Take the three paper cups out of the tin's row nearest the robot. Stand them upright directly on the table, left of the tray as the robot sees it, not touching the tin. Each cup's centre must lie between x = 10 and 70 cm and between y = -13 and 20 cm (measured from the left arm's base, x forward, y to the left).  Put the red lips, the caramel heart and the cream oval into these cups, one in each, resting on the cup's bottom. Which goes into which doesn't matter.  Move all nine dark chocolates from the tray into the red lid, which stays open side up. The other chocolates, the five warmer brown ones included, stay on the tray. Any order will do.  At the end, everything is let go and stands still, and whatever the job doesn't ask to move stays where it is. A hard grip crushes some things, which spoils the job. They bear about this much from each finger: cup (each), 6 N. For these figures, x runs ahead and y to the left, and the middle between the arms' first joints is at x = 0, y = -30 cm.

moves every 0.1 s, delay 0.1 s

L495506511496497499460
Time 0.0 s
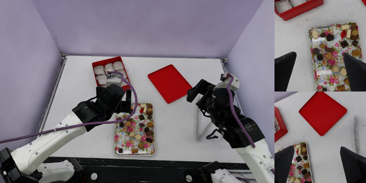C557 R562649344502543590591537480087 L477668346514561578599496485086

L490512522492495499460
L486517532489493498460
L486514537489492496464
L489507537490493494469
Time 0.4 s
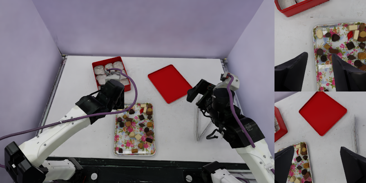C557 R562649344502543590591537480087 L472676353507570571600497494028

L491504536491494493484
L490505536491494492500
L489508535490494492500
L489510535490494493500
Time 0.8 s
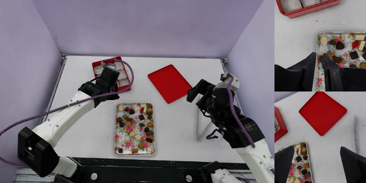C557 R562649344502543590591537480087 L467681364504578563600492502013

L489509536490494492500
L489510535490494492500
L488510534490493492500
L488510534490493492500
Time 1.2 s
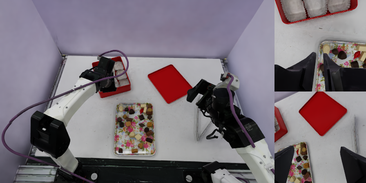C557 R562649344502543590591537480087 L463687376504584553599488511013

L489511533490493492500
L488513532490493491500
L488514531489493491500
L492508520492495493500
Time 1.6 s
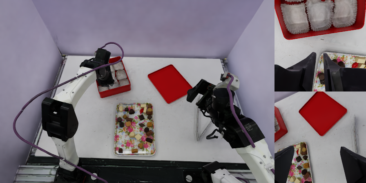C557 R562649344502543590591537480087 L459693387506589544597484520013

L494508518493496494500
L496507513494496494500
L496505517495496494500
L495504514496496495500
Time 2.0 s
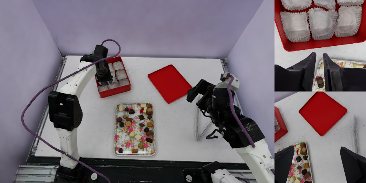C557 R562649344502543590591537480087 L458697393508592539595481524013

L495505510496497496500
L497504507497497496500
L499502508498498497500
L498502509499498497500
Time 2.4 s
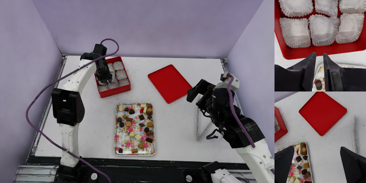C557 R562649344502543590591537480087 L457700395509593535594480527013

L497502509499498497500
L497502508499497497500
L497502509499497497500
L497500508499498498500
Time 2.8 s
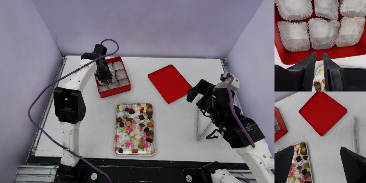C557 R562649344502543590591537480087 L457703397510594533594480529013

L498498506
L498496504
L498495503
L498494503
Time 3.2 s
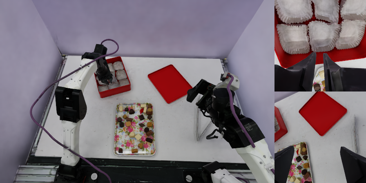C557 R562649344502543590591537480087 L457704397510594532594480529013

L498495504
L498496503
L498498502
hold
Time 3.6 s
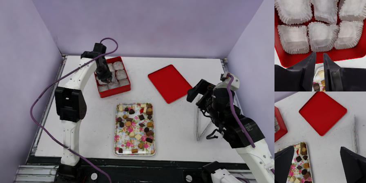C557 R562649344502543590591537480087 L456702399511594533593479530013

hold
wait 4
L507513501
L514527501
L515530501
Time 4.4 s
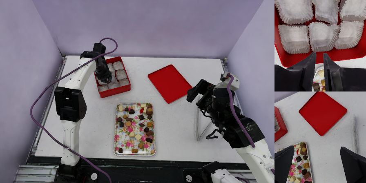C557 R562649344502543590591537480087 L456703399511594533593478531013

L516540501
L519543504
L517536505503501500500
L519527506503501500500
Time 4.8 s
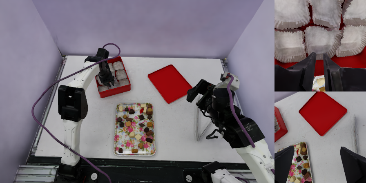C557 R562649344502543590591537480087 L460715398512594531593478531013

L520516508503501500500
L522508510503501500500
L525505510503501501500
L519501509503501501500
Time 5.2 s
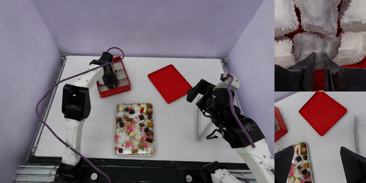C557 R562649344502543590591537480087 L465719400513594531593477531013

L512499505503500501500
L500493500
L492487497
L491471496
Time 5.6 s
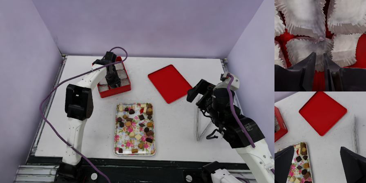C557 R562649344502543590591537480087 L467719401513594532593477530013

L491454495
L486448494
L482445496504501501500
L477463491503501501500
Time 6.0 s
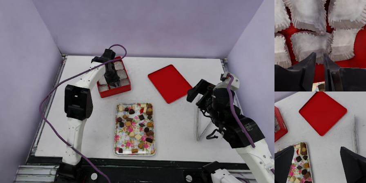C557 R562649344502543590591537480087 L465712400512594531592477531013

L477477490502502501500
L480487490503502501500
L487491491502503501500
L494494495504503501500
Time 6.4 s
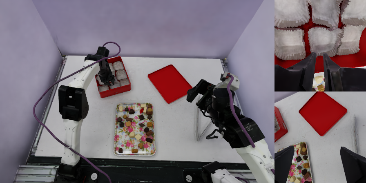C557 R562649344502543590591537480087 L458711397511595529592480534013

L498492501506504500500
L498494501506503500500
L498493502506503500500
L498491503506503500500
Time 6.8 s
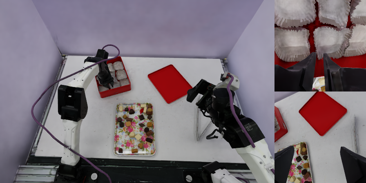C557 R562649344502543590591537480087 L457714396511595528592480533013

L497491503506503500500
L497489503506502500500
L497488502506502500500
L498486502506502500500
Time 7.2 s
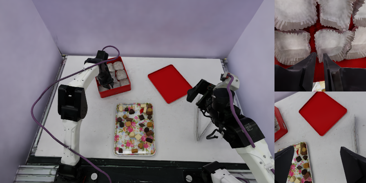C557 R562649344502543590591537480087 L457715396511595529592480533013

L499484502506502500500
L499483502506502500500
L499482502506502500500
L499483502505502500500
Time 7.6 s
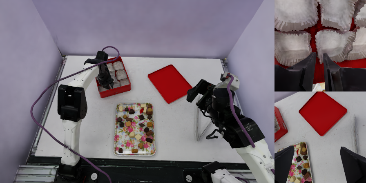C557 R562649344502543590591537480087 L457714396511595530593479532013

L499488503504502500500
L499496502
L499504500
L500507498
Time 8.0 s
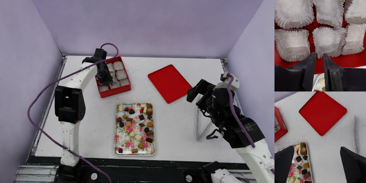C557 R562649344502543590591537480087 L456710398512593535593477529013

L500506498
L500506498
L500506499
L500506498
L500505499
L500505499
L500505499
L500508499499498500500
L499511499499497500500
L499515500499496500500
L500515502499495500500
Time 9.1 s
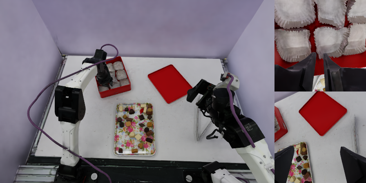C557 R562649344502543590591537480087 L456712396512594533593478529013

L502514505501494500500
L502514505501494500500
L502514504500494500500
L502512504501494501500
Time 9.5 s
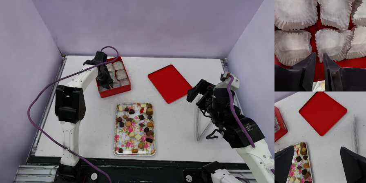C557 R562649344502543590591537480087 L457715396512594533592477532013

L503512505501494501500
L503512504501494501500
L503509504501495501500
L502507503501496501500
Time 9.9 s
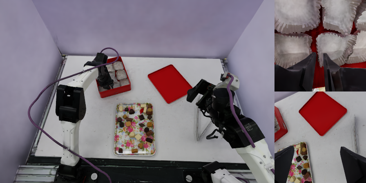C557 R562649344502543590591537480087 L457717397511594534590477536013

L501505502500497502500
L501505502500497502500
L502504502
L502504502
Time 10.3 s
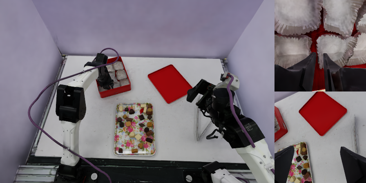C557 R562649344502543590591537480087 L456718397510594534590477537013

L502502502
L503500502
L503498502
L502498502
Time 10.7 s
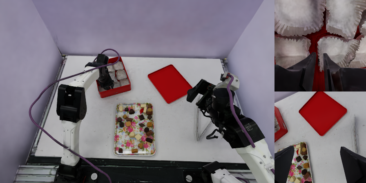C557 R562649344502543590591537480087 L456719397508594533590479539013

L501498502
L500498502
L500498502
L500498502
L500498502
L500498502
L500498501
hold
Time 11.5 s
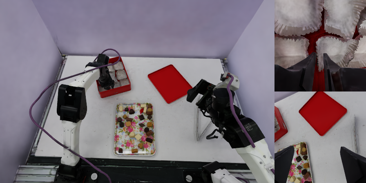C557 R562649344502543590591537480087 L457719397508594534590478539013

hold
hold
L500499500500501500493
L500499500500501499493
hold
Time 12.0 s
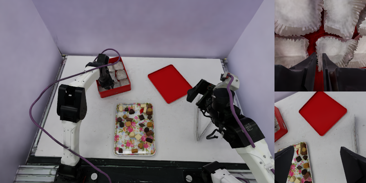C557 R562649344502543590591537480087 L457719398508594534590478539002

hold
hold
hold
hold
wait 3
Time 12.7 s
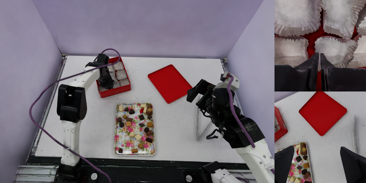C557 R562649344502543590591537480087 L457719398508594534590478538002

L499488500
L497476500
L494466499
L491462495
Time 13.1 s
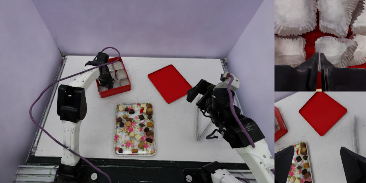C557 R562649344502543590591537480087 L458714400510593536590476537002

L489462490497499501500
L487460487497498502500
L486456487497498501500
L486454486498499501500
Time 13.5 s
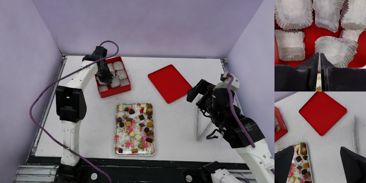C557 R562649344502543590591537480087 L457705400510593535590477537002

L488463487
L489475487
L492485486497499501500
L494486489
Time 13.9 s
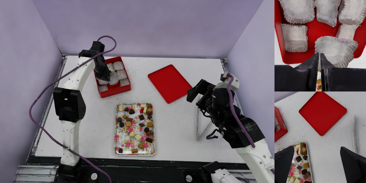C557 R562649344502543590591537480087 L455700399509594534590478537002

L494485492
L494485494
L495485496
L495486498
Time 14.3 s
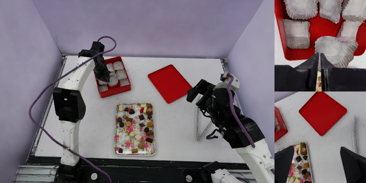C557 R562649344502543590591537480087 L454698397509594533590478538002

L497491499
L499498500
L500503500
L500505500
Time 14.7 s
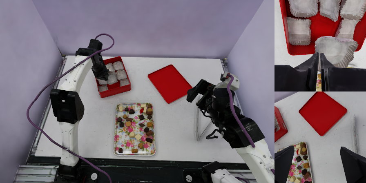C557 R562649344502543590591537480087 L453694397509593535590477538002

L501505500
L501505500
L501505500
L501505500
L501505500
L501505500
L501505500
L499498489499501501500
L497491477499503501500
L494485465499504501500
L493474462502505501500
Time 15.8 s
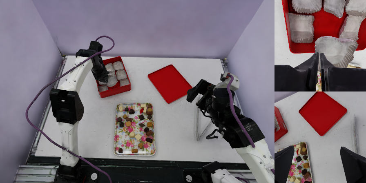C557 R562649344502543590591537480087 L452697391508595529591481538002

L493469463505506500500
L493474464506506500500
L492486463504506501500
L492495463503506501500
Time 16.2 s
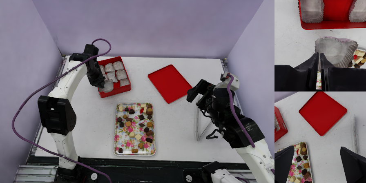C557 R562649344502543590591537480087 L450689377509595530593481533002

L492500464503506500500
L492501465503505500500
L492501465504505500500
L492500466504505500500
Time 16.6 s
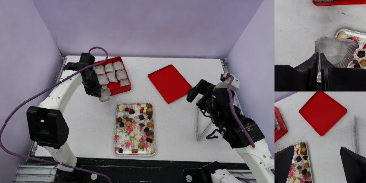C557 R562649344502543590591537480087 L447690364509595529594483528002

L492503465504506500500
L492506466503506500500
L493511466503506500500
L493515467502506500500
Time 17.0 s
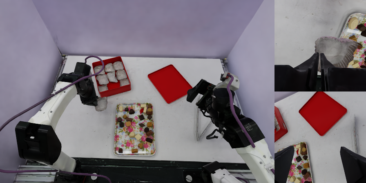C557 R562649344502543590591537480087 L444691351509595529596483523002

L494521471502506500500
L495525475502506500500
L497531483503506500500
L498535489503506500500
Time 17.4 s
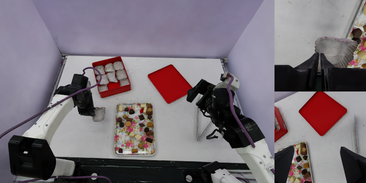C557 R562649344502543590591537480087 L442699340510596528597485518002

L499535498504505500500
L500532504504505499500
L501527508504504499500
L501519509504503499500
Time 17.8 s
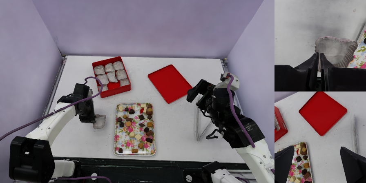C557 R562649344502543590591537480087 L441708338510595528598485514002

L501519507502502499500
L501518504
L501519503
L501519501
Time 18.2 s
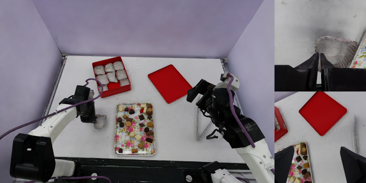C557 R562649344502543590591537480087 L441712339511595530598485512002

L501518501
L501517501
L500516500
L500516500
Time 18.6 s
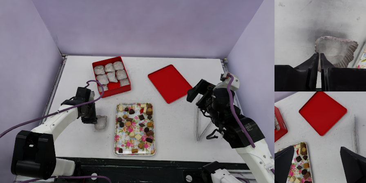C557 R562649344502543590591537480087 L442715340511595530598485512002

L500513499
L500510500
L500508500
L500508499
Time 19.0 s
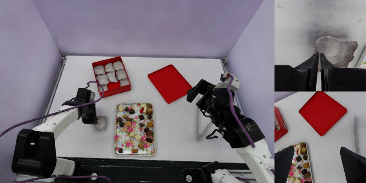C557 R562649344502543590591537480087 L442716340511595531598485512002

L500508498
L500508498
L500507498
L501504498
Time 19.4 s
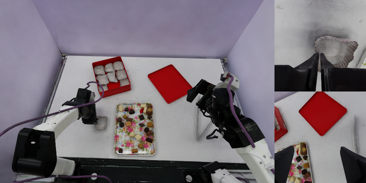C557 R562649344502543590591537480087 L441718339512595530598484512002

hold
hold
hold
hold
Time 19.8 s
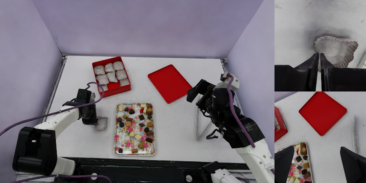C557 R562649344502543590591537480087 L442718339512595529598484512002

L500499500500500500525
L500499500500500500525
L500499500500500500518
hold
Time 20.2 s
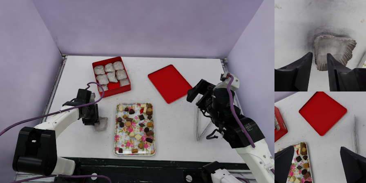C557 R562649344502543590591537480087 L442718339512595529598484512026

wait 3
L498485500
L495471499
L493458500502499503500
L493448504505497505500
L496452509504496507500
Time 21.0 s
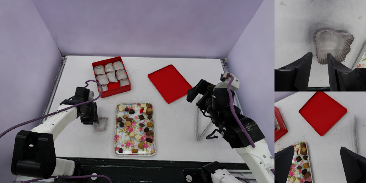C557 R562649344502543590591537480087 L441710340512594532598484512026

L497461511502495509500
L502471521500494510500
L506479528500493511500
L508486536500492512500
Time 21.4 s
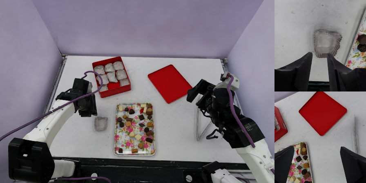C557 R562649344502543590591537480087 L442699347505593536599490513026

L509490539502491512500
L509491541503491513500
L509491543504490513500
L509492544504490513500
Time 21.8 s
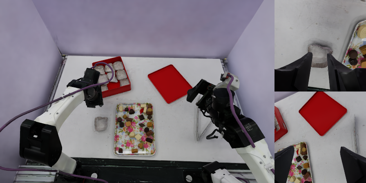C557 R562649344502543590591537480087 L447697359494592538598499517026

L509493544504491513500
L509493543504491513500
L509493542504491513500
L509493542504492514500
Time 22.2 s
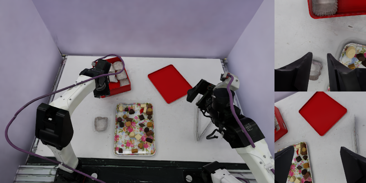C557 R562649344502543590591537480087 L452697374484590541597507522026

L508494541504492514500
L506496540503492515500
L505498537503492514500
L501499525502493512500
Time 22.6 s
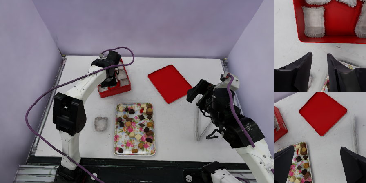C557 R562649344502543590591537480087 L457696389474586544595515527026

L498501518501494511500
L496501514501495511500
L497500517502495510500
L498502515502495510500
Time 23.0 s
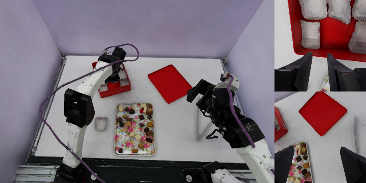C557 R562649344502543590591537480087 L458698396467584544593521530026

L497504509501496508500
L496504505501496507500
L495503503501497506500
L495502505502497506500
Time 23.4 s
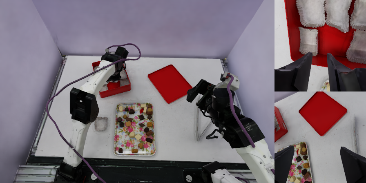C557 R562649344502543590591537480087 L457701398464583543592524531026

L495503507502497506500
L494504508502497506500
L494502507502497505500
L494500504502497505500
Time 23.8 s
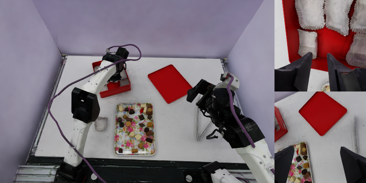C557 R562649344502543590591537480087 L457703400462582542592526531026

L495496503502498505500
L496495503503498505500
L496495503503498504500
L496495502502498504500
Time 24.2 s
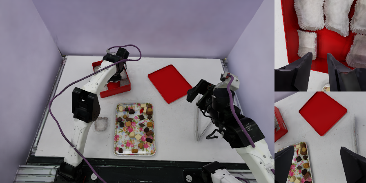C557 R562649344502543590591537480087 L457703400462582542591526531026

L496496502502498504500
L498497502502498503500
L498500499
L500502498
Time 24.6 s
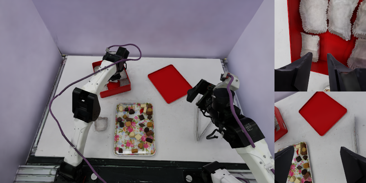C557 R562649344502543590591537480087 L456702401458579544590528534026

L501502498
L502502498
L502502498
L502502499
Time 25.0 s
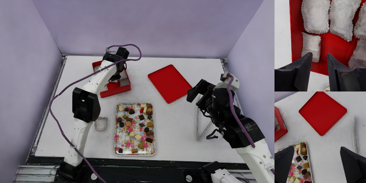C557 R562649344502543590591537480087 L455702401457579543589529535026

L502501499
L501501499
hold
hold
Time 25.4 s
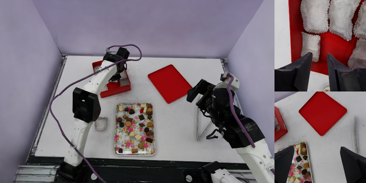C557 R562649344502543590591537480087 L456702401458579544589529534026

hold
L496513498496498498500
L491524496492495496500
L492524496492495496500
L491526496492494495500
L489521497494494495500
L489515499496495494500
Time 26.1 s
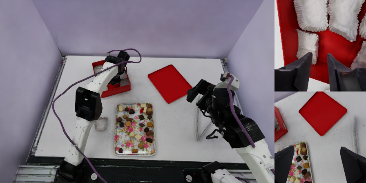C557 R562649344502543590591537480087 L454711399457583534588532535026

L492509501498496495500
L493510501499497496500
L495513500499498497500
L495516499499499497500
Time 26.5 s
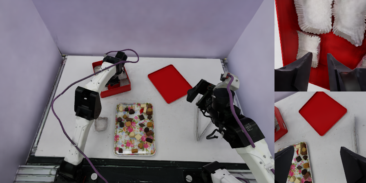C557 R562649344502543590591537480087 L453714398457585532588531537026

L495514501500499497500
L495509504502499497500
L495504506503499496500
L494503506504499496500
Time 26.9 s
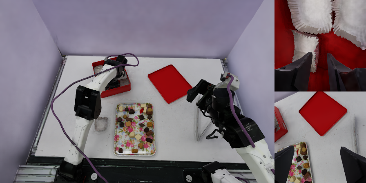C557 R562649344502543590591537480087 L452720397456585529588533536026

L495499506503499496500
L495498506503499496500
L495498506502499497500
L495498506502499497500
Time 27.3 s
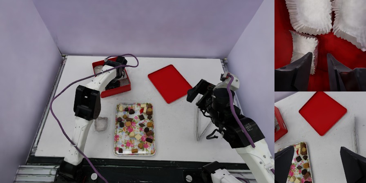C557 R562649344502543590591537480087 L452720397457585530588532536026

L495498506502499497500
L495498506502499497500
L495498506502499497500
L496498505502499497500
L497498503
hold
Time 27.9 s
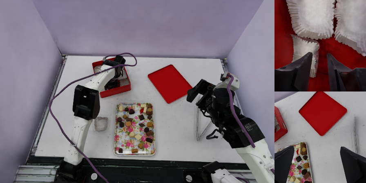C557 R562649344502543590591537480087 L451720398458586531588529538026

hold
hold
hold
hold
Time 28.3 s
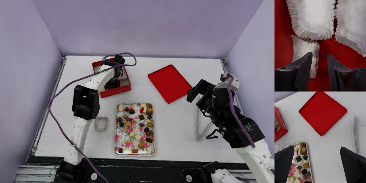C557 R562649344502543590591537480087 L451720398459586531588528538026

hold
hold
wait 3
L500498500500500501480
L500498500500500501480
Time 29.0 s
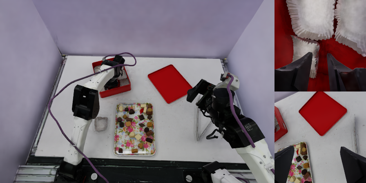C557 R562649344502543590591537480087 L451720398459586531588528538019

L500498500500500501487
L501498500
L501498500
hold
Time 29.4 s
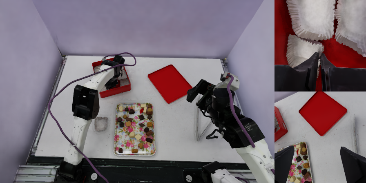C557 R562649344502543590591537480087 L451720398459586531588528538003

hold
hold
hold
hold
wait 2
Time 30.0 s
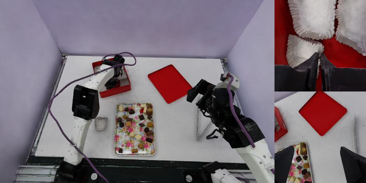C557 R562649344502543590591537480087 L451719398459586531588528538003

L499502500
L499502500
L499502500
L500502500
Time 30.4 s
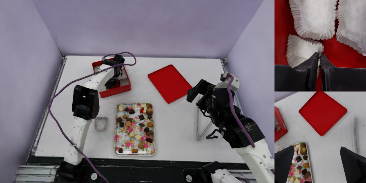C557 R562649344502543590591537480087 L450719398459586531588529538003

L500502500
L500502500
L500502500
L501491501501500499500
L503479503
L505467505504500499500
L507460505506500498500
L507465499506500499500
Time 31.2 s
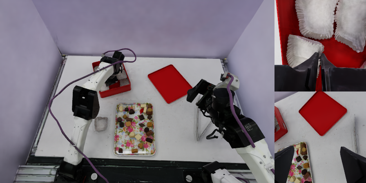C557 R562649344502543590591537480087 L451711402460584535588526540003

L508463495506500499500
L511452498509500498500
L512442501512500497500
L509449502511499497500
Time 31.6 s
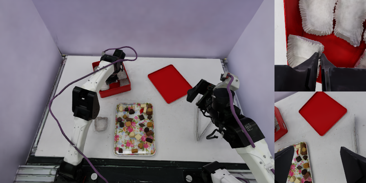C557 R562649344502543590591537480087 L453706401460584537589525539003

L506462501508499497500
L503475499505499498500
L502484497503499498500
L503486498503499498500
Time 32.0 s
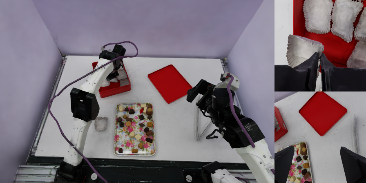C557 R562649344502543590591537480087 L454700401461582541589522540003

L503486498503499498500
L502486498503500499500
L502487499
L502491499
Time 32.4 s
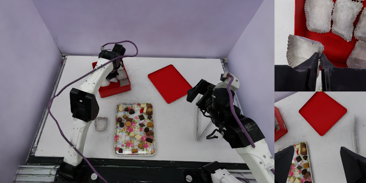C557 R562649344502543590591537480087 L454696401461582543589520542003

hold
L500507500
L499510500
L499509500
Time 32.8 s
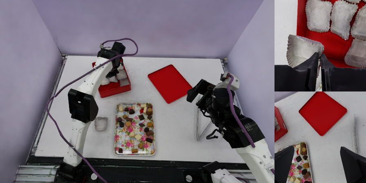C557 R562649344502543590591537480087 L455694401462581545589519542003

L499509500
L500508501
L500507501
L500506501
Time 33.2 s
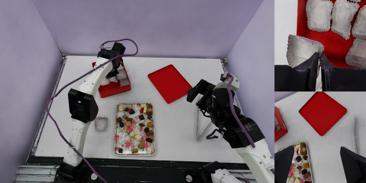C557 R562649344502543590591537480087 L454695400462581544589520542003

L500506501
L500506501
L494499490498500500500
L487491480497500499500
L480483469497500499500
L479463467502500496500
L477454469506500494500
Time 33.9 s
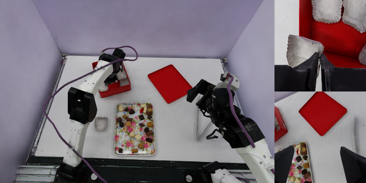C557 R562649344502543590591537480087 L450700391458584534588528539003

L476458470507500494500
L475474469505501494500
L477488467502502495500
L480499469501502495500
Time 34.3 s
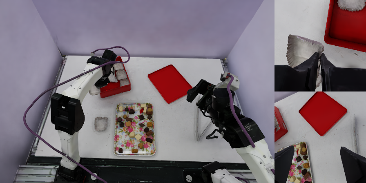C557 R562649344502543590591537480087 L442693379459584535588526541003

L482501472502502494500
L485506478503502494500
L487511482503502494500
L491518490503502494500
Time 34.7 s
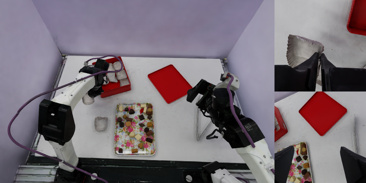C557 R562649344502543590591537480087 L435699368459586532588527540003

L494525495503502495500
L498527501503502495500
L501524505504502495500
L503519510504502494500
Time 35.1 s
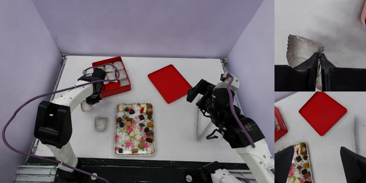C557 R562649344502543590591537480087 L433709364460587531588527539003

L503512510504501495500
L502512509502501495500
L501514505501501496500
L501515503500501496500
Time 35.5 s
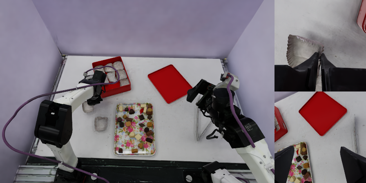C557 R562649344502543590591537480087 L433713366462586534589524539003

L500514502500501497500
L500512503500501497500
L500510504500501497500
L500510503500501497500
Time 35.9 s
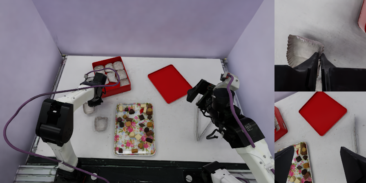C557 R562649344502543590591537480087 L433717366462586534589524539003

L500511503500501497500
L500508502500501497500
L500505502500501497500
L500503502500501497500
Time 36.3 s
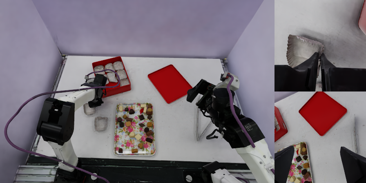C557 R562649344502543590591537480087 L433719366462586534589524539003

L500502502499501497500
L500502501499501497500
L500501501499501497500
hold
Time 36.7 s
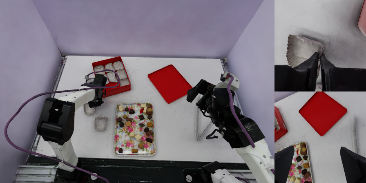C557 R562649344502543590591537480087 L433719366463587534589523539003

hold
L501500501
L501499502
hold
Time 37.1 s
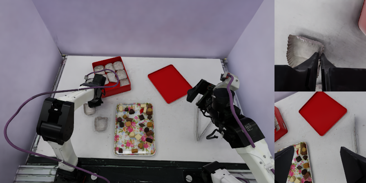C557 R562649344502543590591537480087 L433720366465588533590522538003

hold
hold
hold
L500499501500500500524
L500499501500500500524
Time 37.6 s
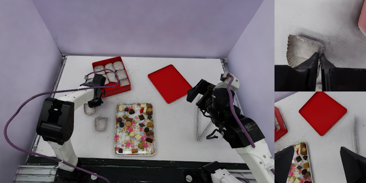C557 R562649344502543590591537480087 L433720366465588533590521538010

L500499501500500500517
hold
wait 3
L503485502
L505472503
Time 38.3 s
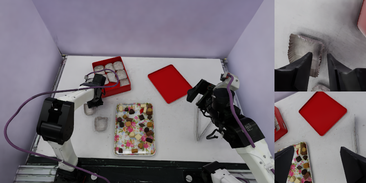C557 R562649344502543590591537480087 L433719366465587534590521538026

L507462503500501497500
L509458500500502495500
L513460498499504492500
L515460500500505491500
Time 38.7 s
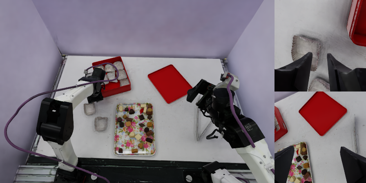C557 R562649344502543590591537480087 L436710370468588535591518537026

L521464508500506489500
L525469513500506488500
L529476518499507487500
L532487520497507487500
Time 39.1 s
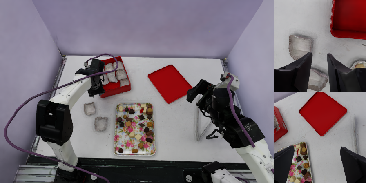C557 R562649344502543590591537480087 L442698377480589541594505533026

L534499519495508487500
L535503518494508487500
L536502519495509487500
L537500521496509487500
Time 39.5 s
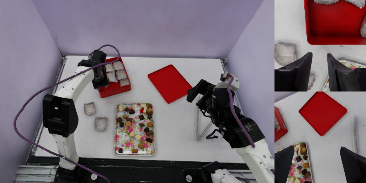C557 R562649344502543590591537480087 L450697387493592539596495528026

L538501522496509487500
L537503520496509487500
L530504510496508490500
L527507506496508491500
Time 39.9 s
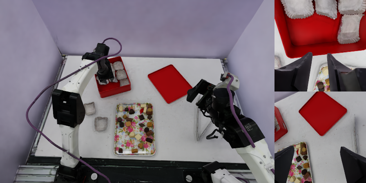C557 R562649344502543590591537480087 L459698397506592539596484523026

L524507504496507492500
L524505508497507492500
L522506506497506493500
L519508502497505495500
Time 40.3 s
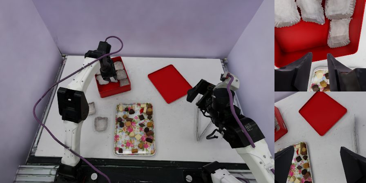C557 R562649344502543590591537480087 L463700401513592538596478519026

L515508498497504496500
L514507498497504497500
L513506499498504497500
L513506501499504497500
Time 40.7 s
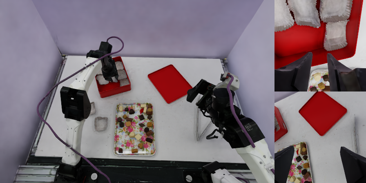C557 R562649344502543590591537480087 L465702403516592536595476518026

L513507500498504497500
L512505500499503497500
L511502499499503498500
L509501496499503498500
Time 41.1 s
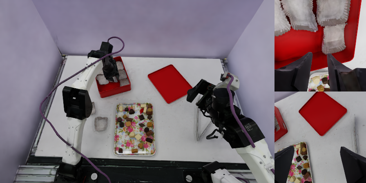C557 R562649344502543590591537480087 L465704404517592535595475518026

L509500496499503499500
L509500496499503499500
L509500496
L509500496
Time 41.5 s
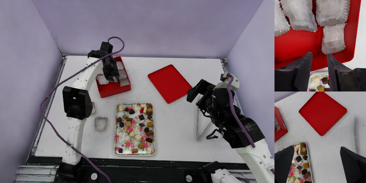C557 R562649344502543590591537480087 L466704404518592535595475517026

L508500496
L505500497
L502500498
hold
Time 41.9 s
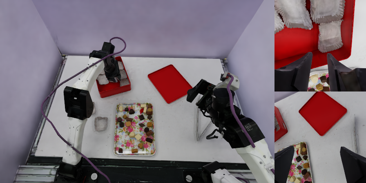C557 R562649344502543590591537480087 L468704403519592534596474515026

L498500500
L498500500
L498500500
L498500500
L498500500
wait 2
L503511499499500500500
L508522498498501499500
L510530498
L511531500498502499500
L513526504
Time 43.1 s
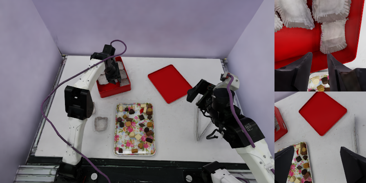C557 R562649344502543590591537480087 L468710401519593530596476515026

L512518506
L510516505
L509515503
L508516503
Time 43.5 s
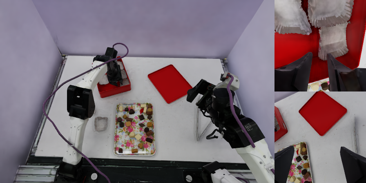C557 R562649344502543590591537480087 L470714402520593531596475514026

L508516502
L509515503
L508516502
L508517502
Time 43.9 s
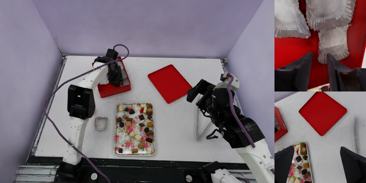C557 R562649344502543590591537480087 L471717402520593531596475514026

L507515501
L506512501
L506509501
L505508501
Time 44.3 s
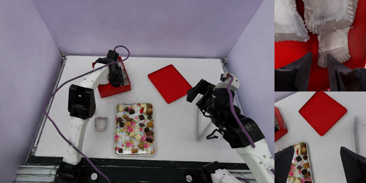C557 R562649344502543590591537480087 L471718402520593531596475513026

L505507501
L505507501
L505507500
L504506499
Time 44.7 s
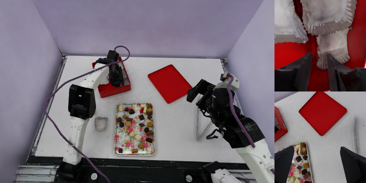C557 R562649344502543590591537480087 L472719402520593531596475513026

L502503499
hold
L499498501
hold
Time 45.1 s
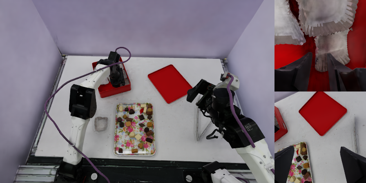C557 R562649344502543590591537480087 L473721402520593531596474514026

hold
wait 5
L500499500500500500479
L500499500500500500479
L500499500500500500487
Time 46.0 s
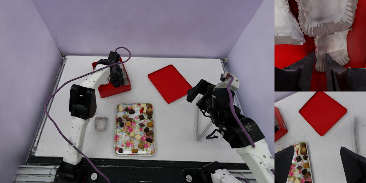C557 R562649344502543590591537480087 L473721402521593531596474514002

hold
hold
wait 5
L498487501
L495475502
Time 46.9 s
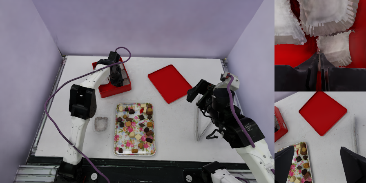C557 R562649344502543590591537480087 L473721402521593531596474514002

L493464502
L492459501
L489462497501500500500
L486464494501500500500
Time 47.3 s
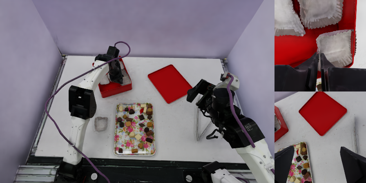C557 R562649344502543590591537480087 L473709404522592534595473513002

L484463492502500500500
L484451494505501499500
L488451498507501499500
L492456500507501499500
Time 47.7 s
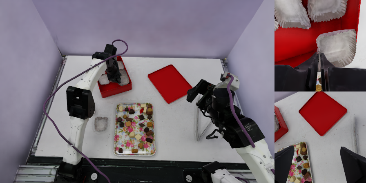C557 R562649344502543590591537480087 L470705401521593531595473515002

L495467501506502499500
L496476501505502500500
L495480500504502500500
L495480501504501500500
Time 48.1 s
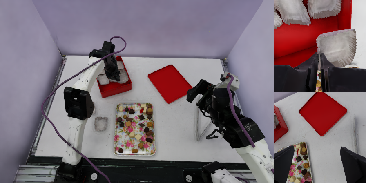C557 R562649344502543590591537480087 L470702402522592533595472514002

L496480501504501500500
L497482502504500500500
L498487502503500500500
L499495501
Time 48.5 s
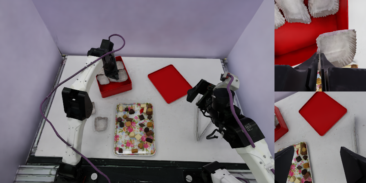C557 R562649344502543590591537480087 L469696402522590536595472512002

L500502501
L500506500
L500506500
L500507500
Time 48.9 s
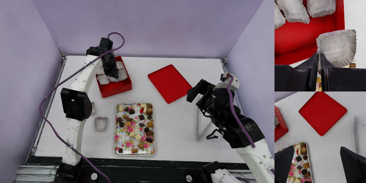C557 R562649344502543590591537480087 L469695402523590537595471512002

L500508500
L500507500
L500507500
L500507500
L500507500
L493500490
L486492480
L479486470499498501500
L475469470503498500500
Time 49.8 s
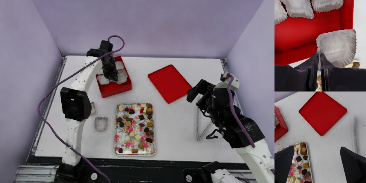C557 R562649344502543590591537480087 L465700395520594529596475515002

L475460474508498499500
L476463474509499499500
L476477471507500500500
L476488469504500500500
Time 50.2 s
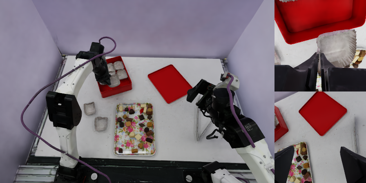C557 R562649344502543590591537480087 L457691385519593532595474517002

L476494469504500500500
L476495470504500500500
L477494469505500500500
L478493470505500500500
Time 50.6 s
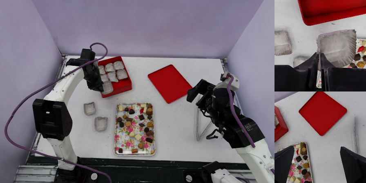C557 R562649344502543590591537480087 L448692374517594531595476520002

L478494469505501500500
L477495469504501499500
L477497468503501499500
L478499467503501499500
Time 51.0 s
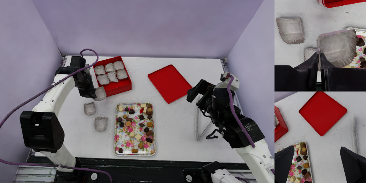C557 R562649344502543590591537480087 L439691363515593532595477522002

L479500466503501499500
L479500466503501499500
L479501466503501500500
L479502466
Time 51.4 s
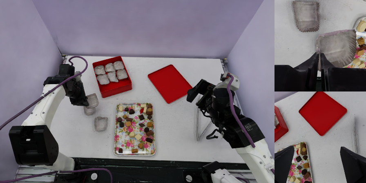C557 R562649344502543590591537480087 L431691352514593533594477524002

L480506465501502500500
L480508465
L480512464500502499500
L481515462
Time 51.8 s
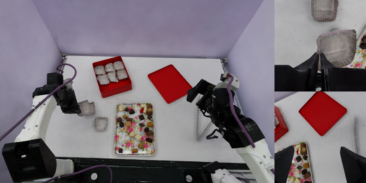C557 R562649344502543590591537480087 L423693342512593534594478526002

L483519464499502499500
L485523466499503499500
L489529473500503499500
L492534479501503499500
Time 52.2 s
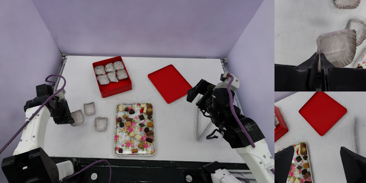C557 R562649344502543590591537480087 L416699330511594531593479529002

L496536490502503499500
L499533499503503500500
L501528505504503500500
L501520507504502500500
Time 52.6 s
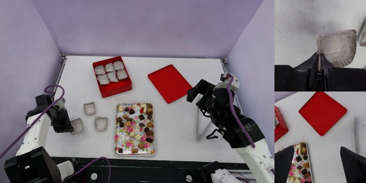C557 R562649344502543590591537480087 L414709326511595530594480529002

L502518505503502499500
L502517504503502499500
L503518502
L504518501
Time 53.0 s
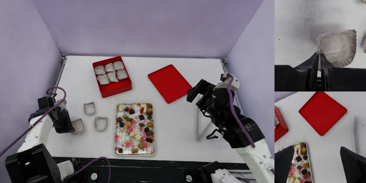C557 R562649344502543590591537480087 L414713327510594532594480528002

L503516501
L503515502
L504515501
L504514500
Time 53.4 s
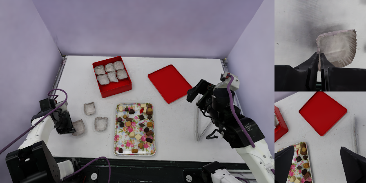C557 R562649344502543590591537480087 L414716328510594532594480528002

L504511500
L504508500
L504506500
L505506499
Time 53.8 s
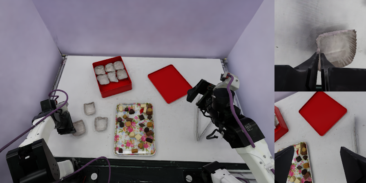C557 R562649344502543590591537480087 L413718328510594533594481528002

L505506498
L505505497
L503503498
L502501500
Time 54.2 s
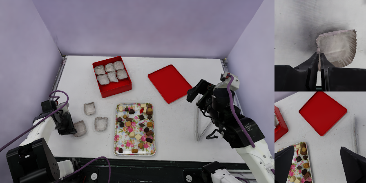C557 R562649344502543590591537480087 L414719327512594532594479527002

hold
hold
hold
hold
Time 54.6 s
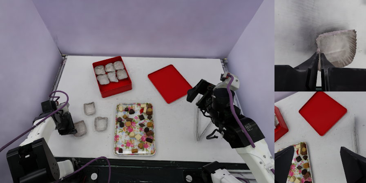C557 R562649344502543590591537480087 L415719328512594533594478526002

hold
R488509501496495499460 L500500499499500500525
R477519502492491497460 L500500499499500500525
R466527503489487496463 L497487499499500500518
R460531503487484495489 L494473498
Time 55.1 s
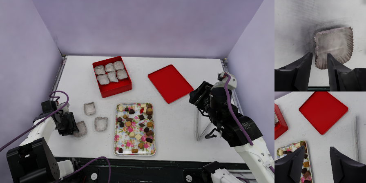C557 R558653345499547588592534483045 L415719328512594533594478526027

R460531501487484495493 L493464498500506503500
R461529500488484494500 L492457501503513505500
R460527500488483494500 L494459499504520507500
R460525500489483494500 L496464495503524507500
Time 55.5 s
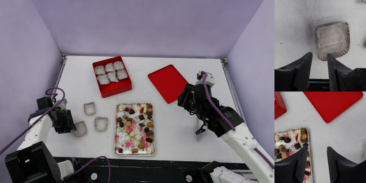C557 R546664346489560579596527493038 L412710328512593534597481518027

R460523501489484494500 L495466494503526507500
R460523500489484494500 L494466495504527507500
R460523500490484493500 L492466497505527507500
R461524499490484493500 L491466497506528507500
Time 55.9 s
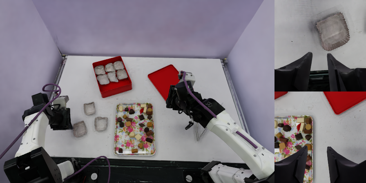C557 R534673348483570570598521503038 L410703328514593533599488494027

R462525498489485492500 L490467498507528507500
R462524499489485492500 L489467498507528506500
R462525499489485492500 L488468498508529505500
R463526498489485492500 L488469499508529505500
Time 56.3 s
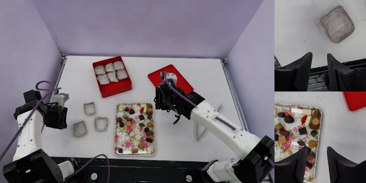C557 R523682350480578559598515515038 L406695328516592536595495470027

R464528496489486491500 L494478498505522503500
R465528496489486490500 L500486498503515501500
R467530495489486490500 L504492498501509499500
R470532495489486490500 L504493498500505499500
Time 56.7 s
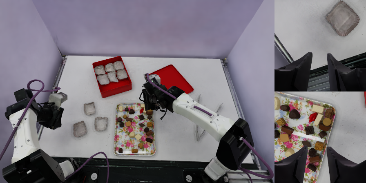C557 R511692351480585548596509525038 L403691328520591537589500454027

R482522493492489492500 L503493499
R486522492493490492500 L502492500
R489520492493491493500 L502493501
R487520495494491493500 L502495501
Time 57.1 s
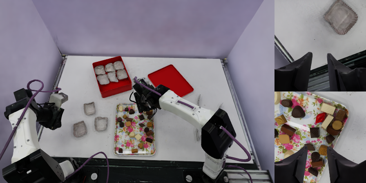C557 R506700351482590541594504533038 L404690328521591536588500452027

R491517494494493494500 L501498500
R496516492495494495500 L501500499
R498512492496495497500
R497511494497496498500
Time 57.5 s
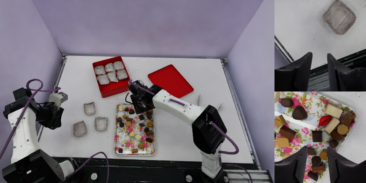C557 R504705351484592537593501537038 L404689328521591536587498452027

R497513494497496498500
R497515494497496498500
R497515494498496498500
R497515494498497498500
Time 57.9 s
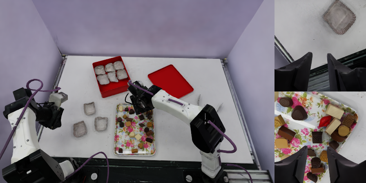C557 R503707352484592536593501538038 L404689328521591536587498452027

R498517493497497498500
R499516492497497497500
R501514491497497497500
R501511491497497498500
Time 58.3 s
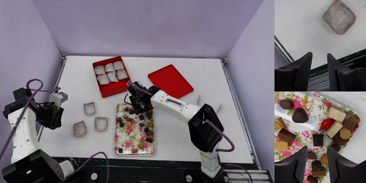C557 R502709352484592536592501538038 L404689328521591536587498452027

R501510491497497498500
R501509492497498498500
R501508492497498498500
R501508493497498498500
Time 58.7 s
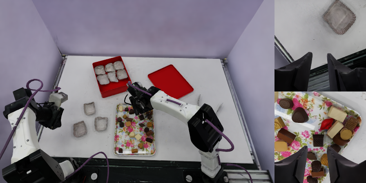C557 R502710352484592535592501539038 L404689328521591536587498452027

R501506493498498498500
R501504496
R502502497
R501500499
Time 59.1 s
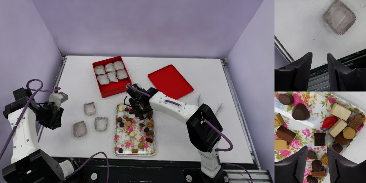C557 R502711350485593533591500541038 L404689328521591536587498452027

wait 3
R502506501
R503512502
R503514503
R500514505
R498511507
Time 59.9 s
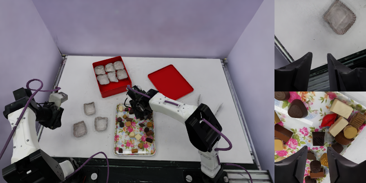C557 R504715349487594531591499541038 L404689328521591536587499452027

R497509508502501502500
R498508507502501502500
R498509507502501502500
R498509507502501502500
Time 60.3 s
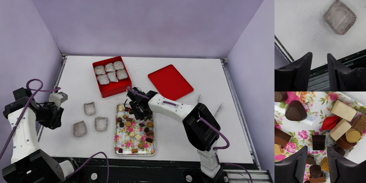C557 R504718349487594531591499541038 L404689328521591536587499452027

R498507507502501502500
R498504507502501502500
R498501507502501502500
R498499507502501502500
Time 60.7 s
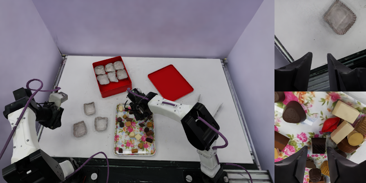C557 R503720349487594532591499541038 L404689328521591536587499452027

R499499506
R499499505
R499500503
hold
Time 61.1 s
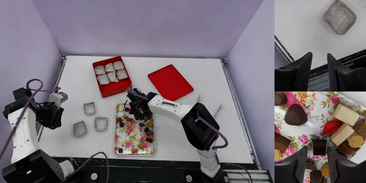C557 R502720350485593533591500541038 L404689328521591536587499452027

hold
hold
hold
R501500500499501500462
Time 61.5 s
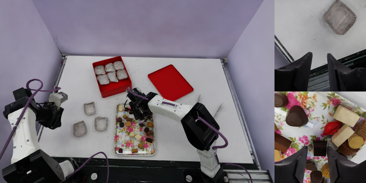C557 R502720350485593533591500541038 L404689328521591536587499452027

R501500500500501500462
R501500500499500500475
R501500500500500500476
R501500500500500500476
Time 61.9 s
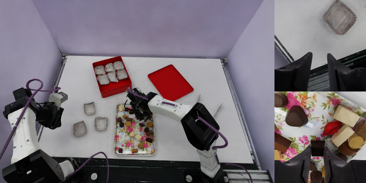C557 R502720350485593533591500541025 L404689328521591536587499452027

R501486500
R501471500
R501457500
R499444502
R500440508503501503490
R504441511504502503490
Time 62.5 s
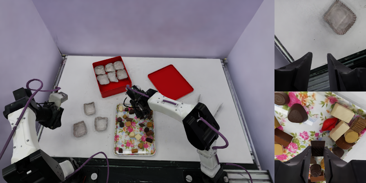C557 R502713351486594532591499541025 L404689328521591536587499452027

R511448519504502503490
R514452528505502503490
R517459536505501503490
R517467539505501503490
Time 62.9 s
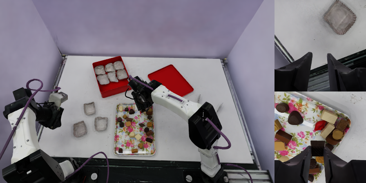C557 R506702359486592536593500537025 L404689328521591536587499452027

R516477539504500502490
R515488538503499501490
R514495538502498500490
R514495538502498501490
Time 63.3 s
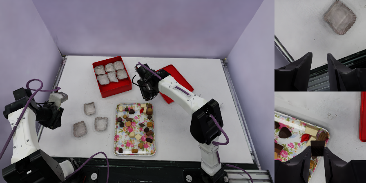C557 R512699372485591539594500534025 L404689328521591536587499452027

R513492540503498501490
R513489541504499502490
R512489541505499502490
R512491540504499502490
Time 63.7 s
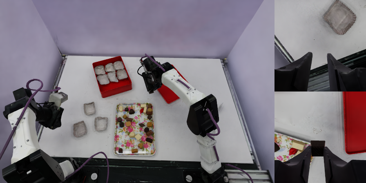C557 R518699385485589542595500532025 L404689328521591536587499452027

R513492540504499502490
R513491540504499502490
R514493539506499502490
R514494538508499503490
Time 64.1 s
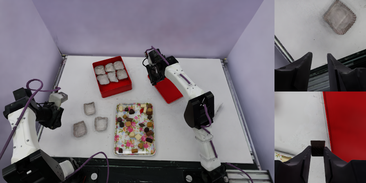C557 R523699399485587547595501530025 L404689328521591536587499452027

R514497538509499503490
R511498543512499505490
R507502544513499505490
R504507540512499504490
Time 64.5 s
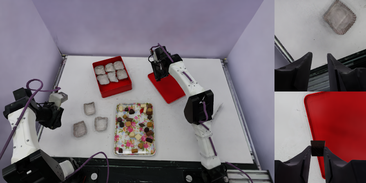C557 R530704408485585550596500529025 L404689328521591536587499452027

R499512530508499503490
R495516521505499502490
R492513515504498502490
R492506512504498502490
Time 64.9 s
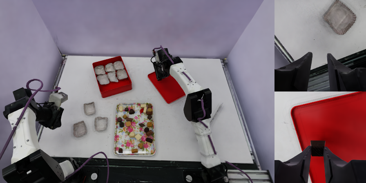C557 R532713413486585551596500528025 L404689328521591536587499452027

R492500512505498502490
R493500510505499502490
R493501509504499502490
R494503508503499501490
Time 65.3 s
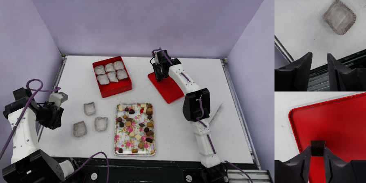C557 R532715414485584552596500528025 L404689328521591536587499452027

R494505506
R495506505
R494503506502499501490
R495499506503499502490
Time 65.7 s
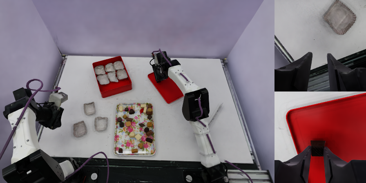C557 R531718414485585551596500528025 L404689328521591536587499452027

R494498505502499502490
R494495506503499502490
R495494506503499501490
R495494506503499501490
R495494506503499501490
R495494506503499501490
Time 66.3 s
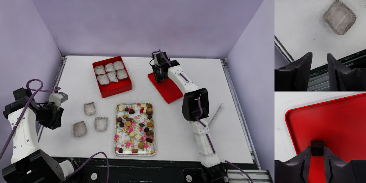C557 R531719415485585551596500528025 L404689328521591536587499452027

R496494505503499501490
R497495504
R498495503
R499496501
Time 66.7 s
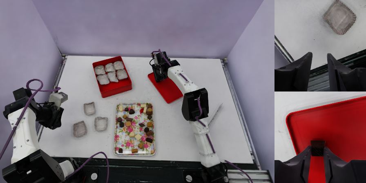C557 R531719416485584552596500528025 L404689328521591536587499452027

R500496501
R500496500
R500497500
R500497500
R500497500
R500497500
R500497500
R500497500
R500497500
R500497500
R500497500
R500497500500500500514
R500497500500500501511
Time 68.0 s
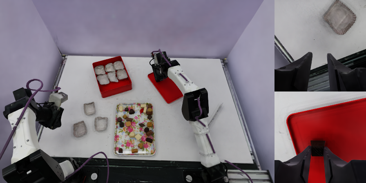C557 R531719416484584553596500529025 L404689328521591536587499452027

R500497500500500500510
hold
R500500498
R501501498
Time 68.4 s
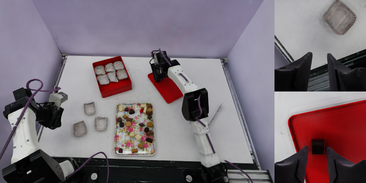C557 R531718417484583553596500529036 L404689328521591536587499452027

R502487498501500500500
R501472497502500501500
R501459497504499501500
R499446497506497502500
R496441491506493502500
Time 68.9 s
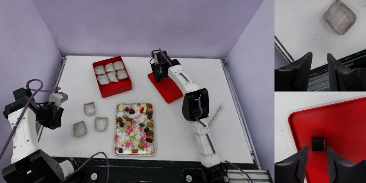C557 R531714415484583553596500529036 L404689328521591536587499452027

R493444484504490501500
R489457471498486499500
R486472460493484497500
R481486451491482496500
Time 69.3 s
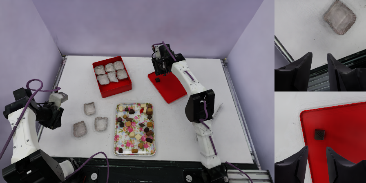C557 R530700411479582553593500538036 L404689328521591536587499452027

R478492446491482496500
R478494444493482497500
R480494446495482497500
R481496449496482498500
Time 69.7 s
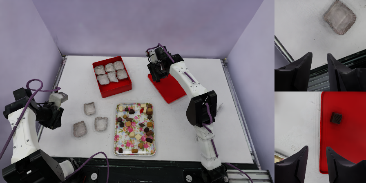C557 R524698396474587542585500553036 L404689328521591536587499452027

R481498453497482499500
R480500454498482499500
R480500454499483499500
R479499454499483499500
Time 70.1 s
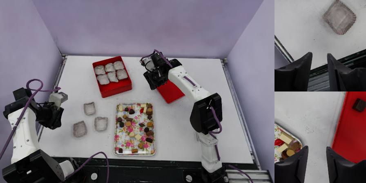C557 R519698382471590533576501566036 L404689328521591536587499452027

R479498455500483500500
R479499456500483500500
R481501454499483499500
R481502454499483499500
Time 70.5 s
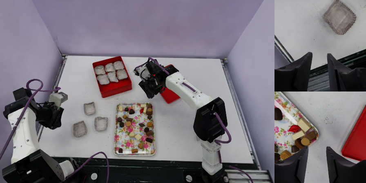C557 R514697368467591527564500577036 L404689328521591536587499452027

R482503453498483499500
R483505452498483498500
R483506452498483498500
R484510452498483498500
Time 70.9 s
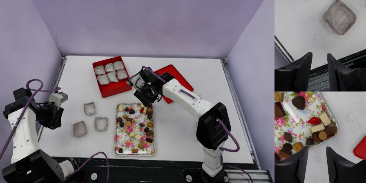C557 R508697355465592520551500586036 L404689328521591536587499452027

R485514453498484498500
R490512466498488499500
R492516473499490499500
R494518479499491499500
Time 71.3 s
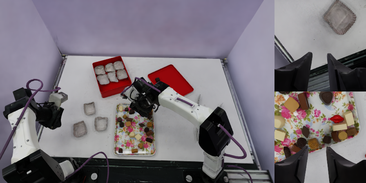C557 R504700344465593514539501592036 L404689328521591536587499452027

R495520479499491499500
R495515483499492499500
R495514488500494500500
R497515492500496501500
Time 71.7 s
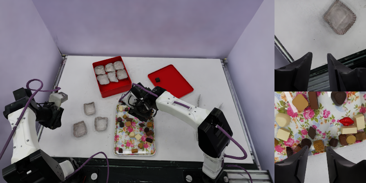C557 R503703340466593512533500594036 L404689328521591536587499452027

R499518492499497501500
R499518492499497500500
R498516492499497500500
R497516493499497500500
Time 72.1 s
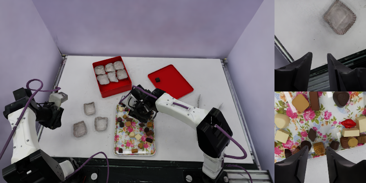C557 R503706340466593512532500595036 L404689328521591536587499452027

R498518491498497500500
R499518491498497499500
R500517491498498499500
R500515491498498499500
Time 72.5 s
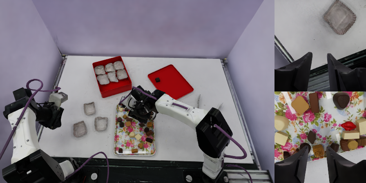C557 R502708340465593512531499595036 L404689328521591536587499452027

R500514491497498499500
R500513491497498499500
R500512491497498499500
R500513491497498499500
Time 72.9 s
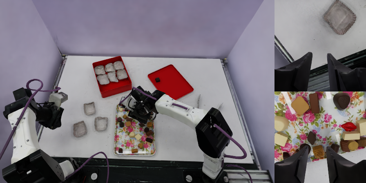C557 R502708340464593512531499595036 L404689328521591536587499452027

R501512492497498499500
R500509494
R500506498
R500504499
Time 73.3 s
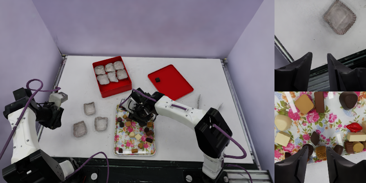C557 R502710338464593510529501596036 L404689328521591536587499452027

R501504499
R501504499
R501503499
hold
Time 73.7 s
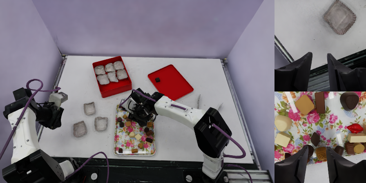C557 R502711338465593509529501596036 L404689328521591536587499452027

hold
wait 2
R500507500
R500513499
R500517499
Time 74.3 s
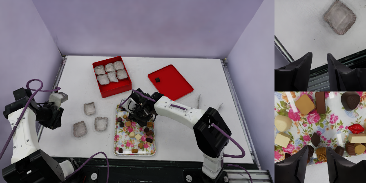C557 R502713338465593509529502596036 L404689328521591536587499452027

R499513500
R497510503
R496507504
R497508503
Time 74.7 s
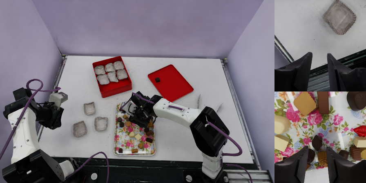C557 R502717337465593509529502596036 L404689328521591536587499452027

R499509502
R499509502
R498508502
R498506503
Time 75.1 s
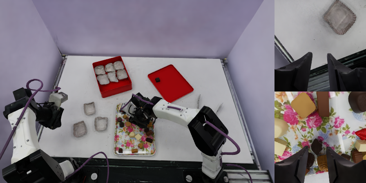C557 R502720337465593509529502596036 L404689328521591536587499452027

R498503502
R498501502
R499500502
hold
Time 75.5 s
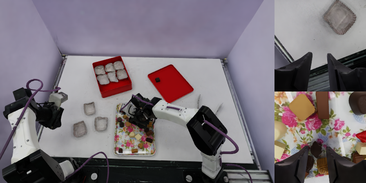C557 R502721338465593509529502596036 L404689328521591536587499452027

hold
hold
R500500501501501500464
R500500501501501499464
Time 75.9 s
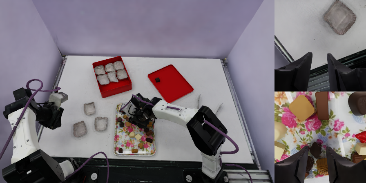C557 R502721338465593509529501596023 L404689328521591536587499452027

R501500501501501499478
R500499501501501499481
R501499501501501499481
R501499501500501500481
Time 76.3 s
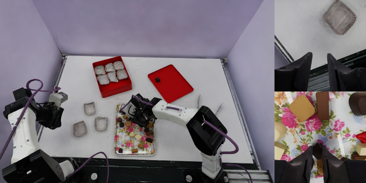C557 R502721338465593510529501596019 L404689328521591536587499452027

R500484501
R500469501
R500455501500502500490
R498442503501503502490
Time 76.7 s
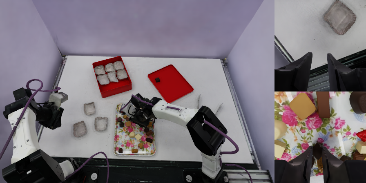C557 R502719337467594508529502596019 L404689328521591536587499452027

R502440506502505503490
R507440508502507503490
R515448518502509503490
R522455527501511503490
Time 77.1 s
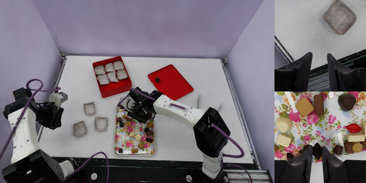C557 R501706339465593511532501595019 L404689328521591536587499452027

R529465536501512503490
R530470540501512503490
R528477539502510503490
R525482538502509504490
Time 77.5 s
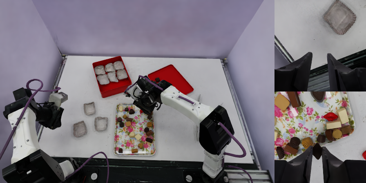C557 R510699352466592518545500589019 L404689328521591536587499452027

R524489538501508503490
R524494539500507503490
R523494541500507503490
R523493540500507504490
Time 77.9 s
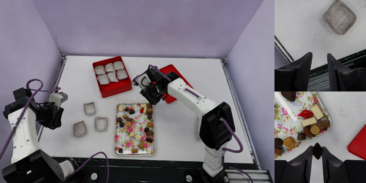C557 R518698364466591523555500584019 L404689328521591536587499452027

R523492540501507504490
R523491539501507504490
R523491539501507504490
R523492539501507504490
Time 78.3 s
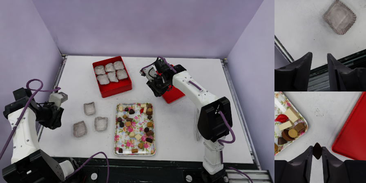C557 R526698376467590527563500577019 L404689328521591536587499452027

R524492539501507503490
R524493539501507503490
R524492538501507503490
R525493537501507504490
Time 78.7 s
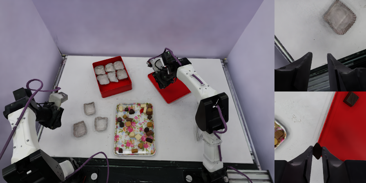C557 R533698390469589532570499571019 L404689328521591536587499452027

R526493537501508504490
R526493537501508504490
R526495537503508504490
R526496535505509505490
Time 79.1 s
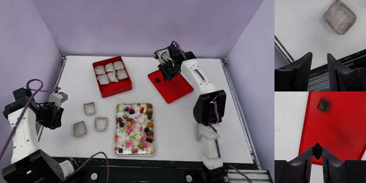C557 R541698403470587538576498565019 L404689328521591536587499452027

R526501533506509505490
R525502537508509506490
R520506539509509506490
R517511538509509505490
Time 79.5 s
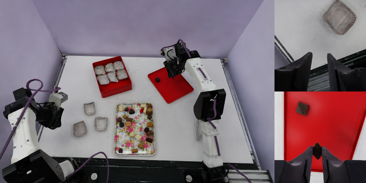C557 R549703411472586543582498557019 L404689328521591536587499452027

R510517528506509504490
R505518521504508504490
R504517515502508503490
R505512510501506502490
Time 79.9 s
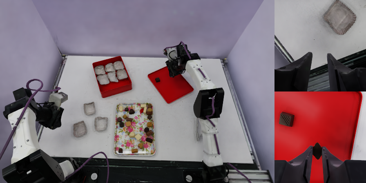C557 R551710416473584547586499551019 L404689328521591536587499452027

R505513508500504501490
R505513506500503500490
R505512506
R506510506
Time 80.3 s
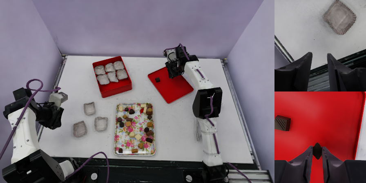C557 R551714416474585546587500549019 L404689328521591536587499452027

R506509505500502501490
R506509505
R505509505
R504507506501502501490
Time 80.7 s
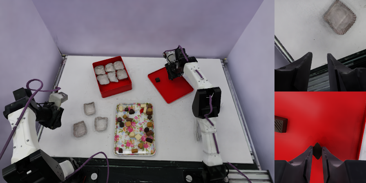C557 R551718416475586544587501549019 L404689328521591536587499452027

R504504506
R504502505
R505502505
R505501504
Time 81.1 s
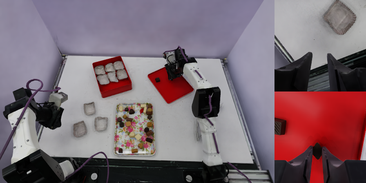C557 R551718417474586545587501548019 L404689328521591536587499452027

R505501504
R505501504
R504500503
R504500503
R504500502
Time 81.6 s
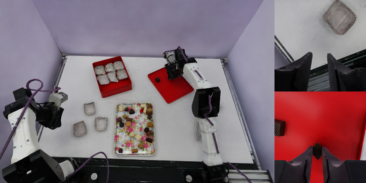C557 R551719417475585546588501548019 L404689328521591536587499452027

R502500501
hold
hold
R498499500
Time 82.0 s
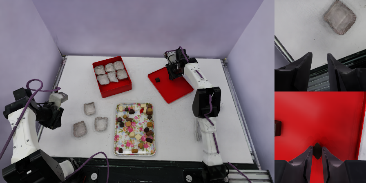C557 R552719418475585546588501547019 L404689328521591536587499452027

R498499500
R498499500
R498499500
hold
hold
R500499500500500500516
R500499500500500500516
R500499500500500500515
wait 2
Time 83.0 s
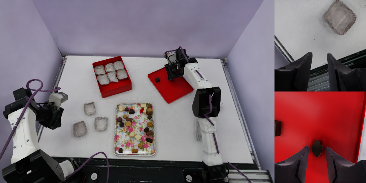C557 R552719418475585546588501547034 L404689328521591536587499452027

hold
hold
R500484500501500500500
R500470500503500500500
R500457499505499501500
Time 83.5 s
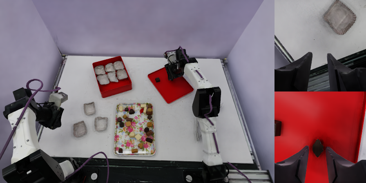C557 R552718418475585546588501547034 L404689328521591536587499452027

R500448498507498501500
R495442493507495501500
R488434490508493501500
R479437483506490500500
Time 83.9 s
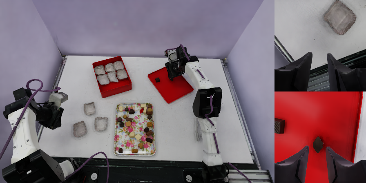C557 R552712417474584548588500548034 L404689328521591536587499452027

R470445476503488499500
R461457469500486498500
R457464466498485498500
R458468464498486498500
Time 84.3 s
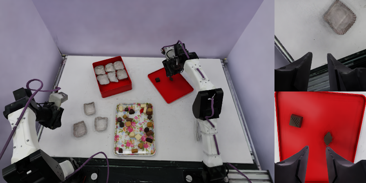C557 R543705411471585544583500556034 L404689328521591536587499452027

R462468465498487498500
R464469466499487498500
R465470465499487498500
R465471465499487498500
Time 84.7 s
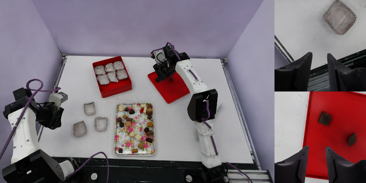C557 R531704403468588535576501565034 L404689328521591536587499452027

R465472465500487498500
R465473465500488498500
R465473465500488498500
R466475464500488498500
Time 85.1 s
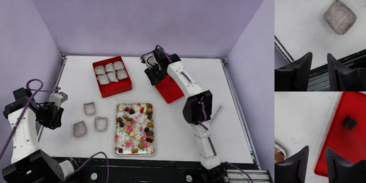C557 R519704395466590529569502573034 L404689328521591536587499452027

R468476464500488498500
R468475466501488498500
R469475466502488498500
R469474466503488498500
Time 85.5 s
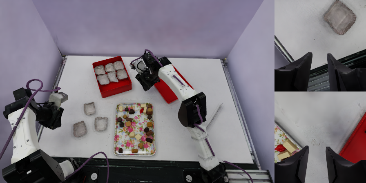C557 R508704385466591521560504580034 L404689328521591536587499452027

R468474467504488498500
R469474467504488499500
R470475467504488499500
R471476468504489499500
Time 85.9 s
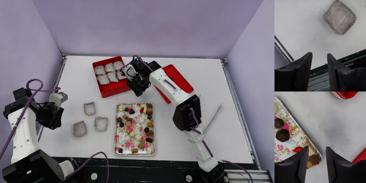C557 R496704376465592517551504586034 L404689328521591536587499452027

R471477469505489499500
R471482470505489499500
R471485471504489499500
R480485480504492500500
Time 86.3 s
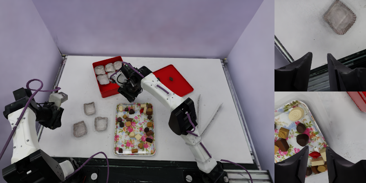C557 R486704367464592514542503591034 L404689328521591536587499452027

R485493485503492499500
R490502489502493498500
R491506491502493497500
R493512492501494497500
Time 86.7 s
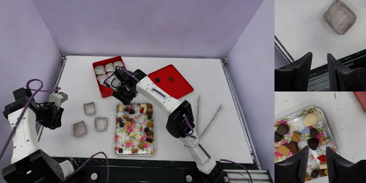C557 R481704363463592513537502593034 L404689328521591536587499452027

R494515494501495497500
R497514497501496498500
R499514498501497498500
R500515497500497497500
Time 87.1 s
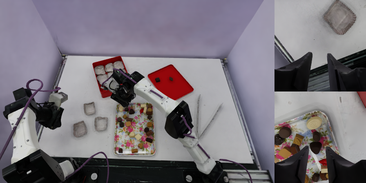C557 R480707362463592512535502594034 L404689328521591536587499452027

R500514497500497497500
R500514497500497497500
R500513497500497497500
R500511496500497497500
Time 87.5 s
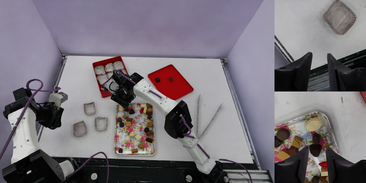C557 R479709362464592512535502594034 L404689328521591536587499452027

R501510496500497497500
R501508496500497497500
R501507496501497498500
R501507496501497498500
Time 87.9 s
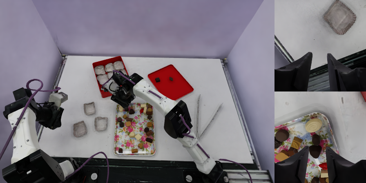C557 R479710362464593511535502594034 L404689328521591536587499452027

R501506496501497498500
R500500497501497498500
R498496499
R499496500
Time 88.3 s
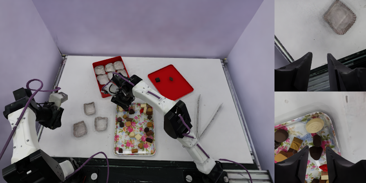C557 R480713361466593510532501595034 L404689328521591536587499452027

R500496501
R501496501
R501497500
R502499499
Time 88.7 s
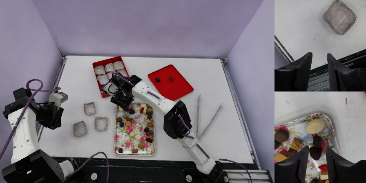C557 R479712362466593511531500595034 L404689328521591536587499452027

R502500499
hold
hold
hold
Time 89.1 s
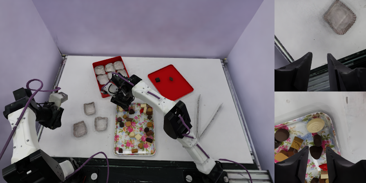C557 R479712361466593511531500595034 L404689328521591536587499452027

hold
R500506501
R501511501
R501515501
R501515501
R500512501
R499510503
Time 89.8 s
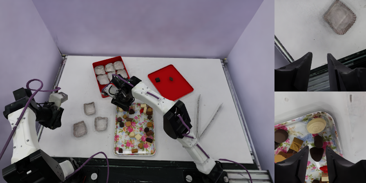C557 R480715361467594510531501595034 L404689328521591536587499452027

R499512502
R500512502
R499511503
R499509503
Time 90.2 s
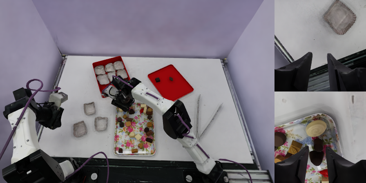C557 R480718361467594510531501595034 L404689328521591536587499452027

R499505502
R500504502
R501504501
R501503501
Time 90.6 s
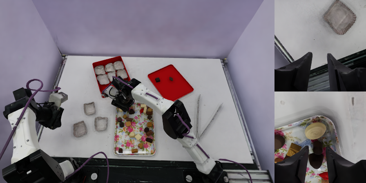C557 R480719361467594510531501595034 L404689328521591536587499452027

R501502501
hold
R500498502
R499495502
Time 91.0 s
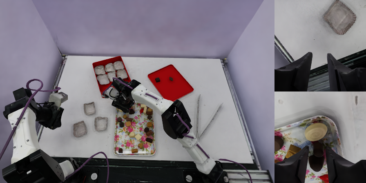C557 R480721361467594510531501595034 L404689328521591536587499452027

R499495501
R499495500
R499495500
R500495500
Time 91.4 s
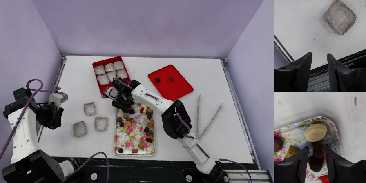C557 R480721361467594510531501595034 L404689328521591536587499452027

R500495500
R500495500500500501466
R499496500500500501466
R499497500500500501478
R499499499500500500481
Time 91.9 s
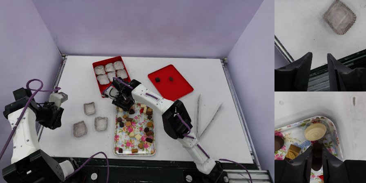C557 R480720361466593511531500595019 L404689328521591536587499452027

R500500499500500500481
R500500499500500500481
R500485500
R500470500
R500456501501501501490
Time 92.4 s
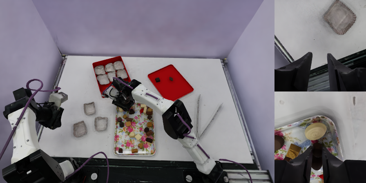C557 R480718361466594511531501595019 L404689328521591536587499452027

R500449501502502503490
R510456501500504501490
R518463502499506501490
R527469509499508500490
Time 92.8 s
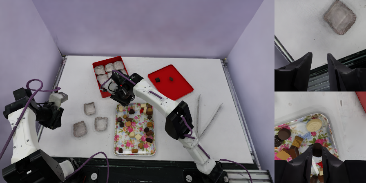C557 R479704362463592514532498595019 L404689328521591536587499452027

R536475516498510499490
R542484521497511498490
R544492522496510497490
R543496522496510498490
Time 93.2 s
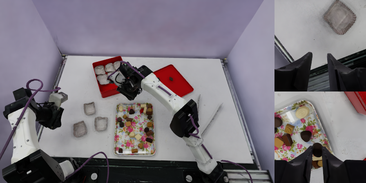C557 R491698369464592518542499591019 L404689328521591536587499452027

R541496521497509498490
R539495520498508499490
R539497519498507500490
R540499519498506500490
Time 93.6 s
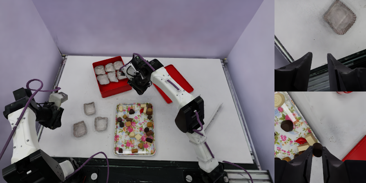C557 R503696377467592521551499586019 L404689328521591536587499452027

R541502519498506500490
R540503521498506500490
R539504521499506500490
R538503521499506501490
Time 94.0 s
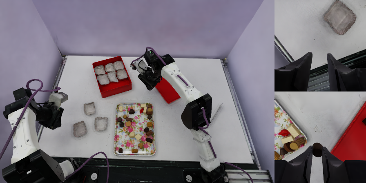C557 R517696384469592523559500581019 L404689328521591536587499452027

R537503521499506501490
R537503522500506501490
R537503523500506501490
R536503524502505501490
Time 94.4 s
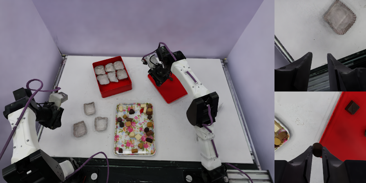C557 R530696390470592526566500575019 L404689328521591536587499452027

R536504525503505502490
R536508525502505502490
R536509527503506502490
R536511528503506502490
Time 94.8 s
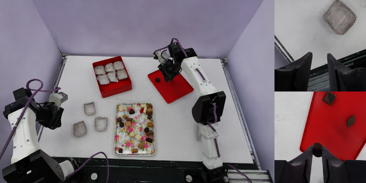C557 R543694397471590531572499570019 L404689328521591536587499452027

R535513530504506502490
R534518531504506502490
R534525532504506502490
R529536529501506501490
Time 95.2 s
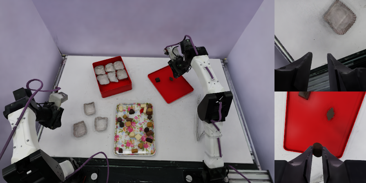C557 R555693403473588539577496563019 L404689328521591536587499452027

R524545525499505501490
R513555518495505501490
R505557512493504500490
R499556507492504500490
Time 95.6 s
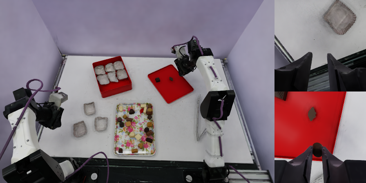C557 R563699409475587542581495559019 L404689328521591536587499452027

R499547504493504500490
R499543502493503500490
R499540501494503500490
R499541502494502500490
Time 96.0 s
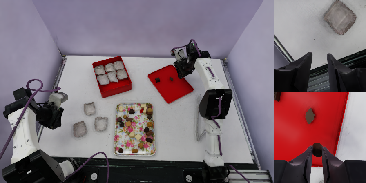C557 R563705410475588540582497557019 L404689328521591536587499452027

R500543500493502499490
R500542500493502499490
R500541499493502499490
R500540499493502499490
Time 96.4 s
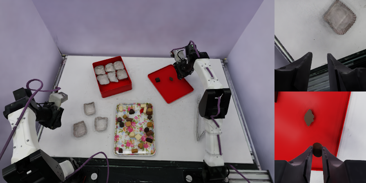C557 R563709410475589539582498557019 L404689328521591536587499452027

R500540499493502499490
R500539499494502499490
R500535499494502499490
R500531499495502499490
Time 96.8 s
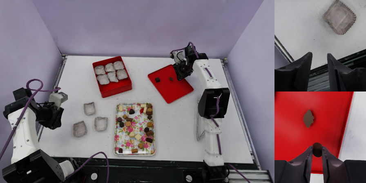C557 R563712410475589538582499557019 L404689328521591536587499452027

R500529499495502499490
R500529499495502499490
R500529498495501499490
R501527498495501499490
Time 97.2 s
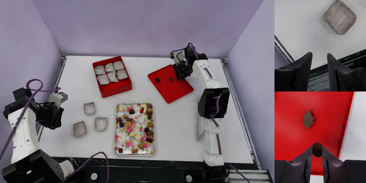C557 R563714411475590537583500556019 L404689328521591536587499452027

R500519498496501499490
R500508498
hold
R499494501
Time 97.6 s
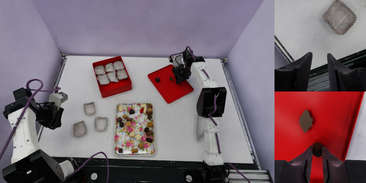C557 R563720410477591533583501555019 L404689328521591536587499452027

R499494501
R499494501
R499494501
R499494501
R499494501
R499494501
R499494501
R499494501
R499495501501499500516
R499495500501499500516
R499497500500500500515
R500497499
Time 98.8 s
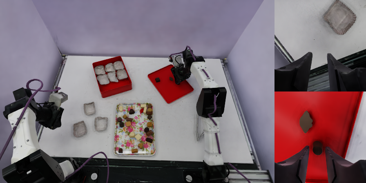C557 R563720410476591534583501555034 L404689328521591536587499452027

R500497499
hold
hold
R500485500502500500500
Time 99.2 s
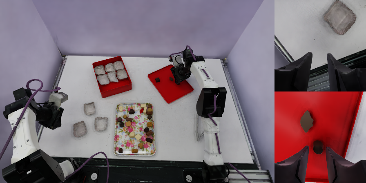C557 R563719410476591534583501555034 L404689328521591536587499452027

R500470500504500501500
R500456500506500501500
R499444501509500501500
R493443498508500501500
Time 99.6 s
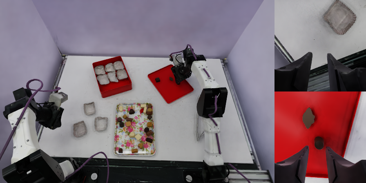C557 R563712409476590536583500555034 L404689328521591536587499452027

R487451493506499501500
R476466485501499500500
R469479477497500500500
R465488472494501499500
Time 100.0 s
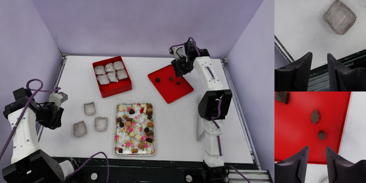C557 R557699407475588540582497557034 L404689328521591536587499452027

R464492471493502499500
R467496469492502498500
R469501469492503498500
R470504468494503498500
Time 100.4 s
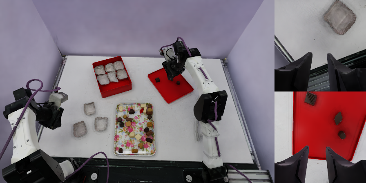C557 R543696399475590535581500559034 L404689328521591536587499452027

R469505468495503498500
R468503470498503499500
R466500477501504500500
R466501479502504500500
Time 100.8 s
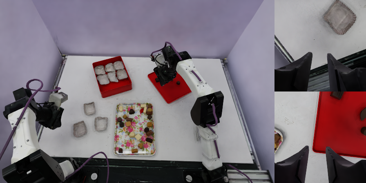C557 R532697388476593529580502560034 L404689328521591536587499452027

R466501481502504500500
R466503481502504500500
R466504480501504500500
R466504479501504499500
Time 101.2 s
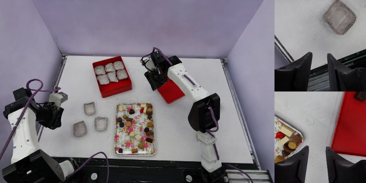C557 R520696380476593529580502560034 L404689328521591536587499452027

R466503479501504499500
R466503478501504499500
R467503477501504500500
R468505478501504500500
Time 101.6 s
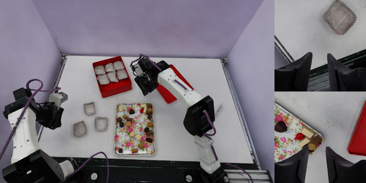C557 R507696372477593529580501561034 L404689328521591536587499452027

R468506478501504499500
R468509479501504499500
R469513480500504499500
R479513489500504499500
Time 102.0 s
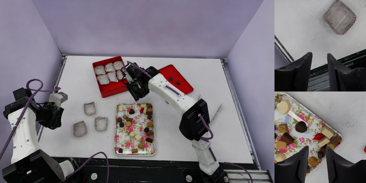C557 R496696363477593528579501561034 L404689328521591536587499452027

R483519494500505499500
R486525498500505498500
R486529499500504498500
R488530500500503498500
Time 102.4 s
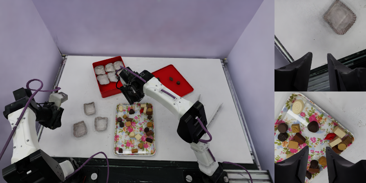C557 R491696360476593529580502560034 L404689328521591536587499452027

R492534501500502498500
R498537504499503497500
R501538504499503496500
R500534505499503497500
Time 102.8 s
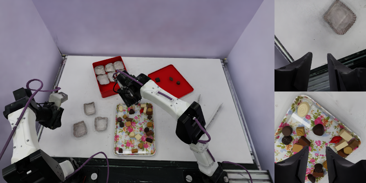C557 R489700359476592529580502560034 L404689328521591536587499452027

R500534505499502497500
R500535503499502497500
R500536503499502496500
R501535502499502496500
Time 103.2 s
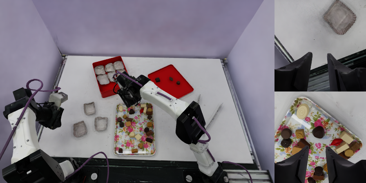C557 R488702359476592530581502559034 L404689328521591536587499452027

R500531503499502496500
R501530502499502496500
R502528502499502496500
R502527502499502496500
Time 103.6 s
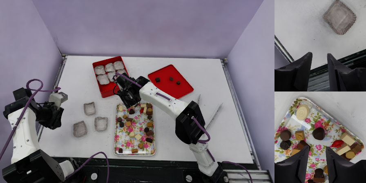C557 R488703359475592531581502559034 L404689328521591536587499452027

R503527502498502496500
R503527502498502496500
R503525501498501496500
R503518500499501497500
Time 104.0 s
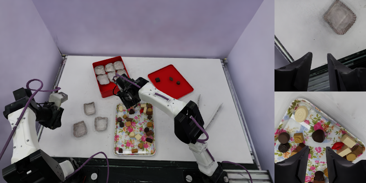C557 R488709359478593529581501558034 L404689328521591536587499452027

R501506501
R499497502
R498494502
R499495501
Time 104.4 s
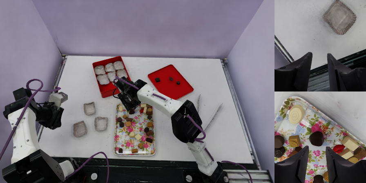C557 R489712359480593529582499558034 L404689328521591536587499452027

R499495500
R499495500
R499495500
R499495500
R499495500
R499495500
R499495500
R500502501500500501513
R500508501500500501513
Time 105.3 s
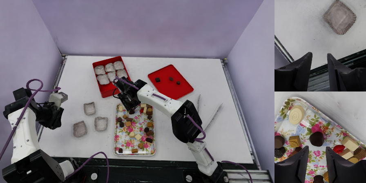C557 R489712359480593529582499558037 L404689328521591536587499452027

R500513501500500501509
R501513501
R502514500
R501514500
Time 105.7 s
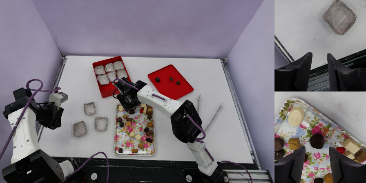C557 R488713360479593530582500558046 L404689328521591536587499452027

R502516499
R502518499
R502517499
R502516500
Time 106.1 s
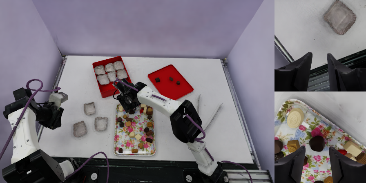C557 R488715360479593531582500558046 L404689328521591536587499452027

R502515499
R503514498
R503512499
R503512498
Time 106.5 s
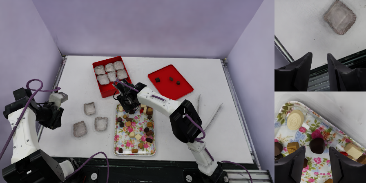C557 R488716360478592531582500558046 L404689328521591536587499452027

R504512498
R504512498
R503511498
R502508499
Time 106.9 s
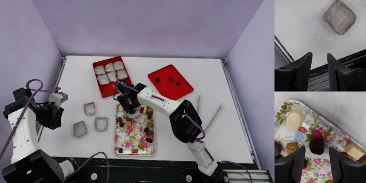C557 R488718360479593531582500558046 L404689328521591536587499452027

R501506500
R501506500
R502506499
R502505499
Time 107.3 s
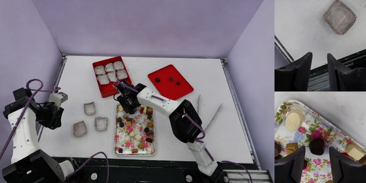C557 R488718360479593530582500558046 L404689328521591536587499452027

R501503499
hold
hold
hold
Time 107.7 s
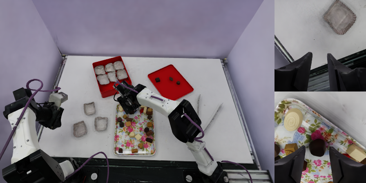C557 R488719359479593529581500558046 L404689328521591536587499452027

hold
R500499500500499500460
R500499500500499500460
R500499500500500500466
R500499500500500500471
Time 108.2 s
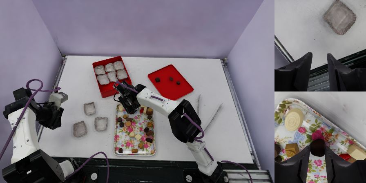C557 R488719359479593529581501558030 L404689328521591536587499452027

R500499500500500500471
R500499500500500500471
R500484500
R500469500
R500455501
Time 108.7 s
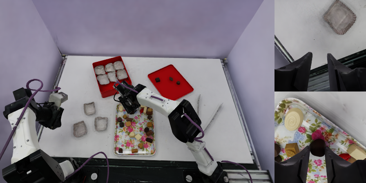C557 R488718359479594528581500558030 L404689328521591536587499452027

R500446502501501501490
R508450504501503501490
R515456506500505500490
R526464514500506499490
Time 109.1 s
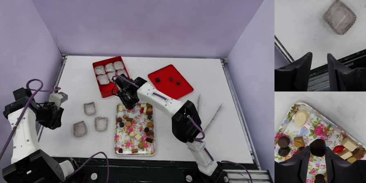C557 R487706361478593530582501558030 L404689328521591536587499452027

R532464523501508500490
R536471530502508501490
R538477531502508501490
R536483531503506501490
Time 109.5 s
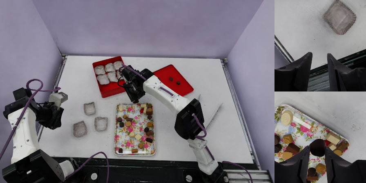C557 R497700369481593532587500550030 L404689328521591536587499452027

R533483531503505502490
R531483532504505502490
R529484533504505503490
R530488533504505502490
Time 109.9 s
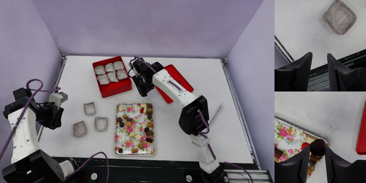C557 R508697379483592536590500543030 L404689328521591536587499452027

R531494533502505501490
R531498533502505501490
R531498533502505501490
R532497531503505501490
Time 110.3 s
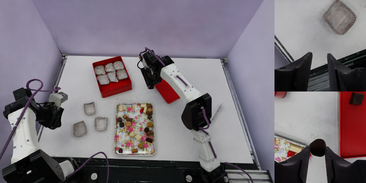C557 R519697390485591539593500536030 L404689328521591536587499452027

R531494532504504502490
R531495532506504503490
R531496533507505503490
R530500535508505503490
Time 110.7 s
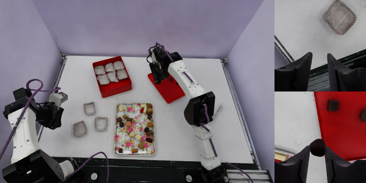C557 R530697399486589543595500530030 L404689328521591536587499452027

R528504537508505503490
R524514535506505502490
R520520532505505502490
R512523525504504502490
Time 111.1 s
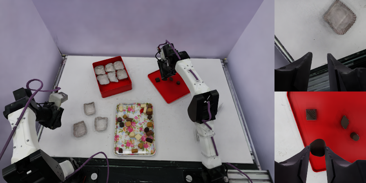C557 R540703407489588546597500524030 L404689328521591536587499452027

R504520519503503501490
R499517514503503501490
R498519509
R499516508501502501490
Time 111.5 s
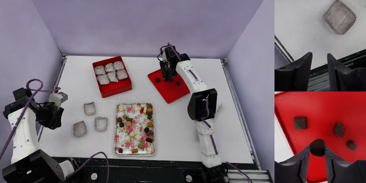C557 R542710410490588546598500522030 L404689328521591536587499452027

R499513506
R498510507502502501490
R498509506502502501490
R498510505
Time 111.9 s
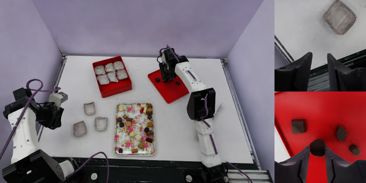C557 R542713411490588546598500522030 L404689328521591536587499452027

R499512504
R500514503500503501490
R500511503
R500507504
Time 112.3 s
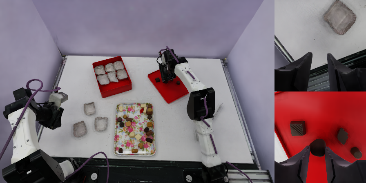C557 R542716411490589545598500521030 L404689328521591536587499452027

R499504503
R499503503
R499501503
R500501504
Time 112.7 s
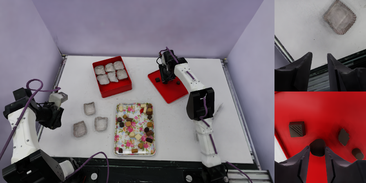C557 R542717411490589545598500521030 L404689328521591536587499452027

R500501503
R500502502
hold
R501502500
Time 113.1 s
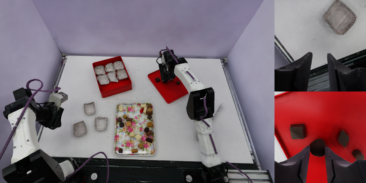C557 R541716412490588546598501519030 L404689328521591536587499452027

R502502499
R502501499
hold
hold
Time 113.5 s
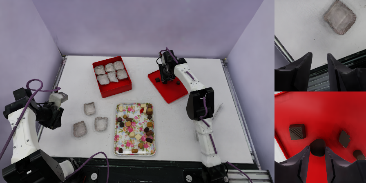C557 R542718412490588546598501519030 L404689328521591536587499452027

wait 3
R499498500500499500514
R500498500500499500511
R500498500500499500511
hold
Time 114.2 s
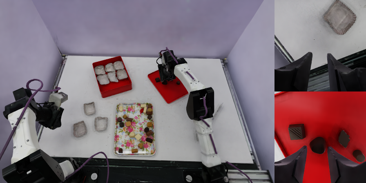C557 R542718412490588546598501519041 L404689328521591536587499452027

hold
R499498500
R499484500501500500500
R499469500503500501500
R499458499504500501500
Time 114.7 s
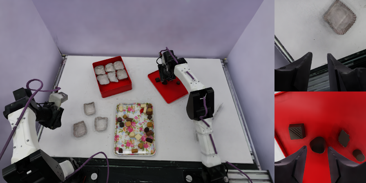C557 R542716412490588546598501519041 L404689328521591536587499452027

R500452498505500501500
R497449490504500501500
R495445484503500501500
R489445473501501500500
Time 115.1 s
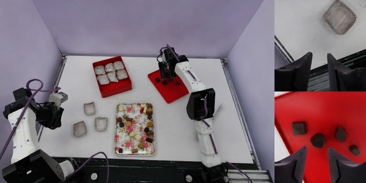C557 R542710411490588546598501519041 L404689328521591536587499452027

R483449464498501500500
R479458456498501500500
R478469451497501499500
R482478448497502499500
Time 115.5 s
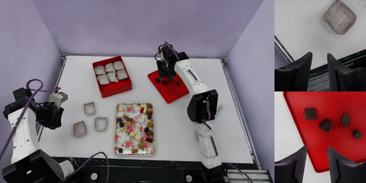C557 R537702400491590542598500520041 L404689328521591536587499452027

R482480454499503500500
R483483456501504501500
R482483460503504502500
R481483461503504502500
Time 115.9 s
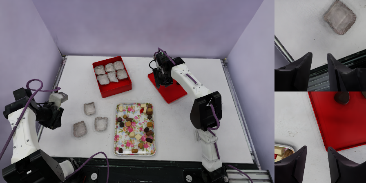C557 R532701384493593536598499520041 L404689328521591536587499452027

R479482463504504502500
R480483463504504502500
R481486460503504502500
R482488459503505502500
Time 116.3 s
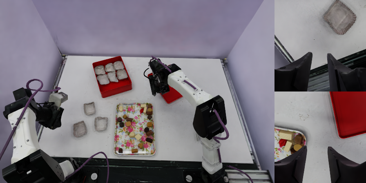C557 R525700372494593535598499520041 L404689328521591536587499452027

R482490460503505502500
R483495461503505502500
R484499463502505502500
R490498475503505502500
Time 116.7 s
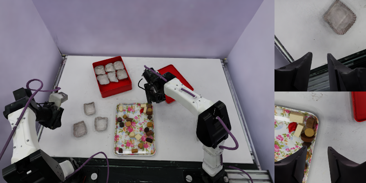C557 R519701359494594534598499519041 L404689328521591536587499452027

R492501482503505502500
R494504487504504502500
R495506487503504501500
R495506490503503502500
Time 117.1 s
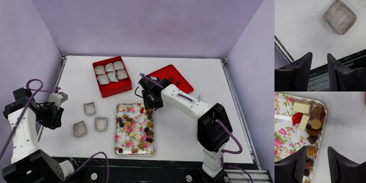C557 R517706353496594533598499517041 L404689328521591536587499452027

R496503495504503502500
R498503498504502502500
R499502499504502502500
R499501499504502502500
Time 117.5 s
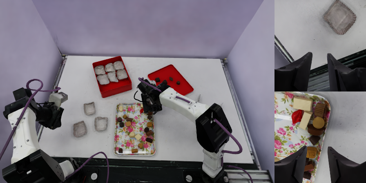C557 R517709352495594533599499517041 L404689328521591536587499452027

R499502498504502502500
R499502498503502501500
R499500498503501501500
R498497499503501501500
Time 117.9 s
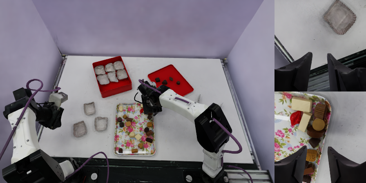C557 R517711352495594534599500516041 L404689328521591536587499452027

R499497498503501501500
R500498497
R500498496
R500497496
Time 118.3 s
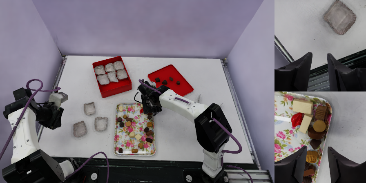C557 R516712352495594534599500516041 L404689328521591536587499452027

R500495497
R500493500
R500493502
R500496502
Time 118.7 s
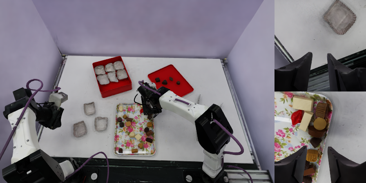C557 R516710352494593536599500515041 L404689328521591536587499452027

hold
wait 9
R500507499
R500512498
R500515498
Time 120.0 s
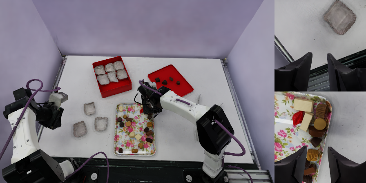C557 R516710352494593537599500515041 L404689328521591536587499452027

R500516498
R499516499
R498516500
R499518499
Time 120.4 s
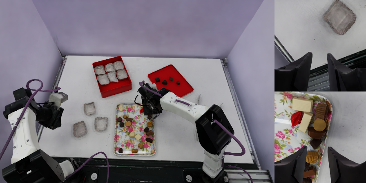C557 R516713352494593537599501515041 L404689328521591536587499452027

R499519498
R500517498
R500514498
R499511499
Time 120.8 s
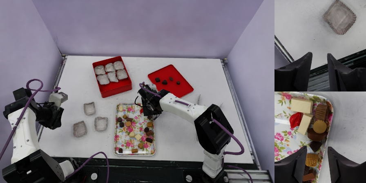C557 R516715352494593537599501515041 L404689328521591536587499452027

R499511498
R500511498
R500510498
R500506498
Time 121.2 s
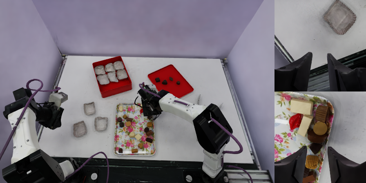C557 R516717352494593537599500515041 L404689328521591536587499452027

R499502499
hold
hold
hold
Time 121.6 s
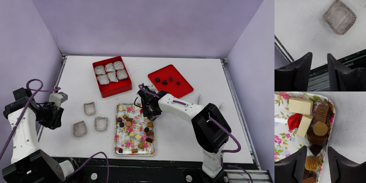C557 R516717351494593536599500515041 L404689328521591536587499452027

hold
hold
R501500499500500500460
R501500499500500500460
R501499500500500499473
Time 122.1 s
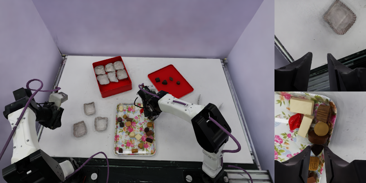C557 R515718351494593537599501515022 L404689328521591536587499452027

R503499500499500499479
R503499500499500499479
R503499500499500499479
R503499500
R503499500
R503499499
R502499499
R502499499
R501499499
hold
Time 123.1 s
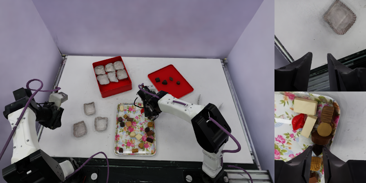C557 R516718351494593536599500515022 L404689328521591536587499452027

hold
hold
R498499502
R498499502
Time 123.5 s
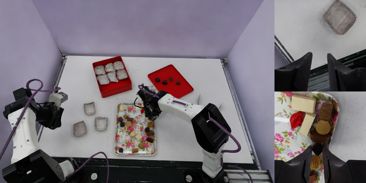C557 R516717350495594535599500515022 L404689328521591536587499452027

R498499502
R499499502
R498486502
R498472502
R498460502
R498453503502498501490
R504455506502497501490
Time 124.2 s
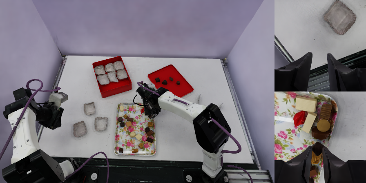C557 R515711352496594534599499515022 L404689328521591536587499452027

R508456509502495501490
R515461518502494502490
R519465526502493503490
R521472531501491503490
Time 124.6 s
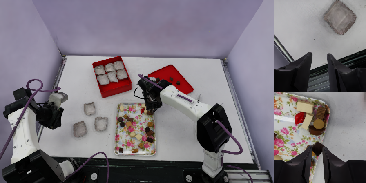C557 R519701357496594535598497519022 L404689328521591536587499452027

R520479533501490503490
R518488533500489503490
R517499533499488502490
R516504533498488502490
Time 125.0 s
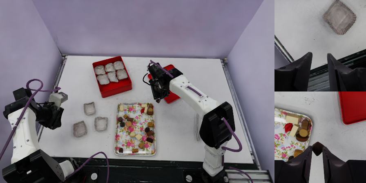C557 R527695368492593536597498525022 L404689328521591536587499452027

R516503534498488502490
R515500535499488503490
R515499536500488503490
R516500535500488503490
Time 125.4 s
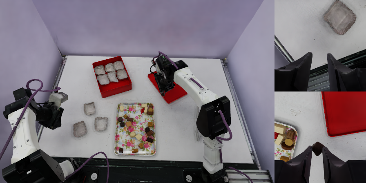C557 R535696380490593534594498533022 L404689328521591536587499452027

R516500534500488503490
R516502534499488503490
R516503533499488503490
R516507533501488503490
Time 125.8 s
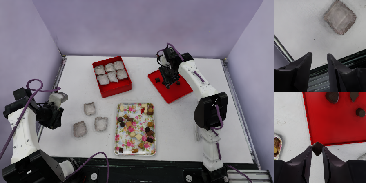C557 R542696392488593534592497540022 L404689328521591536587499452027

R516511530502488503490
R513517525502488504490
R509520525503488504490
R502525518502489504490
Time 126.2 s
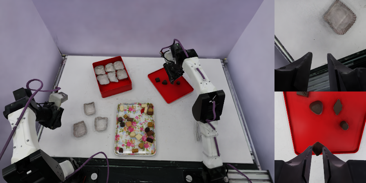C557 R550701399485593532588497548022 L404689328521591536587499452027

R496526516501490504490
R492522513502492504490
R491520511502494505490
R491515510503496505490
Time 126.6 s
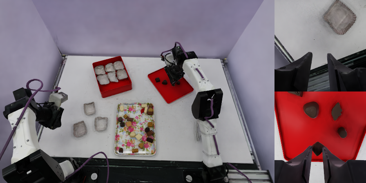C557 R551709401484594529584498554022 L404689328521591536587499452027

R491514509502497505490
R492515507501498504490
R493516506501498504490
R493515506501498504490
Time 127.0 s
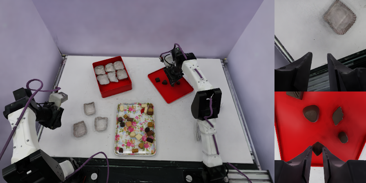C557 R551712402483594529583498555022 L404689328521591536587499452027

R493514506501499505490
R493514505501499505490
R493513504501499505490
R494512504501499504490
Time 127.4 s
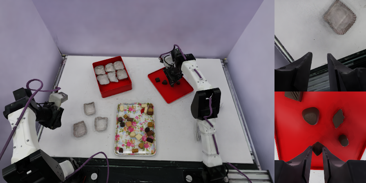C557 R551714402483594528583498555022 L404689328521591536587499452027

R493508505501499504490
R493506505502499504490
R494506505502499504490
R494505505502499504490
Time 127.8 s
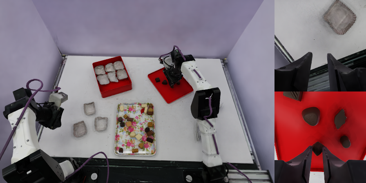C557 R550715402483594528583499556022 L404689328521591536587499452027

R494503504501499504490
R496501503501499503490
R498501502
hold
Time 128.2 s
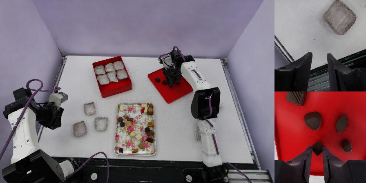C557 R549716403479593530583500556022 L404689328521591536587499452027

hold
R501502499
R501502499
R501502498
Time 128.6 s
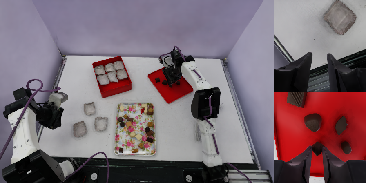C557 R549716404479593530583501556022 L404689328521591536587499452027

R500501499
R500499499
hold
R500499499500501500516
R500499499500501500516
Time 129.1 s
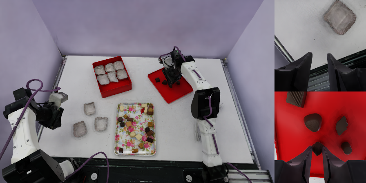C557 R549716404479593530583501556022 L404689328521591536587499452027

R500499499500501500515
hold
hold
hold
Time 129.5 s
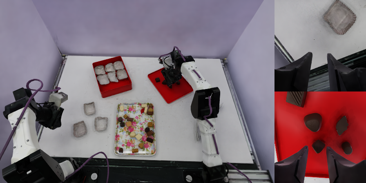C557 R549717403479593529583501556036 L404689328521591536587499452027

R500498500
R500482501502500500500
R500467501503500501500
R500455500505502501500
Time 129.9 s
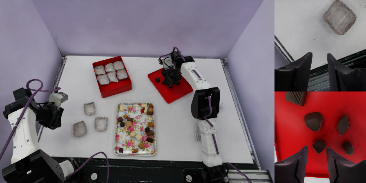C557 R549717403479594528583501556036 L404689328521591536587499452027

R499445500506503501500
R496446488504507501500
R493443481502511500500
R490448470501514500500
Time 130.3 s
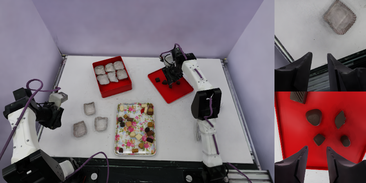C557 R549708402480593531585501552036 L404689328521591536587499452027

R484457461500515499500
R481471453499516499500
R480477457501517500500
R481481463504518500500
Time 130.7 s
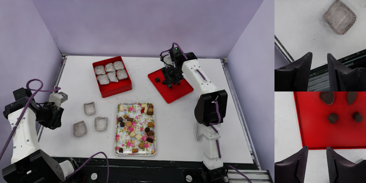C557 R544701387485595527591502541036 L404689328521591536587499452027

R482482468507519501500
R482482469508519501500
R481483469508519501500
R481483470508519501500
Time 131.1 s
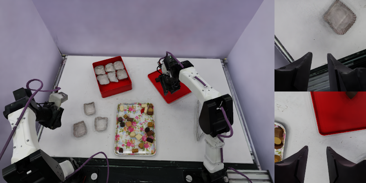C557 R539700373491595529596501527036 L404689328521591536587499452027

R482484469507519501500
R483486467506520500500
R484487467506520500500
R485488466506520500500
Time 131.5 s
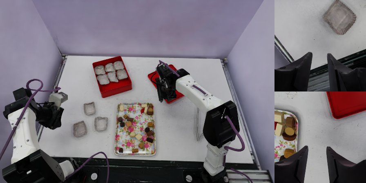C557 R533699362496595531599500512036 L404689328521591536587499452027

R486489465506520500500
R486489465506520500500
R486489464506520500500
R487490462505521500500
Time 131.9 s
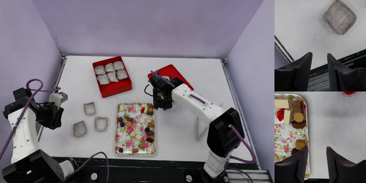C557 R527699350501594534600500497036 L404689328521591536587499452027

R490491460503521499500
R492492459503521498500
R494494459502521497500
R495496457502521497500
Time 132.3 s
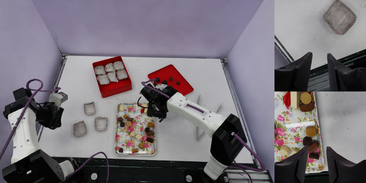C557 R520698337505594534598502482036 L404689328521591536587499452027

R496497457502521497500
R497501458503521497500
R498503461503521497500
R503502473503517496500
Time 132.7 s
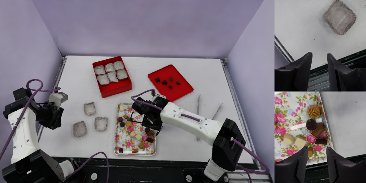C557 R515700324510594532594501466036 L404689328521591536587499452027

R505505481503515496500
R507509486503514496500
R507513486503512495500
R507515489502509495500
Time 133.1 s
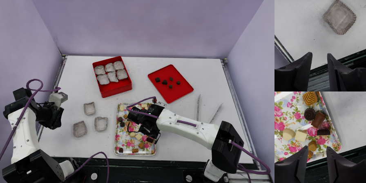C557 R513703318513594531589502455036 L404689328521591536587499452027

R506515495503506495500
R507515499503504495500
R506515501503503495500
R505513501503502495500
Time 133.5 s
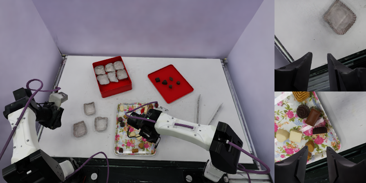C557 R514706316516594530587502450036 L404689328521591536587499452027

R504512502503501495500
R505512501503501495500
R505511501502500495500
R506509501502500495500
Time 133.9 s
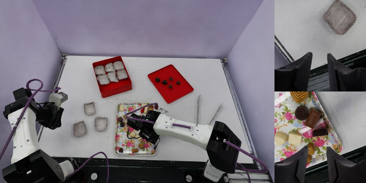C557 R514709316516594530586502449036 L404689328521591536587499452027

R505506501502500495500
R506504501502500495500
R506504501502500495500
R506504501502499495500
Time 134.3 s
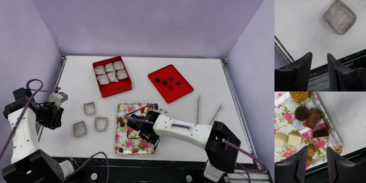C557 R513710316516594530586502448036 L404689328521591536587499452027

R507504501502499495500
R506503500502499495500
R505502500501500496500
R503500500
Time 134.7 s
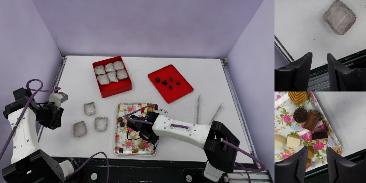C557 R514711316518593532586501449036 L404689328521591536587499452027

R503499500
R502498500
R502498499
R501498500
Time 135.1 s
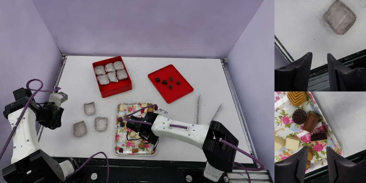C557 R515711316520593532586499449036 L404689328521591536587499452027

hold
R499498500
R498498501
R498498501
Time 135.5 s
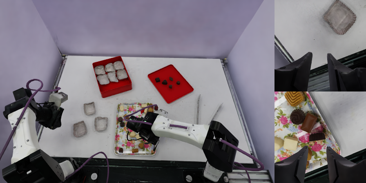C557 R515711316521593532586498449036 L404689328521591536587499452027

R498498501
R498506501501502502508
R498512501501505502508
R499517500501506501506
R500521499500506501500
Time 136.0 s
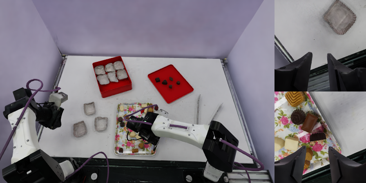C557 R514712316520593532584500446044 L404689328521591536587499452027

R502522499500504500500
R501519500
R500516501
R502514503
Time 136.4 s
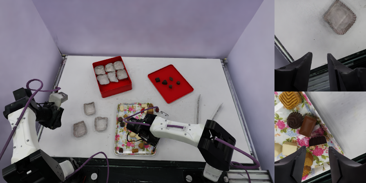C557 R515716316521593531583500444044 L404689328521591536587499452027

R504514504
R505513504
R504511503
R504509502
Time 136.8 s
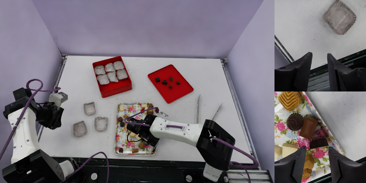C557 R515717317521593532582501443044 L404689328521591536587499452027

R504508501
R504508501
R504507501
R502504501
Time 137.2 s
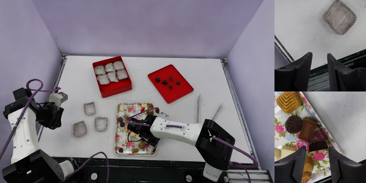C557 R516719317521593531582500443044 L404689328521591536587499452027

hold
hold
hold
hold
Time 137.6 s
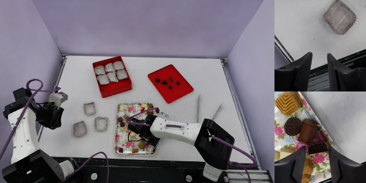C557 R516719317521593532583500444044 L404689328521591536587499452027

hold
R500500499500500500460
R500500499500500500460
R500500499500500500466
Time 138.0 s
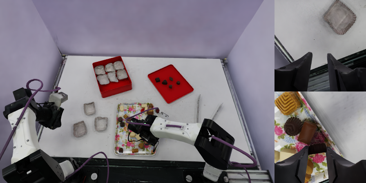C557 R516720317521593531583500444034 L404689328521591536587499452027

R500499500500500500466
R500499500500500500466
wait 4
R500485500
R500470500
R499455500500498500490
R496443502501496502490
R501443506501493502490
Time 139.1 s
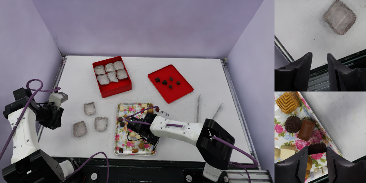C557 R515713318522593531583499444034 L404689328521591536587499452027

R508448509500490501490
R517459518499487499490
R522466527499485499490
R524473534500483500490
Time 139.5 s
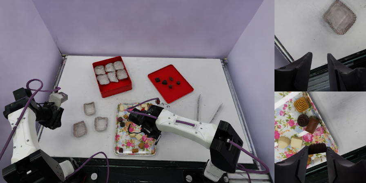C557 R519702322520593532588498452034 L404689328521591536587499452027

R522476537500482502490
R518480539501480503490
R514483540501479505490
R510485542502478506490
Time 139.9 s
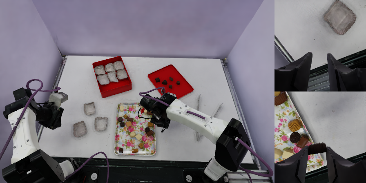C557 R530699333520593532593493463034 L404689328521591536587499452027

R509486543503478507490
R508486545503478507490
R508486546504478507490
R507486548504478507490
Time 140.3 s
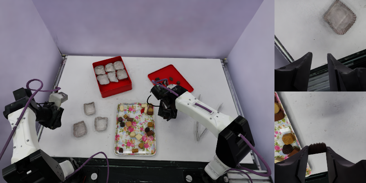C557 R538698344513594532597493478034 L404689328521591536587499452027

R507489549504478507490
R507493549503478506490
R508493550503478506490
R508492550504478506490
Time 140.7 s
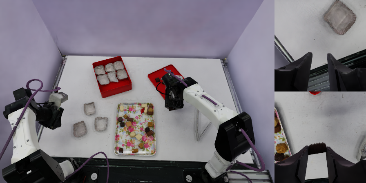C557 R546698355507594532600495494034 L404689328521591536587499452027

R509491551504478506490
R509491551504478506490
R510491551504478506490
R511492549504478506490
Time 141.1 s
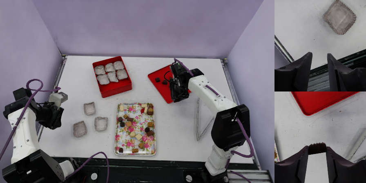C557 R553698369500595533599496510034 L404689328521591536587499452027

R512492546504478505490
R513494545503479505490
R513495544503479505490
R513500543502479505490
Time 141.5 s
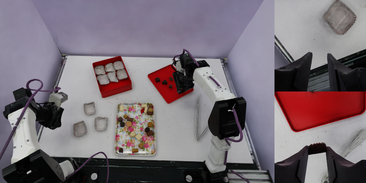C557 R560698382494594533597497525034 L404689328521591536587499452027

R513504540502479505490
R510511534501479504490
R506517529501480505490
R499523519502481505490
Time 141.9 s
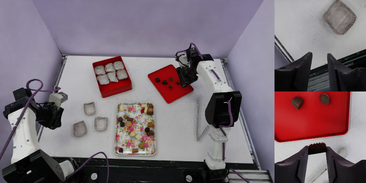C557 R567703393489595530592498540034 L404689328521591536587499452027

R494524513502483505490
R491520510504485505490
R490513511505489506490
R490514511505492506490
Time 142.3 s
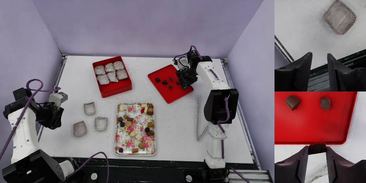C557 R568710393485595526586499551034 L404689328521591536587499452027

R491513511505494506490
R492513511505496506490
R492512511504497506490
R492510511504497506490
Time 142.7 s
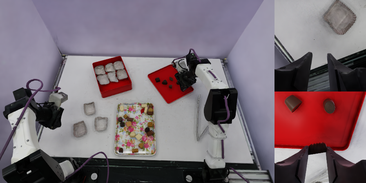C557 R568714393484595526584499554034 L404689328521591536587499452027

R492510511504498506490
R492511510504498505490
R492511509504498505490
R493508509504498505490
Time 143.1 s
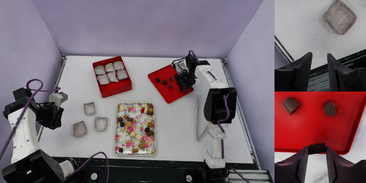C557 R568717393484595527584499554034 L404689328521591536587499452027

R493505509503498505490
R492502510504498505490
R492501510503498505490
R492500510504498506490
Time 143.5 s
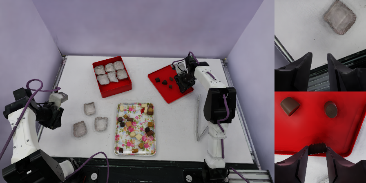C557 R568718393484595527584499555034 L404689328521591536587499452027

R492500510504498506490
R493499509504498505490
R496499507503499504490
R498500503
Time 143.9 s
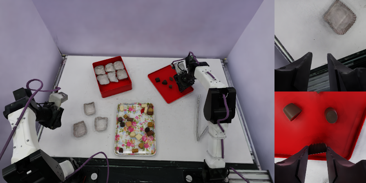C557 R566718396480593529583500556034 L404689328521591536587499452027

R499500501
hold
R500501498
R500501498
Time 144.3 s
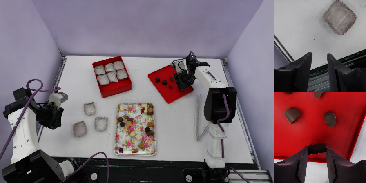C557 R566718396478593530583501556034 L404689328521591536587499452027

R501501498
R500501498
R500501498
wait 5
R501500500499500499514
R501500500499500499510
R501500500499500499509
hold
R501497501
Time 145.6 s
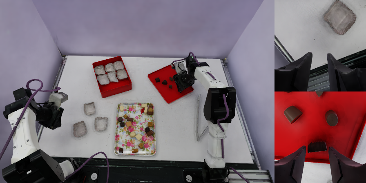C557 R566719395478593529583502556044 L404689328521591536587499452027

R501496502
R501481503
R501467503
R500457502
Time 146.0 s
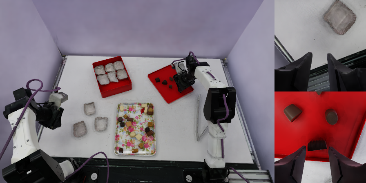C557 R566716396479593529583501556044 L404689328521591536587499452027

R499454498500499500500
R493460489499497500500
R487465483498495500500
R478473475497494500500
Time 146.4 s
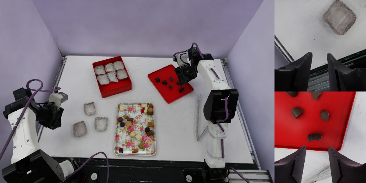C557 R566705397479593530583501556044 L404689328521591536587499452027

R467470472499492500500
R459468472502491501500
R457468471504492501500
R459474469503493501500
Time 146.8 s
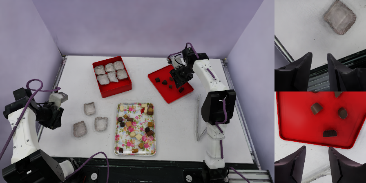C557 R556701390477594525577502564044 L404689328521591536587499452027

R461481471503495501500
R462487473503495501500
R461489474504496501500
R460487476505496502500
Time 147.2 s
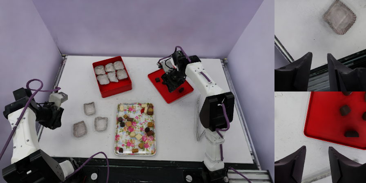C557 R544701380476595520572503569044 L404689328521591536587499452027

R460485478506496503500
R460484478506496503500
R460485478506496503500
R460486477505496503500
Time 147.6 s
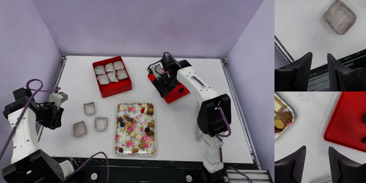C557 R532700373475595519567502574044 L404689328521591536587499452027

R460487476505496503500
R461487476505496503500
R461487475504496503500
R461486476504496503500
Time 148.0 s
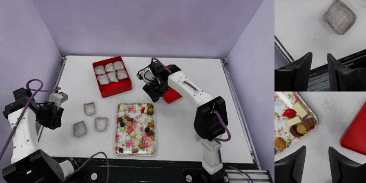C557 R520700366474595518561502579044 L404689328521591536587499452027

R461486475504496503500
R461487476504496503500
R461487476504496504500
R460487477504497504500
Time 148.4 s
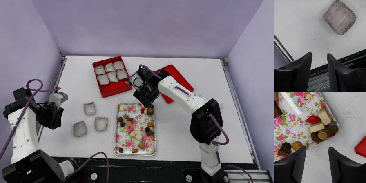C557 R508700357473595515555502583044 L404689328521591536587499452027

R459487478504497504500
R458487479504497504500
R457489480504496504500
R458496478502496503500
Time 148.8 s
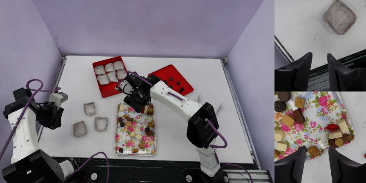C557 R496697350469594516550501587044 L404689328521591536587499452027

R460503477501496501500
R462509476500496501500
R464511477500496501500
R475507484
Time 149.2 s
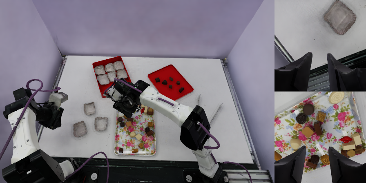C557 R484700342469594514544501590044 L404689328521591536587499452027

R478509489501499502500
R480511493502499502500
R480513494502499503500
R483516496502499503500
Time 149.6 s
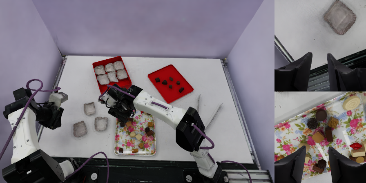C557 R480703339469594512541502591044 L404689328521591536587499452027

R487516497502500503500
R492515499
R494516498
R494515498
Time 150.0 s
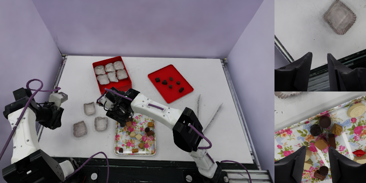C557 R478707339468594513540501592044 L404689328521591536587499452027

R494515498
R495516497
R495515497
R496512497
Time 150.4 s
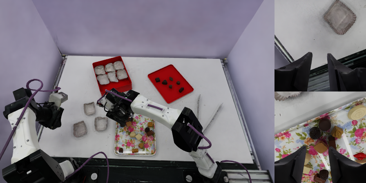C557 R477709339467594514541501591044 L404689328521591536587499452027

R496509497
R496508496
R497507496
R497507496
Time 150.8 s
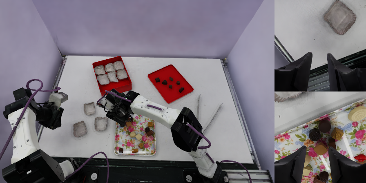C557 R477710339467593514541501591044 L404689328521591536587499452027

R498506496
R498503498
hold
hold
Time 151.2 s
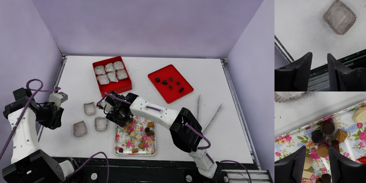C557 R476712338467593514541501591044 L404689328521591536587499452027

R500498501
hold
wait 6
R501505500500497500495
R501510500500496500495
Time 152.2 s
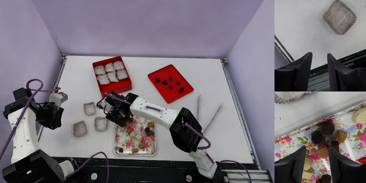C557 R476712338467593514541501591043 L404689328521591536587499452027

R501514499500495500500
R501514500500495500500
R499512501501495501500
R497510502501496501500
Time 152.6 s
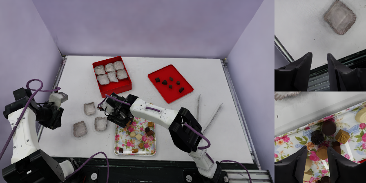C557 R477715338468594513539500592040 L404689328521591536587499452027

R496510502500496501500
R494509503500496501500
R492511503500495501500
R492510503499496501500
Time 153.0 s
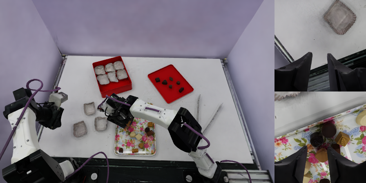C557 R477717338468594513537500593040 L404689328521591536587499452027

R492506503499496501500
R491501503500497502500
R491497503500497503500
R492496502500497503500
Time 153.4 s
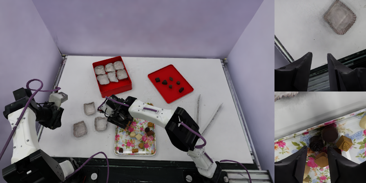C557 R477720338469594512536500593040 L404689328521591536587499452027

R492496502500497503500
R493497502500498503500
R496499501
R498501501
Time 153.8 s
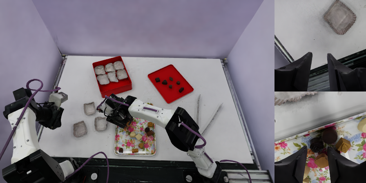C557 R475718338466593512534501594040 L404689328521591536587499452027

R499502501
hold
hold
hold
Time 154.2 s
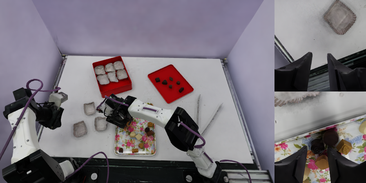C557 R475719338466593511534501594040 L404689328521591536587499452027

hold
hold
R500499500500500500460
R500499500500500500460
R501499500500500500475
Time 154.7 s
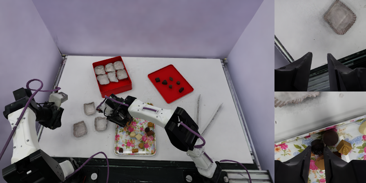C557 R475719338466593511534501594026 L404689328521591536587499452027

R501499500500500500475
R501499500500500500475
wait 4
R500485500
R500471500
R501457500
R503451499500501499490
R512454501499502498490
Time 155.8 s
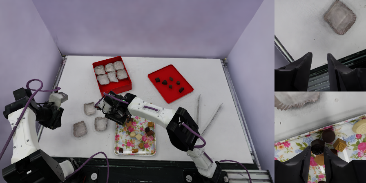C557 R473711340464592513534500594026 L404689328521591536587499452027

R520459503499503497490
R530466511498504497490
R538469519499505497490
R542470526500506499490
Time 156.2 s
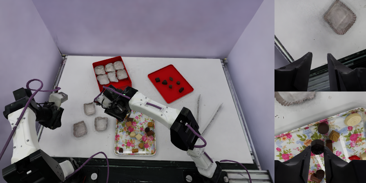C557 R477704343467594512537501593026 L404689328521591536587499452027

R541471528501505500490
R538474526501504501490
R537480523500503501490
R537485523500502500490
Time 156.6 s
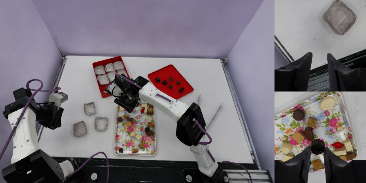C557 R489700354468593515543500590026 L404689328521591536587499452027

R538487523500502500490
R539487522500502500490
R538487522500502500490
R538487521500502500490
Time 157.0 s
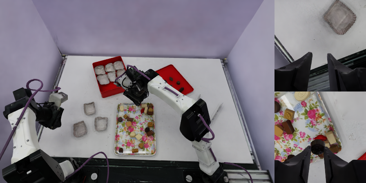C557 R500700363469593517547500588026 L404689328521591536587499452027

R537487522500502500490
R536487523500502501490
R535487524500502501490
R534490525499502501490
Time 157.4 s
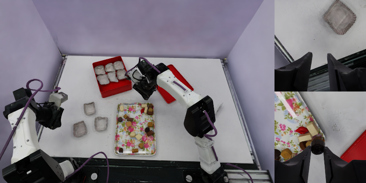C557 R511698372469593519551500586026 L404689328521591536587499452027

R534495524498502500490
R533502523497502499490
R534509521495502498490
R535511520495502498490
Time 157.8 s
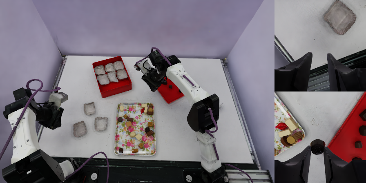C557 R521695383468592523555498583026 L404689328521591536587499452027

R535510521495502498490
R535512520496502499490
R533514520496502499490
R529523515495502499490
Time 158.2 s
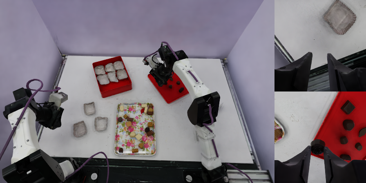C557 R532696392470592525559498581026 L404689328521591536587499452027

R524528513495502499490
R516535505495502500490
R507535502496502500490
R502533500497502501490
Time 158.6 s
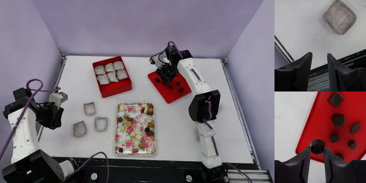C557 R539705395472593522562500579026 L404689328521591536587499452027

R499526500
R499520501
R498517500
R498511500
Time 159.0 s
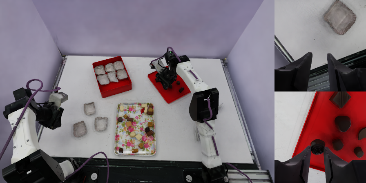C557 R540713395472594521562501579026 L404689328521591536587499452027

R498508500
R499508498
R499508497
R499508497
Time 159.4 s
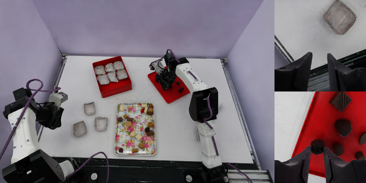C557 R539716396472594522562500579026 L404689328521591536587499452027

R499504497
R499502497
R500502496
R500501495
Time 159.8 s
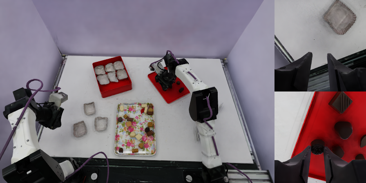C557 R539717397472593523562499579026 L404689328521591536587499452027

R500500495
R500500494
R500500495
R500498497
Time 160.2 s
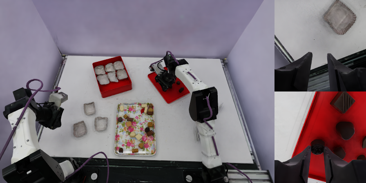C557 R539719395472594521562501579026 L404689328521591536587499452027

R500494500
R500494500
R500494500
R500494501
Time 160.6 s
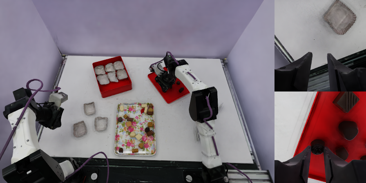C557 R539719395471594520562502578026 L404689328521591536587499452027

R500494501
R500495501
R501496501
hold
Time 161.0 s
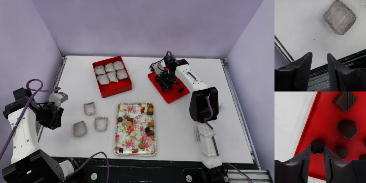C557 R539717395471593522562501578026 L404689328521591536587499452027

hold
hold
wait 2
R500502500500500499516
R500502500500500499516
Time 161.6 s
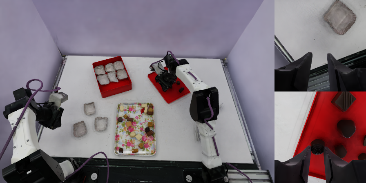C557 R539717395471593522563501578026 L404689328521591536587499452027

R500502500500500499515
hold
hold
hold
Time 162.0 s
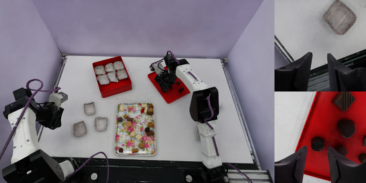C557 R539717395471593522563501578040 L404689328521591536587499452027

hold
R501488500
R501474500
R500461500500499500500
R499455499501498500500
R494463489499496500500
R489476479496493499500
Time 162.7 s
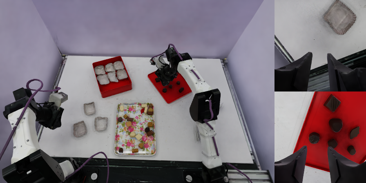C557 R539703398470591527563497578040 L404689328521591536587499452027

R480484471495491498500
R469481469496488499500
R461481468498487499500
R459481468499487500500
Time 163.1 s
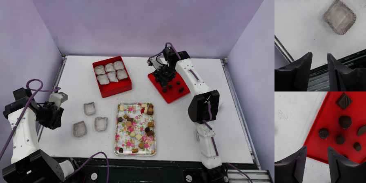C557 R532701391470593520557501582040 L404689328521591536587499452027

R461483468500488500500
R464487468500489500500
R466494467499489500500
R465498468499489500500
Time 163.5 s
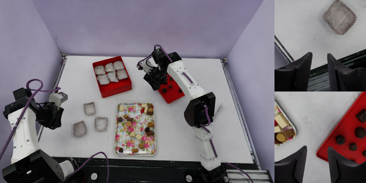C557 R520697382468593516547501588040 L404689328521591536587499452027

R464500471500489500500
R462500473500489501500
R462498473501490501500
R462497473501490501500
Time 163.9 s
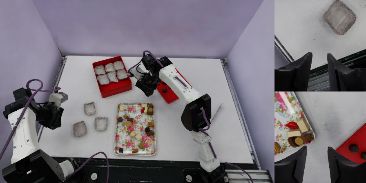C557 R509698373467594512537502593040 L404689328521591536587499452027

R463497472501490501500
R462497472501490501500
R463497472501491501500
R463497473501491501500
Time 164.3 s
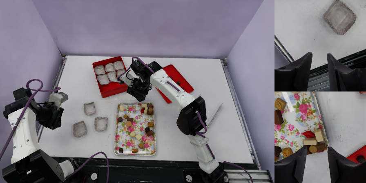C557 R498698365466594508527502596040 L404689328521591536587499452027

R463498474501491501500
R462498475501491501500
R462502474500492501500
R463511472499492499500
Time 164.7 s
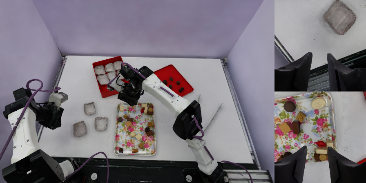C557 R486693358462592508517498599040 L404689328521591536587499452027

R466523471497492497500
R467530472497491496500
R478527480497494496500
R482528485497495496500
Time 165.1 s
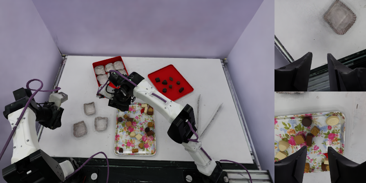C557 R476697349462592504507499600040 L404689328521591536587499452027

R485527490498496497500
R485529492498495497500
R487532492498496497500
R489531494499496498500
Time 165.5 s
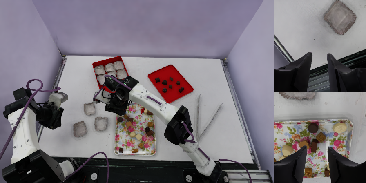C557 R473701346463593501505501600040 L404689328521591536587499452027

R492528497499497499500
R495528497499497498500
R495524498
R494522498
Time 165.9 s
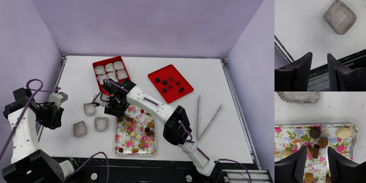C557 R472705346464593501504501600040 L404689328521591536587499452027

R495523497
R496523496499497499500
R496519496499497499500
R496515496
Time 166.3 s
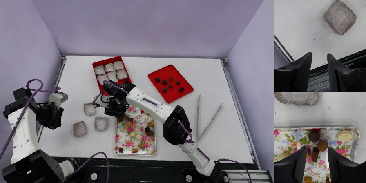C557 R472709346464593500504501600040 L404689328521591536587499452027

R495510497
R496510496
R497510496499497499500
R497510496499497499500
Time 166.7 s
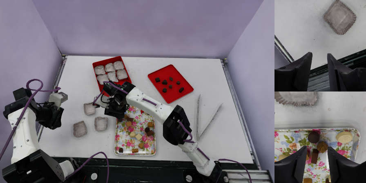C557 R472709347463593501504500600040 L404689328521591536587499452027

R497510496
R498510496
R499510497
R500509498
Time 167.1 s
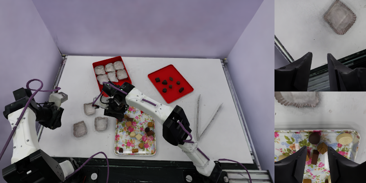C557 R471709346463593501502500600040 L404689328521591536587499452027

R501508498
R501505499
hold
hold
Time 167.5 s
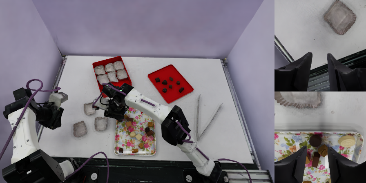C557 R471712345464593499501501600040 L404689328521591536587499452027

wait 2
R500506500500501500505
R500511500500501500505
R500515499
R499509500
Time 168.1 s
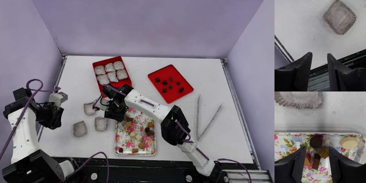C557 R472715345465594498501503600045 L404689328521591536587499452027

R497505502
R497503502
R498505502
R498506501
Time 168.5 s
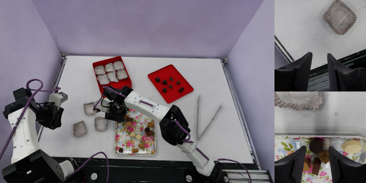C557 R472718345465594498501502600045 L404689328521591536587499452027

R498504502
R497503502
R498502501
R498499501
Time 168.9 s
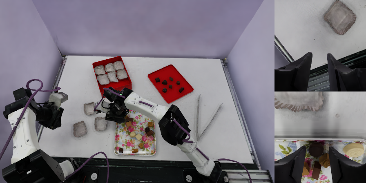C557 R471720345465594499501502600045 L404689328521591536587499452027

hold
hold
hold
R500499500501500500460
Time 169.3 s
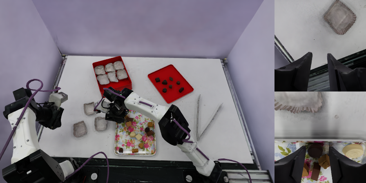C557 R471720345464593499501502600045 L404689328521591536587499452027

R500498500501500500460
R500498500501500500467
R499497500501500500473
R500497500501500500473
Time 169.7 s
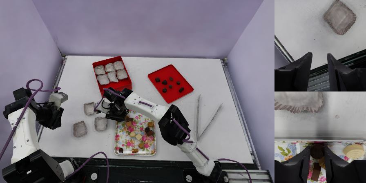C557 R471721345465594499501502600027 L404689328521591536587499452027

R500497501501500501473
R500482500
R499467500
R500453501501501500490
R499441502501502501490
R508446504501504500490
R521461503499505497490
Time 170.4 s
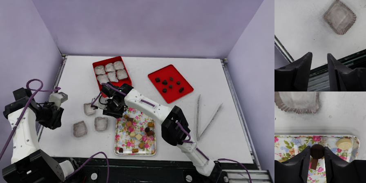C557 R468705347459591503501498600027 L404689328521591536587499452027

R536476507496507494490
R544475516497508495490
R547471525499509498490
R550468530501509501490
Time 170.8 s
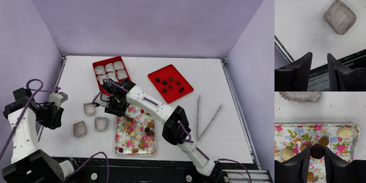C557 R476704348465594500506503600027 L404689328521591536587499452027

R551471528502507501490
R548477524502506502490
R543482525502504502490
R541486526502504503490
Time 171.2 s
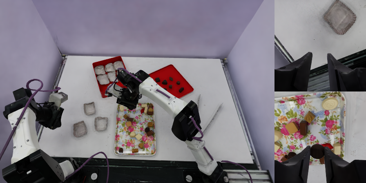C557 R492700355467595502515503599027 L404689328521591536587499452027

R540486528503504503490
R541486526503504504490
R541484526503504504490
R540483526503504504490
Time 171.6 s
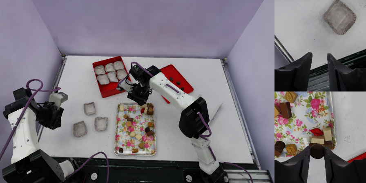C557 R505701362468595504522503598027 L404689328521591536587499452027

R540483527503504504490
R540485525503503504490
R541486524502503503490
R541486523502503503490
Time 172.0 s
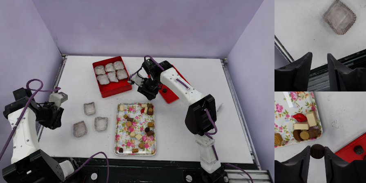C557 R517700370468594507528502596027 L404689328521591536587499452027

R541485523502504503490
R542485522502504503490
R542485522502504503490
R542485522501503502490
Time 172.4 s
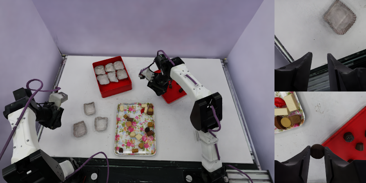C557 R530700377468594510534502594027 L404689328521591536587499452027

R542487523501503502490
R541492523500503502490
R541506520498503501490
R541516517496504501490
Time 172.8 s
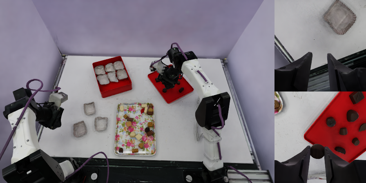C557 R542696386467593516539498592027 L404689328521591536587499452027

R536523514496503501490
R531525514497503501490
R519529510498503502490
R510534507499503502490
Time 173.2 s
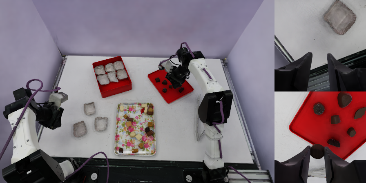C557 R553702389469594516544499590027 L404689328521591536587499452027

R505536504499502502490
R503523505
R502515508502502502490
R502513507502502502490
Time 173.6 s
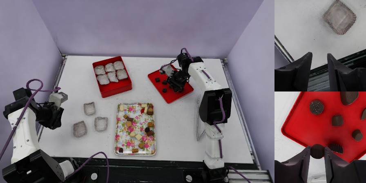C557 R553710390469594515544500590027 L404689328521591536587499452027

R503516504
R504514502
R503511503
R504512502
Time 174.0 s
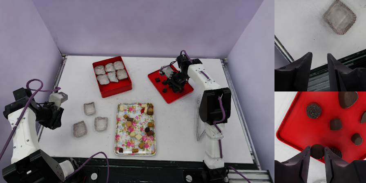C557 R553714390469594516544499590027 L404689328521591536587499452027

R504513501499502502490
R504513501498502502490
R504510501498502502490
R503508501498502502490
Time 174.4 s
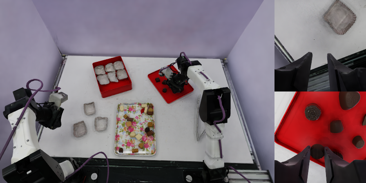C557 R553716390469593517544499590027 L404689328521591536587499452027

R503508500498502502490
R503508499497502502490
R503508498497502502490
R503507498497502502490
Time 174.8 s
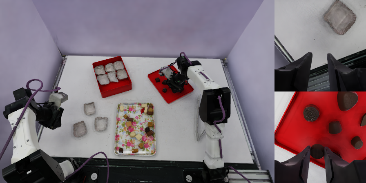C557 R553716391468593517545499590027 L404689328521591536587499452027

R502507498497501501490
R503506499
R503503499
hold
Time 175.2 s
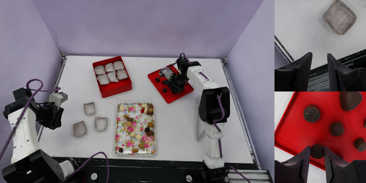C557 R554719390468593515545501589027 L404689328521591536587499452027

R500496500
R499495500
R499495500
R499495500
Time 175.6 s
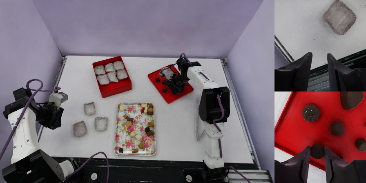C557 R554719390468593515546502589027 L404689328521591536587499452027

R499495501
R499495502
R499495503
R499496502
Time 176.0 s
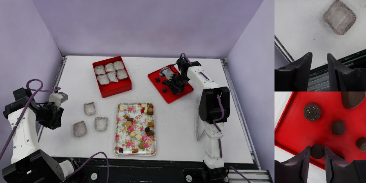C557 R554719390468593514546502589027 L404689328521591536587499452027

R500497502
hold
hold
R500499500501500500516
R500499500501500500516
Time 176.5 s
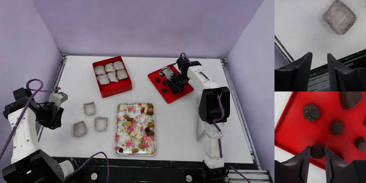C557 R554718390467593515546502589027 L404689328521591536587499452027

R500499500501500500515
hold
hold
hold
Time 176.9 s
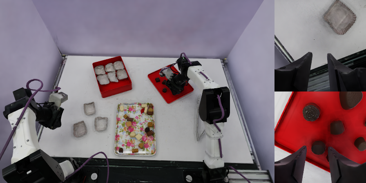C557 R554718390467593515546502589042 L404689328521591536587499452027

hold
R500484500
R501469500
R500455500501502500500
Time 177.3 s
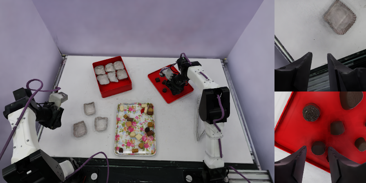C557 R554718390468594514546502589042 L404689328521591536587499452027

R499445500501503500500
R495448491500506500500
R493456481498508500500
R486468468497510499500
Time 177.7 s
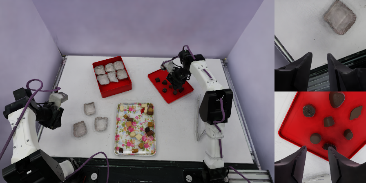C557 R553703391467592519550500587042 L404689328521591536587499452027

R479476462497511498500
R474488457497512498500
R472493462499513498500
R474498467500514498500
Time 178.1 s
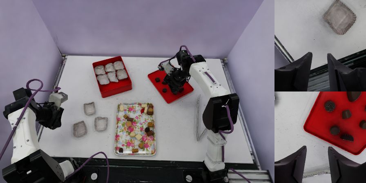C557 R546697377469593518557503582042 L404689328521591536587499452027

R476499470502515499500
R476501471502515499500
R475501471503516499500
R474499473503516499500
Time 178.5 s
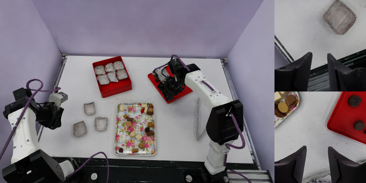C557 R538697365471594521566504575042 L404689328521591536587499452027

R473500473503516499500
R474501472503516498500
R475502471503517498500
R476502471503517498500
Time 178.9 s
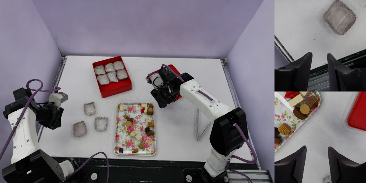C557 R528696353474594524574503568042 L404689328521591536587499452027

R476502471503517499500
R477503472503517499500
R477505471503517498500
R477508471503517498500
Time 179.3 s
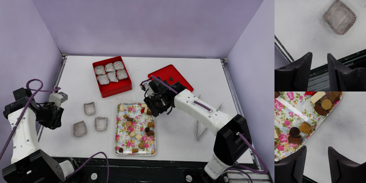C557 R520697342477594527581503559042 L404689328521591536587499452027

R478512473503517498500
R486510484503515498500
R490514490503514498500
R493516495504513498500
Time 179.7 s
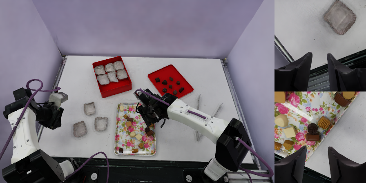C557 R513699333481594529587503550042 L404689328521591536587499452027

R493519494504512498500
R494515496503508498500
R496514502504506498500
R498514507504505498500
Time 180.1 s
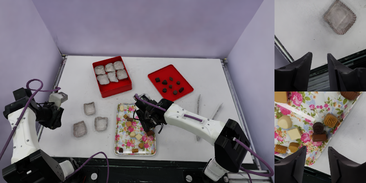C557 R511703329482594530590503543042 L404689328521591536587499452027

R500517506504504497500
R500518505503503497500
R500518505503502497500
R500518504503502496500
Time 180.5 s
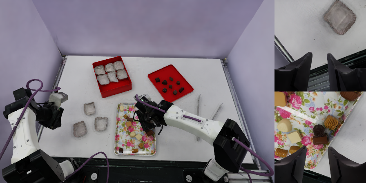C557 R511705330482593531591504541042 L404689328521591536587499452027

R500519504503502496500
R500518504502501496500
R500516504502501496500
R501514505502501495500
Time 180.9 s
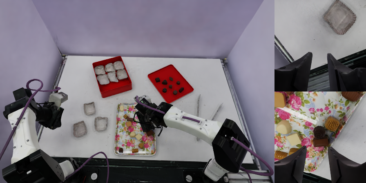C557 R511707330482593532591504540042 L404689328521591536587499452027

R501513504502501495500
R502514504501501495500
R502514504501501495500
R502512503501501495500
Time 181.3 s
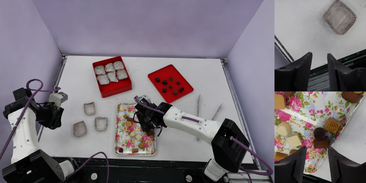C557 R511709330483593533592503540042 L404689328521591536587499452027

R502507502501501497500
R501502501
hold
hold
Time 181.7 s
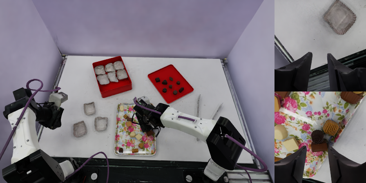C557 R511711331486593534592500539042 L404689328521591536587499452027

hold
hold
R500506499500500500507
R500512499500500500507
R500516499500500500505
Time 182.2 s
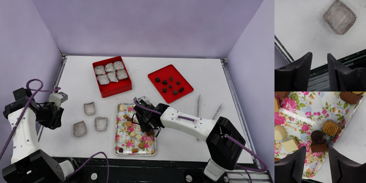C557 R512712331486593534592499539048 L404689328521591536587499452027

R499516500
R498513501
R497510502
R497509503
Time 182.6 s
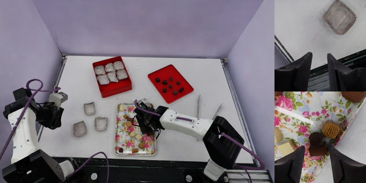C557 R512716330486593534592499539048 L404689328521591536587499452027

R496509504
R496509506
R497508506
R498505505
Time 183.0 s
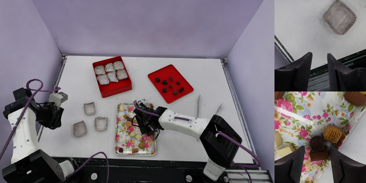C557 R511719331486593534592499539048 L404689328521591536587499452027

R498501505
R499499504
R499499504
R499499503
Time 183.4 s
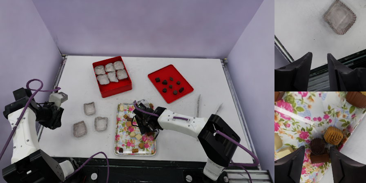C557 R511719331486593534592499539048 L404689328521591536587499452027

R498499503
R498499502
R498498502
R497497502
R497497502
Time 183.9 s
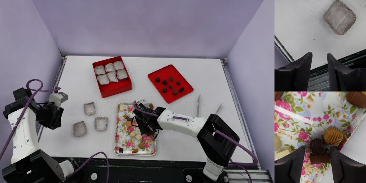C557 R511720331487593534592499539048 L404689328521591536587499452027

R498497502
R498498501
hold
hold
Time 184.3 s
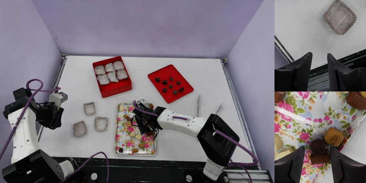C557 R511719332486593534592499540048 L404689328521591536587499452027

R500499500499500500460
R500499500499500500460
R500500500499500500463
R501501498499499500475
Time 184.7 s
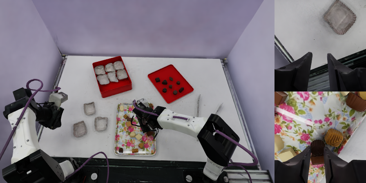C557 R510718332486593535592500539026 L404689328521591536587499452027

R502502497499499499475
R502502498499499499475
R502502498
R502502498
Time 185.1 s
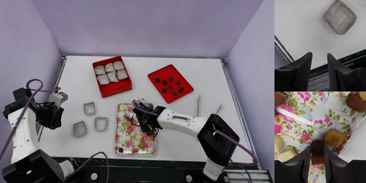C557 R510718332485593534592500540026 L404689328521591536587499452027

R502502498
R502502498
R502502498
R502501498
R502501498
R502501499
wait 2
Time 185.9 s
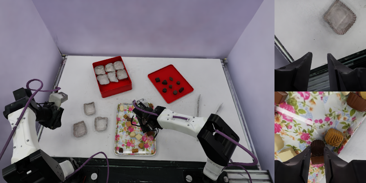C557 R510719332486593534592499540026 L404689328521591536587499452027

R501486499
R501472499
R500457500500501501490
R498446502501502502490
R502444508502503503490
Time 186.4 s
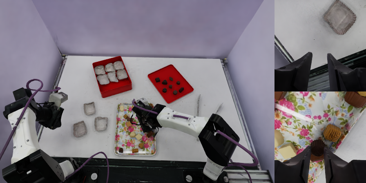C557 R511713332488594532591498540026 L404689328521591536587499452027

R507447512502504503490
R516457521501506502490
R522465527501506501490
R525473532501505501490
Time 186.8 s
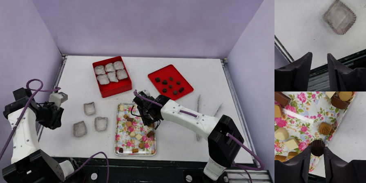C557 R514702338489594533594499535026 L404689328521591536587499452027

R524478535501504501490
R523484536501503501490
R521489538501503501490
R521495538501503501490
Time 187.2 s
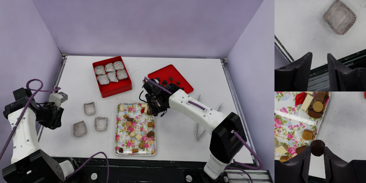C557 R523697349491593534596499528026 L404689328521591536587499452027

R521497538501502501490
R520495539501502501490
R519493540502502502490
R519493541502502502490
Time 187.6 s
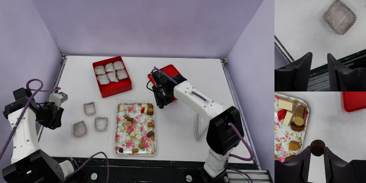C557 R531698361493594534597499523026 L404689328521591536587499452027

R520494540501503501490
R520496540501503501490
R520497539501503501490
R520502537501503501490
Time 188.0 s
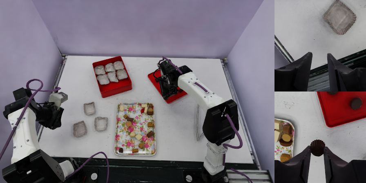C557 R539698373494594535598500518026 L404689328521591536587499452027

R520504537501503501490
R517511533501503501490
R514517529501503501490
R507523519502502501490
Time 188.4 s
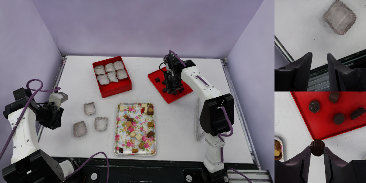C557 R547703383497594533599499513026 L404689328521591536587499452027

R501522516504502502490
R496519514505502502490
R496519510505502502490
R496519509504501502490
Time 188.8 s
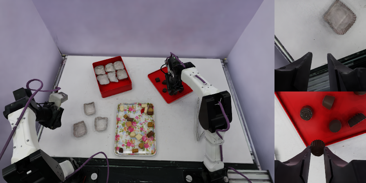C557 R548710385497594533599499511026 L404689328521591536587499452027

R497517507503501502490
R496513508504501502490
R496511507504501502490
R497511506503502501490
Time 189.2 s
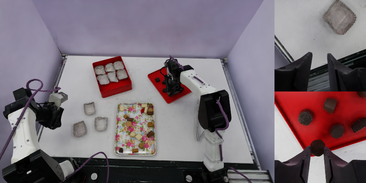C557 R548714385497594533599499511026 L404689328521591536587499452027

R497510506503502501490
R497510506503502501490
R497509505503502501490
R498507505
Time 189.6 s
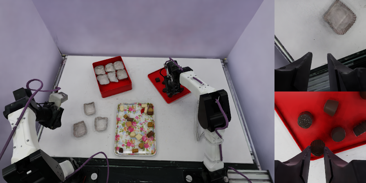C557 R548717385497594534599499511026 L404689328521591536587499452027

R497504505502502501490
R498503505
R498502504
R498501504
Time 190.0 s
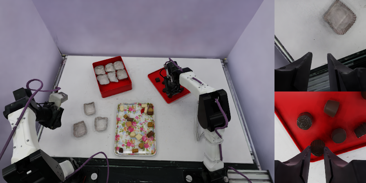C557 R547718385497594534599500511026 L404689328521591536587499452027

R498500504
R498501503
hold
hold
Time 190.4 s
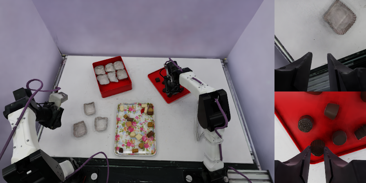C557 R547717387496593536600501510026 L404689328521591536587499452027

R501502499
R501501499
R502501499
hold
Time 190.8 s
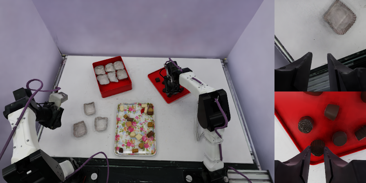C557 R547718387496593536600500509026 L404689328521591536587499452027

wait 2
R500500499500499500516 L513502507500494500512
R500500499500499500516 L525504514500487500512
R500485499500499500515 L536506520500482500508
R500469501 L538506522500477501500
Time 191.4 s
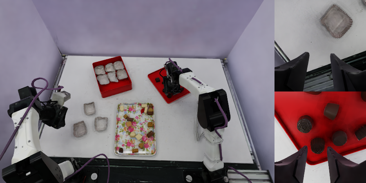C557 R547718386497594535600500509040 L411690330521591536589497455039

R500456500 L534506524500472502500
R500445502 L532506525501470502500
R504445496503499501500 L531507526501468502500
R509448489503499501500 L530507526501468502500
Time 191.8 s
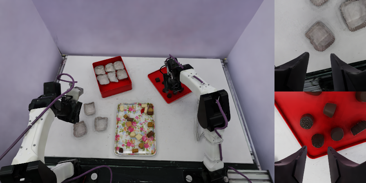C557 R547710387497594535600500509040 L425691335513592537596498472039

R517450479504499501500 L530509528501468502500
R523449475505499501500 L531508529501468502500
R529455469505499501500 L531503532503468502500
R530462467505499501500 L532499535506468502500
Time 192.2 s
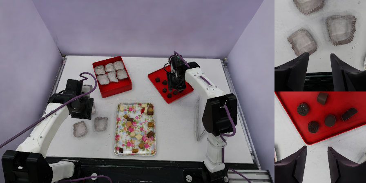C557 R553700381497593537600500508040 L437697339503594533600499494039

R530471466504498501500 L533496537507469502500
R529475468505497502500 L534497536507469502500
R527476471507497503500 L535498535506470502500
R526476472508497503500 L534500532505470502500
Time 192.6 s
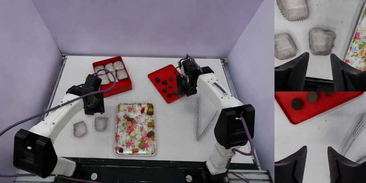C557 R563696369499593536600499507040 L450698348495594534598499517039

R525475474508497503500 L533501528504470502500
R525476475508496503500 L532502526503470503500
R525478474508496503500 L531505524502471503500
R525481473507496503500 L530507522502472504500
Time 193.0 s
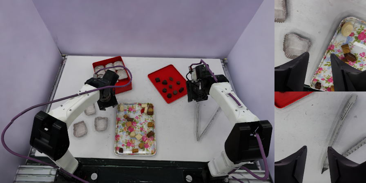C557 R573692359499592540600499506040 L464699356487594532592499540039

R515483482506495502500 L518506514502478504500
R512484485506495502500 L512508511502480504500
R510487485505495502500 L508508509502483504500
R510490482504495502500 L509508512502484504500
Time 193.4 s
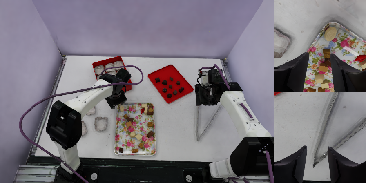C557 R579690353498591542600499507040 L471703359482594528583499556039

R509488486505496502500 L509507510502487505500
R503488492504496502500 L504508506502491505500
R498491495503496502500 L500507504502494505500
R496493497502496503500 L497507504503496505500
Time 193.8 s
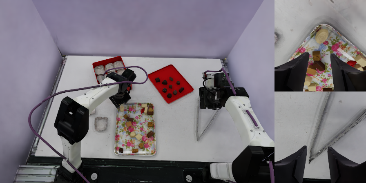C557 R583689350498589545600498507040 L475706361480594527577499563039

R496494497502497502500 L496508504502497505500
R496494497502497502500 L496510504502497505500
R496494497502498502500 L497512504502498505500
R497493498502498502500 L498513504502498505500
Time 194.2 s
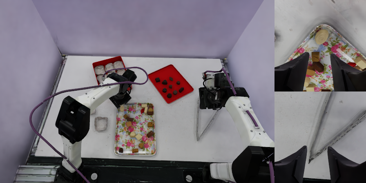C557 R582688349497589545600499508040 L475708361479594526576499565039

R498495498 L498510504503498505500
R499498498 L497508503502499505500
L495506502502499505500
L494506502502499505500
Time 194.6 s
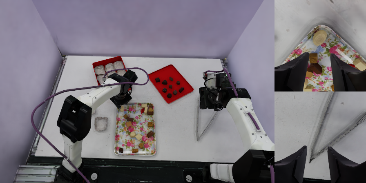C557 R582687349495588547600500510040 L476709362479594526576499565039

L494506502502499505500
L494506502502499505500
L495505501502499505500
L497504501501500504500
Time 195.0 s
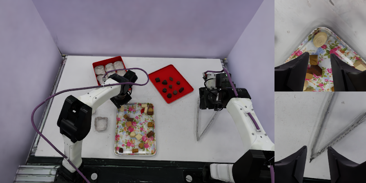C557 R582687349495588546600500510040 L475710362476593527575500566039

L498502500
hold
hold
hold
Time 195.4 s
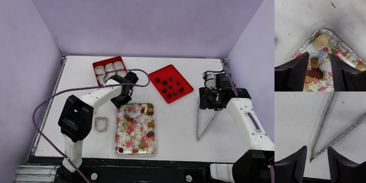C557 R582687349495588546600500510040 L475711362474593528575502566039

hold
L501507500500497499500
L502513500500495499500
L503518500500493499500
L503517500500494500500
L503515500500496500500
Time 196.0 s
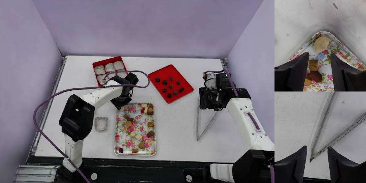C557 R582687349495588546600500510040 L475715362473593526572502569039

L502511501
L501510502
L501508502
L499508503
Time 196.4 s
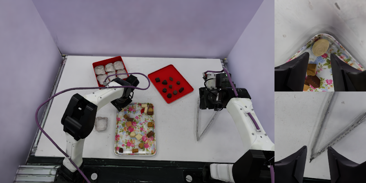C557 R582687349495588546600500510040 L475718362472593526571502570039

L497507504
L496506504
L496504503
L497503503
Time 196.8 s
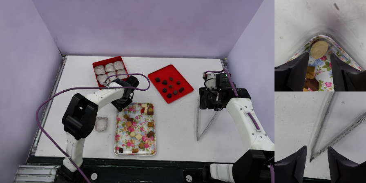C557 R582687349495589546600500510040 L475719363473593526571501570039

L496502502
L496502502
L496502501
L496502501
L496502501
L496501501
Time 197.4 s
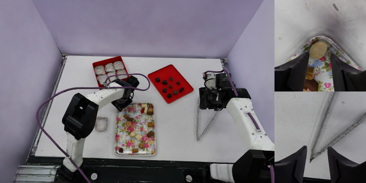C557 R582687349495589546600500510040 L475720363473593526571501571039

L497500501
L499500500
hold
hold
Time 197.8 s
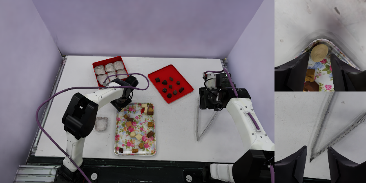C557 R582687349495589546600500510040 L474720363472593526571501571039

hold
L501500499500500500462
L501500499500500500462
L501499500500500499472
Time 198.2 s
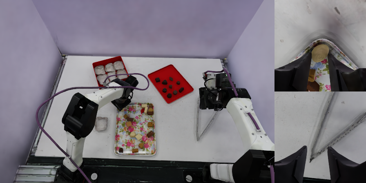C557 R582687349495589546600500510040 L474720363472593526571501571029

L501499500500500499472
L501499500500500499472
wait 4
L501485500
L501471500
L501460500500503499490
L502450501501506499490
L500452499501513499490
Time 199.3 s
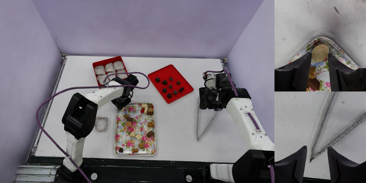C557 R582687349495589546600500510040 L475716364472593526572502569029

L497454495501519498490
L493460492501524498490
L491465490501526498490
L487473486500528499490
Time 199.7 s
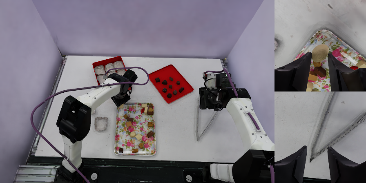C557 R582687349495589546600500510040 L473706362478593530584503555029

L488479487501529498490
L490482488502530498490
L490483489502530497490
L492483491503530496490
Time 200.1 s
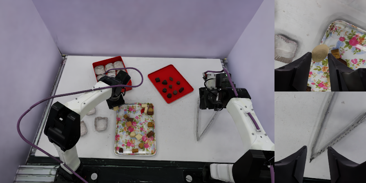C557 R582687349495589546600500510040 L467703356485594532595505531029

L492485492504531496490
L492487492504531496490
L493488491504531496490
L493489492504531496490
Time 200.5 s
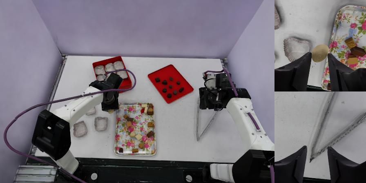C557 R582687349495589546600500510040 L462702351495594533600504504029

L493490492504531496490
L493492491504531496490
L493492491504532495490
L493494491504532495490
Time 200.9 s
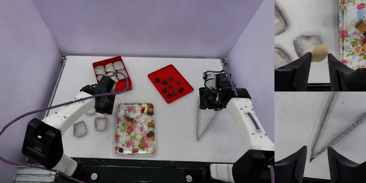C557 R582687349495589546600500510040 L457702346505595532597503478029

L494495491504532495490
L495497491504532495490
L496499491504532495490
L497502493504531495490
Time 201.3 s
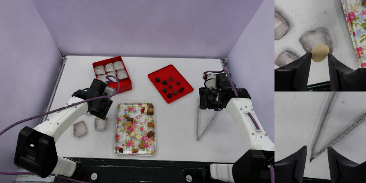C557 R582687349495589546600500510040 L452703341514595528588501452029

L500503495504529495490
L503502498505524495490
L506502501505518495490
L507501504505513495490
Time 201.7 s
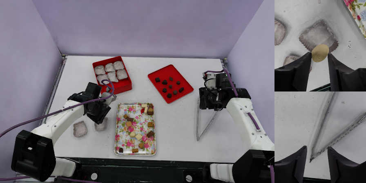C557 R582687349495589546600500510040 L449707338520595523575500434029

L507500505505510495490
L507501506505509495490
L507503505504508495490
L507502505504507495490
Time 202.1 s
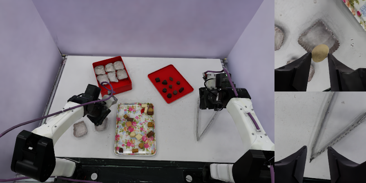C557 R582687349495589546600500510040 L449709338522595522570500428029

L507499505503505495490
L507497506503503495490
L507496505503502495490
L508496505502502495490
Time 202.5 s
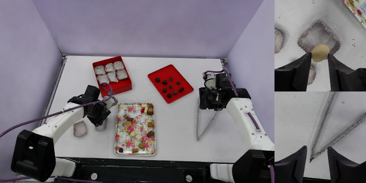C557 R582687349495589546600500510040 L449710338523595523568501426029

L507496504502501495490
L506496504502501496490
L505497503502501497490
L503497503
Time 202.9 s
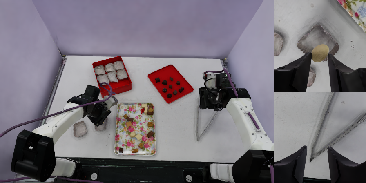C557 R582687349495589546600500510040 L450709339527594523567499426029

L502497502
L500498501
L500498500
L500498501
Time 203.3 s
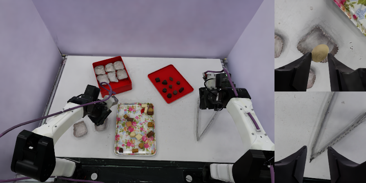C557 R582687349495589546600500510040 L451709339528593523566499425029

hold
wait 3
L498508500
L497514500
L497517499
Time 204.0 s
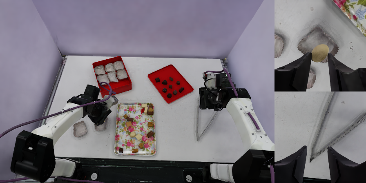C557 R582687349495589546600500510040 L451709340528593525566500425029

L497520498
L498518499
L499518500
L499518499
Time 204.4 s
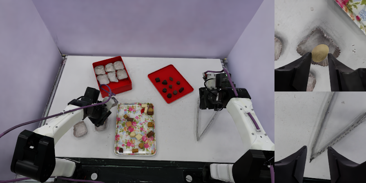C557 R582687349495589546600500510040 L450713340528592526566500425029

L499518499
L498518498
L498517498
L498514497
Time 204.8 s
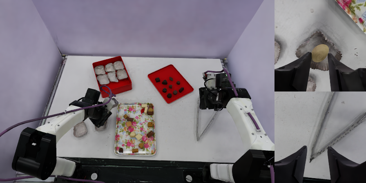C557 R582687349495589546600500510040 L450716340528592526566501425029

L498511497
L498509497
L498510496497499501490
L498510496497499501490
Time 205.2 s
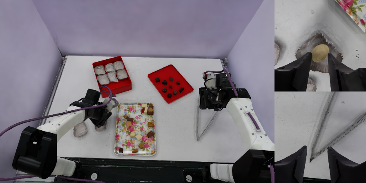C557 R582687349495589546600500510040 L450716340529592526566501425029

L498509496497499501490
L498505497
hold
hold
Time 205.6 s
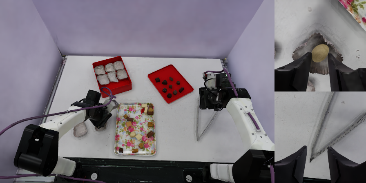C557 R582687349495589546600500510040 L450719339528593524566499425029

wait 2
L500500500500500500516
L500500500500500500516
L500500500500500500515
hold
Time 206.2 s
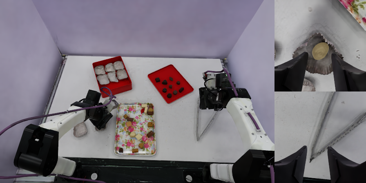C557 R582687349495589546600500510040 L450719339528593524566499425044

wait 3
L500486500
L500472500
L501460500
L503450504
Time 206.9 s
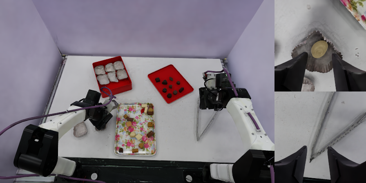C557 R582687349495589546600500510040 L450716339527593523566499425044

L510454505503503498500
L515462501501505498500
L526472500501508497500
L537475503501510495500
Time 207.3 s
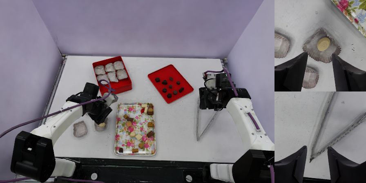C557 R582687349495589546600500510040 L452705342529592526565501424044

L545479507503512493500
L548484510503511492500
L549489511502511492500
L551490515504511491500
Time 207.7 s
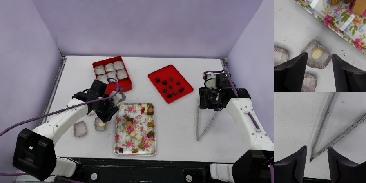C557 R582687349495589546600500510040 L464702343535590524556500417044

L554489519505511490500
L555489520506511489500
L556488520506512489500
L556488520506512489500
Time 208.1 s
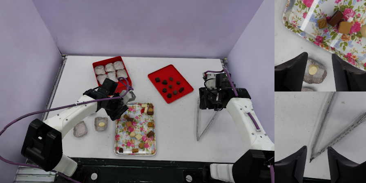C557 R582687349495589546600500510040 L477703347543588521547499412044

L557488520506512488500
L557489520506513488500
L557492519506513488500
L554493517506513488500
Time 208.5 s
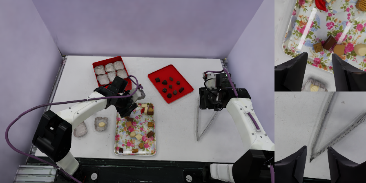C557 R582687349495589546600500510040 L490704351551584519538498408044

L544492513506511490500
L538494511506510491500
L534495510506510491500
L533496510505510491500
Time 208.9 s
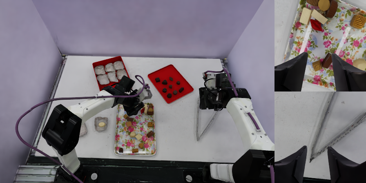C557 R582687349495589546600500510040 L498706354556581517532497405044

L530495509505509492500
L526495507505507493500
L523494506505506494500
L521495505504505495500
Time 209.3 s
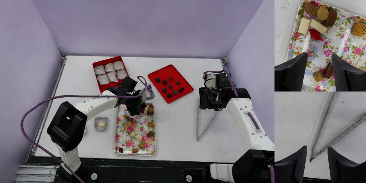C557 R582687349495589546600500510040 L502709355559579516529497404044

L518498504503505495500
L517500503503505496500
L517500502503505496500
L516499501503505496500
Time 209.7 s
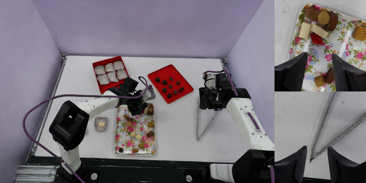C557 R582687349495589546600500510040 L503711356560578516528498404044

L515498500502505497500
L513497498502504497500
L512497498501504497500
L512496498502504497500
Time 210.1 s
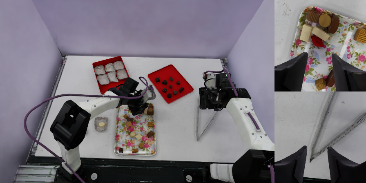C557 R582687349495589546600500510040 L504711357560578517528499404044

L511496497501504497500
L511496497501504497500
L507497498501503498500
L504498501
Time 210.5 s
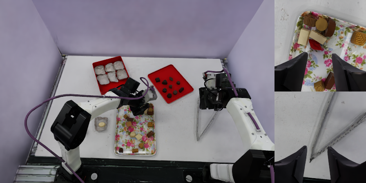C557 R582687349495589546600500510040 L506711356562577515525499403044

L501498502
L501499502
L500498502
L500498502
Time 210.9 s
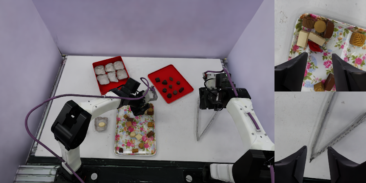C557 R582687349495589546600500510040 L507711356563576515524499403044

L500498502
L500498502
L500498502
L500498501
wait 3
L497506503
L495512506
L495518506
L496522504
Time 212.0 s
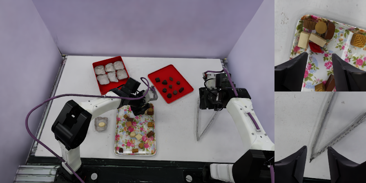C557 R582687349495589546600500510040 L507712357563576515524500403044

L495522502
L494519499
L493517497
L494516496
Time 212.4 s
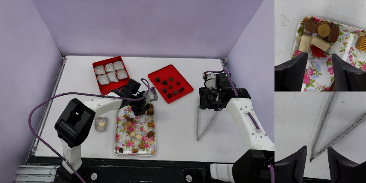C557 R582687349495589546600500510040 L508715358564575516523501403044

L497515497
L498516496497499501500
L500516495497499502500
L502514495497499501500
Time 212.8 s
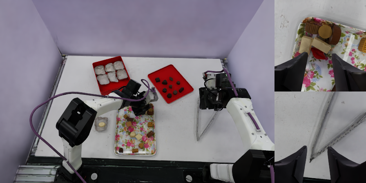C557 R582687349495589546600500510040 L508717359564575516523501403044

L501512495497499501500
L499512495497499502500
L499512494496499502500
L498512493496499502500
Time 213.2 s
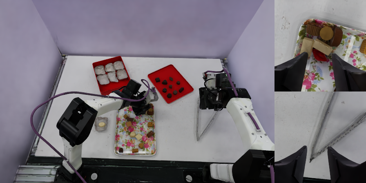C557 R582687349495589546600500510040 L509717359565574517524502403044

L498512493496499502500
L498512493496499502500
L498512493496499502500
L498512493496499502500
L497511493496499502500
L497511493497500503500
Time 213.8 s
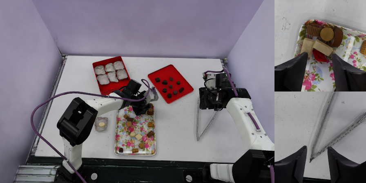C557 R582687349495589546600500510040 L509717360565574517524501403044

L496511492497500503500
L496511492497500503500
L496511492497500503500
L497504494497500503500
L498497497497500503500
L497496497496500503500
L496495497497500503500
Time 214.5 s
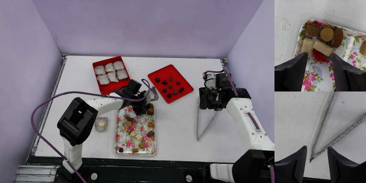C557 R582687349495589546600500510040 L510717360564575517524501403044

L492494495498500502500
L489493494
L483494492
L479495490
L477495489
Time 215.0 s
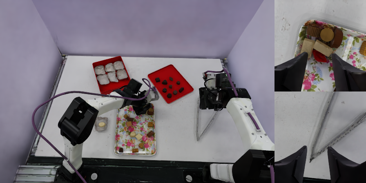C557 R582687349495589546600500510040 L509717359564575516524500403044

L479497489498500502500
L480498492498500502500
L485496497
L490492503
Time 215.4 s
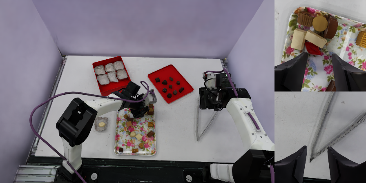C557 R582687349495589546600500510040 L506720355562578513524497403044

L492493505503500498500
L492496505503500498500
L492498505503500499500
L492498505
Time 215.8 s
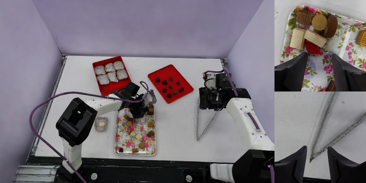C557 R582687349495589546600500510040 L506720356562577513524497403044

L492498504
L491498504
L491498504
L491498504
L491498504
L492498503
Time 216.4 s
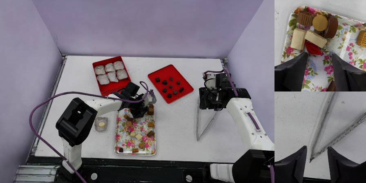C557 R582687349495589546600500510040 L506720356563577513523497403044

L492498503
L492498503
L492498503
L493498503
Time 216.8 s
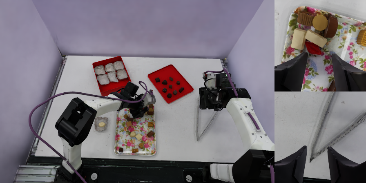C557 R582687349495589546600500510040 L505720356564576513522498403044

L494498501
L497498500
L499498498
L500498498
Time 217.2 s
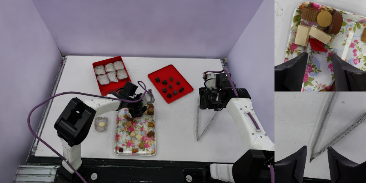C557 R582687349495589546600500510040 L504720357563577515524499403044

L501498498
L501498498
L502498498
L502498498
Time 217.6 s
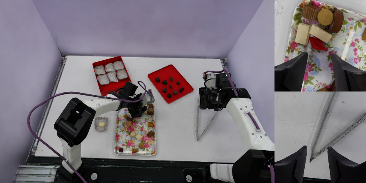C557 R582687349495589546600500510040 L503720357562577515524499403044

L502498499
L503498499
L503498499
L503498499
L505498499
L506498499
L510498499
L512498500
L511498501
L514499501
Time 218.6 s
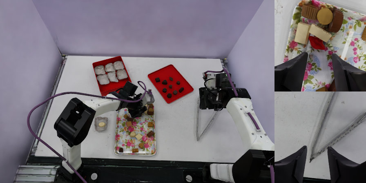C557 R582687349495589546600500510040 L503720357562577515524499403044

L517499502
L520500503
L519500506
L517501508
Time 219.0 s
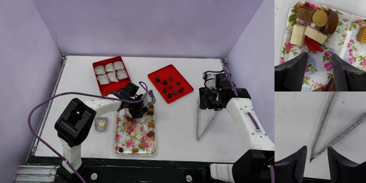C557 R582687349495589546600500510040 L505720355561578513524497403044

L513501509502500498500
L512500509503500498500
L512500509503500498500
L512500509503500498500
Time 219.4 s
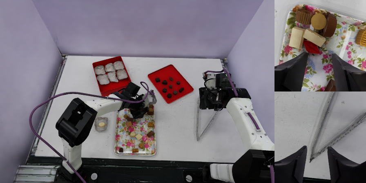C557 R582687349495589546600500510040 L506720355561578513524497403044

L511500508503500498500
L508500507502500498500
L505500504
L502500503
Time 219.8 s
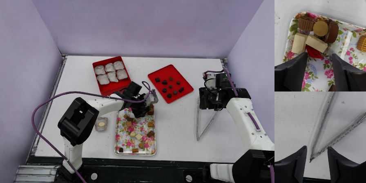C557 R582687349495589546600500510040 L508720357562577514524498403044

hold
hold
hold
hold
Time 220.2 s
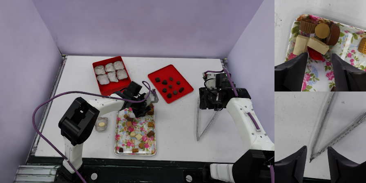C557 R582687349495589546600500510040 L509720357563576515524499403044

L499500500500500500460
L499500500500500500460
L499500499500500500471
L499500499500500500477
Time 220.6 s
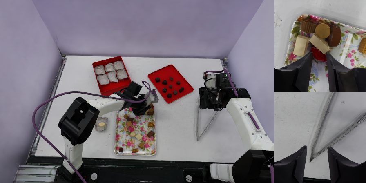C557 R582687349495589546600500510040 L509720357563576515524499403024

L499500499500500500477
L499500499500500500477
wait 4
L500486499
L499472499
L498459499
L497447499500499500490
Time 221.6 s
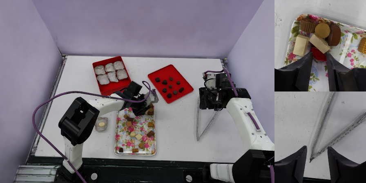C557 R582687349495589546600500510040 L508719357562578513524497403024

L490442499502497500490
L482445496502496500490
L469457490500494501490
L460468488499493502490
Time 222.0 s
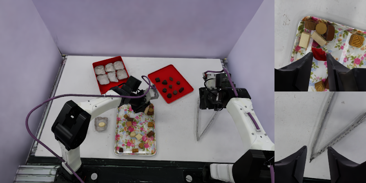C557 R582687349495589546600500510040 L507705356563576516525500403024

L451481486498492503490
L447491483497492505490
L448495482497493505490
L450496482498494504490
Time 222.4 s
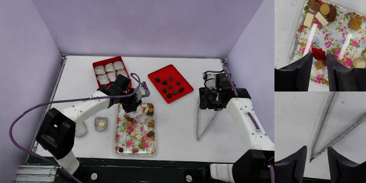C557 R582687349495589546600500510040 L493700353560577520533498406024

L450496483499495504490
L451496483499495504490
L452496483499496503490
L453497481499496503490
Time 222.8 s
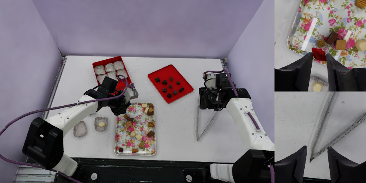C557 R582687349495589546600500510040 L479699350557579524541499409024

L452498480498497503490
L454498479498497503490
L455498478497498502490
L456500476497498502490
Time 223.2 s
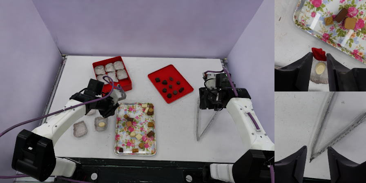C557 R582687349495589546600500510040 L464699347552580529548501412024

L457500475496499502490
L458501475496499501490
L459501475496499501490
L459501474496499501490
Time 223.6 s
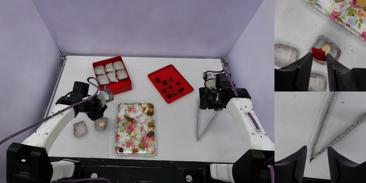C557 R582687349495589546600500510040 L449698343548582532554501416024

L461502473496500501490
L462502473496500500490
L463505472496500500490
L465507472495500499490
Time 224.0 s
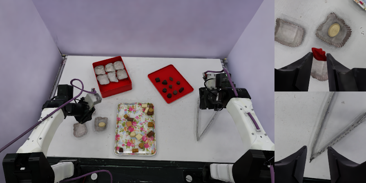C557 R582687349495589546600500510040 L434699339544583534559502420024

L479506476496502499490
L485508479496503498490
L490510481497503498490
L489511482497502497490
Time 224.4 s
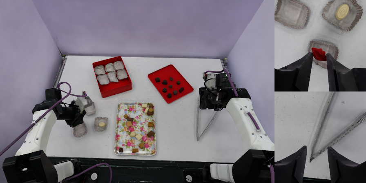C557 R582687349495589546600500510040 L426701336541584534561502421024

L490510484497501497490
L497510487497502497490
L502511489497503496490
L504513490497503496490
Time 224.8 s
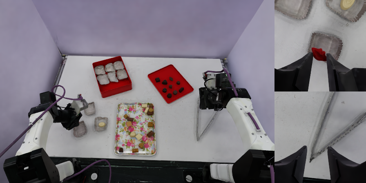C557 R582687349495589546600500510040 L422704334540585534562502422024

L503512492497502496490
L501511494499501497490
L501510496499501497490
L501509496499501497490
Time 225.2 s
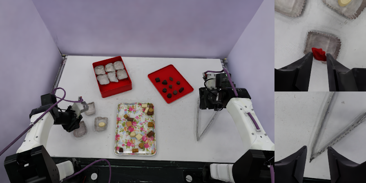C557 R582687349495589546600500510040 L421707332541585533562501421024

L502505497499501497490
L503503496499501497490
L504502496499501497490
L504502495499501497490
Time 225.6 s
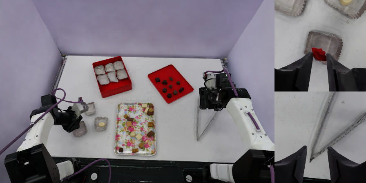C557 R582687349495589546600500510040 L421708333540585533562501422024

L504502495499501497490
L504502495499501497490
L503501496
L503500497
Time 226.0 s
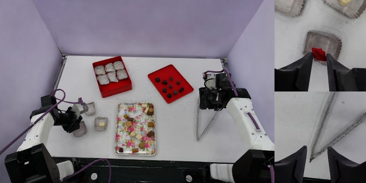C557 R582687349495589546600500510040 L422708332542584533562500421024

L502500497
L502500497
L501501497
L501500498
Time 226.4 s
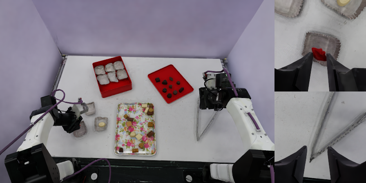C557 R582687349495589546600500510040 L422708332543584532561499421024

hold
hold
hold
hold
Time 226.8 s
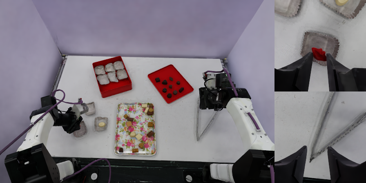C557 R582687349495589546600500510040 L422709331543584532561498421024

hold
L499508500
L498514499
L498518498
L497517502
L496512506503500502490
L495510508504500502490
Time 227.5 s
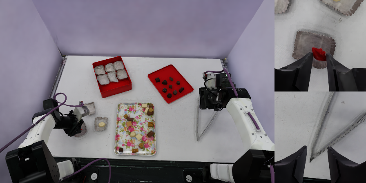C557 R582687349495589546600500510040 L423714329544585529561495421024

L495509508504500502490
L496510507504500502490
L496510507504501502490
L496508507504501502490
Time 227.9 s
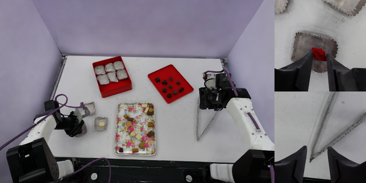C557 R582687349495589546600500510040 L423717329544585529561495421024

L496505507504500502490
L496502507503500502490
L496501507503500502490
L496500506503500501490
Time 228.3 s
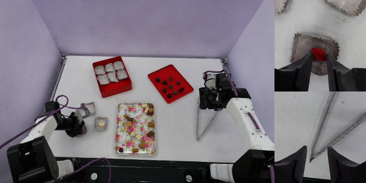C557 R582687349495589546600500510040 L423718329544585530561496421024

L496500506503500501490
L497500505
L498500504
hold
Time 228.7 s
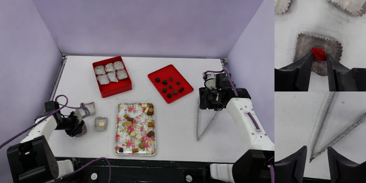C557 R582687349495589546600500510040 L422718331543584532561498421024

hold
hold
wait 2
L501499499500500500516
L501499499500500500516
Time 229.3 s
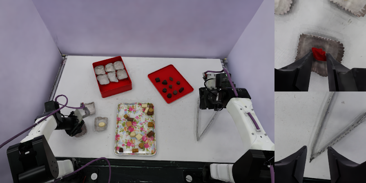C557 R582687349495589546600500510040 L422718331543584532561499421024

L501499499500500500515
hold
hold
hold
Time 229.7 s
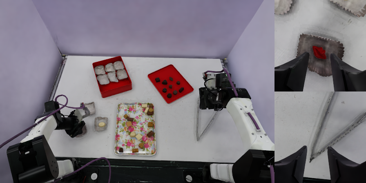C557 R582687349495589546600500510040 L422718331543584532561499421038

hold
L501485499
L501470499
L502459500
L503453502
L513459498498497500500
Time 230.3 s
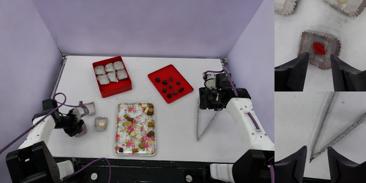C557 R582687349495589546600500510040 L421709332542584534561502421038

L524466491495495500500
L536475487494493501500
L538480488494490502500
L537487490494487504500
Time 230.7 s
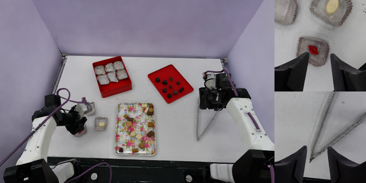C557 R582687349495589546600500510040 L432700329543584533560501420038

L536493490494485504500
L535499491494483504500
L533502493495482505500
L533503497497481505500
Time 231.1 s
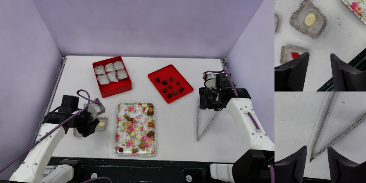C557 R582687349495589546600500510040 L447698323540587530563497423038

L534502500498480505500
L535501502500480505500
L535501504501480504500
L537500506502480504500
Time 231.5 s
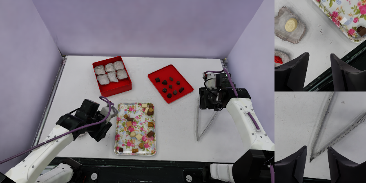C557 R582687349495589546600500510040 L459700318534590527569496428038

L540496509503480503500
L543491511505481502500
L547488513506481501500
L547488512507482500500
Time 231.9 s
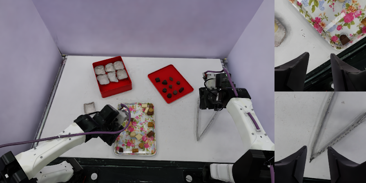C557 R582687349495589546600500510040 L471702314526593525575497434038

L548490511506482500500
L548492510506482500500
L549493509506483500500
L548495507506484500500
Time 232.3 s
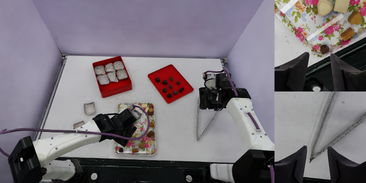C557 R582687349495589546600500510040 L485702312522594527581498442038

L545498506505485500500
L532497507505487500500
L526501508505488501500
L522503507505489501500
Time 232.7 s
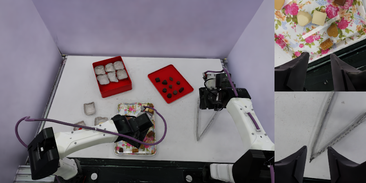C557 R582687349495589546600500510040 L496703310519594527586497449038

L523504507506490501500
L520504507506492501500
L516503509506493500500
L513502511507494499500
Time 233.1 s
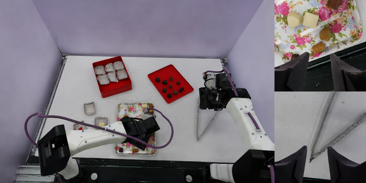C557 R582687349495589546600500510040 L500707308515595526588499453038

L512503513507495499500
L513504512508496499500
L512505512508497499500
L512506511508497499500
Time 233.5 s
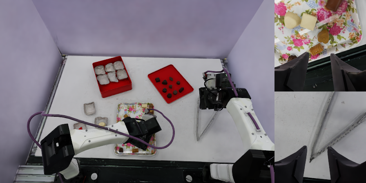C557 R582687349495589546600500510040 L501709308515595527589499455038

L510506511508497499500
L508505511507497500500
L505504510507497501500
L504504510507497501500
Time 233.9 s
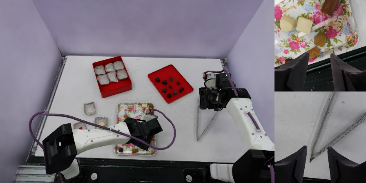C557 R582687349495589546600500510040 L503710309516595527589498455038

L504502510507497501500
L503502509507497501500
L503502508506498501500
L502500507504498500500
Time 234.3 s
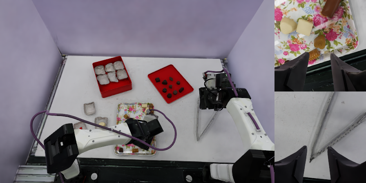C557 R582687349495589546600500510040 L504710310515594531590500456038

L501499505503499500500
L500499503
hold
hold
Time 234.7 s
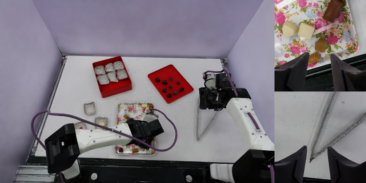C557 R582687349495589546600500510040 L504710311515593534590501457038

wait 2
L499507497
L499513495
L498514495
L498515495
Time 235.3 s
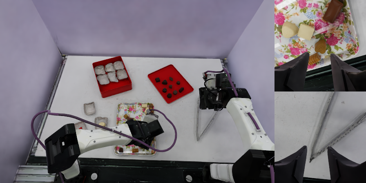C557 R582687349495589546600500510040 L504713311515593534590501457038

L500513497
L501513498
L501513498
L500513498
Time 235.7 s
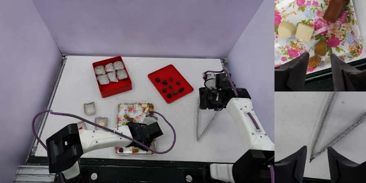C557 R582687349495589546600500510040 L504716310515593534590501457038

L500513498
L500512498
L500509499
L500506499
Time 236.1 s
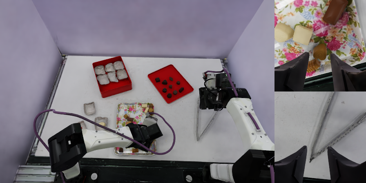C557 R582687349495589546600500510040 L504719310515593534590501457038

L499504498
L499503498
L498503498
L498503498
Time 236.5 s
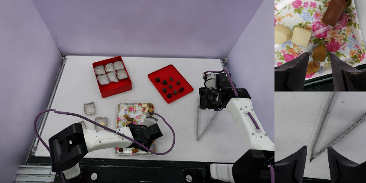C557 R582687349495589546600500510040 L504719310515593534590501457038

L498502498
L499502498
hold
hold
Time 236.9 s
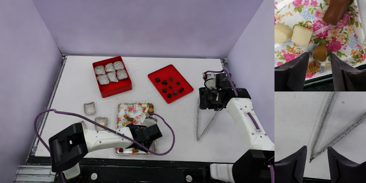C557 R582687349495589546600500510040 L503720310515593534590501457038

hold
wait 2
L500499500500500500462
L500499500500500500462
L500499500500500500476
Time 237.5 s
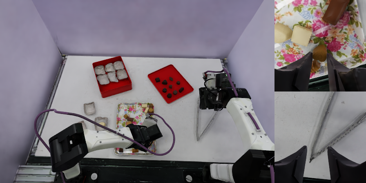C557 R582687349495589546600500510040 L503720310515593534590501457024

L500500500500500500477
L500499500500500500477
hold
L501485500
L500471500
L500458501
L501448503500502498490
L492447507501505497490
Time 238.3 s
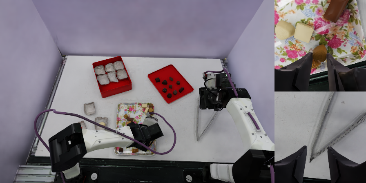C557 R582687349495589546600500510040 L504714310514593533590502457024

L482452511500507498490
L470463516499510500490
L464470523499511501490
L462477525500513501490
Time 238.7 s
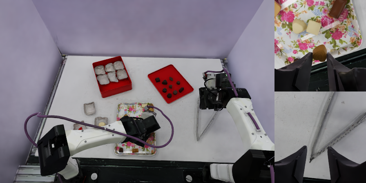C557 R582687349495589546600500510040 L498704315517593533588500453024

L460483523500515500490
L458490521499516501490
L458494520499516501490
L461495521499517500490
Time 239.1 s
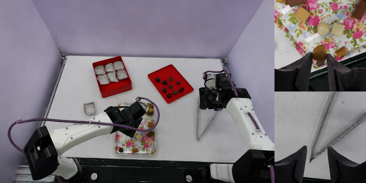C557 R582687349495589546600500510040 L486700323519593531584501446024

L462496520500517499490
L463495521500518498490
L465494522501518498490
L466493523501518498490
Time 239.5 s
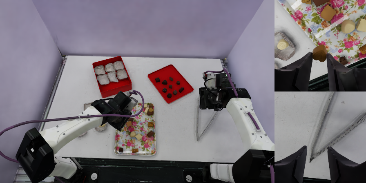C557 R582687349495589546600500510040 L473701331520594527579501439024

L466494522501518498490
L466494522501518497490
L466494522501518497490
L467494522501519497490
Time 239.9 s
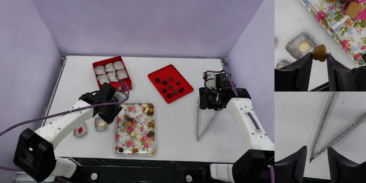C557 R582687349495589546600500510040 L461701339523594526572501431024

L468494523500519498490
L469493525501519497490
L469491526501519497490
L469492525501518497490
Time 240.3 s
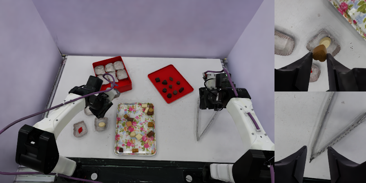C557 R582687349495589546600500510040 L450701347526594522564500423024

L469493525501518497490
L469496524501518496490
L470498521500517496490
L480497515501515496490
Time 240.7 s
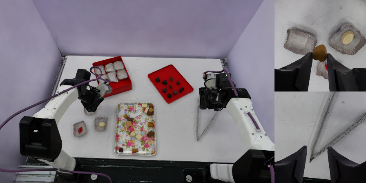C557 R582687349495589546600500510040 L438702355528594518555500417024

L486499512501514496490
L490501509501513495490
L489502511501511495490
L489502510501508495490
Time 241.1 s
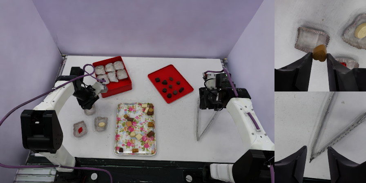C557 R582687349495589546600500510040 L433705359529594515547499412024

L494501507501507496490
L499500505502506496490
L501500505502505496490
L501502505502504495490
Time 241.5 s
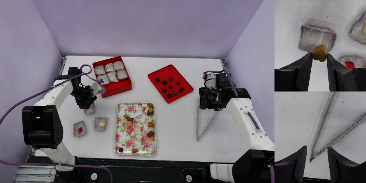C557 R582687349495589546600500510040 L431707360530595513544499410024

L500504505502503495490
L499506505501503495490
L500505504501503495490
L501503502501503495490
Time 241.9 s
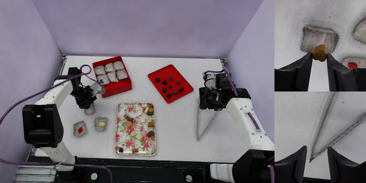C557 R582687349495589546600500510040 L430709361530594513542499409024

L502501502501502495490
L502499501501502495490
L502499500501501496490
L502499500501501496490
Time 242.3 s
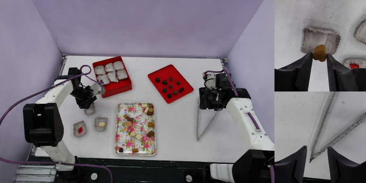C557 R582687349495589546600500510040 L430709361531594513541499409024

L502499500500501496490
L502499499500501497490
L502500499
L502500498
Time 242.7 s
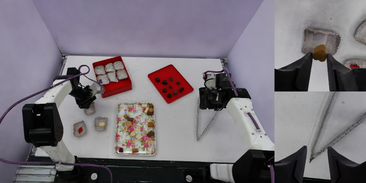C557 R582687349495589546600500510040 L430709362534593514541499409024

hold
hold
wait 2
L500508498
L500515498
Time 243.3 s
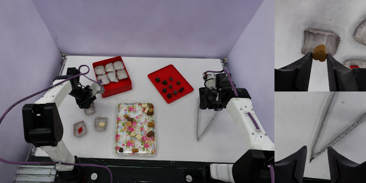C557 R582687349495589546600500510040 L430709361534593514541498409024

L500518498
L500514503
L499511506
L499509508503500501490
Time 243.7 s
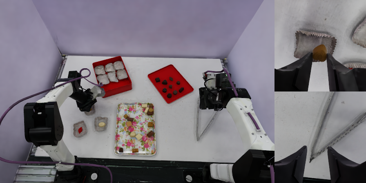C557 R582687349495589546600500510040 L430714359535593511541496409024

L499510506
L500511505
L500511505
L499511506
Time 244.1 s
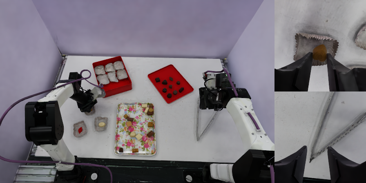C557 R582687349495589546600500510040 L430717359535593512541496409024

L499508506
L499505506
L499502505
L500501505
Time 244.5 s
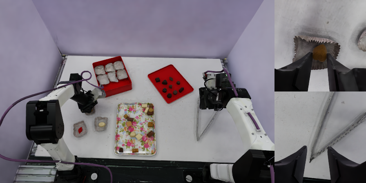C557 R582687349495589546600500510040 L430719360535593512541497409024

L500501504
L500501502
hold
hold
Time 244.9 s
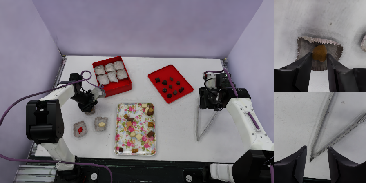C557 R582687349495589546600500510040 L430719361534593513541498409024

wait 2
L499500499500500500516
L499500499500500500516
L499500499500500500515
hold
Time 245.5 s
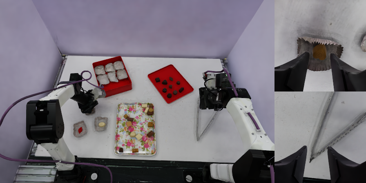C557 R582687349495589546600500510040 L430719361534593513541498409039

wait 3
L500487500
L500475500
L500462501
L499450503
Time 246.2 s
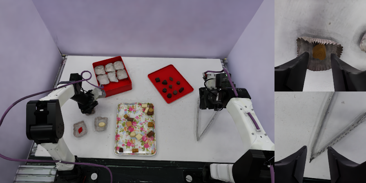C557 R582687349495589546600500510040 L430718360535593511541496409039

L496444503
L494444499
L489448494
L484451492
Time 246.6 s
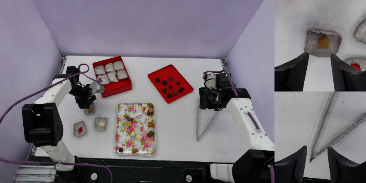C557 R582687349495589546600500510040 L430705363534593514540499408039

L479454490
L476454489
L475455488
L475455488
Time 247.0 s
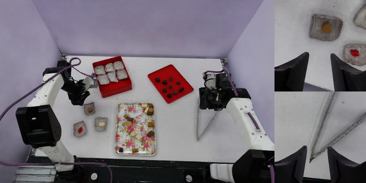C557 R582687349495589546600500510040 L422695362533593514541499409039

L484465489
L493476490
L501486491
L503488493
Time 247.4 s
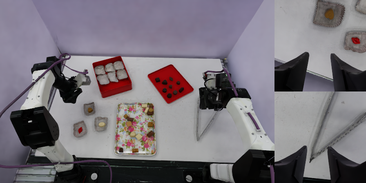C557 R582687349495589546600500510040 L417689360533593513541498409039

L502487496
L502487497
L502487499
L501489500
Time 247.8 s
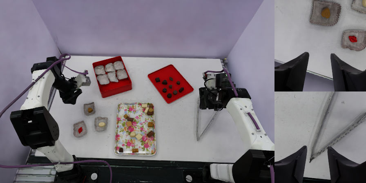C557 R582687349495589546600500510040 L418688359534593512540497408039

L501492500
L500497500
hold
hold
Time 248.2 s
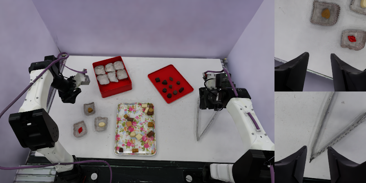C557 R582687349495589546600500510040 L418686359535593514540499408039

hold
hold
hold
hold
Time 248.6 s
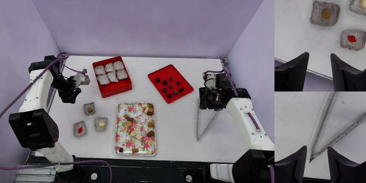C557 R582687349495589546600500510040 L418686359535593514540499408039

hold
hold
hold
hold
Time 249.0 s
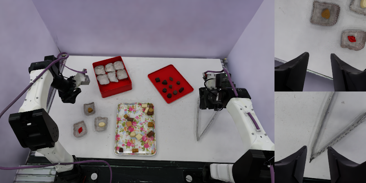C557 R582687349495589546600500510040 L418686359535593514540499408039

hold
hold
hold
hold
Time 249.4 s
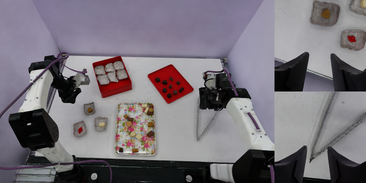C557 R582687349495589546600500510040 L418686359535593514540499408039

done
